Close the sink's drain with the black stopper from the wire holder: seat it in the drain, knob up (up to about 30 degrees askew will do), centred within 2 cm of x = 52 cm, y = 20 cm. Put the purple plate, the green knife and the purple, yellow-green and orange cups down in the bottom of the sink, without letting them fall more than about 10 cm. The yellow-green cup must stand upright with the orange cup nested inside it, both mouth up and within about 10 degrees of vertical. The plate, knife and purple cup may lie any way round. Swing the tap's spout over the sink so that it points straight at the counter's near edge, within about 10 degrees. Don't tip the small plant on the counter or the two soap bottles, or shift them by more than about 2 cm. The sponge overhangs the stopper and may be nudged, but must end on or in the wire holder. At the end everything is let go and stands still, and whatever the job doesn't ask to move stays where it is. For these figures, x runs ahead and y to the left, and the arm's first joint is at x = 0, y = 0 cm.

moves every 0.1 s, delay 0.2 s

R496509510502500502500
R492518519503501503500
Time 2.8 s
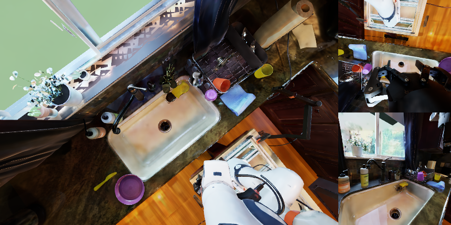C585 R545643204517598504432514428088e639573146

R488527529505501505492
R487533536506502505492
R486535540506502505494
R490525532504502503500
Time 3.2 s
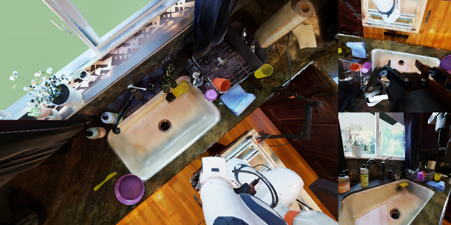C585 R542648208514599506431514429083e638573146

R490525532505502504495
R488525534505501504495
R486529538506501505495
R490524531505501504500
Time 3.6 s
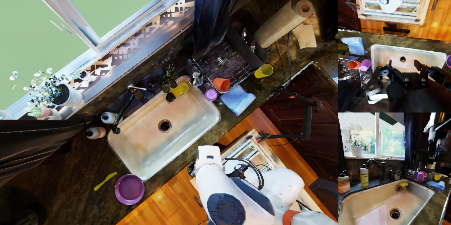C585 R539656216509599510429514431077e635571148

R490525532505501504494
R488526534506502504494
R487529538506502505500
R490524531505502504500
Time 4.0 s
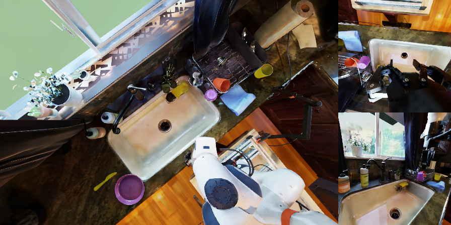C585 R535664225505599515428514432071e630569151

R489527531505502504495
R487528533506502504495
R485531537507503505500
R488525529505503504500
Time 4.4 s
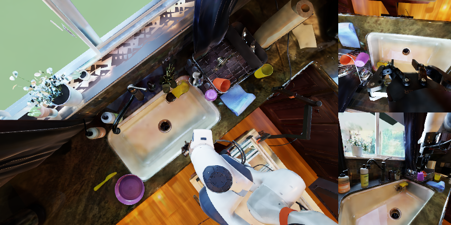C585 R532671233500598519427513433065e625567156

R487527530505503504495
R485528531505503504495
R484531536506503505500
R487526528505502504500
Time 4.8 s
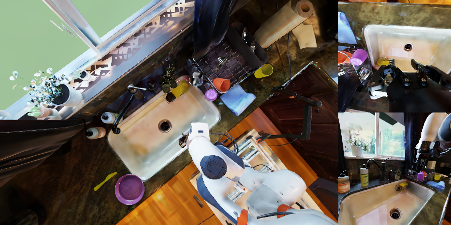C585 R529679242496597524425513435060e618566162

R486528529504502504495
R484529531505502505495
R482531535506503506500
R484525529504502505500
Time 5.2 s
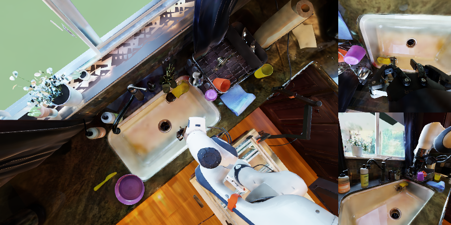C585 R527687250493595530424514437055e611565170

R482527530503502506495
R479527532504502506495
R477530536505503507500
R480526529502503506500
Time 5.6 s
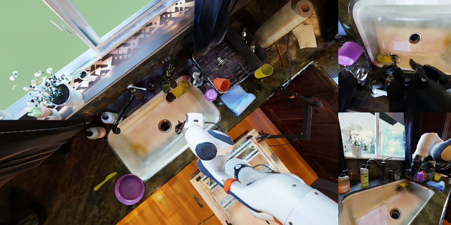C585 R524695258489593535423515438050e604566181

R478528530501503507495
R477529533502502507495
R476531538504502508500
R481527532502502507500
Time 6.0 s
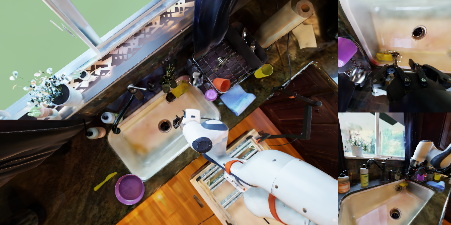C585 R521702266486591540421514440045e600569194

R479530532501502505500
R477531532500501503500
R474533535
R478527529
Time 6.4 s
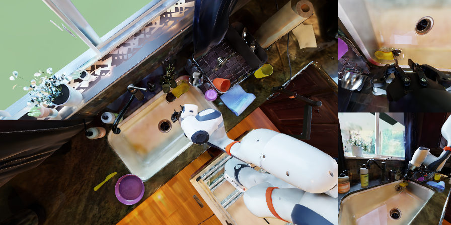C585 R518710274483589543420512442043e596574207

R480528530
R482527529
R483525529
R484523527
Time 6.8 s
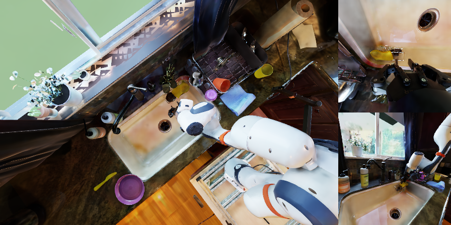C585 R514718281482589542420511442043e592581217

R486519524
R488516521
R490513519
R491510517
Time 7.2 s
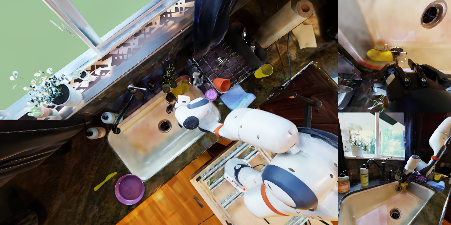C585 R511724287481589541420510441043e589587224

R492508515
R493507514
R493507514
R494507514
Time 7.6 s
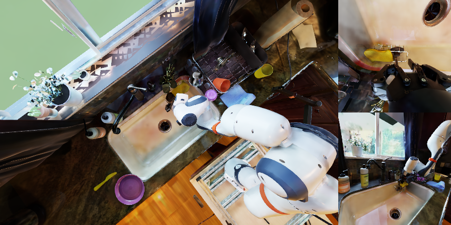C585 R509727290481589541419510442043e588590227

R495505512
R496503510
R497502508
R498500508
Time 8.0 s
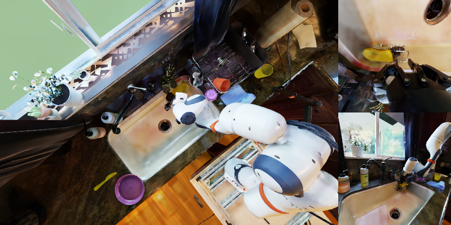C585 R508729292481589541419510442043e587592228

R498500506
R499500504
hold
hold
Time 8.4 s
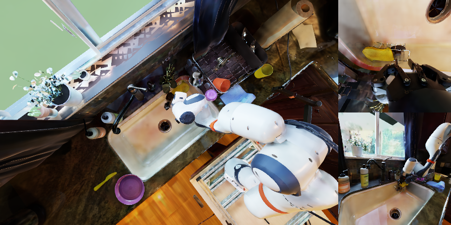C585 R507729293481589543419511442043e586593229

hold
hold
hold
R499513506
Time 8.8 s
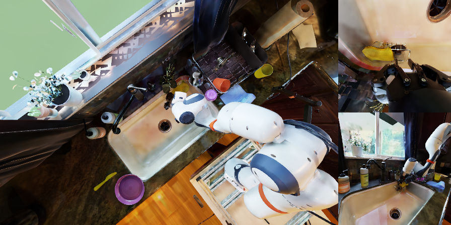C585 R507729294482588543419511442043e586593229

R498527512
R497536517
R495541518
R493536517
R492529515
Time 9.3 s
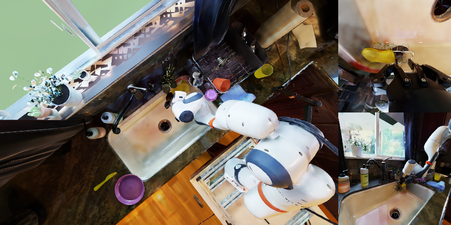C585 R508735297483588544419512443043e584597231

R492521513
R493515510
R494511508
R495508506
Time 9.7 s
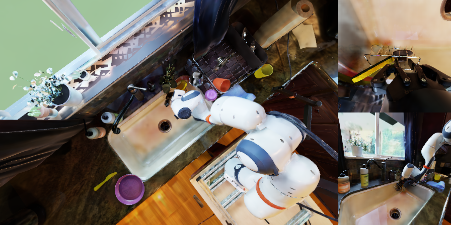C585 R508744301483588543419513443043e582605236

R496505504
R496503503
R497501501
R497500500
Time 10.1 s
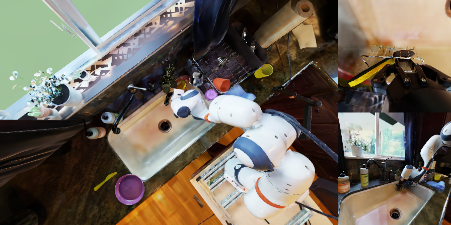C585 R507747303483588544419513443043e581608238

R497499499499499502460
R497499499499499502460
R498499499499499502460
R500499501499500501466
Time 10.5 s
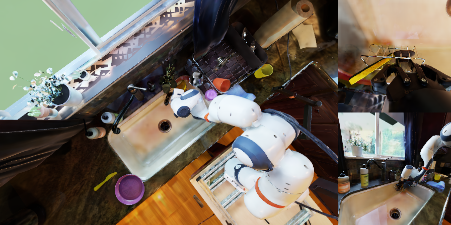C585 R507747303482588544419512442037e581608238

R500499501500500500466
R500499501500500500466
hold
hold
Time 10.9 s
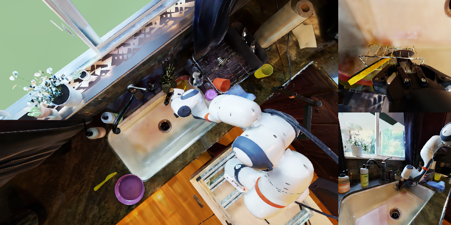C585 R506747303481588543419511442034e581608238

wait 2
R499494501
R498488501
R497482500
R497476500
R496469498
R496463496
R497456488
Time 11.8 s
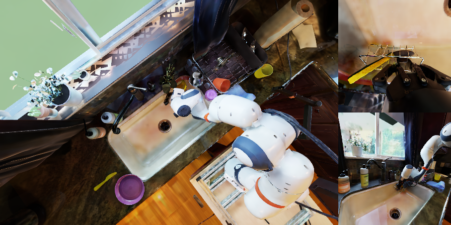C585 R506746303482589543419510443034e581608238

R498452479
R501452473
R504455470
R510469475499499496490
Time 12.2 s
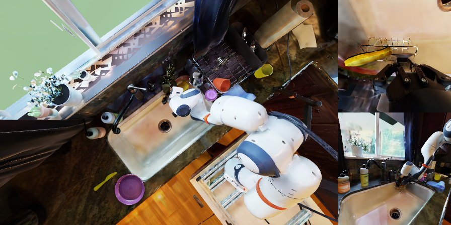C585 R502736303479588543419509443034e582602235

R513482479499500496490
R515492485499500496490
R515497488499500496490
R514498490499500496490
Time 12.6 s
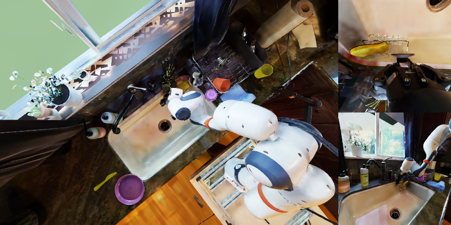C585 R500727298478587544419509442034e584596230

R512497491499500496490
R510496492500500497490
R506495494
R504496497
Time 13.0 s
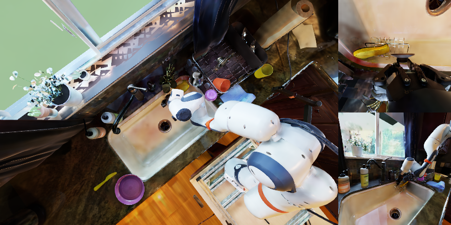C585 R503728297480588543419510442034e585594230

R501498499
hold
R499502501
R498502502
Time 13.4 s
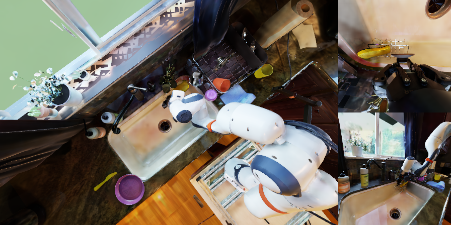C585 R504726295482588543419512442034e586593228

R498502502
R498502502
R498502501
R498502501
R498502501
R498502501
R498502501
R498502501
R498502501
R498502502
R498501502
R498500501
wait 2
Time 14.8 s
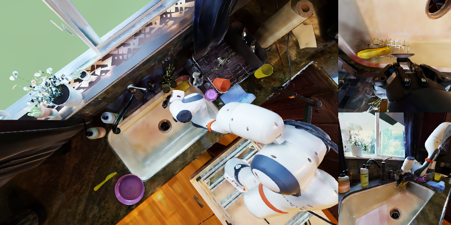C585 R504727295482588543419511442034e586593228

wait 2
R499500495501504501490
R498501491502509501490
R497501484503517501490
R498501479505523501490
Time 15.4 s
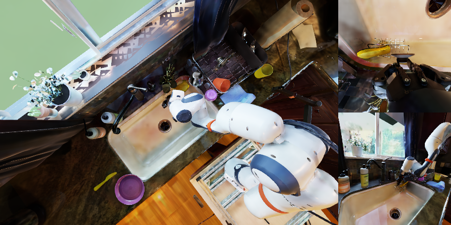C585 R504727295482588543418511443034e585593228

R498500475506527501490
R500499473507529501490
R503496474507530501490
R506495474507530501490
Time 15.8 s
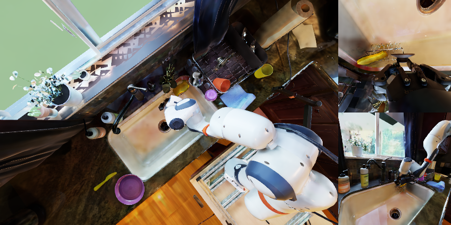C585 R501729290489587549409511461034e581593225

R508494474507531501490
R508494473507531501490
R507494472507531502490
R505494472507531502490
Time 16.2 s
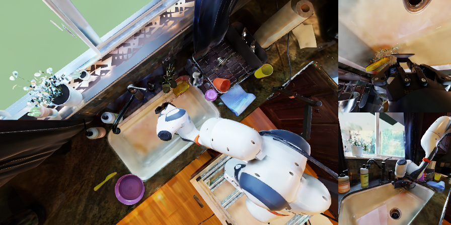C585 R499730283503583555401512488034e574593220

R504495473507531502490
R502498474506531502490
R501502475506531502490
R501505476506531501490
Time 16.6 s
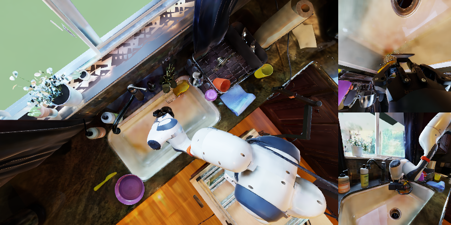C585 R499729275518580558402509517034e569593215

R501507477506531501490
R500508477505531501490
R500509477505531501490
R500509478505531501490
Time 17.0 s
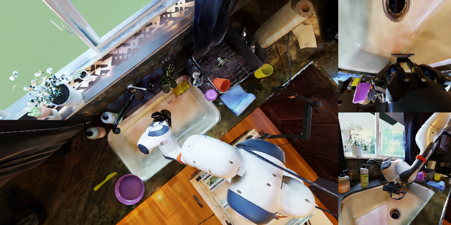C585 R499729268532577555410506544034e563597212

R500511477506530501490
R500513475506530501490
R500522472504522500490
R500530469502514500490
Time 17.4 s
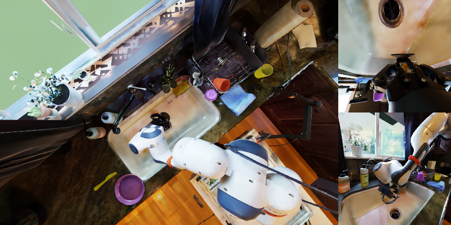C585 R498732262545575549426501567034e558603211

R502536467501508499490
R504529473501506498490e483517485
R504531477501505499490e482518484
R503534482501504499490
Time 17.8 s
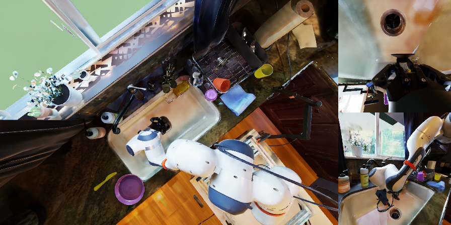C585 R498740254550574544434499575034e553610210

R503538483501503500490
R503529488501503500490
R503528491500503500490
R502525495501503501490e488515485
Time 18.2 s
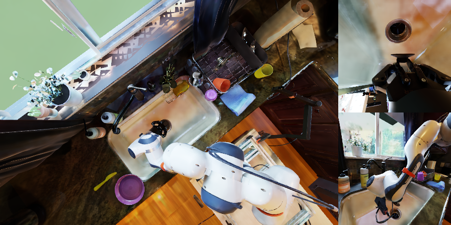C585 R499750249551574544435500576034e548615207

R501523496501503501490e488514483
R501519496
R500516494
R500514495
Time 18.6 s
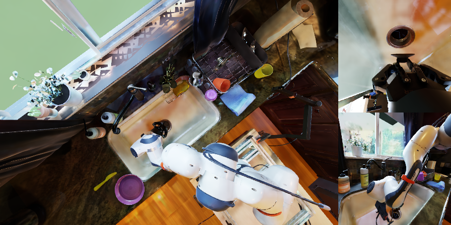C585 R499758247551574544436499577034e546620206

R500512497
R501511498500503500490e492508485
R501511498500503501490e492507483
R501510498
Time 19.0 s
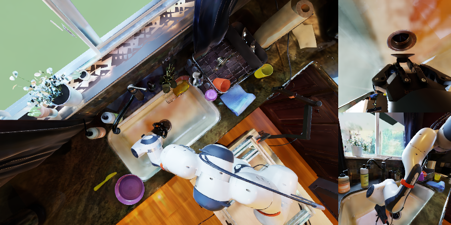C585 R499762247551574544435499576034e544623204

R500509497
R500505497
R501503499e496504491
Re497502492
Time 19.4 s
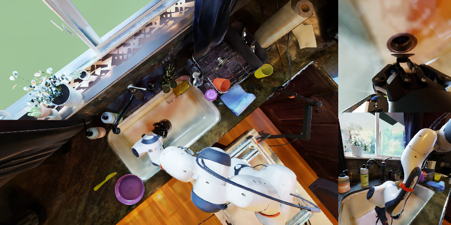C585 R499765246551574544436498577034e542625201

hold
R501499498
R501499497
R501499498
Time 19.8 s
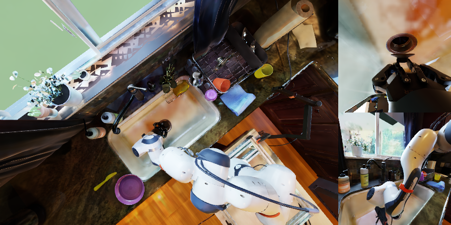C585 R499766247551574544437498577034e542625200

hold
hold
hold
hold
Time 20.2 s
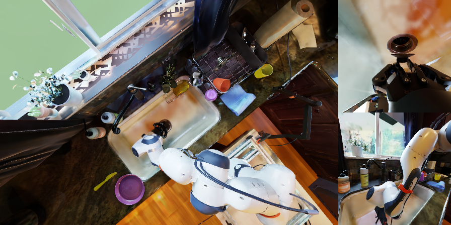C585 R499766246552574543437499578034e541625199

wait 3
R500503500
R500506501
R500509501
R500509501e495509492
R500511502e495510490
R499511502
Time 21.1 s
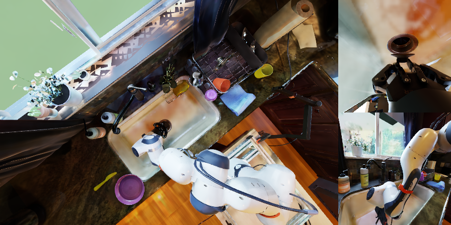C585 R500767246552574543437499578034e541626198

R498511501
R498509501
R499510501
R499510502e495512490
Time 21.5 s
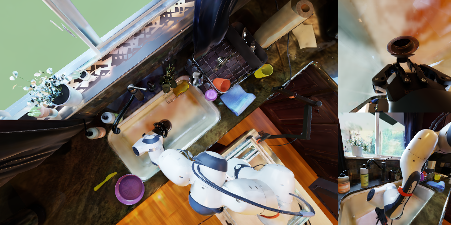C585 R500769246552574543437499578034e540628196

R499510501e495512489
R499511501
R499512500
R499512500
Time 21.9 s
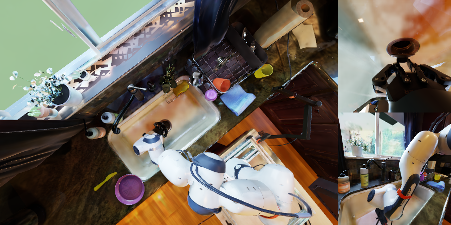C585 R500771247552574542438499578034e539630195

R500512501
R500512502e496514491
R500511501e496514489
R499512501
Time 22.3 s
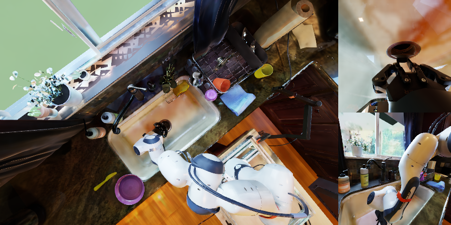C585 R500774246552574543437499578034e538632193

R499512500
R499512500
R500512501
R500513502
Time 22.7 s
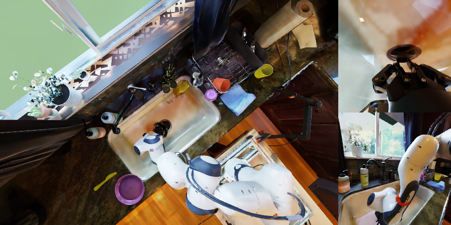C585 R500776246552574543437499578034e537634191

R501512502e497515492
R501513501e497515491
R500513501
R500512500
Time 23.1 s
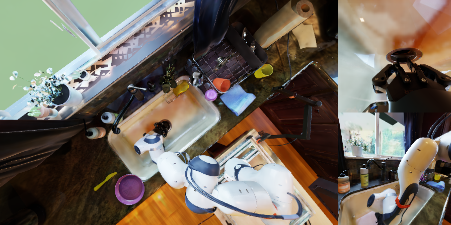C585 R500779247552574542437499578034e537637191

R500510500
R501507501
R501505502
R501503501
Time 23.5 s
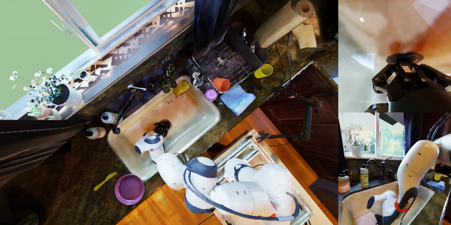C585 R499781246552574543437499578034e536639189

R501503501
R502503501
R502503501
R502503500
hold
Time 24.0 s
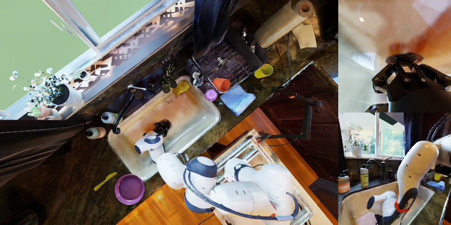C585 R499782247552574543437499578034e536640189

hold
R500500500
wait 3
R500500500500500500514
R500500500500500500512
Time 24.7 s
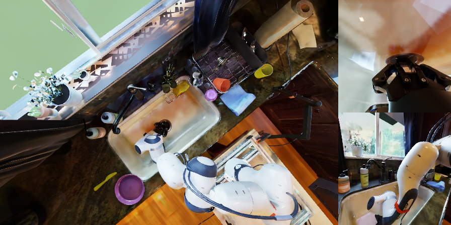C585 R500782247552574543437499578034e536641189

R500500500500500500512
R500500500500500500507
hold
hold
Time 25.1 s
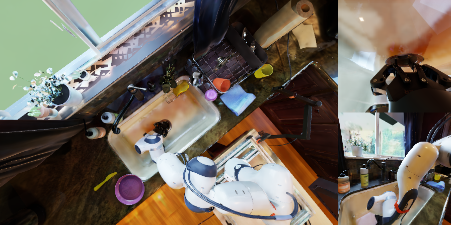C585 R499782247552574543437499578046e536641189

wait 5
R498483497
R495467495
R491449490498498501500
R491435485496495502500
R494435481491490504500
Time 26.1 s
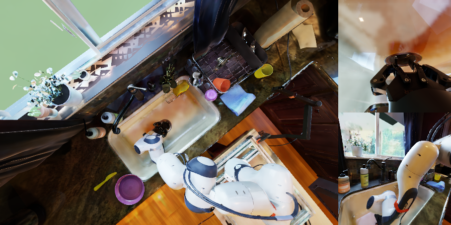C585 R498780247551574543437498578046e536638189

R498439478487485506500
R501447477483481508500
R504453475482479509500
R505455474481478509500e535429511
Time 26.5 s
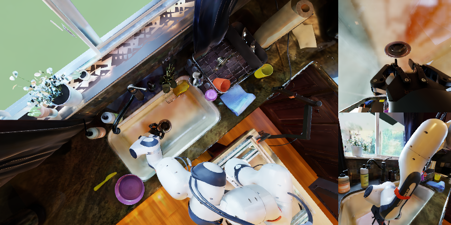C585 R491764244544580542430501571046e539624187

R504455473480478510500e538433514
R503455473480478510496
R502455472480478510500
R501455471480479510495
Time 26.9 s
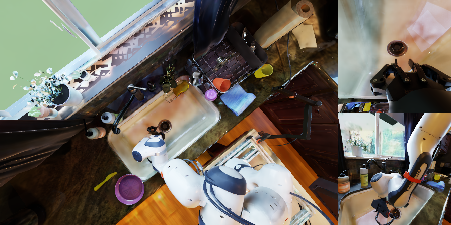C585 R488753240528589536416505555045e546608189

R501456470480479510500
R500457469480479511500
R500458468481479511500
R500460467481479511500
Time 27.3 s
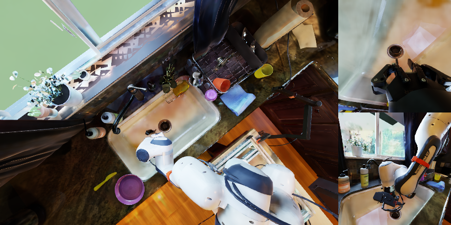C585 R485742234513596523406505535040e556595195

R500461467482478511500
R499462465484478511500
R498462464486478512500
R497461458490477514500
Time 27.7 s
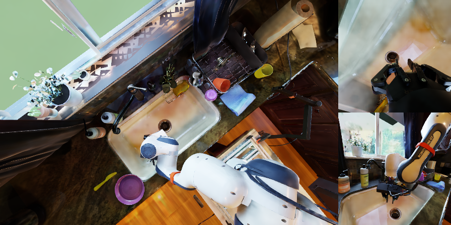C585 R482732226500600505401500515040e566588200

R496459453493476515500
R498462451496478515500
R500465451497479514500
R503472460499483512500
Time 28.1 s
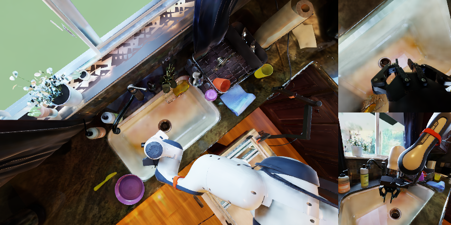C585 R478721215487599491401487493040e573583202

R504475462500484511500
R503477462500484512500
R503480464500485511500
R502479462500484511500
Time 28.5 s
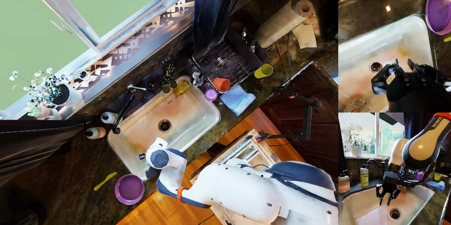C585 R475713202477596484407474476040e579579201

R502479461500484511500
R502481465500485511500
R501482464500484512500
R500484462500482513500
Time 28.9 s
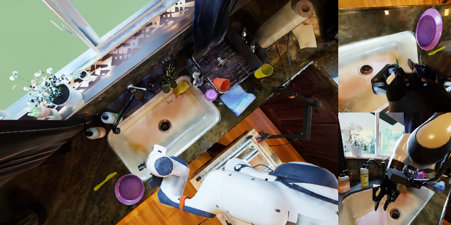C585 R472708190469592477415463462040e582577201

R501489470500486510500
R498495469499490508500
R495500469499494506500
R494503468499495505500e489505500
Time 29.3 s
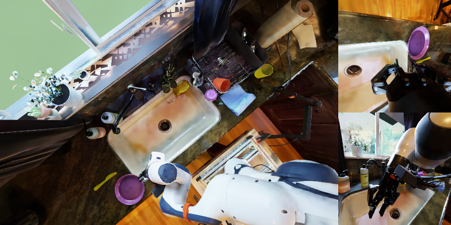C585 R471703180464589472427454449040e584576202

R494503469499496504500
R495503476500497503500
R495505482
R494506487
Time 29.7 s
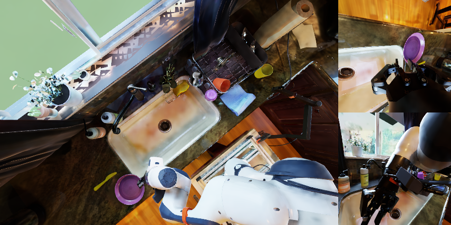C585 R469703171462587468431451447040e582578203

R494507489
R493506489
R493506489
R493505489
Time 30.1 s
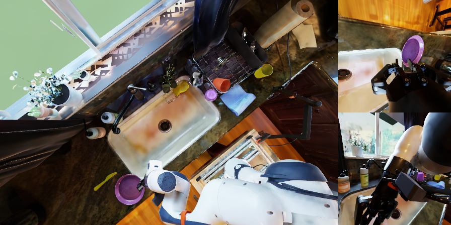C585 R468704168462587468433451445040e580578201

R494505489
R495504490
R496503493
R496501495
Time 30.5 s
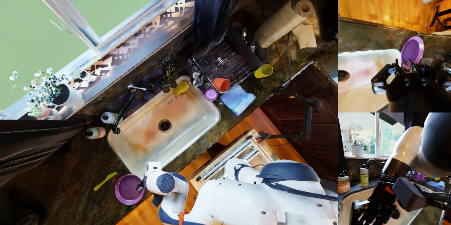C585 R467706165462587468433451444040e578579201

R497500496
R497500497
R497500496
R498500497
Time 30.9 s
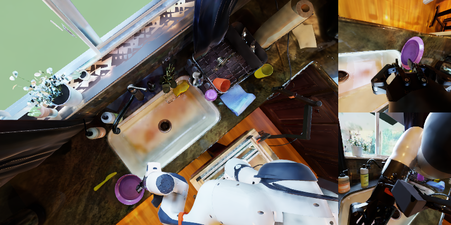C585 R467706165462587468433450444040e577580201

R499500497
hold
hold
hold
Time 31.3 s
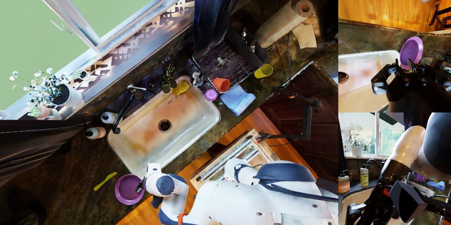C585 R466706164461587468433450446040e576580200

hold
hold
hold
R495509497
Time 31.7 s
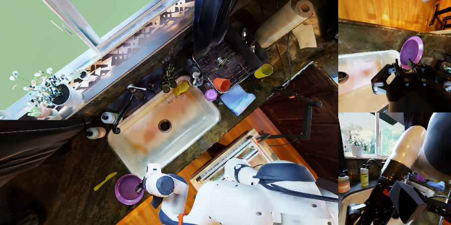C585 R466706164461587469433450446040e576580200

R489519493
R486525490500500500494
R485527488499500500494
R486525489499500500493
R488522493
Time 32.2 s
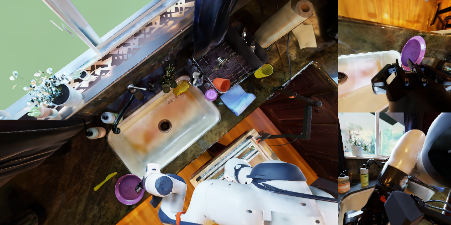C585 R464711163461587470432451445036e572582200

R490517496499500500493
R492514498499500500495
R493508499
R494504500
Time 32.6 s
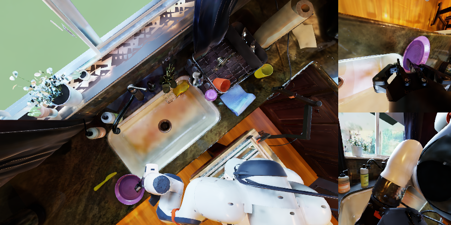C585 R462718160462587469432451445028e566587200

R495500499
R496499499
R497498500500500501473
R498499500500500501473
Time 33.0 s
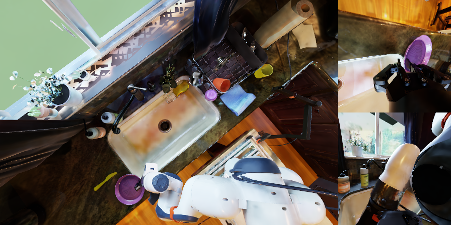C585 R461719160462587469432450446026e564589201

R499499500500500500476
R500500500500500500486
hold
hold
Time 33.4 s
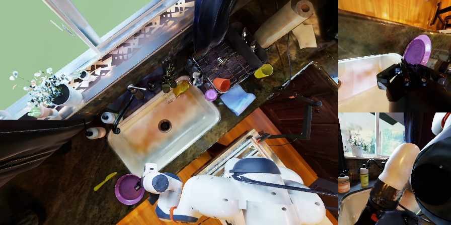C585 R461719160461587469432450446004e565589201

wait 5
R502488502
R504476503
R508463508
R514451514
R521450519
R527455521
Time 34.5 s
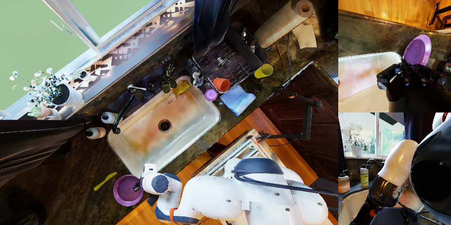C585 R459714160460586468433449447003e567587201

R526471516503498498497
R523485510503498498497
R519495505503498498497
R516498502502498498497
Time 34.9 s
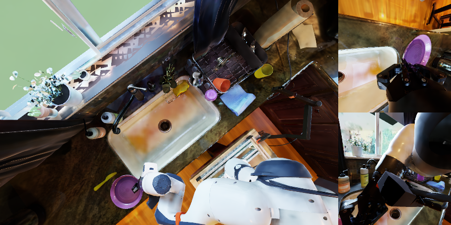C585 R461702165459585468433448448003e576581202

R514498502502498498497
R512497502
R510497503
R507497502
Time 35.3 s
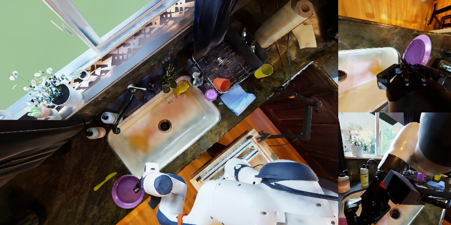C585 R463702165460586468433449447003e578579201

R504498502
R502499501
hold
hold
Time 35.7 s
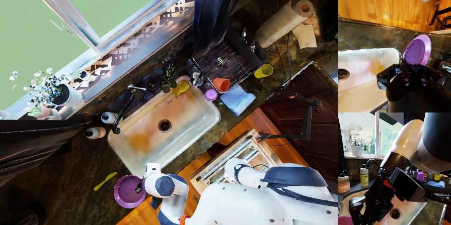C585 R466701166461587469433451445004e579578199

R498501499
R498501499
R498501499
R498501499
R498501499
R498501499
R498501499
R498501499
R498501499
R498500499
R498500499
R498500499
R497499500
R498499500
R498499500
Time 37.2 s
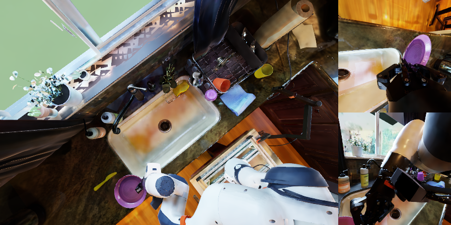C585 R466702166462587469432451445004e580578199

hold
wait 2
R502502514
R504503529
R504503529
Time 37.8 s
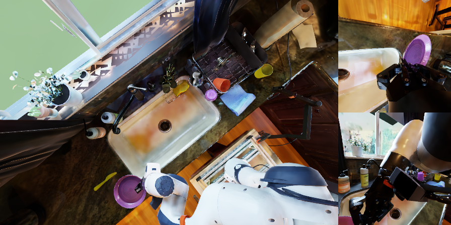C585 R466701166461587469433450445004e580578200

R507504535
R509504537
R510504541
R509503533
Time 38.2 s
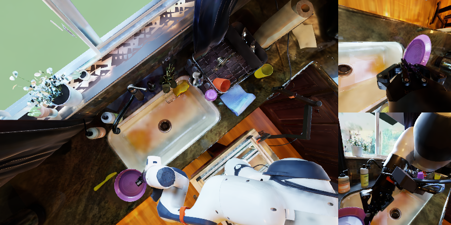C585 R466702176460587470433450445004e581578203

R508503534
R508503534
R508503539
R507502532
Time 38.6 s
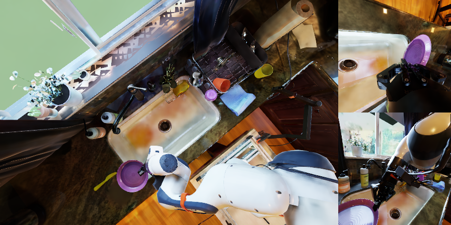C585 R468703188460587470432450445004e584579208

R507504534
R507506535
R508508540
R507508534
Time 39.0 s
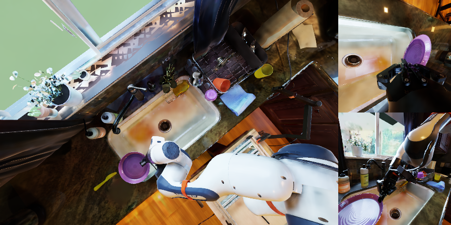C585 R470704199460587470432450446004e587580212

R507514535
R507520535
R508526537
R507522530
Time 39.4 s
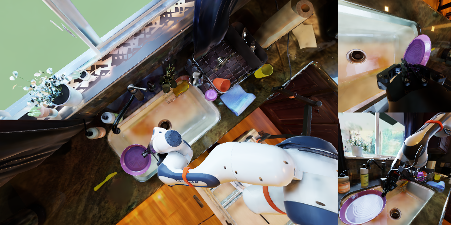C585 R472707210460586470433450446004e589582217

R506528526
R505534522
R506540523
R503534518
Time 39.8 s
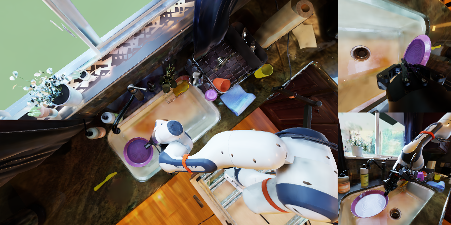C585 R474713219460586469432450446004e588587223

R501538513
R499542510
R499547508
R498540506
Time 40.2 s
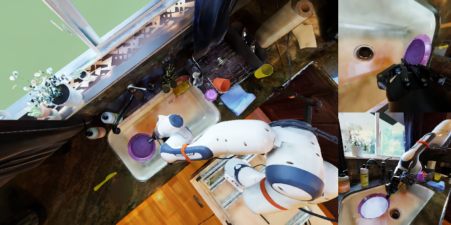C585 R477724225461586468432450446004e587593229

R498542506
R498543507
R499548508
R498540507
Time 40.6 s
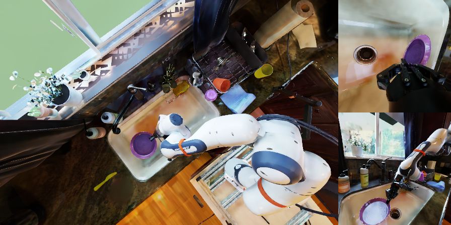C585 R478736226461586467432449446004e583601234

R498542506
R498543507
R499547508
R498539507
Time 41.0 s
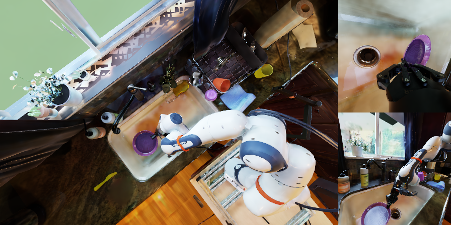C585 R479748227461586467432449447004e580610238

R498539506
R497536506
R497534506
R497525506
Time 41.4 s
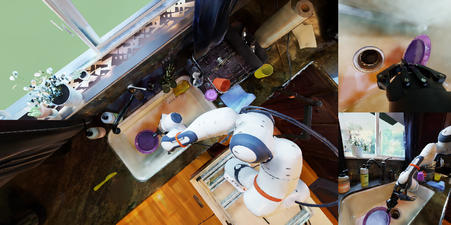C585 R480759228461586467432449447004e578619241

R497522505
R497519504
R497517504
R497513503
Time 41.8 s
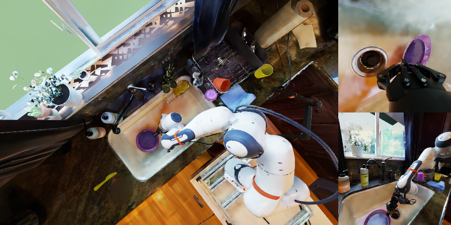C585 R480767229461586467432449447004e576626243

R498511503
R498510503
R498511503
R499512503
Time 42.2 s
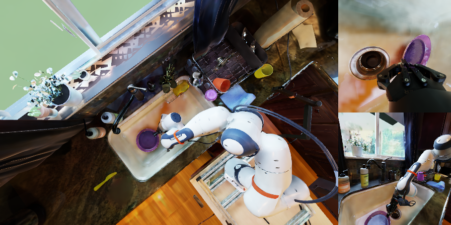C585 R479771229461586467432449447004e575629243

R499512503
R499510503
R498507503
R498504503
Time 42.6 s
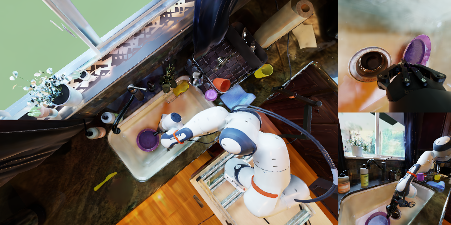C585 R479773229461586467432449447004e575631244

R498502503
R499501503
R500501503
hold
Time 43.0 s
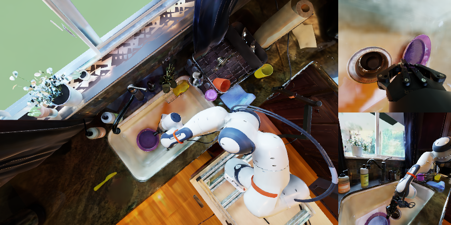C585 R479774230461586467433449447004e575633244

hold
hold
hold
hold
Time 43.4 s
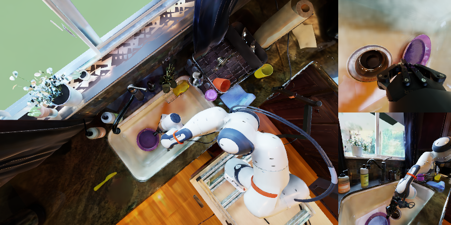C585 R479775230461586469434450445003e574633243

hold
R501499500500501499521
R501499501500501499521
R501498500500500500519
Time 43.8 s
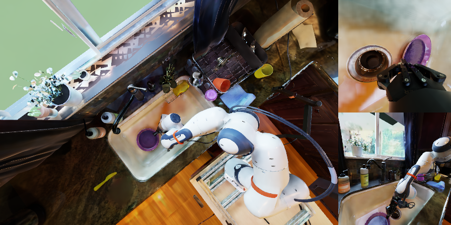C585 R479775230461587469433450445004e574633243

R500498500500500500510
R500498500
R501498499
R501499498
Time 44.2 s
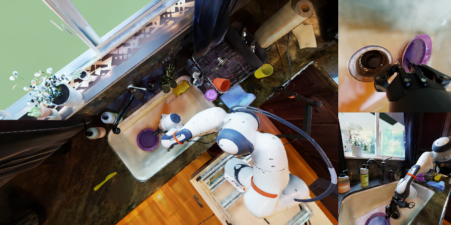C585 R479775230461587469432450445024e574633243

R501499498
R501499498
R501499498
R501499498
R506485502
R512471507
R510455504501505496500
R507443498502510492500
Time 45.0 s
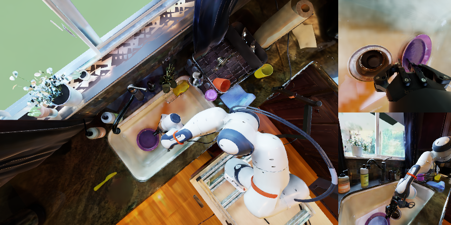C585 R479774231461587470433451445024e574631242

R500437487503515488505
R495435478505517485505
R492436474507519482506
R492435473507519481500
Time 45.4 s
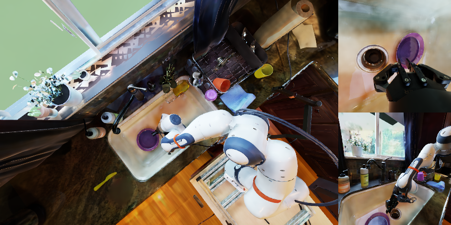C585 R479761231464590475424456452027e572617236

R491435474507520482505
R492436476507521482500
R493443476506522482506
R492449476506522482500
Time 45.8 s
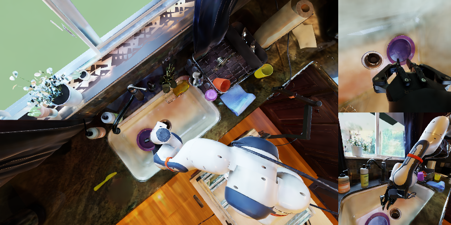C585 R473742223476596487410473465033e563597211

R486457474506521482505
R481464474506520482500
R474470472502521488500
R467475470498523494500
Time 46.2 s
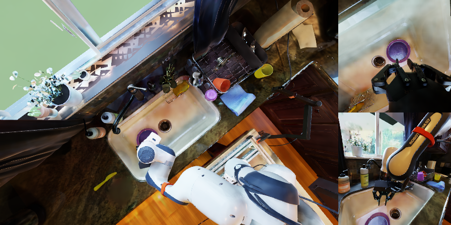C585 R469724213491600497402491485039e563587191

R466483470496522499500
R467488471495520500500
R470494472495518500500
R468498470494517500500
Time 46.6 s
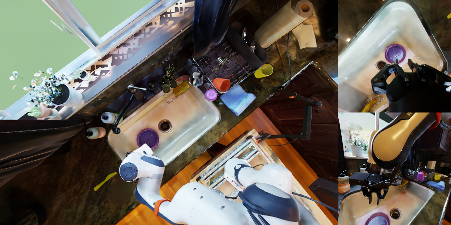C585 R460714204494600499401494508040e563586184

R465501468494517501500
R463504467494516501500
R461506466494516501500
R460507465493516500500
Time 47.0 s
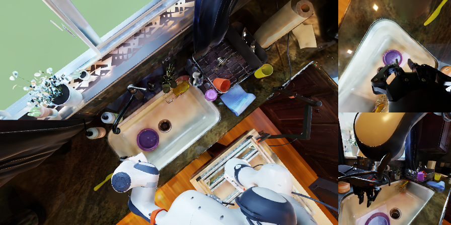C585 R452708195490599497404491527040e561586181

R460507467493516500500
R459507467493516501500
R459506466494517501500
R460507467494516501500
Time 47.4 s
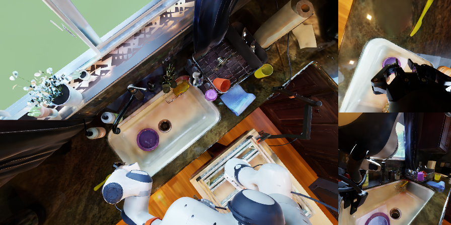C585 R442705186485599494411489543040e558589178

R459507466494517501500
R458507466494517501500
R459508467494516501500
R458510467494515500500
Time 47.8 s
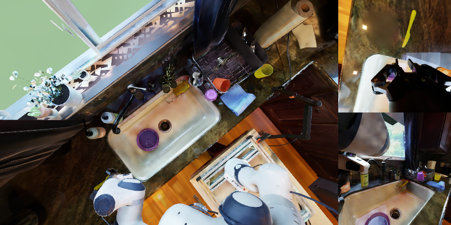C585 R431702176480598493420488559040e554593175

R457513468494515500500
R458515471495513500500
R458521473496508499500
R460525476497504499500
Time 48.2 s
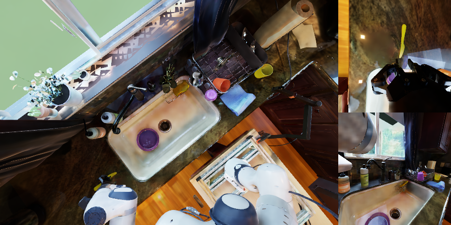C585 R421700167476597493432488572040e550599171

R462526479498501498500
R466526483
R471525487
R475524490
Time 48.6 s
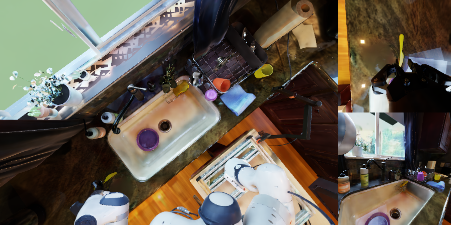C585 R412701160475596492436489576040e545608168

R479522492
R482521494
R484521495
R486521496
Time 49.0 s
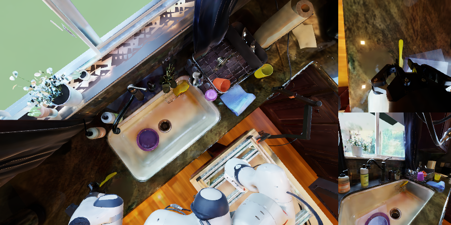C585 R406703156475596492436490576040e541617167

R487521496
R488521497
R491519498
R493518500
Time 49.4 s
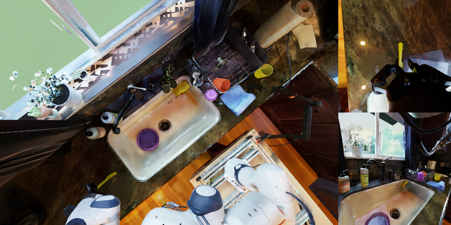C585 R403704155475596491436490576040e538623167

R496518502
R498517503
R499517503
R500517503
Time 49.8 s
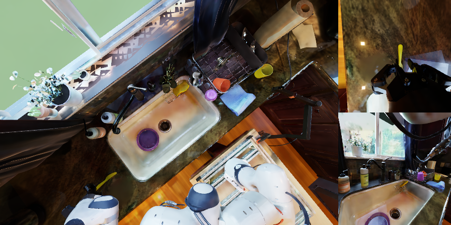C585 R401705154474596491436490576040e537628167

R498514503
R497509502
R496502502
R497497501
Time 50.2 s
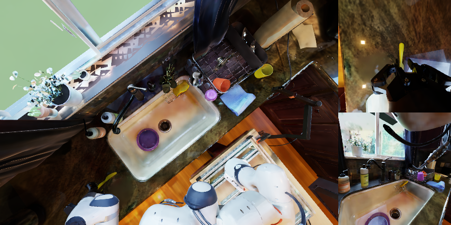C585 R402709154477597492436491576040e537631167

R499495500
R500496499
R501498499
R502500498
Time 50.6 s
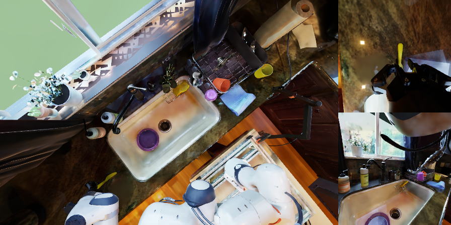C585 R401709155476597492436490576040e536633167

R502500499
R502500499
R502500499
R502500499
R502500499
R502500499
R502500500
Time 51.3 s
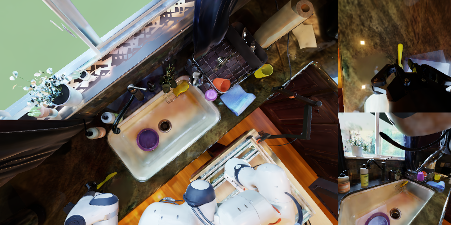C585 R401709155476597491436491576040e536633167

hold
hold
hold
R501498499
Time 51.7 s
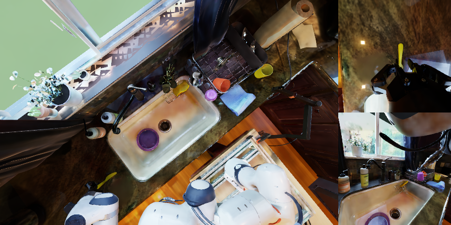C585 R401709155476597491435491576040e536633167

R501498499
hold
hold
hold
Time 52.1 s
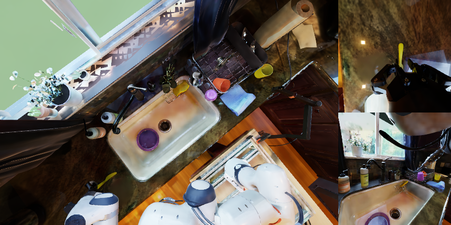C585 R401709155477597491435491576040e536633167

hold
R498501500
R498501500
hold
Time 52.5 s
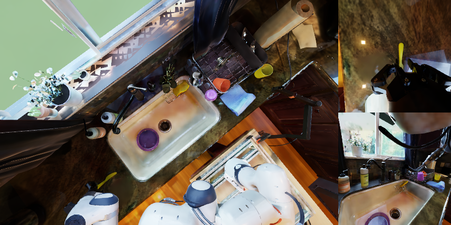C585 R402709155477597491435491576040e536632167

hold
R498503500
R498506500500501501500
R498508500
R498511500
R498512500
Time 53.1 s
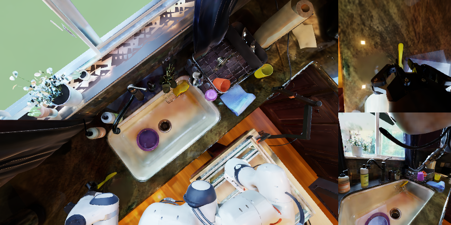C585 R401709155476597491435491576040e536632167

R497511499499501501500
R496512499
R496513499
R496513500
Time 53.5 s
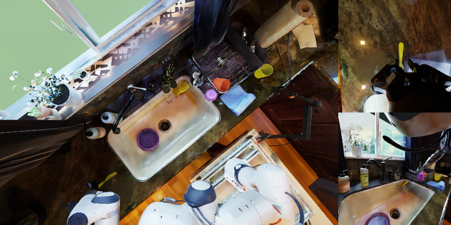C585 R401712155476597491436491576040e536632167

R496514500
R496514500
R495513500
R495513500
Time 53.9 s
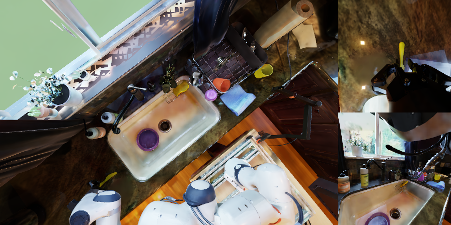C585 R401714155476597491436491576040e536633167

R495513500
R495512499
R494512499
R494513500
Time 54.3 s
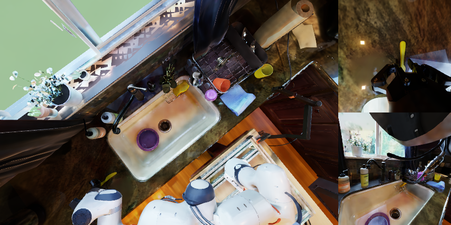C585 R402717155476597491436491576040e536634167

R494510500
R494510500
R493511500
R493512500
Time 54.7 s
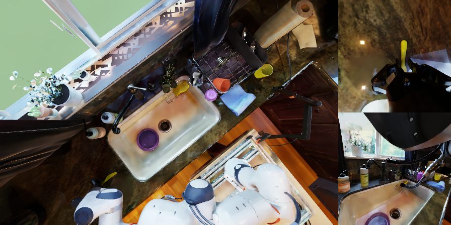C585 R402719155476597491436491576040e536635167

R493513500
R493513500
R500500500500500500500
hold
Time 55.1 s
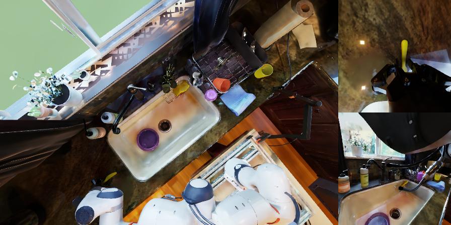C585 R402721155476597491436491576040e536636167

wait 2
R500502500
R500505500
R500505500500500500460
R500505500500500500460
R500505501500500500463
R500505502500500500473
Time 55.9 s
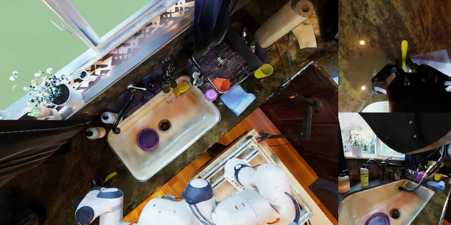C585 R402721154476597491436491576027e536636167

R500505502500500500483
R500505502500500500486
R500505502500500500486
R500505502501500500486
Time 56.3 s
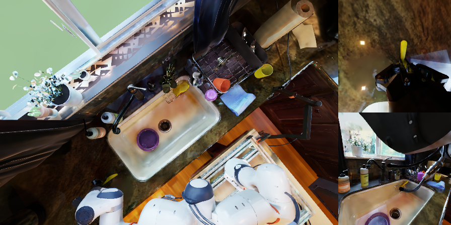C585 R402721154476597490436491576014e536636167

R501505502
R501505502
R501505502
R501505502
R504492502
R507479503
R514464503
R520448503
R524441502
R527442501
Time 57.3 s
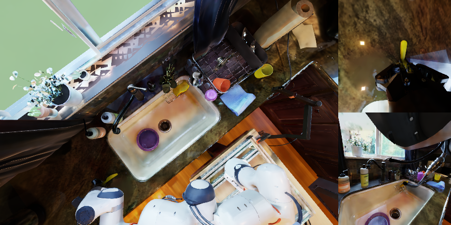C585 R402718155475596491436491576014e537632167

R524458499
R519474499
R513487499
R508493499
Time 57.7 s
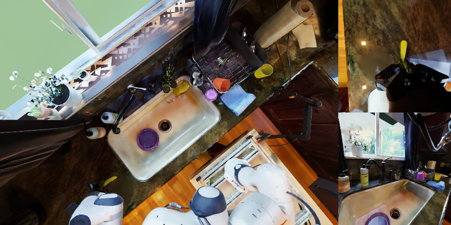C585 R407705156475596490436491576014e540618168

R504493499
R502492499
R500491500
R500494501
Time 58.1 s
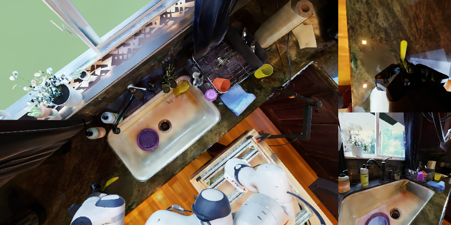C585 R409704155476597491435492576014e542614167

R499497502
hold
R499502501
R499502501
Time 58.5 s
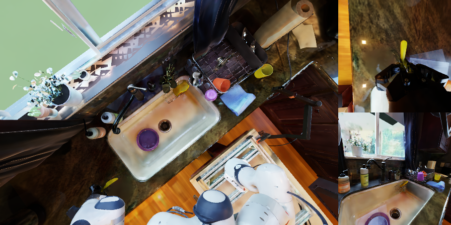C585 R409702155476597491435491575014e542613167

R499502501
R499501501
hold
hold
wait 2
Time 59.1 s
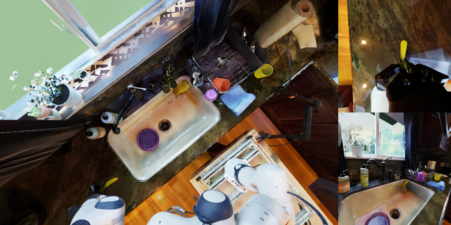C585 R410702155476597491436491576014e542613167

hold
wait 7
R508500511
R517501522
R527502532499500499490
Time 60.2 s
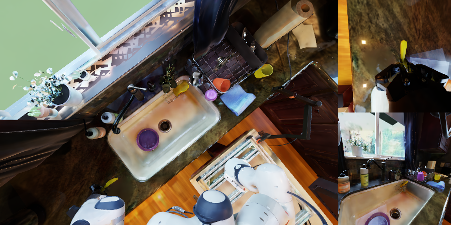C585 R410702155476597492436491576014e542613167

R536500537
R542497539498498500490
R537494527497497500490
R540493524497496500490
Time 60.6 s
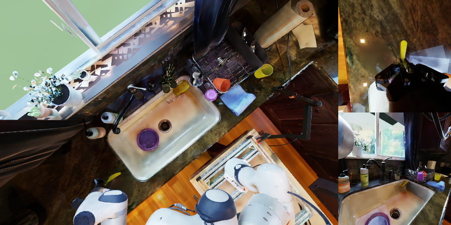C585 R413704164477597493438491578014e544610169

R542494522496496501490
R545495525495496501490
R539495518495497501490
R540495520495497501490
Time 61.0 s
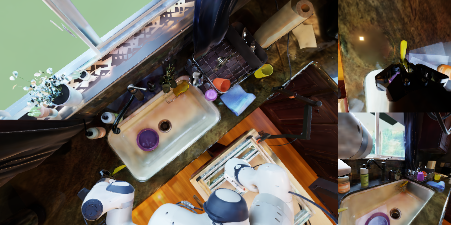C585 R421704175478597494437491577014e548602173

R541495521496497502490
R544495524496497502490
R538495517496497502490
R539495519496497501490
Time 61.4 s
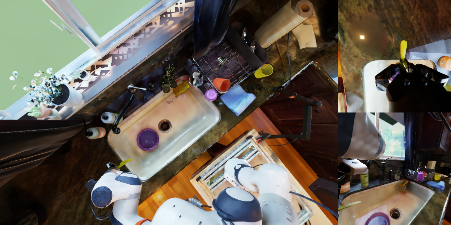C585 R429705184479598493437492577014e552596177

R540495520496496502490
R543495524496496502490
R537495518496497502490
R538496519496497502490
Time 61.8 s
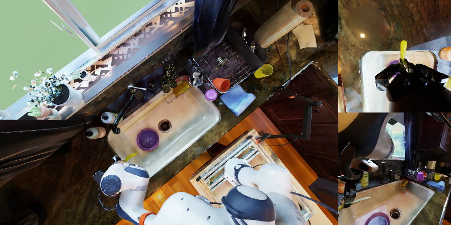C585 R437705192480598492437493577014e556592180

R538498520497497502490
R540500523497497503490
R534499517497497503490
R534501518497497503490
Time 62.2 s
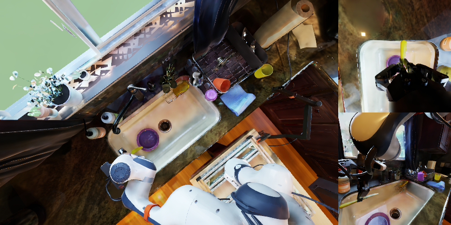C585 R446706203481598491437495577014e560588185

R535503520497497503490
R537505524497497502490
R532504518498497502490
R531506519498497503490
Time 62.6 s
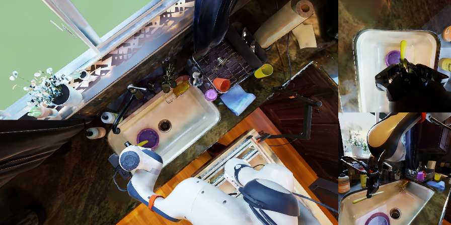C585 R452708210481598490436496577014e563586187

R530508519497497503490
R532511523497497503490
R527508518498497503490e511493507
R526511519498497503490e509495508
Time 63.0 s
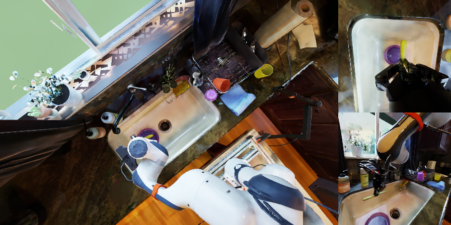C585 R460712219482598489436497577014e565585191

R525515520498497502490
R527520525499497502490
R523517521499498502490
R522521523499498502490
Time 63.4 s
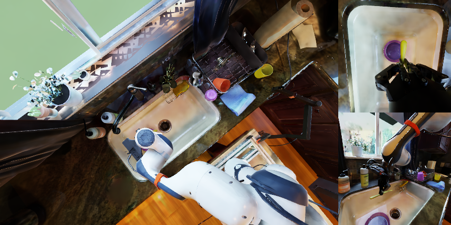C585 R466716226482597486435499576014e565586194

R522523524499498502490
R523527527499498502490
R519522521499498503490
R517525522499498503490
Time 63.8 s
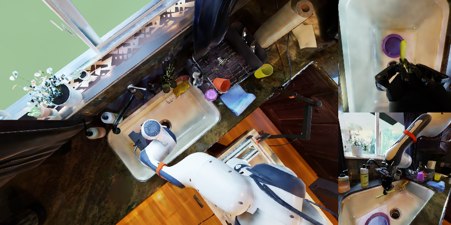C585 R472722235483598486435500576014e565587198

R515527522499498503490
R514531524499497502490
R509525518499498503490
R505529518499498503490
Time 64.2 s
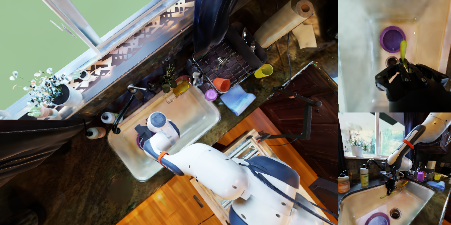C585 R478729243484598485435501576014e564591203

R502533518499498504490
R501538520499498504490
R500531515499498504490
R497535514499498504490
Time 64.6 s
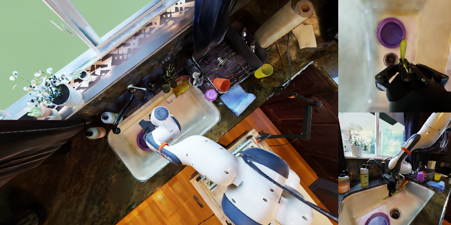C585 R482738249485598485435502576014e561596207

R494537513499498504490
R492542514499499504490
R492534511499499504490
R492537511499499504490
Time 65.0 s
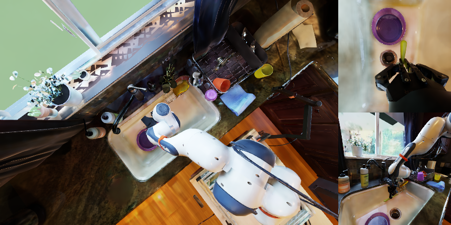C585 R483749255486598484434502575014e558604213

R490539511499499504490
R490539512499499505490
R490539511500499505490
R491535509500499505490
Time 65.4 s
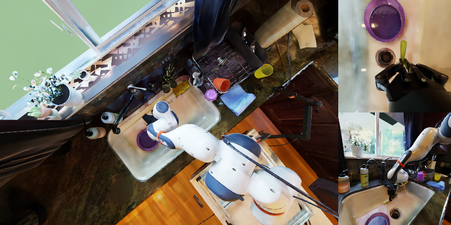C585 R482759258486598484434503575014e555612216

R491525505499499505490
R492520502499499505490
R492516501499499505490
R493514500499499504490
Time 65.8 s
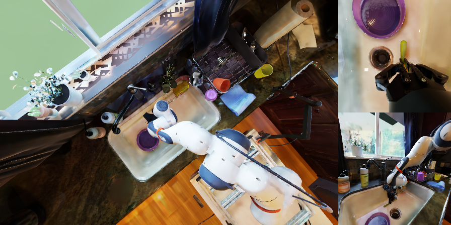C585 R482769261486598484434503575014e553621219

R494510500499499504490
R495508499500499504490
R496508499500499504490
R496508498500499504490
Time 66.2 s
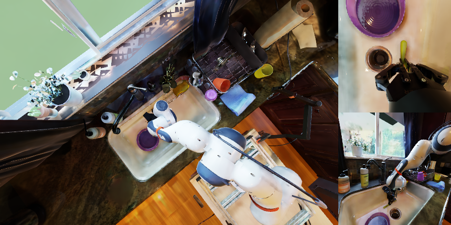C585 R481773262486598484434503575014e552625220

R496509498499499504490
R496510498499499504490
R496507498499499504490
R496504498500499504490
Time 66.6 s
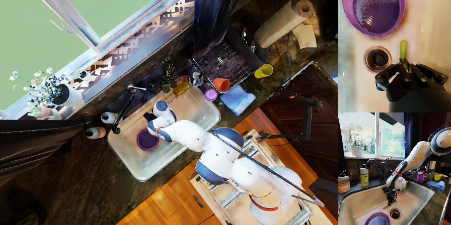C585 R481776262486598484434503575014e551628221

R496501498500499505490
R497500498500499504490
R498500497499499504490
R498500497499499504490
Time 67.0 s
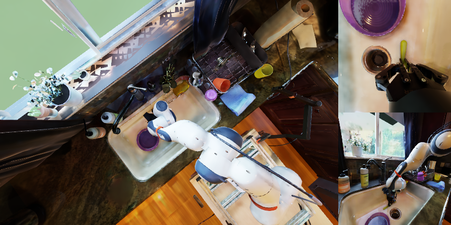C585 R480777262486598484434503575014e551629221

R499500498499499504490
hold
R502499498
R503499497
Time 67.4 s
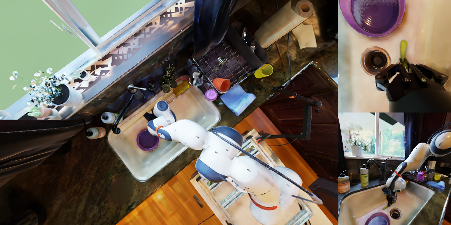C585 R479777262483597484433501575014e552629222

R503499497
R503499497
R503499497
R503499497
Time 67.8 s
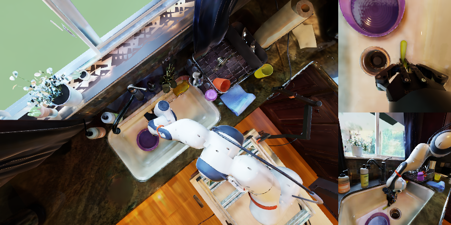C585 R479777262481597484433500574014e552629223

R503499497500500499516
R502499498500500499516
R501499499500500499516
R500498501500500499508
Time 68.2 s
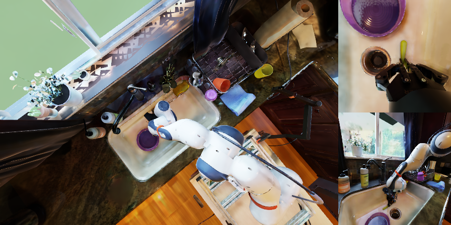C585 R480777261482597483433500574018e552629223

R498498502
R498498502
R498498502
R498498502
R499498502
R499499502
hold
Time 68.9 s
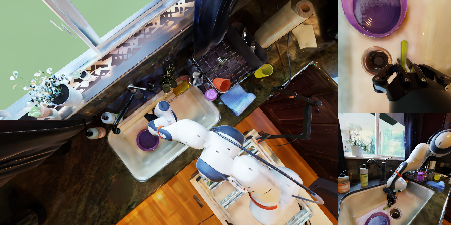C585 R480777261482597483433501574030e552629223

R502484499
R503469497
R510448495501501499500
R519432492
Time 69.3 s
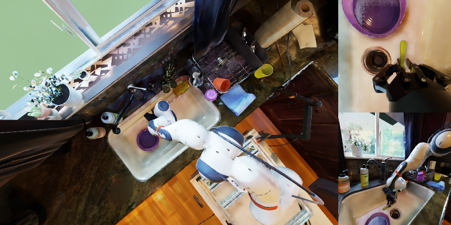C585 R479776261482597483433500574030e553627222

R531423491502501496500
R540421491503501494500
R547421491504501493500
R551424491505501492500
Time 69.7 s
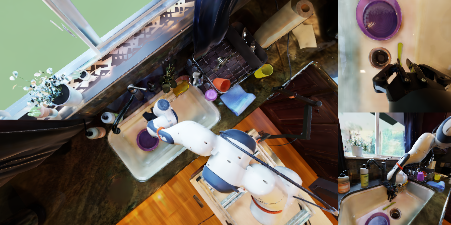C585 R481759262482597485433499574030e556614218

R552426491505501492500
R552427491506501492500
R551428493506500493500
R550429493506500493500
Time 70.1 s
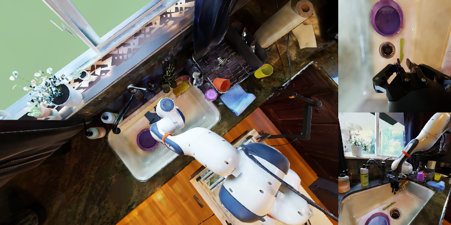C585 R491737263489599490434500575030e564595209

R551430496506500493500
R552432498506500493500
R554434502506501492509
R555437505507501490509
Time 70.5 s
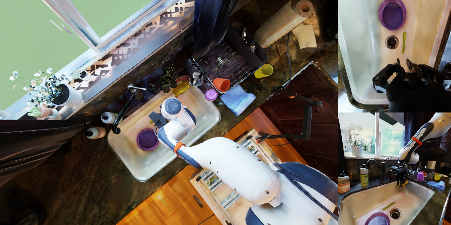C585 R504715264496600496434501575030e576581200

R556441510508501488521
R556444514509501487513
R556449519509501487525
R557453523509501486516
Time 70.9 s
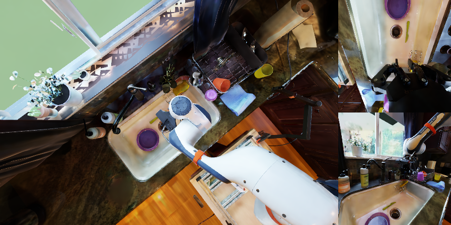C585 R520696267507600502436503577046e590572194

R558456526510501486529
R558458529510501485520
R550470530508501489515
R540480529506500493505
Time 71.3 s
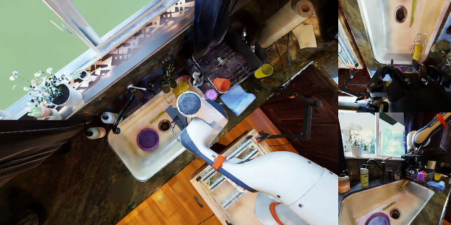C585 R537682274522597509438507578074e601568191

R531490527504499496500
R525495523503498498500
R519497518502497498500
R515498515502496499500
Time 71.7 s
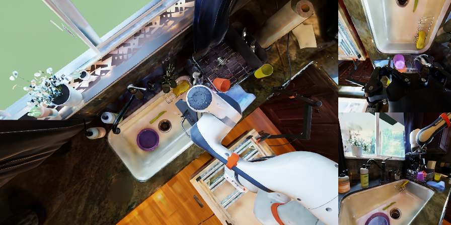C585 R550675281529595513441507581084e606567189

R511499514501496499500
R509500512501495499500
R509501512501495500500
R508501512501495500500
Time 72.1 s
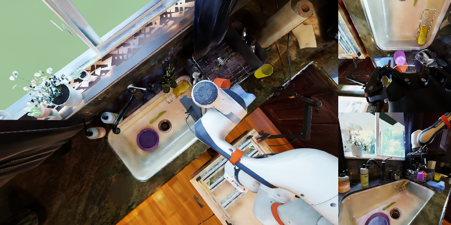C585 R555675284531594513442508581084e607567190

R508501513501495500500
R507501513502495500500
R504501511502495500500
R502501510502495500500
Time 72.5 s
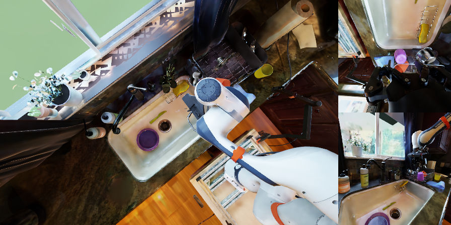C585 R558675286531594512443508582084e607567190

R499502508502494500500
R499502508502494500500
R499502508502494501500
R499502508502495501500
R499502506501496501500
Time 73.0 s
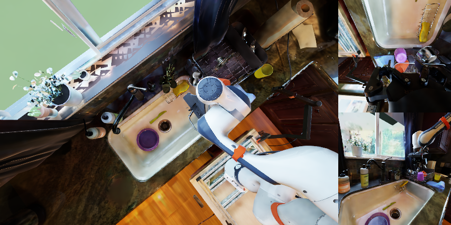C585 R559675287531594513442508581084e607567190

R499501503
R498501501
R498500500
hold
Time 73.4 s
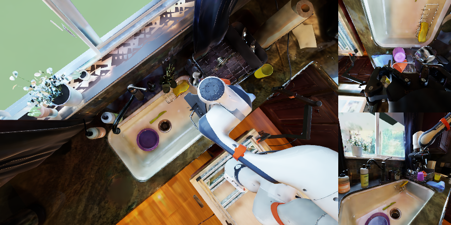C585 R559675288530594515439507579084e608567190

hold
hold
hold
R508512505500500502500
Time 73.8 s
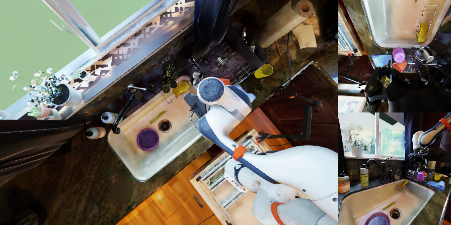C585 R558675288530594515439507579084e608567190

R516523509499500504500
R520532511499499505500
R521537511498500504500
R515537508498500503500
R510536505
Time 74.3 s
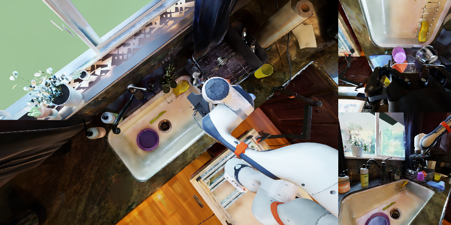C585 R562680290527595516438504578084e608567191

R505532503
R504529501
R502520501
R501512501
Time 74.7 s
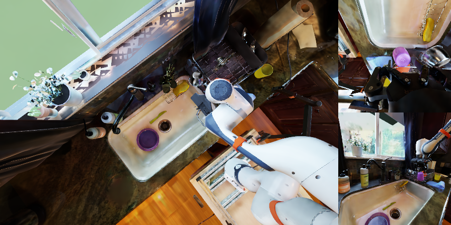C585 R567690292525595516437504578084e606567193

R500506501
R499503501
R499503501499502501460
R499503501499502501460
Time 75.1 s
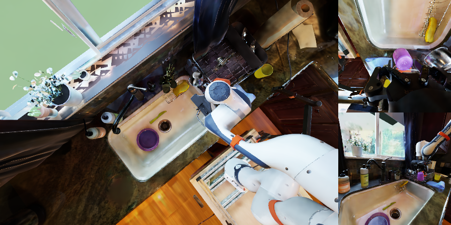C585 R567693292526595516437504577084e604568195

R499503501499501501460
R499502501499501500460
R498501501500500500460
R499501501500500499460
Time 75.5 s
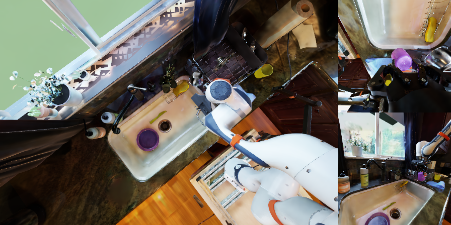C585 R567693292525596515438504578061e604568195

R499501501500500499460
R499501501500500499460
hold
hold
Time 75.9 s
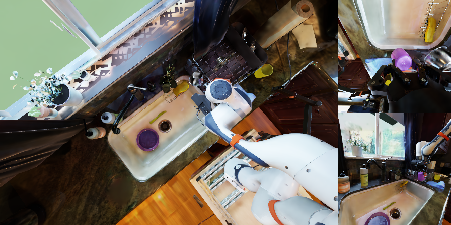C585 R567693292524596515438504578060e604568195

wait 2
R498492497
R496483496
R493473495
R491465494
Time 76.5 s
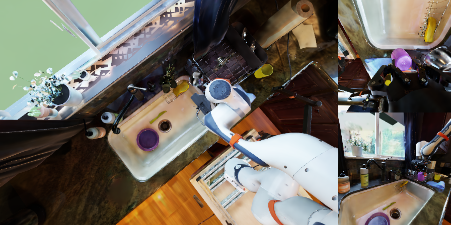C585 R567693292525596515438504578060e603568195

R491459493
R492455492
R495451492
R497447492
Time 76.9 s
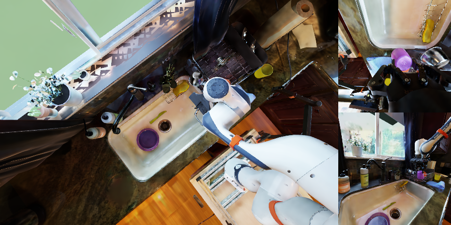C585 R564687292526595514437506578060e605568194

R499449492
R500452493
R501465494
R502476494
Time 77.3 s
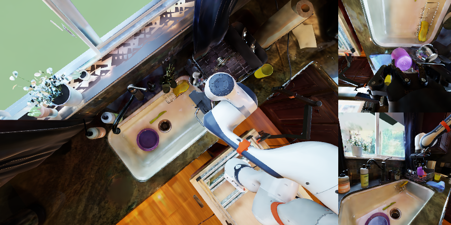C585 R563676291526596514438505578060e609567191

R503484495
R503488495
R503489496
R503489496
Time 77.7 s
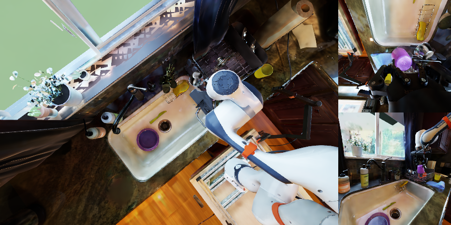C585 R562671291525596514438505579060e611566189

R503489497
R504491498
R504495500
R504498501
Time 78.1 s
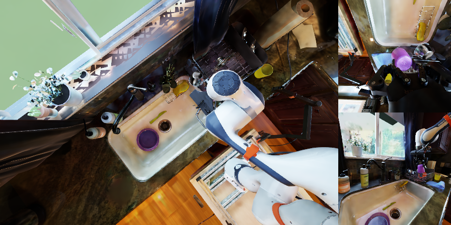C585 R562669290525596514438505578060e612566188

R504502501
R503504501
R501504500
R500503500
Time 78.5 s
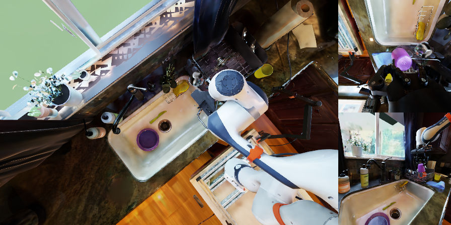C585 R563668290525596514438504579060e614566187

R499502500
R499502501
R499501501
R499501502
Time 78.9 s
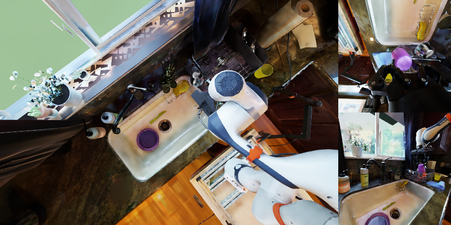C585 R563668289525596514438505578060e614566187

R499501502
R499501502
R499501502
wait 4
R488503491498500505490
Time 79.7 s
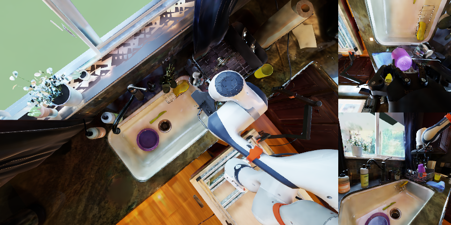C585 R563668290525596514438504578060e614566187

R477506482496500509490
R466509473493500514490
R460510466491500517490
R459509464491499518490
R462515465491498517490
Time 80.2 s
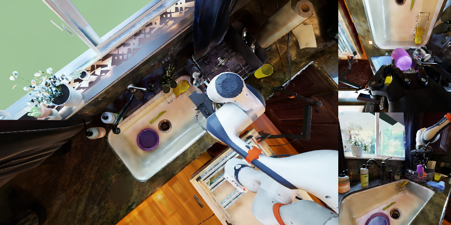C585 R558671287518598512438502579060e613566187

R466522466492498517490
R471526469492498516490
R478534475494498512490
R484539482496498508490
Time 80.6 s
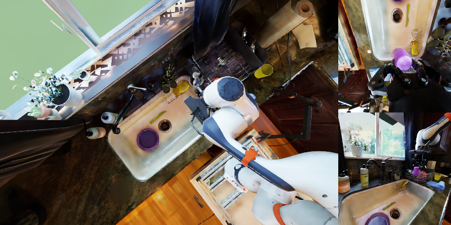C585 R547676279503600506438497578060e613566187

R487545487497499505490
R490535491498499503490
R493536495
R494538497
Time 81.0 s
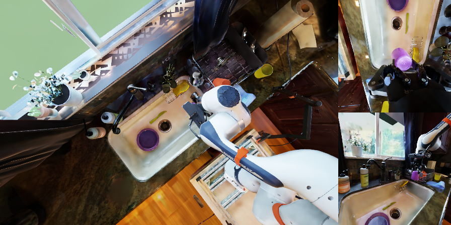C585 R543687274496600503438495578060e611566188

R495544498
R496534498
R496537499
R496539500
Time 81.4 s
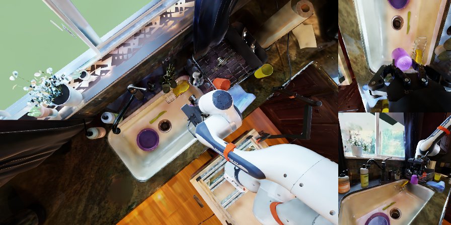C585 R543699273495600503438495578060e604567192

R495544500
R496535500
R495537500
R494539500
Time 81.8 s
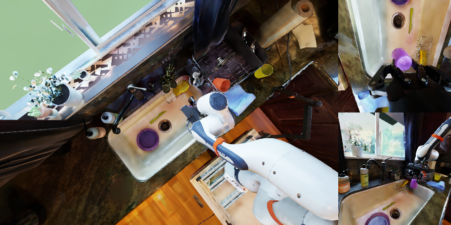C585 R543710273494600502438495578060e596570196

R494544500
R495535502
R497537504
R495539505
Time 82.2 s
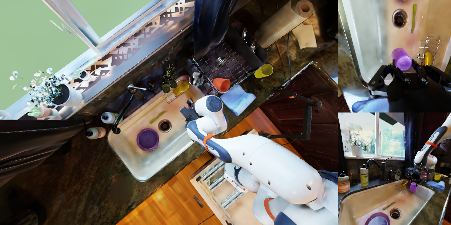C585 R543721272494600502438495578060e587574200

R494544506
R494535506
R494538506
R493540506
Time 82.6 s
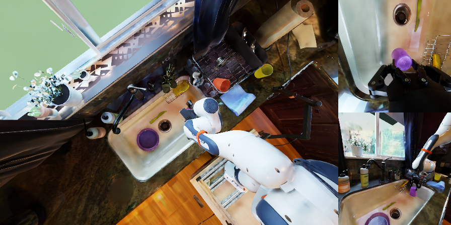C585 R544733272495600502437495578060e580580205

R493544506
R493535506
R494534506
R493531507
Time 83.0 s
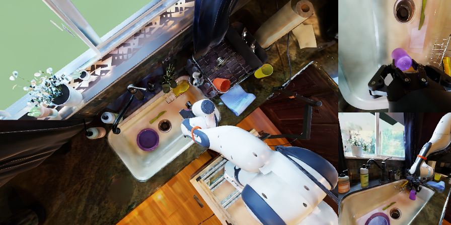C585 R544744272495600502437495578060e575586212

R492528506
R492526506
R492522505
R492518505
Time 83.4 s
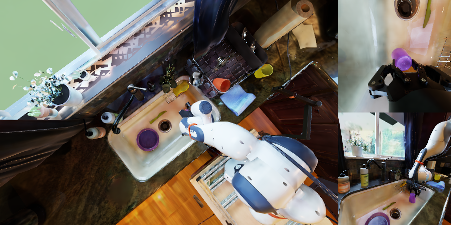C585 R545753272495600502437496578060e572593218

R493512505
R493510505
R493509504
R493509504
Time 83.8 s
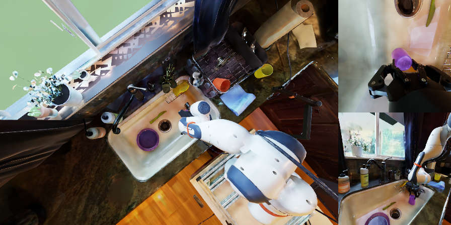C585 R544758273495600502437496578060e571597221

R494510504
R494510504
R494508504
R494505504
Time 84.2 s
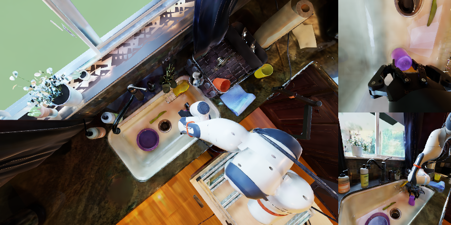C585 R544760273495600502437496578060e570599223

R494503504
R494501503
R494500503
R495500503
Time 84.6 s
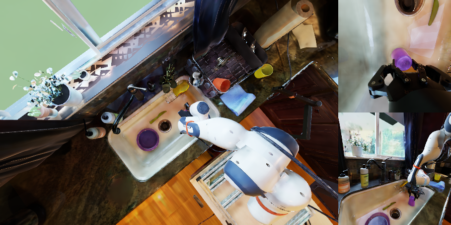C585 R544762273495600502437496578060e570600224

R497500502
hold
hold
hold
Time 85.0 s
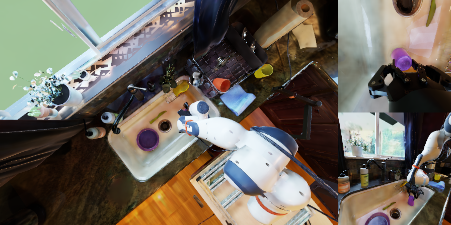C585 R543762274494600502437495578060e570600224

hold
hold
R500500499499500500520
R500500499499500500520
R500500499499500500520
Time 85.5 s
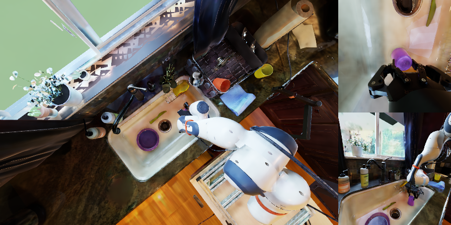C585 R543762274494600502437495578060e570601224

R500500499499500500513
hold
hold
hold
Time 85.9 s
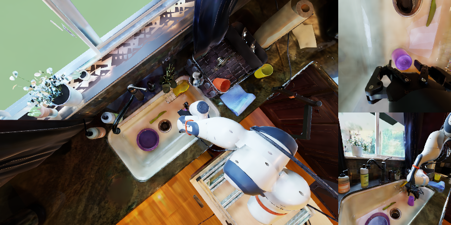C585 R543762274494600502437495578080e570601224

hold
hold
hold
hold
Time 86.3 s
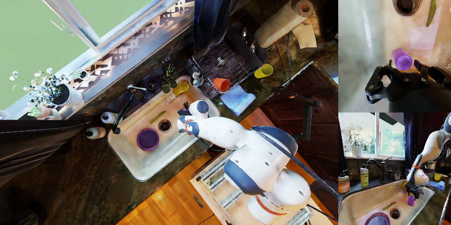C585 R543762274494600501437495578080e570600223

hold
R500483500
R501467500
R502444500500499499500
R503424498500497499500
R507412491501490498500
R507430486500492498500
R512431482500487498500
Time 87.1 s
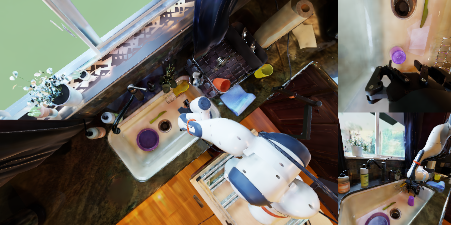C585 R542751277494600501434495575080e572593218

R515431481500483497500
R518424483500479496500
R520418484500477497500
R521415484500476498500
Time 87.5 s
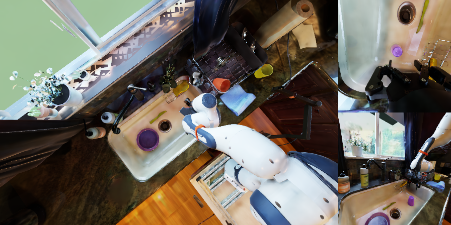C585 R544731277496600500423496563080e581580207

R528420487500475498500
R534427489500473499500
R539441493500472499500
R541453496500472500500
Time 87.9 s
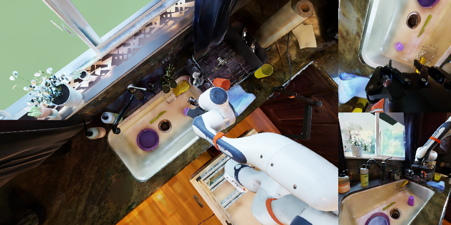C585 R549708277500600500409500542080e597570197

R544465500500472500491
R545472503500473500491
R534482501500480500493
R534486503500480501495
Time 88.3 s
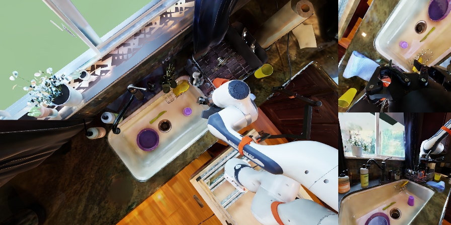C585 R561693278500600499401500516074e612566190

R535488504501479500495
R532491504501482500495
R537491506501482500494
R539491507500480500495
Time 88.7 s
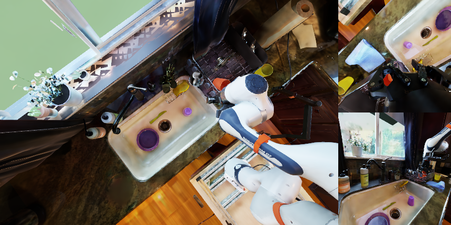C585 R571688281500600499400500495066e618566187

R538492507500481500500
R540492510501481500496
R541491513501480500495
R537491512501481500500
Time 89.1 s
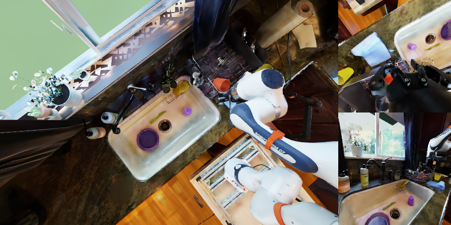C585 R583686284500600499403500477060e622566186

R538491514501480500495
R539492516501479500495
R535493515501481499500
R537494518501481499495
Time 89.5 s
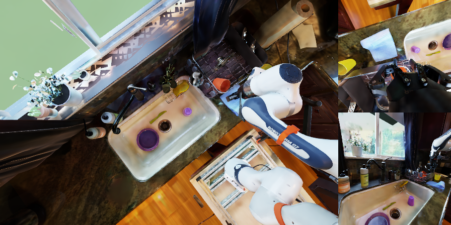C585 R594684288499600499409499459052e625566185

R538496520501481498495
R536498520501483498500
R537500524501487497500
R538502527501490496500
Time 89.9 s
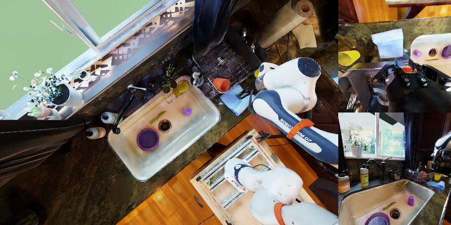C585 R605682292498600500418498443045e626566186

R539503530502492495500
R530504525502494496500
R530506528502495496500
R531507531503494496500
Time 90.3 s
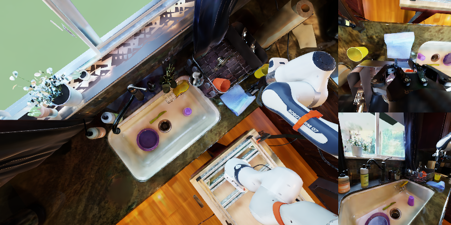C585 R617681298500600501425501434045e625566189

R536508537504494496500
R530507533503495496500
R532508534503495495500
R533509536504495494500
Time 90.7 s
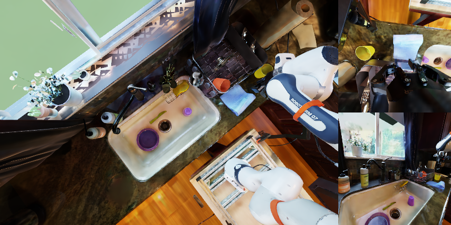C585 R626682304501600502429502430045e620567194

R537509540504494494500
R532509534504495495500
R532510534503496495500
R529511534503496495500
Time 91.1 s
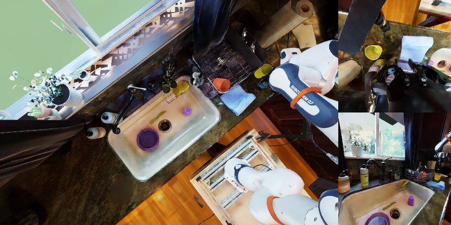C585 R635683311502600505433505426045e613569201

R527511533503497496500
R525510531503497496500
R521509527503498496500
R517508524502499497500
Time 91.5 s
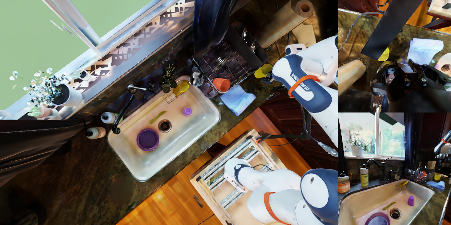C585 R643686318504600506436507423045e608573209

R513507522502500498500
R510506519
R509506517
R508505515
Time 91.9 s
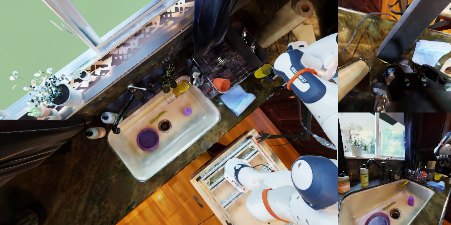C585 R649687322506600507437509423045e606576215

R507505515
R507505514
R505504512
R503503510
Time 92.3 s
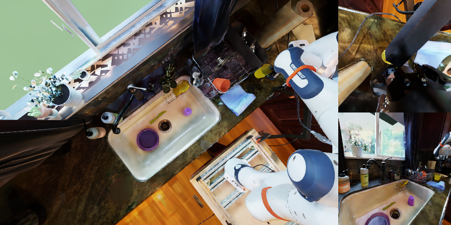C585 R651689324506600507437509423045e606578218

R500502509
R499501508
R499500506
R500500504
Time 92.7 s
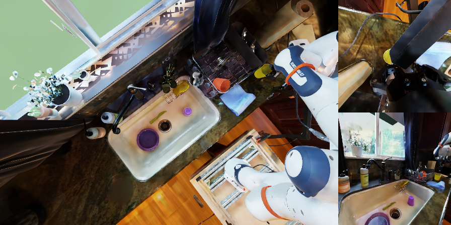C585 R652690326506600507437510423045e606579220

hold
hold
hold
hold
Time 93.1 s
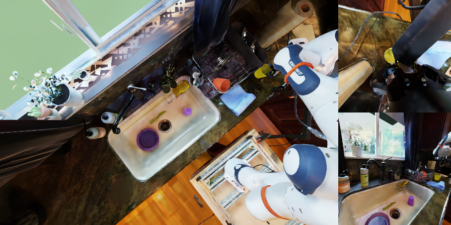C585 R652690327507599508437510423045e605580221

hold
R501501499501495500500
R503502499501490500500
R506503498501483500500
R508503498501479500500
R509503499502476500500
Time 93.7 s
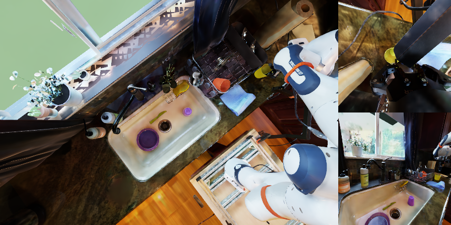C585 R653690327506600508442510419045e606580221

R509503499502475501500
R507503499502475501500
R505502499502476501500
R503506501503482501500
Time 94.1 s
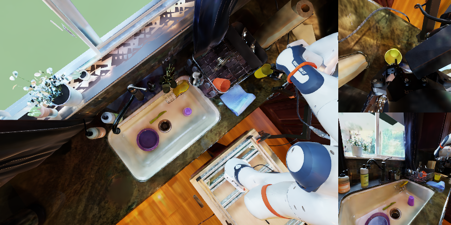C585 R656692327504600508462509408045e608580222

R502510502503487501500
R501517502502492500500
R501524502502496499500
R501529502
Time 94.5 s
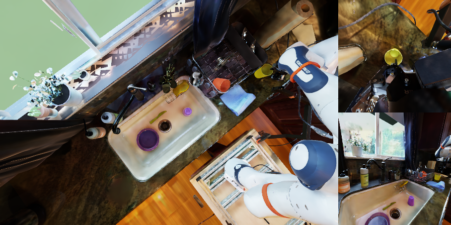C585 R658694327501600509478509403045e610581223

R501531501
R501529499
R501525498
R501516498
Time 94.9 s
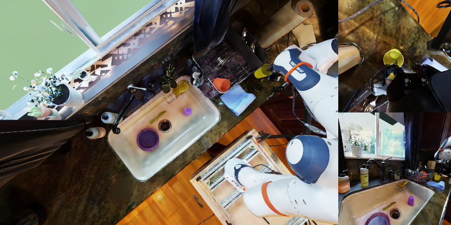C585 R657702327501600509480509402045e610583226

R501508498
R500502498
R500500499
R500499498502499500460
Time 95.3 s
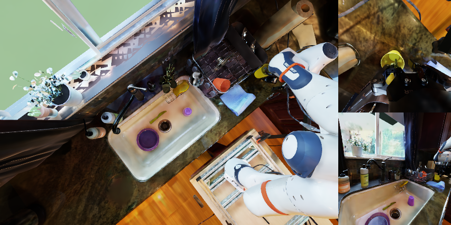C585 R658707327502600509480509402045e610585229

R500500498502499500460
R499500498502499500460
R499499497501500500467
R498498498501500500477
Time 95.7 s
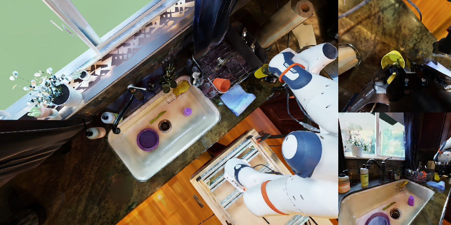C585 R658707327502599510481510402028e610585229

R498497498500500501487
R498496498500500501495
R498497498
R499498499
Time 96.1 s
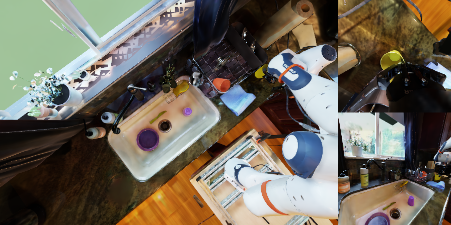C585 R658708327502599511481511402004e610585229

hold
hold
hold
hold
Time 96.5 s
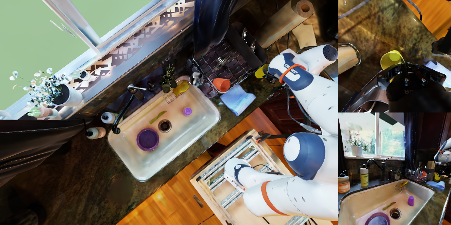C585 R658707327502599511481511403004e610584227

R501490499
R502479498
R501466495
R501456492
R498447487
R495442483
R493449482499503499496
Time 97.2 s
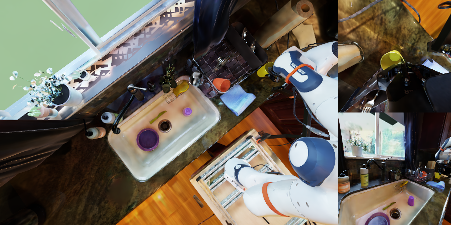C585 R658699327501599512483512402004e612581223

R492457482499503499496
R494475486498503499496
R497488489498503498496
R500498493498503498496
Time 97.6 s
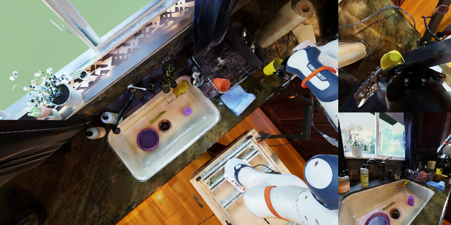C585 R656684324500599513483512402004e614575214

R502502495498503497496
R502502496498503497496
R502501498498503497496
R502500499499503498496
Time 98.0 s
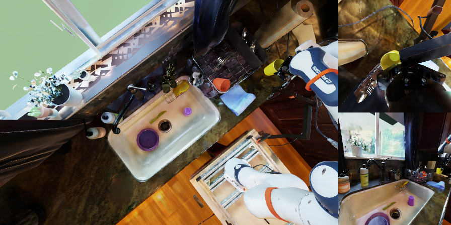C585 R655682322499599512483512402004e615573211

hold
R502500500
R502501500
hold
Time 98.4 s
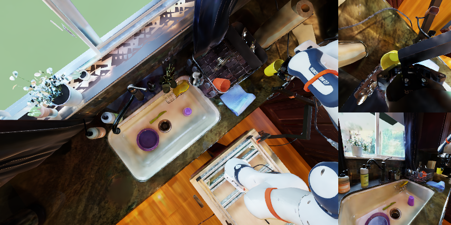C585 R655682321501599511481511402004e614573211

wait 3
R490501492499502500496
R479500483499504500496
R468500474500506500496
R460497468501507501496
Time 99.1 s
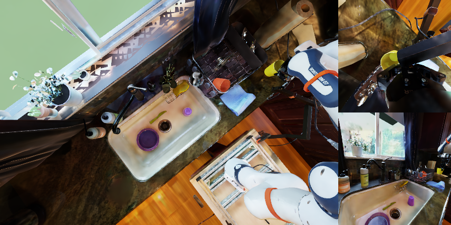C585 R655682321502599510480511403004e614573210

R457494465503507501496
R467493473504505502496
R467493472504506503496
R466494471504506503496
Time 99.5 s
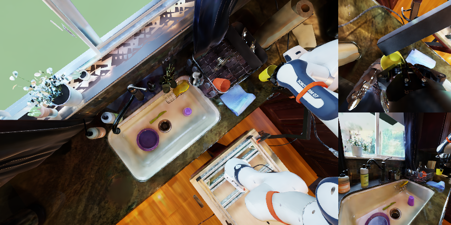C585 R644683312506600507472508404004e616570203

R462495469504507503496
R466495475504505503496
R463494475504505503496
R463493473504506502496
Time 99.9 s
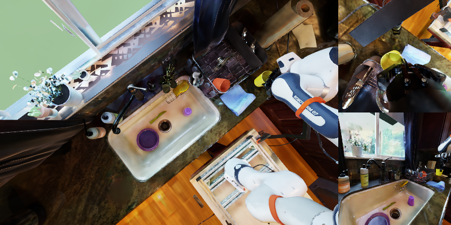C585 R637683305507600506467508406004e619567195

R459494470504507502496
R466494476504505502496
R465493474504505502496
R465493473504506502496
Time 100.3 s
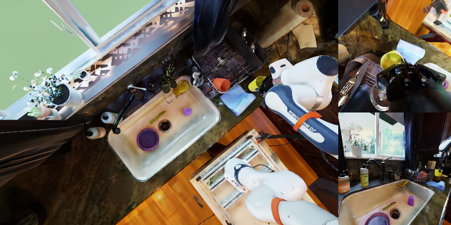C585 R627683298507600506460509409004e623566187

R461493469504507502496
R469494475503505502496
R469493473503506502496
R469493471502506501496
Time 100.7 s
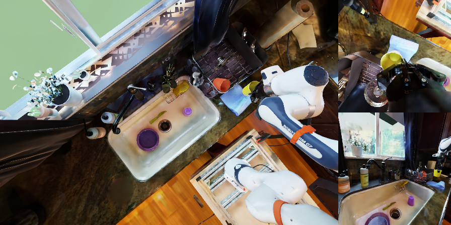C585 R616683290507599507454510412004e627566180

R465493468502507501496
R472493473502505501496
R471494473502506501496
R470494471502507500496
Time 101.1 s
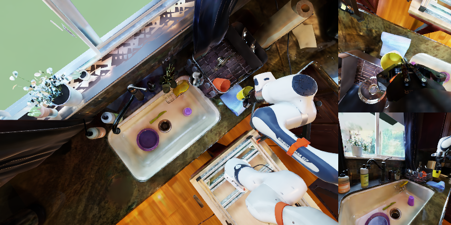C585 R606683283507599507448510415004e629566175

R465495468501508500496
R471495474501505500496
R469497475501506500496
R467498476501507500496
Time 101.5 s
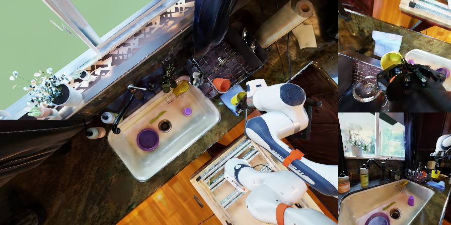C585 R598683276508599507443510418004e629566171

R461500473501508500496
R467499478501506501496
R465501479501504501496
R462503480500503502496
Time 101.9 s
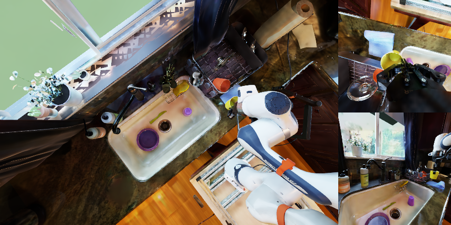C585 R589684270510599507438512422004e629566169

R456505479500503502496
R463504483500503502496
R461508486
R459511489
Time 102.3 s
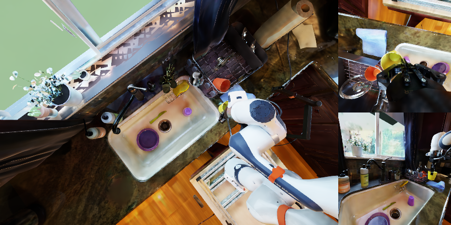C585 R579685265511599508436513424004e628566169

R453514490
R460513494
R457514496
R455515499
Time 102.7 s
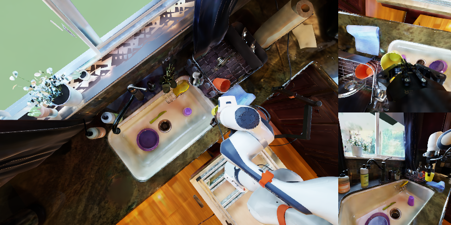C585 R569687260510599508435513425004e625565171

R449516499
R457514500
R455515500
R453516500
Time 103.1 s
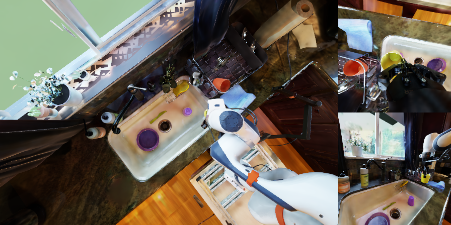C585 R558691258510599508435513425004e619565176

R448517499
R456515500
R455518499
R454520499
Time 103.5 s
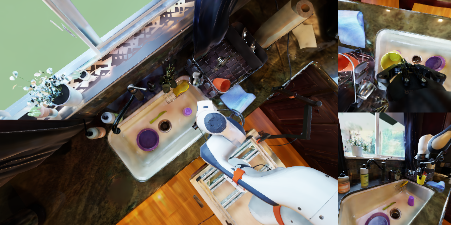C585 R548695257511599508435513425004e612565182

R449522498
R457519499
R458524499
R459529499
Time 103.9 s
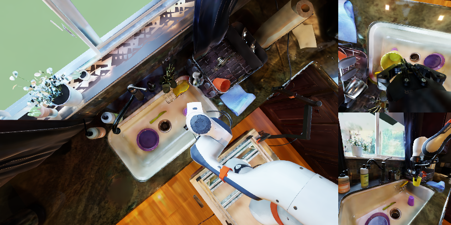C585 R537700256511599508435513425004e604567187

R456534499
R463528499
R466533499
R468537500
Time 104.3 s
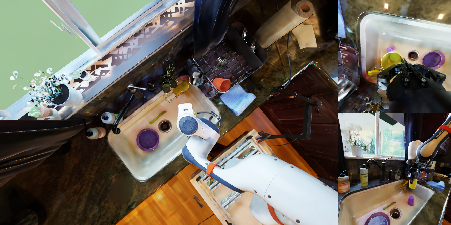C585 R528707255511599508435513425004e595570192

R469543500
R473535500
R477539501
R480541502
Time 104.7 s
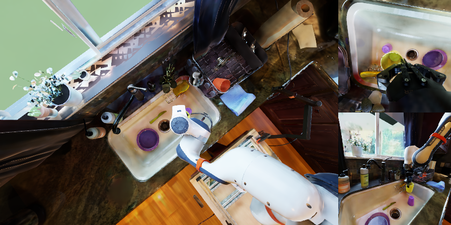C585 R522717254511599508435513425004e587574198

R482546503e471527527
R484538503e477523523
R485541503
R486543505
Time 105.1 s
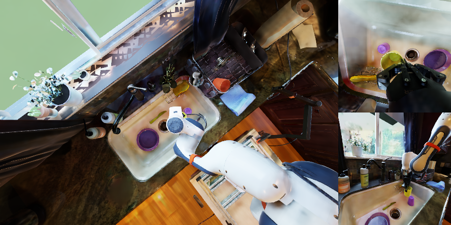C585 R518730254511599507435513425004e578580203

R487547505
R489539505
R489541506
R489539507
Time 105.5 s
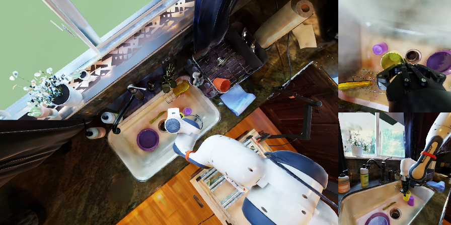C585 R517740253511599507435513425004e572586208

R489538507
R491528507
R491525506
R491521506
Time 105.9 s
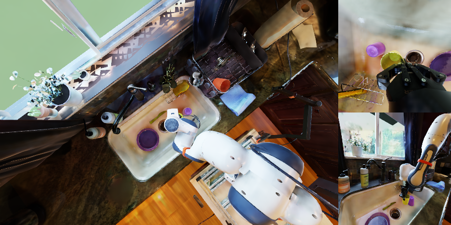C585 R516750253511599507435512425004e567593212

R491515506
R492515505
R493514505
R493514504
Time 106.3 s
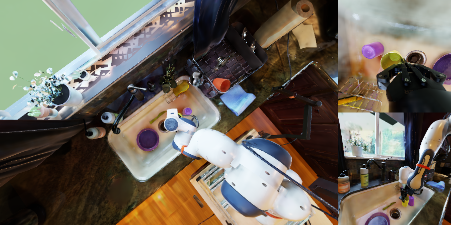C585 R516756254511599506435512425004e564597214

R493511504
R493510504
R493510504
R493511504
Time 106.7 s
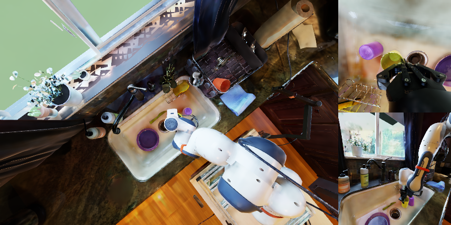C585 R516759254511599506435512425004e562600215

R493512503
R493509503
R493507503
R493504504
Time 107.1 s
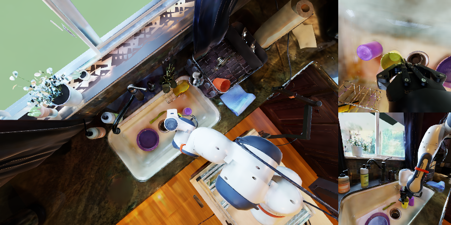C585 R516762254511599506435512425004e561601215

R494502504
R494502504
R494502503
R495502502
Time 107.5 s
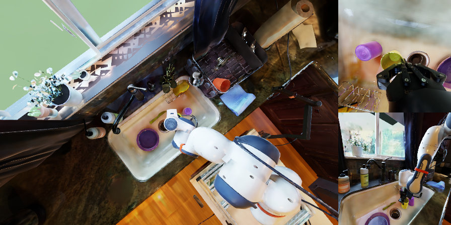C585 R515762254511599506435512425004e561602216

R497502501
R498501501
hold
hold
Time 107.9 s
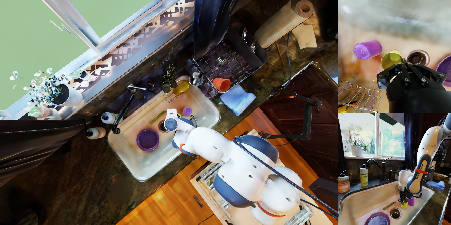C585 R514763255509599507435512425004e561603216

hold
hold
hold
R501499500500499500522
R501499500500499500522
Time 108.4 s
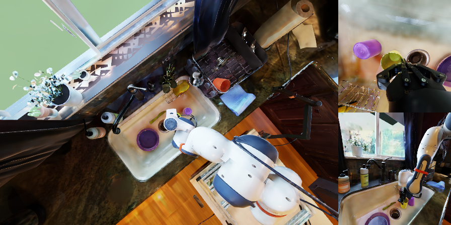C585 R514763255509599507435512425004e560603216

R501499500500500500521
R501499499500500500511
hold
hold
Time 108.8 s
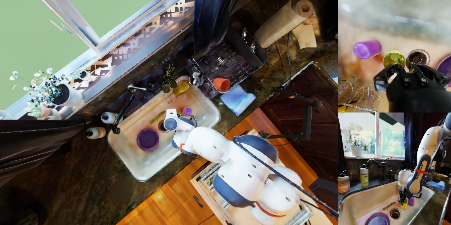C585 R514763255509599508435512425025e560603216

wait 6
R500484498
R498468497
R500446498499500500500
R503428497498499500500
R511417498497498501500
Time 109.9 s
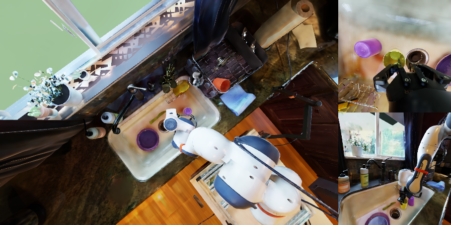C585 R513760255508599508435512425026e562601215

R519413499495497502500
R527413502494496502500
R531415503493495502500
R532418504493494503500
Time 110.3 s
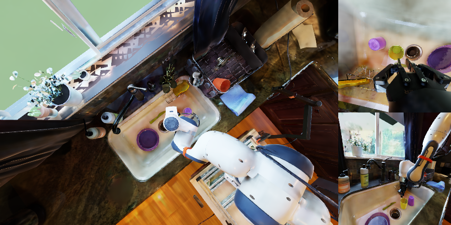C585 R513739257506599509435511425026e572588210

R532420503493494503500
R535423505493494504500
R539426507493494504500
R544432512498491505500
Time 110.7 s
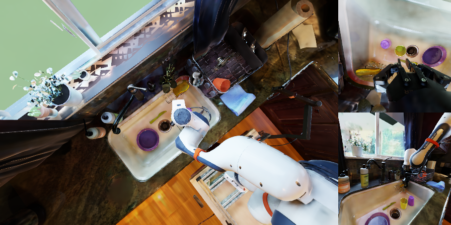C585 R520716262503600505437506423026e588575202

R549437516504488506500
R555445519508486507500
R560451520511486508500
R556460520511487508500
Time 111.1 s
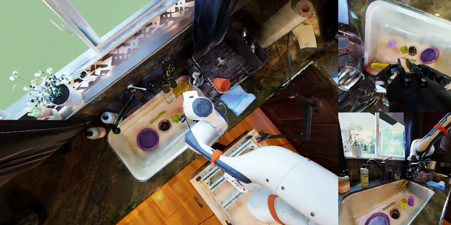C585 R532697268498600506442504418026e601568192

R551467518510488508500
R545473517509489507500
R531481511506491505500
R529482513507491505500
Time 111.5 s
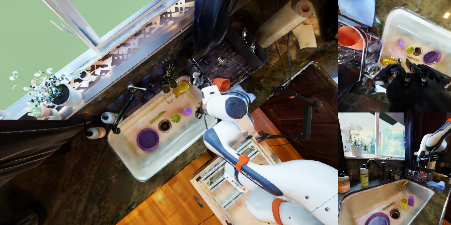C585 R548686276491598516451510414026e612565181

R530481515507491505500
R535479519508491506500
R530482515507492505500
R531482516508492505500
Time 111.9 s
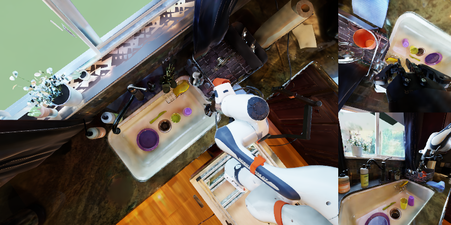C585 R557681280486596522456514411026e618565175

R532482518508491505500
R536480521509490506500
R529484517507492505500
R528487519508492505506
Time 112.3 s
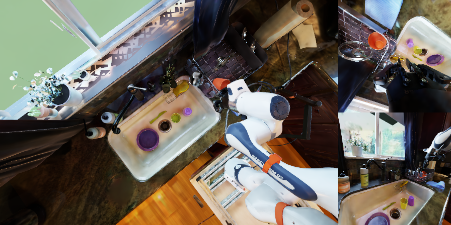C585 R567677285480594528461519410026e623565172

R527491521508491505506
R530493526509490505500
R523495521507492504500
R522499523508492504508
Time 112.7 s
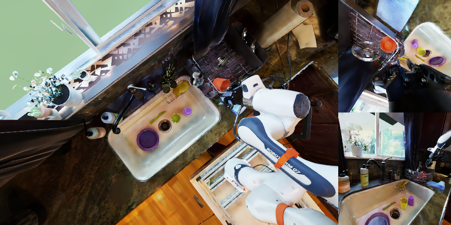C585 R577674292474591533465524409032e628566171

R518502524507492504508
R517505525507492503506
R517506525507493502500
R514505525506494501500
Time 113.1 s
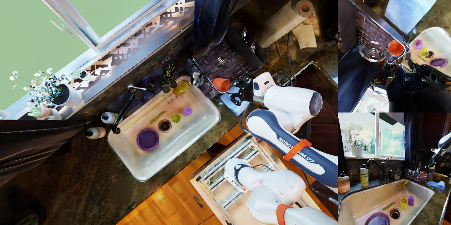C585 R585674297468587537469528409040e632566174

R511503524505495500500
R509501523505496500500
R508500521505496499500
R507499520504496499500
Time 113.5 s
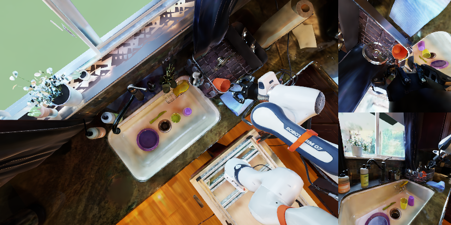C585 R589677300464585539472530409040e634567178

R507499519504497499500
R508499519504497499500
R507498518504497499500
R506498516504497499500
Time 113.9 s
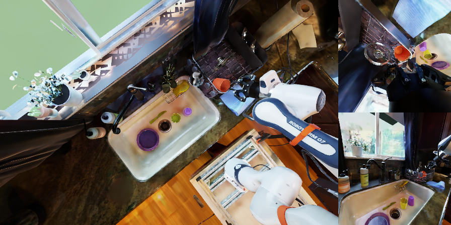C585 R591678303462584540473532409040e635567180

R504496514503498498500
R502496513503498498500e488498506
R502495512503498498500
R501496512503498498500
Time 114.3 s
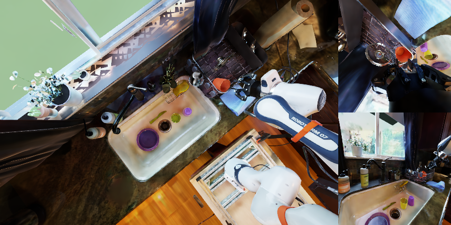C585 R592678304461583540474532409040e635567182

R501495511503498498500
R500496509502499498500
R500498506
R501499503
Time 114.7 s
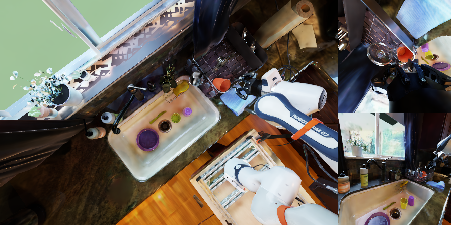C585 R593678306461582542475534409040e634567183

R503500501
R503500499
R503500499
R501499498
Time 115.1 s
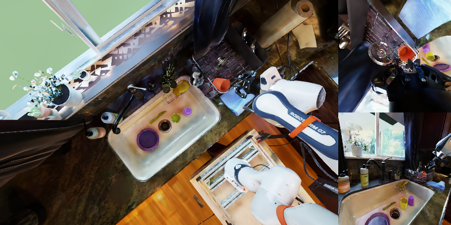C585 R592677308463583542476535410040e632567184

R500499498
R499499498
R498500497
R498500497
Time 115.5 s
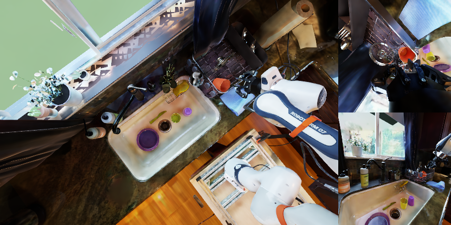C585 R593677308463583542476535410040e632567184

R498500497
R499500497
R499500498
R499500498
R499499498
R499499498
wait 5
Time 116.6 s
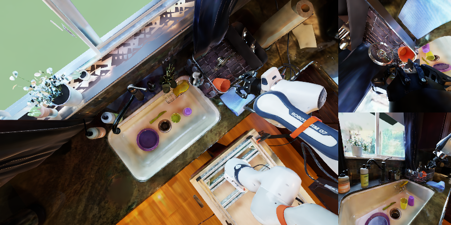C585 R593677307462583542476535410040e632567183

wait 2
R500509507500499501500
R499518513500499502500
R495525517
R492527522
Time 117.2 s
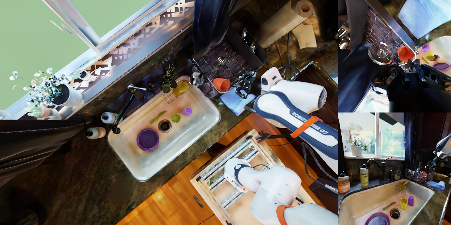C585 R592678307461582542475534409040e632567184

R490526525501500497500
R491524525501500495500
R494513524503500494500
R498508526504500491500
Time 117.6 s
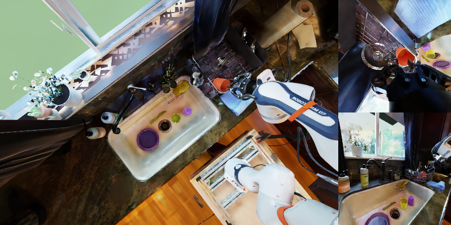C585 R589687308455580540473530409040e628568192

R496508523504499491500e407511508
R499509517503499492500
R502509512502500492500
R505507509501500493500
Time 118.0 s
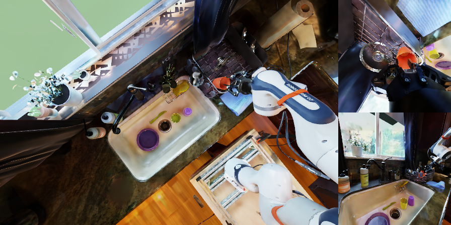C585 R587689313455579541474532409040e610568196

R505502509501500495500
R504498510502500497460
R503497510502501498460
R502497509502501498463
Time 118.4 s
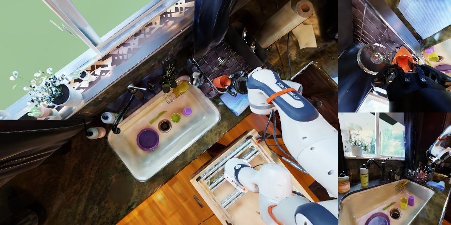C585 R587692313458581540476533409038e600569197

R501499505501500498473
R500500503500500499483
R500501501500500499493
hold
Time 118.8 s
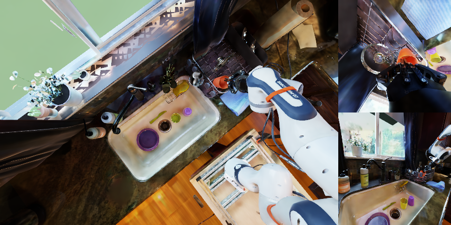C585 R588691315460581542476535409004e598570197

hold
hold
hold
hold
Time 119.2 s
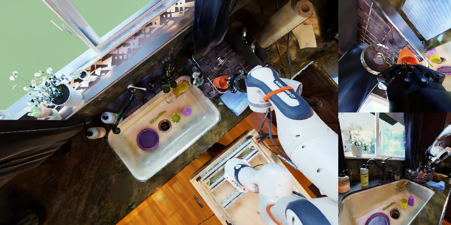C585 R588692315461582542476535409000e597570198

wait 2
R498495503
R497492506
R497488509
R497486510
R498481508
R499476507
R499470503
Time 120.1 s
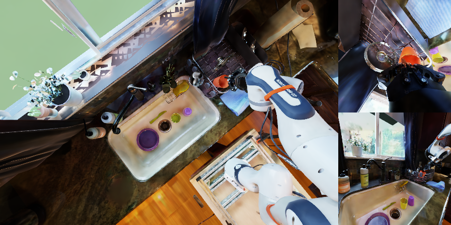C585 R587689318461581543476536410000e597570197

R497469500
R495475497
R495471493e485499477
R497464489e464503469
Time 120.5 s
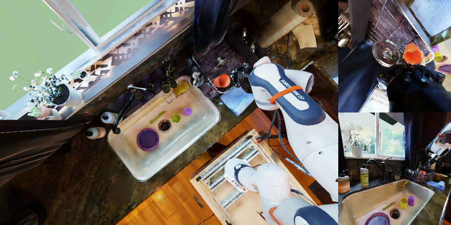C585 R588680321461581543476537410000e600569194

R499460489
R500458490499501497500
R499470491500502497500
R499482492499502497500
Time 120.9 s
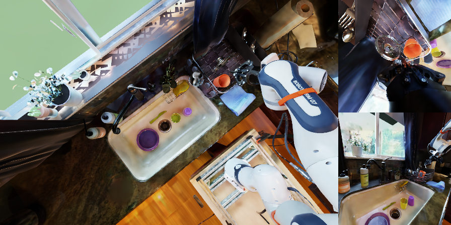C585 R587671320457580542476535409000e596568189

R500492493499502498500
R500497493
R501499494
R501500494
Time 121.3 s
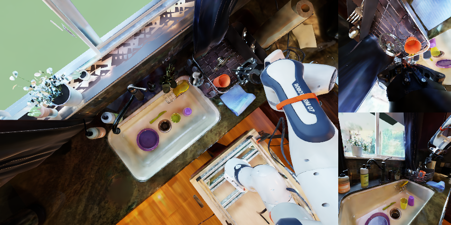C585 R587665319460581542478536409000e589570184

R500500495
R500501496
R500501497
R500501498
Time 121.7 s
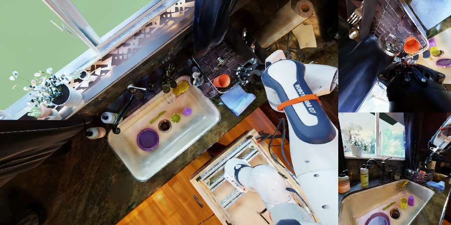C585 R587665318459581542476535410000e589570184

hold
hold
hold
hold
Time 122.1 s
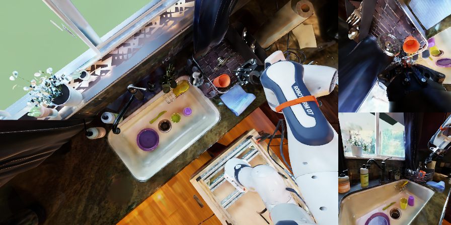C585 R587665317460581542476535409000e588570183

hold
R501506502495500497514
R502512503491500494509
R502519507486500490521
R500522513482500488511
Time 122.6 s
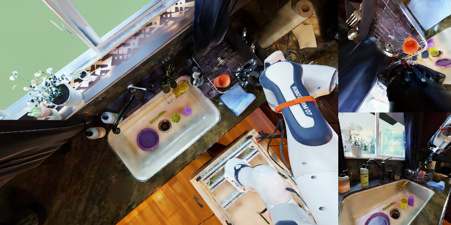C585 R587666317462583540476533409007e588570184

R498522516480499488525
R497519519480500489516
R497515519484500492521
R498513517487500493512
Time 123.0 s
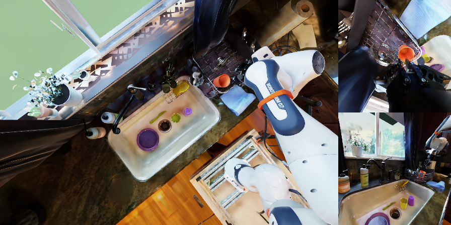C585 R589675316476594522480518404027e587572192

R497518515492500494505
R496524514496500495500
R494527513499500497500
R492528513e489514519
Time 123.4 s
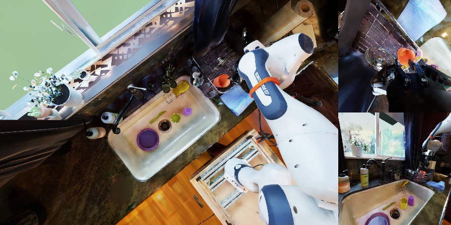C585 R588681318482598509481506402044e584576201

R491525513e493511517
R492521514503500502500
R493512514503499502500
R494505514504499503500
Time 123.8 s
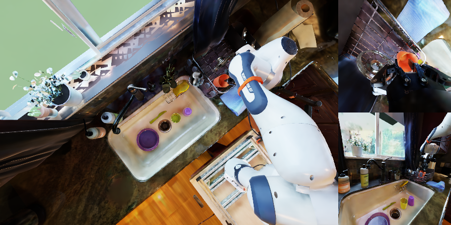C585 R588690318486599506481503402044e580580205

R494500514504499503500
R493497515504498503500
R493496514504498503460
R493496514504498503460
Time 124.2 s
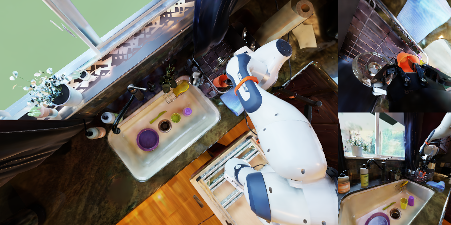C585 R588693318487599505480502402044e579581207

R495497512504498503460
R497498508503499502469
R498499504501499501479
R498499501500499501489
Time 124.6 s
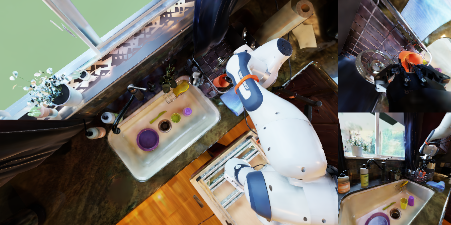C585 R587692321485599508481505402016e579581208

R499500499500499500495
R499500498
R499500498
R499500498
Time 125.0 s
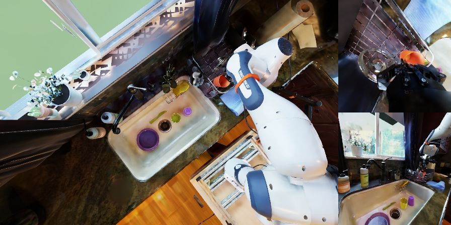C585 R586692322484598509482506402004e579581208

R499500498
R499500498
R499500498
R501490496
R502481494
R503469493
R504460491
R502448490
R501439489498502502496e538474477
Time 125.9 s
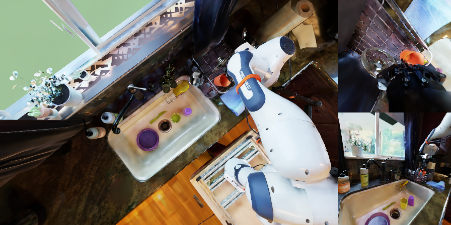C585 R587689322485598510483507402004e580580206

R500439490497503502496e539475479
R499444491497503502496
R500462491497503502496
R501478492497503501496
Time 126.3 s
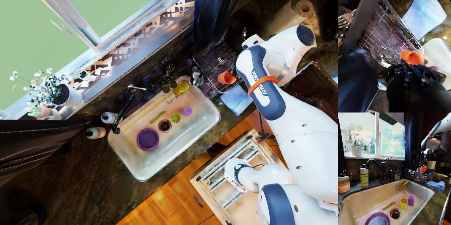C585 R587673322485598510484508402004e586575201

R502490492497502500496
R503495493497502499496
R503496494498502498496
R503496494498502498496
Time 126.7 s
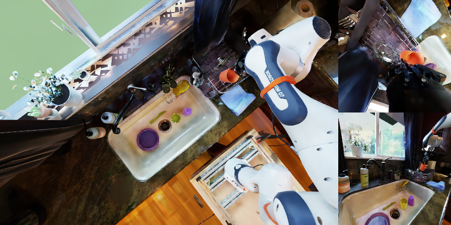C585 R586667321482598510483507402004e591572199

R502496495
R501497496
R501498498
hold
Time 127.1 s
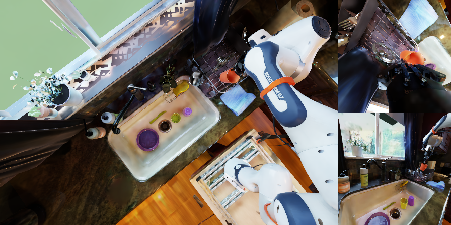C585 R587666320484598509482506402004e591572198

hold
hold
hold
hold
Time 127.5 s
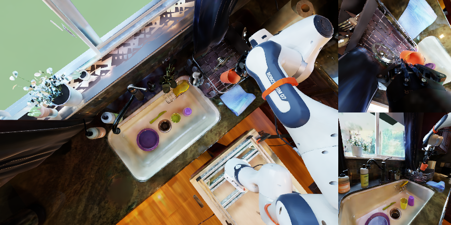C585 R587666320484598509482506402004e592572198

hold
R492492491
R483482482
R473481473499503500496
R466485467497505501496
R466491465497507500496
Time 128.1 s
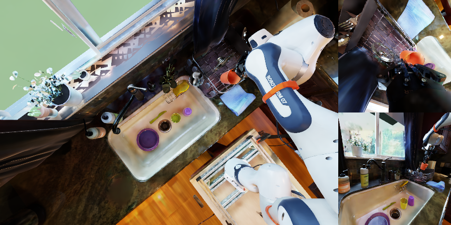C585 R585663317485599509481506402004e593571195

R468497465496510498496
R469500467497513497496
R469502468497514495496
R479501477499511495496
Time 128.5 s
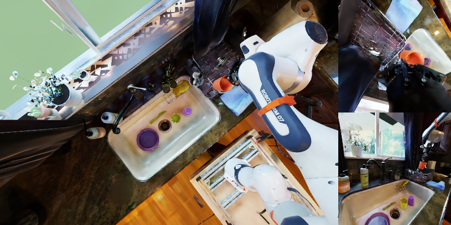C585 R572660305484599503474498403004e590570186

R479502477499512495496
R477502476499513496496e470512473
R473503472498514496496e472513472
R479501479499511497496
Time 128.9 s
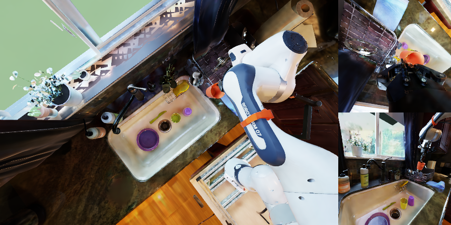C585 R565662297488599500465496406004e584572181

R477502478498511497496
R476503476498513497496
R471505472497515497496
R477504479499511498496
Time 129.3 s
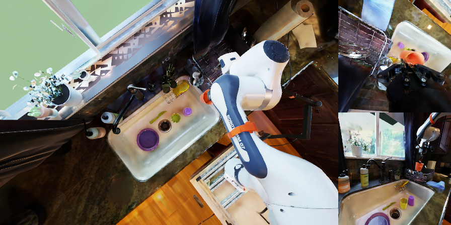C585 R557663289491599496455492411004e580573176

R476509480499512497496
R475514479498514497496
R471519476496516496496
R478515483498512497496
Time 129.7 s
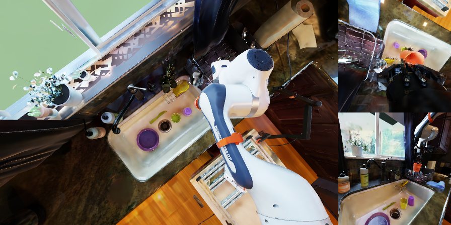C585 R548665281492599492444489418004e576576171

R479521485499509497496
R479527487500507498496
R476534485500507499496
R482528491501505499496
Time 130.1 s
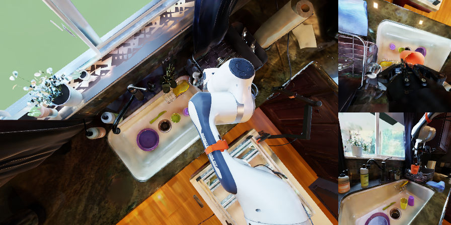C585 R542670275494599488436487424004e573577169

R484532496503504499496
R486537500504503499496
R484545500504503500496e484511502
R489537504504502500496e486510503
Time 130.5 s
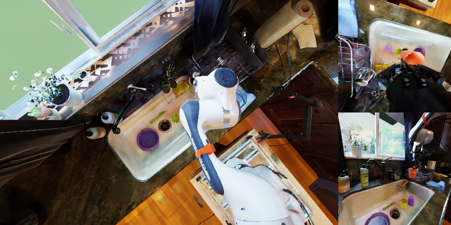C585 R536678269494599486434486426004e571579167

R492540506503502500496
R492542508503502501496
R491548509503503501496
R494539510503502501496
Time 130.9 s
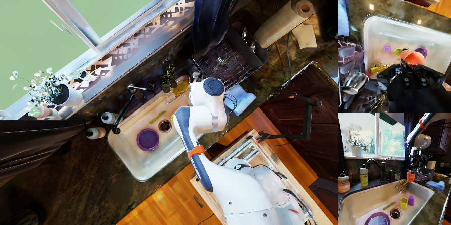C585 R532688266495599487434487426004e568581168

R495542510503501500496
R494544510503501500496
R493551510503500500496e476520516
R497543511503500500496e479518513
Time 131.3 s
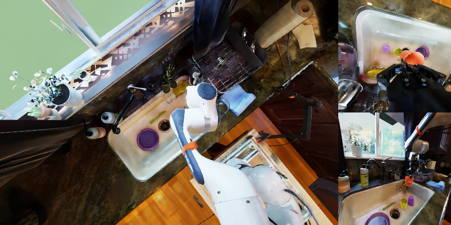C585 R529699265494599486432486428004e565583170

R497545512503499500496
R496546512503499501496
R494552511503499501496
R496543512503499500496
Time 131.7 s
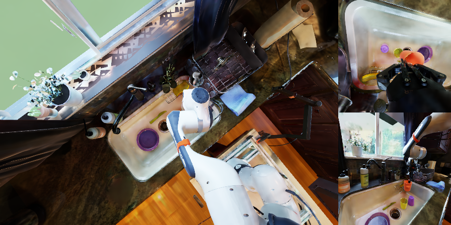C585 R527710264495599486432486428004e561586173

R498544513503499500496
R499543515503499500496e477526515
R499543515503499500496e479525517
R501541515
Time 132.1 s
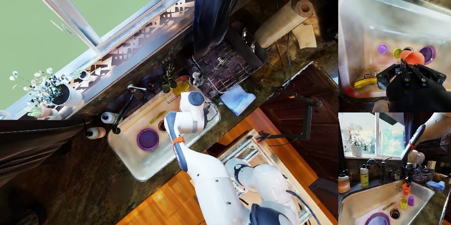C585 R525720263494599486432486428004e556591175

R501535514
R502531514
R502527514
R503525514
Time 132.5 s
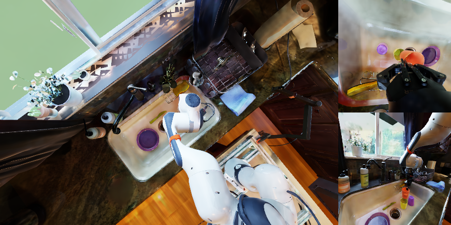C585 R524729263495599487432487428004e553595178

R504524514
R504523513
R504523513
R504523513
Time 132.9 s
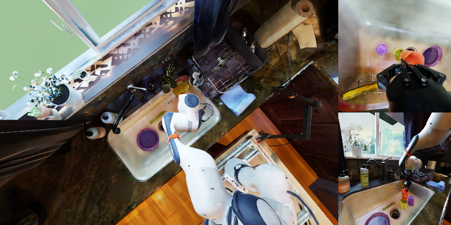C585 R524733263495599487432487428004e551598179

R504520513
R505518513
R505515513
R504514512
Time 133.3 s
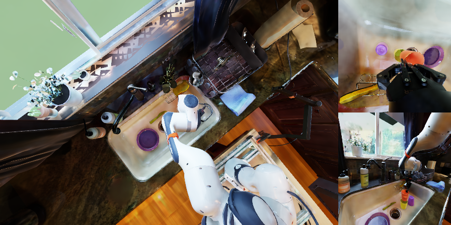C585 R524735263495599487432487428004e550599180

R504513512
R504513512
R505512510
R504509508
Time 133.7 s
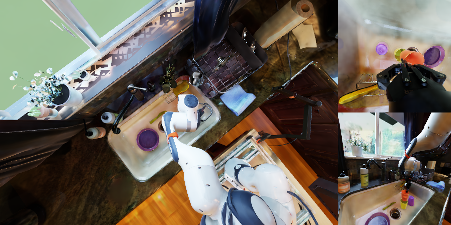C585 R524736264495599488432487428004e549600180

R501505504
hold
R498499499
R498498498
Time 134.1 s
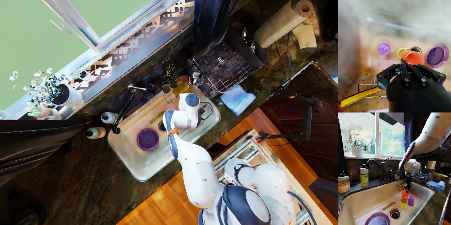C585 R525739267495599489432488427004e548602182

R500498498
R500498498
R501498498
R501498498
R501498498
R501498498
R501498498
R501498498
R501498498
R501498498
R501498498
R501498498
R500498499
R500498500
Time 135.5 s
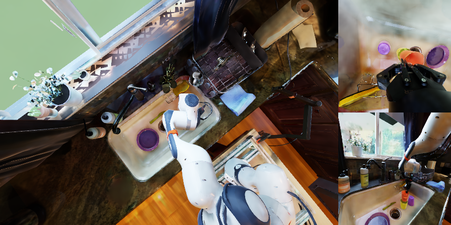C585 R525739266495599489433488427004e548602182

hold
hold
hold
hold
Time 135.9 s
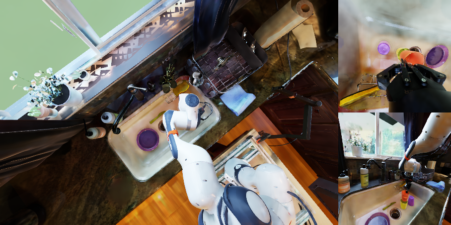C585 R525739266494599489432488427004e548602182

hold
R499506500
R499512501
R498519501
R498525502
R500531503
R501535506
R500530508
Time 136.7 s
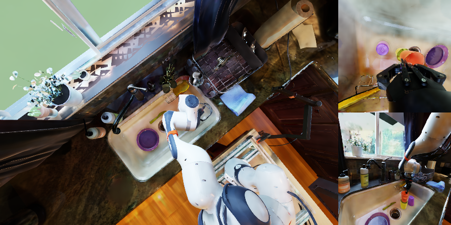C585 R524741265494599489432487428004e548603182

R499529510
R497527510
R497526509
R497523509
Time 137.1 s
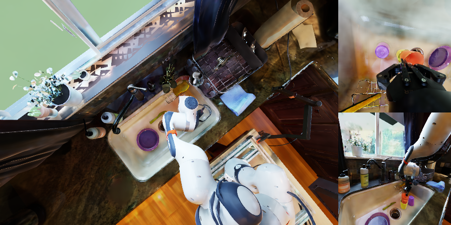C585 R525747264495599489431488429004e546606183

R497521509e494515514
R497521509e495514514
R497521508
R498521508
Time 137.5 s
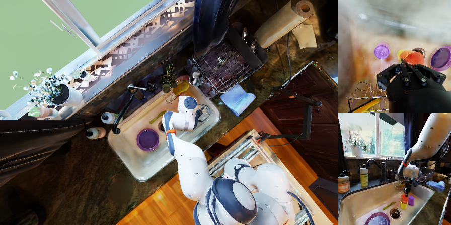C585 R525750265495599489431488429004e544609184

R498522507
R498519507
R498517507
R498514507
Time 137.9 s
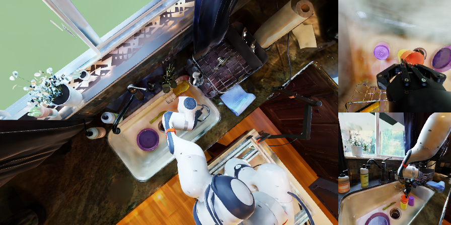C585 R525753265495599489431488429004e544610185

R497513507
R497512507
R498511507
R500509505
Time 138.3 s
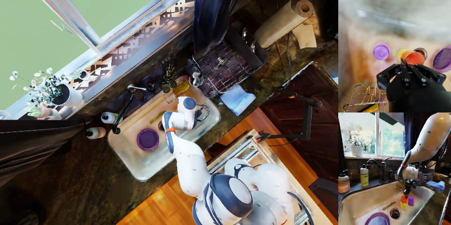C585 R524754265495599489432488428004e544611186

R500505503
hold
R499498499
R499497498
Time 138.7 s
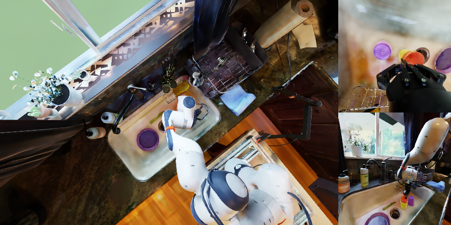C585 R525757267495599489432488427004e543613188

R500497498
R500497498
R500497498
R500497498
R500497498
R500497498
R500498498
R500498498
R500498498
R501498498
R501498499
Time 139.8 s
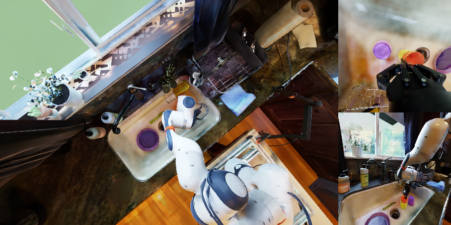C585 R524757267495599489433488427004e543614188

R502498499
R502499499
R502499499
hold
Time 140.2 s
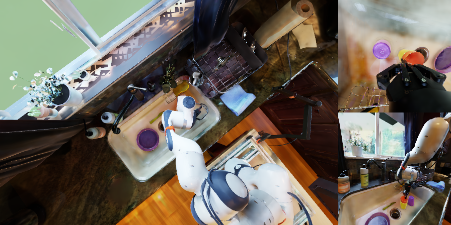C585 R524757267494599489433488427004e543613188

hold
hold
hold
R500500501500501500518
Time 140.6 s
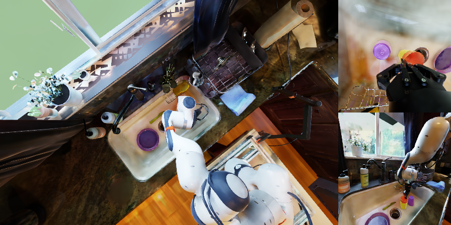C585 R524756266494599489432488427004e543613188

R500500501500501500518
R500501501500501500517
R500501500500501500508
hold
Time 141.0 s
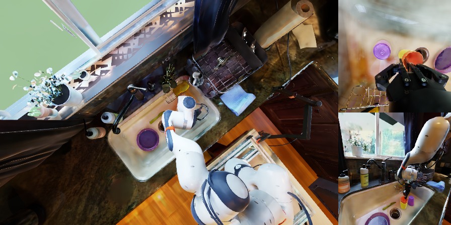C585 R524756267494599489432488427018e543613188

hold
hold
hold
hold
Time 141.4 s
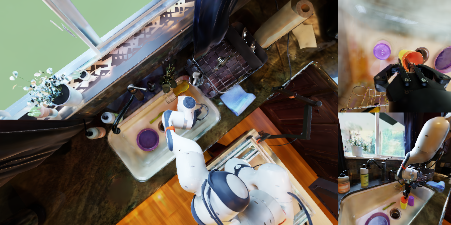C585 R524756267495599489432488428022e543613187

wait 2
R499485500
R498468499
R497445497
R497427492500500499500
R496417485500502498500
R495414479501504498500e545435472
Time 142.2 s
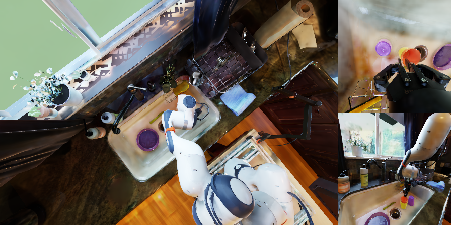C585 R523749268495599491431490428022e545608185

R496416475501506498500e550437472
R496418474501506498500
R492420475502507498500
R489421475502506497500
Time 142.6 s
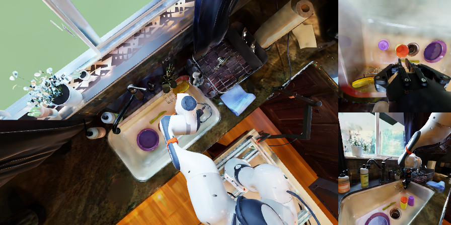C585 R520724266496600496428495431022e554594175

R482427475501509497500e544466477
R477431476501511497500e537475480
R472438478500517499508
R469441481499521501508
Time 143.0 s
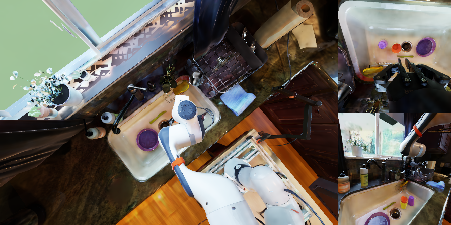C585 R515702260497600500422498437022e566582166

R464443484499524501512
R461443485499525501505
R456444485499526500510
R453444485500527500505
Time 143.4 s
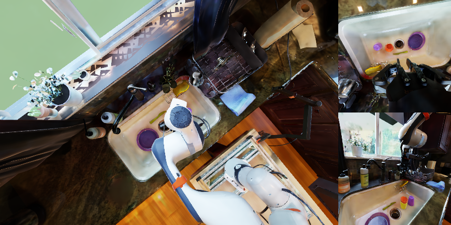C585 R505686253494600499411494455034e573579161

R450445485501527500511
R448446484502528500507e484514485
R447447483502528499511e481516487
R446448482501528499506
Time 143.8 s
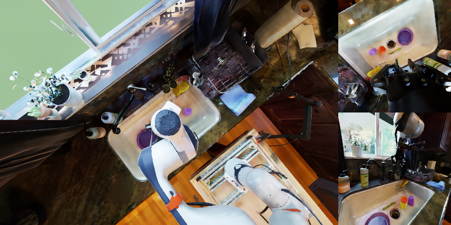C585 R490671248489599498402489481044e573579159

R446451483501527500510
R445454486501527500506
R447464494501523499508
R449472500501520498500
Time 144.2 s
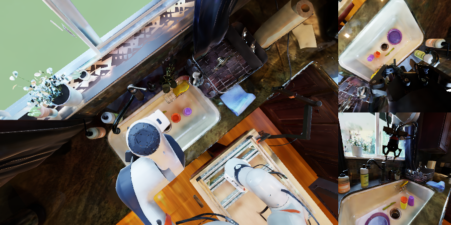C585 R475656241485599500402485510056e570581157

R456481504501515497500
R458490511502509496500
R460497514502505495500
R462501515502502495500
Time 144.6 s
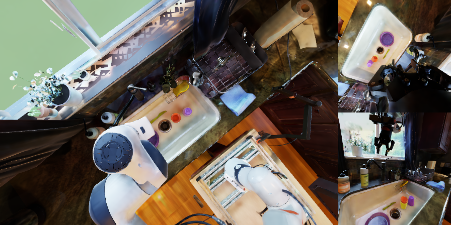C585 R461647240483598502406483529062e564586159

R466503514502501495500
R472504512502500495500
R476504509501500496500e478522527
R480504507501499496500e482519525
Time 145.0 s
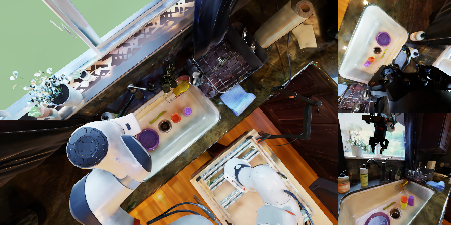C585 R450645244483599503407483532062e556592167

R483504505501499496500
R487504505501499496500
R488505505501500496500
R489506504501500496500
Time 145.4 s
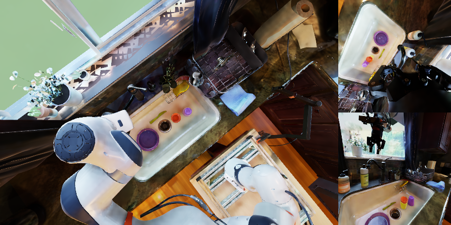C585 R446645246483598504407483532062e553595171

R488507504500500496500
R491507503500499496500
R493507502500499496500
R496507501500499496500
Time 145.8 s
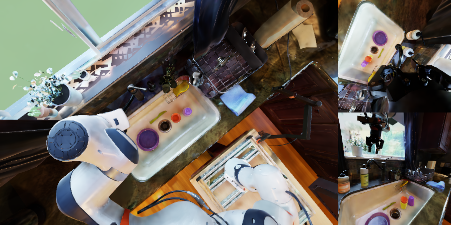C585 R443645247483598504407483532062e551597174

R497506499500499496500
R498506498500500496500
R498507498500500496500
R497506499500500497500
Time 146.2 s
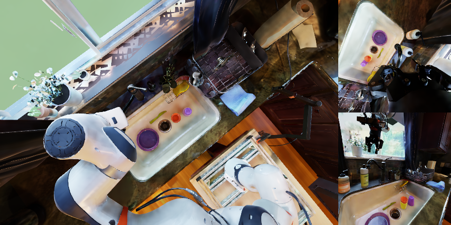C585 R443645248484599504407483532062e550599176

R497504500
R497501500
R499498500
R500497499
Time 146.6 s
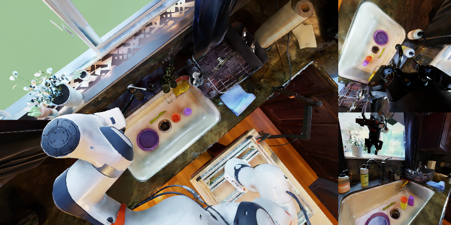C585 R442647248487599504406486532062e549600177

R500497499
R501498499
R501499499
R502499499
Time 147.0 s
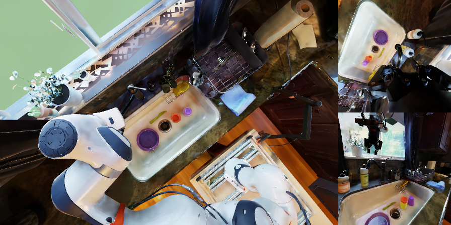C585 R442647248487599504406486532062e548601178

R502499499
R502499499
R502499499
R502499499
R502499499
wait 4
R500501498
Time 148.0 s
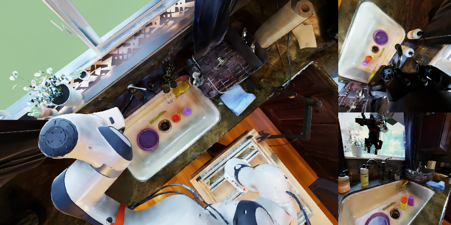C585 R442647248487599504406486532062e549601178

R500501498
hold
hold
hold
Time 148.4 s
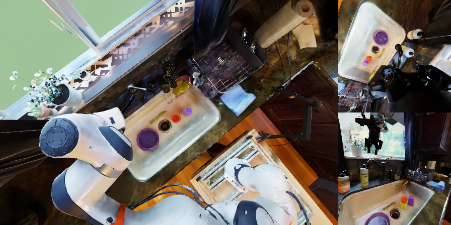C585 R442647248487599504406486532062e549601178

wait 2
R496511502
R493523502
R490534503
R488541504
R490542504
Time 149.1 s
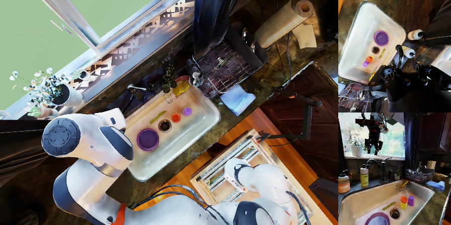C585 R442649247487599502406487533062e549601177

R493539504
R494527504
R495516504
R495507504
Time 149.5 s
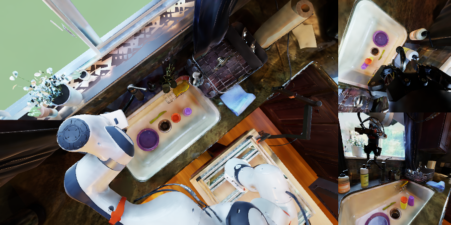C585 R441660247488599502407488534062e547603175

R495504505
R495503505502499501460
R495503505502499501460
R496503504502499501460
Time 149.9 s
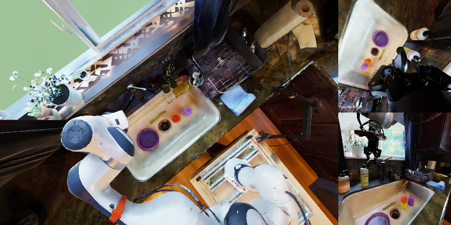C585 R441662247488599503407488534061e547604174

R497504504502499500460
R498503503501499500461
R499502502501500500471
R500501501501500500478
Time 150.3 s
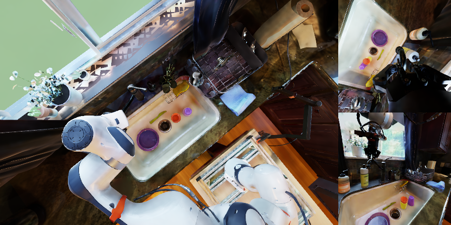C585 R440662247487599504406486532026e546604174

R500501501501500500478
R500501501501500500478
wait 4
R509501499500495500490
R519501496500489499490
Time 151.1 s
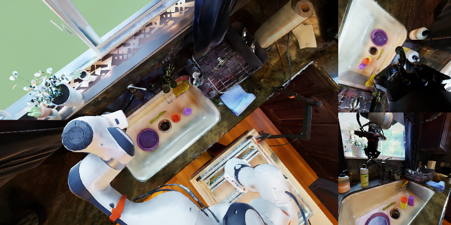C585 R439662247486599504406486532023e546604174

R532501494499482499490
R543501493498476499490e529461483
R552501494498473499490e536454487
R558501496498471499490
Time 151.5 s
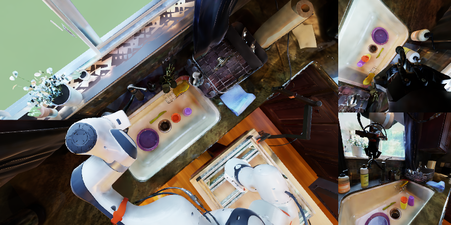C585 R442662247486599505404485523022e548602171

R561501500498470499490
R562501504498469499490
R561500509499469499490
R559500513499470499490
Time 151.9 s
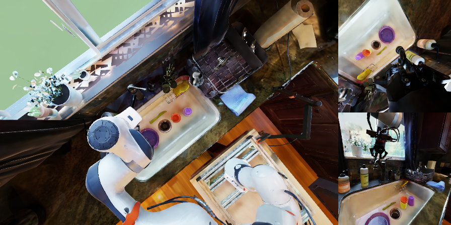C585 R454662245485599500401485496022e556592166

R556500518500470500490
R552500521500472500490
R540500519501479500490
R533500520501482500490
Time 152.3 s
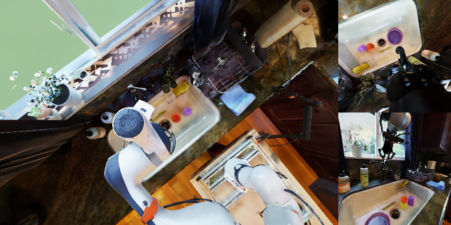C585 R469662246487599494406486468022e565584167

R527500519502485500490e521484519
R524500519502487500490e519487518
R521500518502489500490
R517500516502491500490
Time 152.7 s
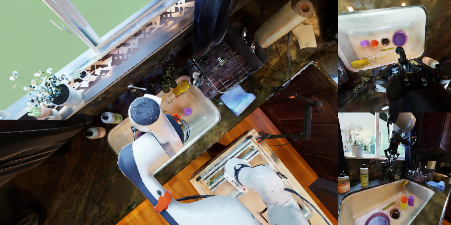C585 R478662249488599491414485451022e570579171

R514500515502492500490
R513500515502493499490
R512500514501493499490
R512500515501494499490
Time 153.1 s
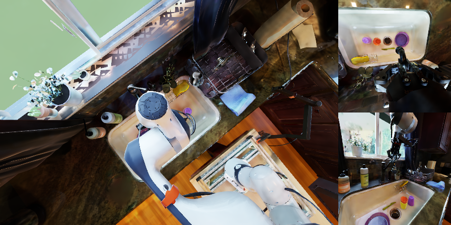C585 R482662252488599490419485443022e573577173

R511500514501494499490
R508500512501496499490
R506500511
R504500510
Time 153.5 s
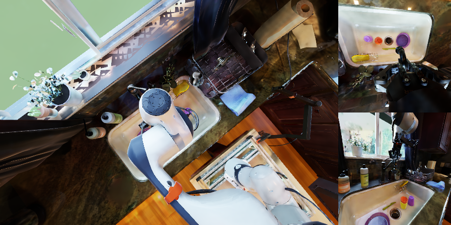C585 R485662253488599490423485439022e574576174

R504500509
R504499509
R503499509
R503499509
R503499509
R503499509501499499528
R503500509502499499528
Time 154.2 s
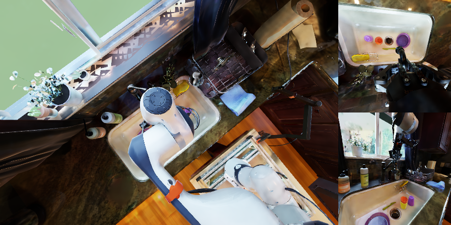C585 R485662254488599490423484438022e574576174

R503499509502499499528
R503499505501499499520
R501497500500499499510
R499495497
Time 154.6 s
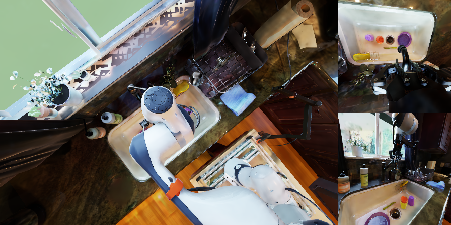C585 R486663256489599492423486438044e574576175

R498493496
R498493497
R500495498
R501498498
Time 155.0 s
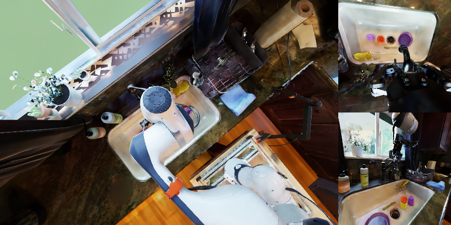C585 R486663256490599492424487436050e575576176

R502500498
R501501498
R501502498
R503487500
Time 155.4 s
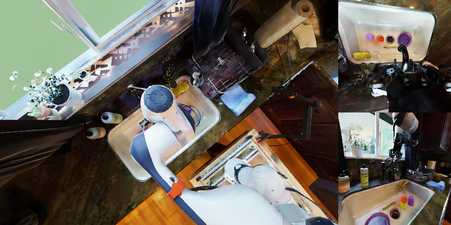C585 R486662256488599492424486436050e576576176

R505471502
R514456490
R522447479
R520459475
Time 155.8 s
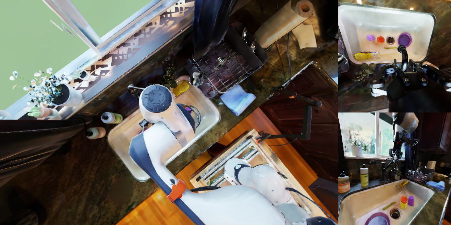C585 R487659256490599492423487437050e578575177

R518472468495499502500e582478555
R514493473494499503500e579487570
R514498472494499503500e578494573
R510497469493499506500
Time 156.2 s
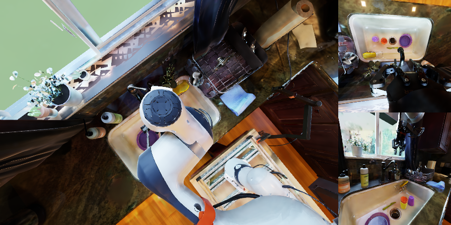C585 R492644253493600496422492437050e591569181

R508493469494498507500
R507493473495498506500
R506497477496499504500
R506502480497499502500
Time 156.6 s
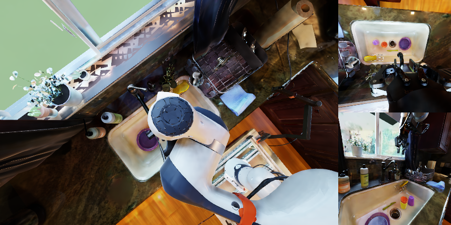C585 R497642247492599494423489438050e609568196

R506505483
R506507484
R506507485
R507507486
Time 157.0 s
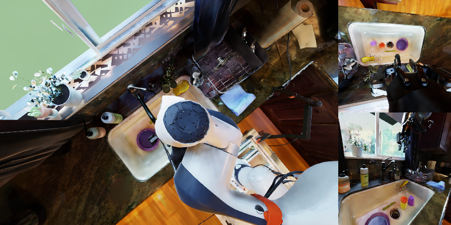C585 R498638243488599492423485438050e617569200

R507507487
R506509489
R505510491
R504512493
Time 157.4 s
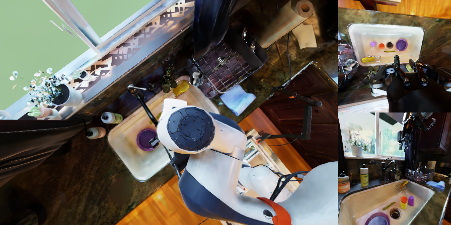C585 R499637241487599492423485438050e620569201

R503512493
R502512493
R502512493
R501510494
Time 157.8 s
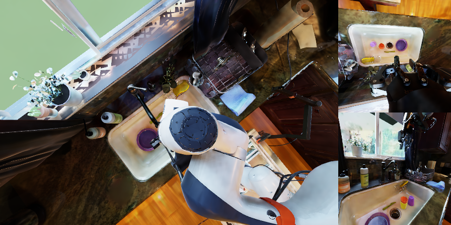C585 R500637240487599491423485438050e621569201

R500507496
R499503498
R498501500
R497500500
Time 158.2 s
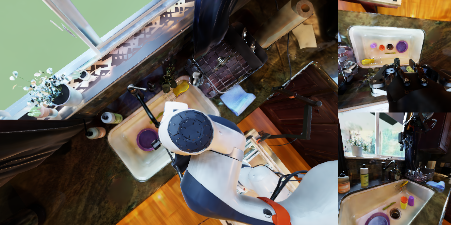C585 R501640239489599491423486437050e621569201

R497499501
R497499501
R497499501
R497499501
R497499501
R497499501
R498500501
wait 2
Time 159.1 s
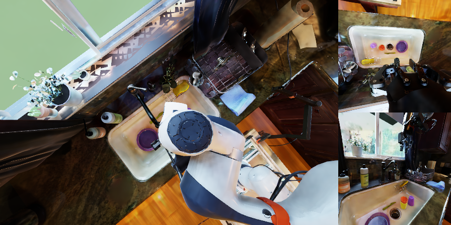C585 R501640238489599491424486437050e621569201

hold
hold
hold
hold
hold
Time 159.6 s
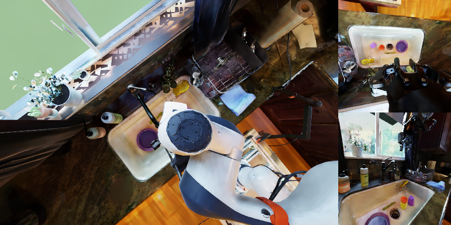C585 R500640239489599491423486437050e620569201

hold
hold
hold
hold
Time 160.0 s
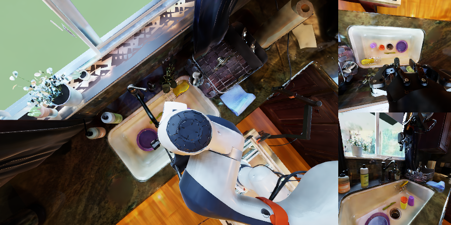C585 R500640239489599491423485438050e620569201

hold
hold
hold
hold
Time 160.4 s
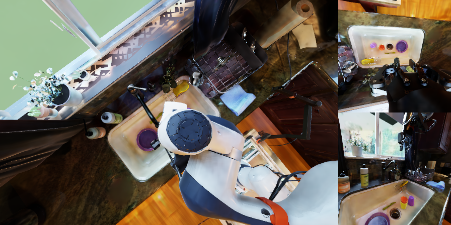C585 R500640239489599491423485438050e620569201

hold
hold
hold
hold
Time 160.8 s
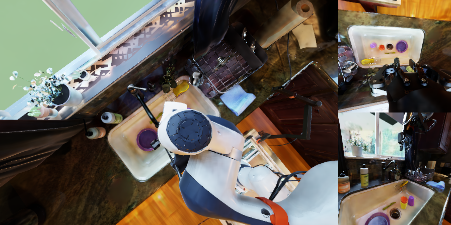C585 R500640239489599491423485437050e620569201

done
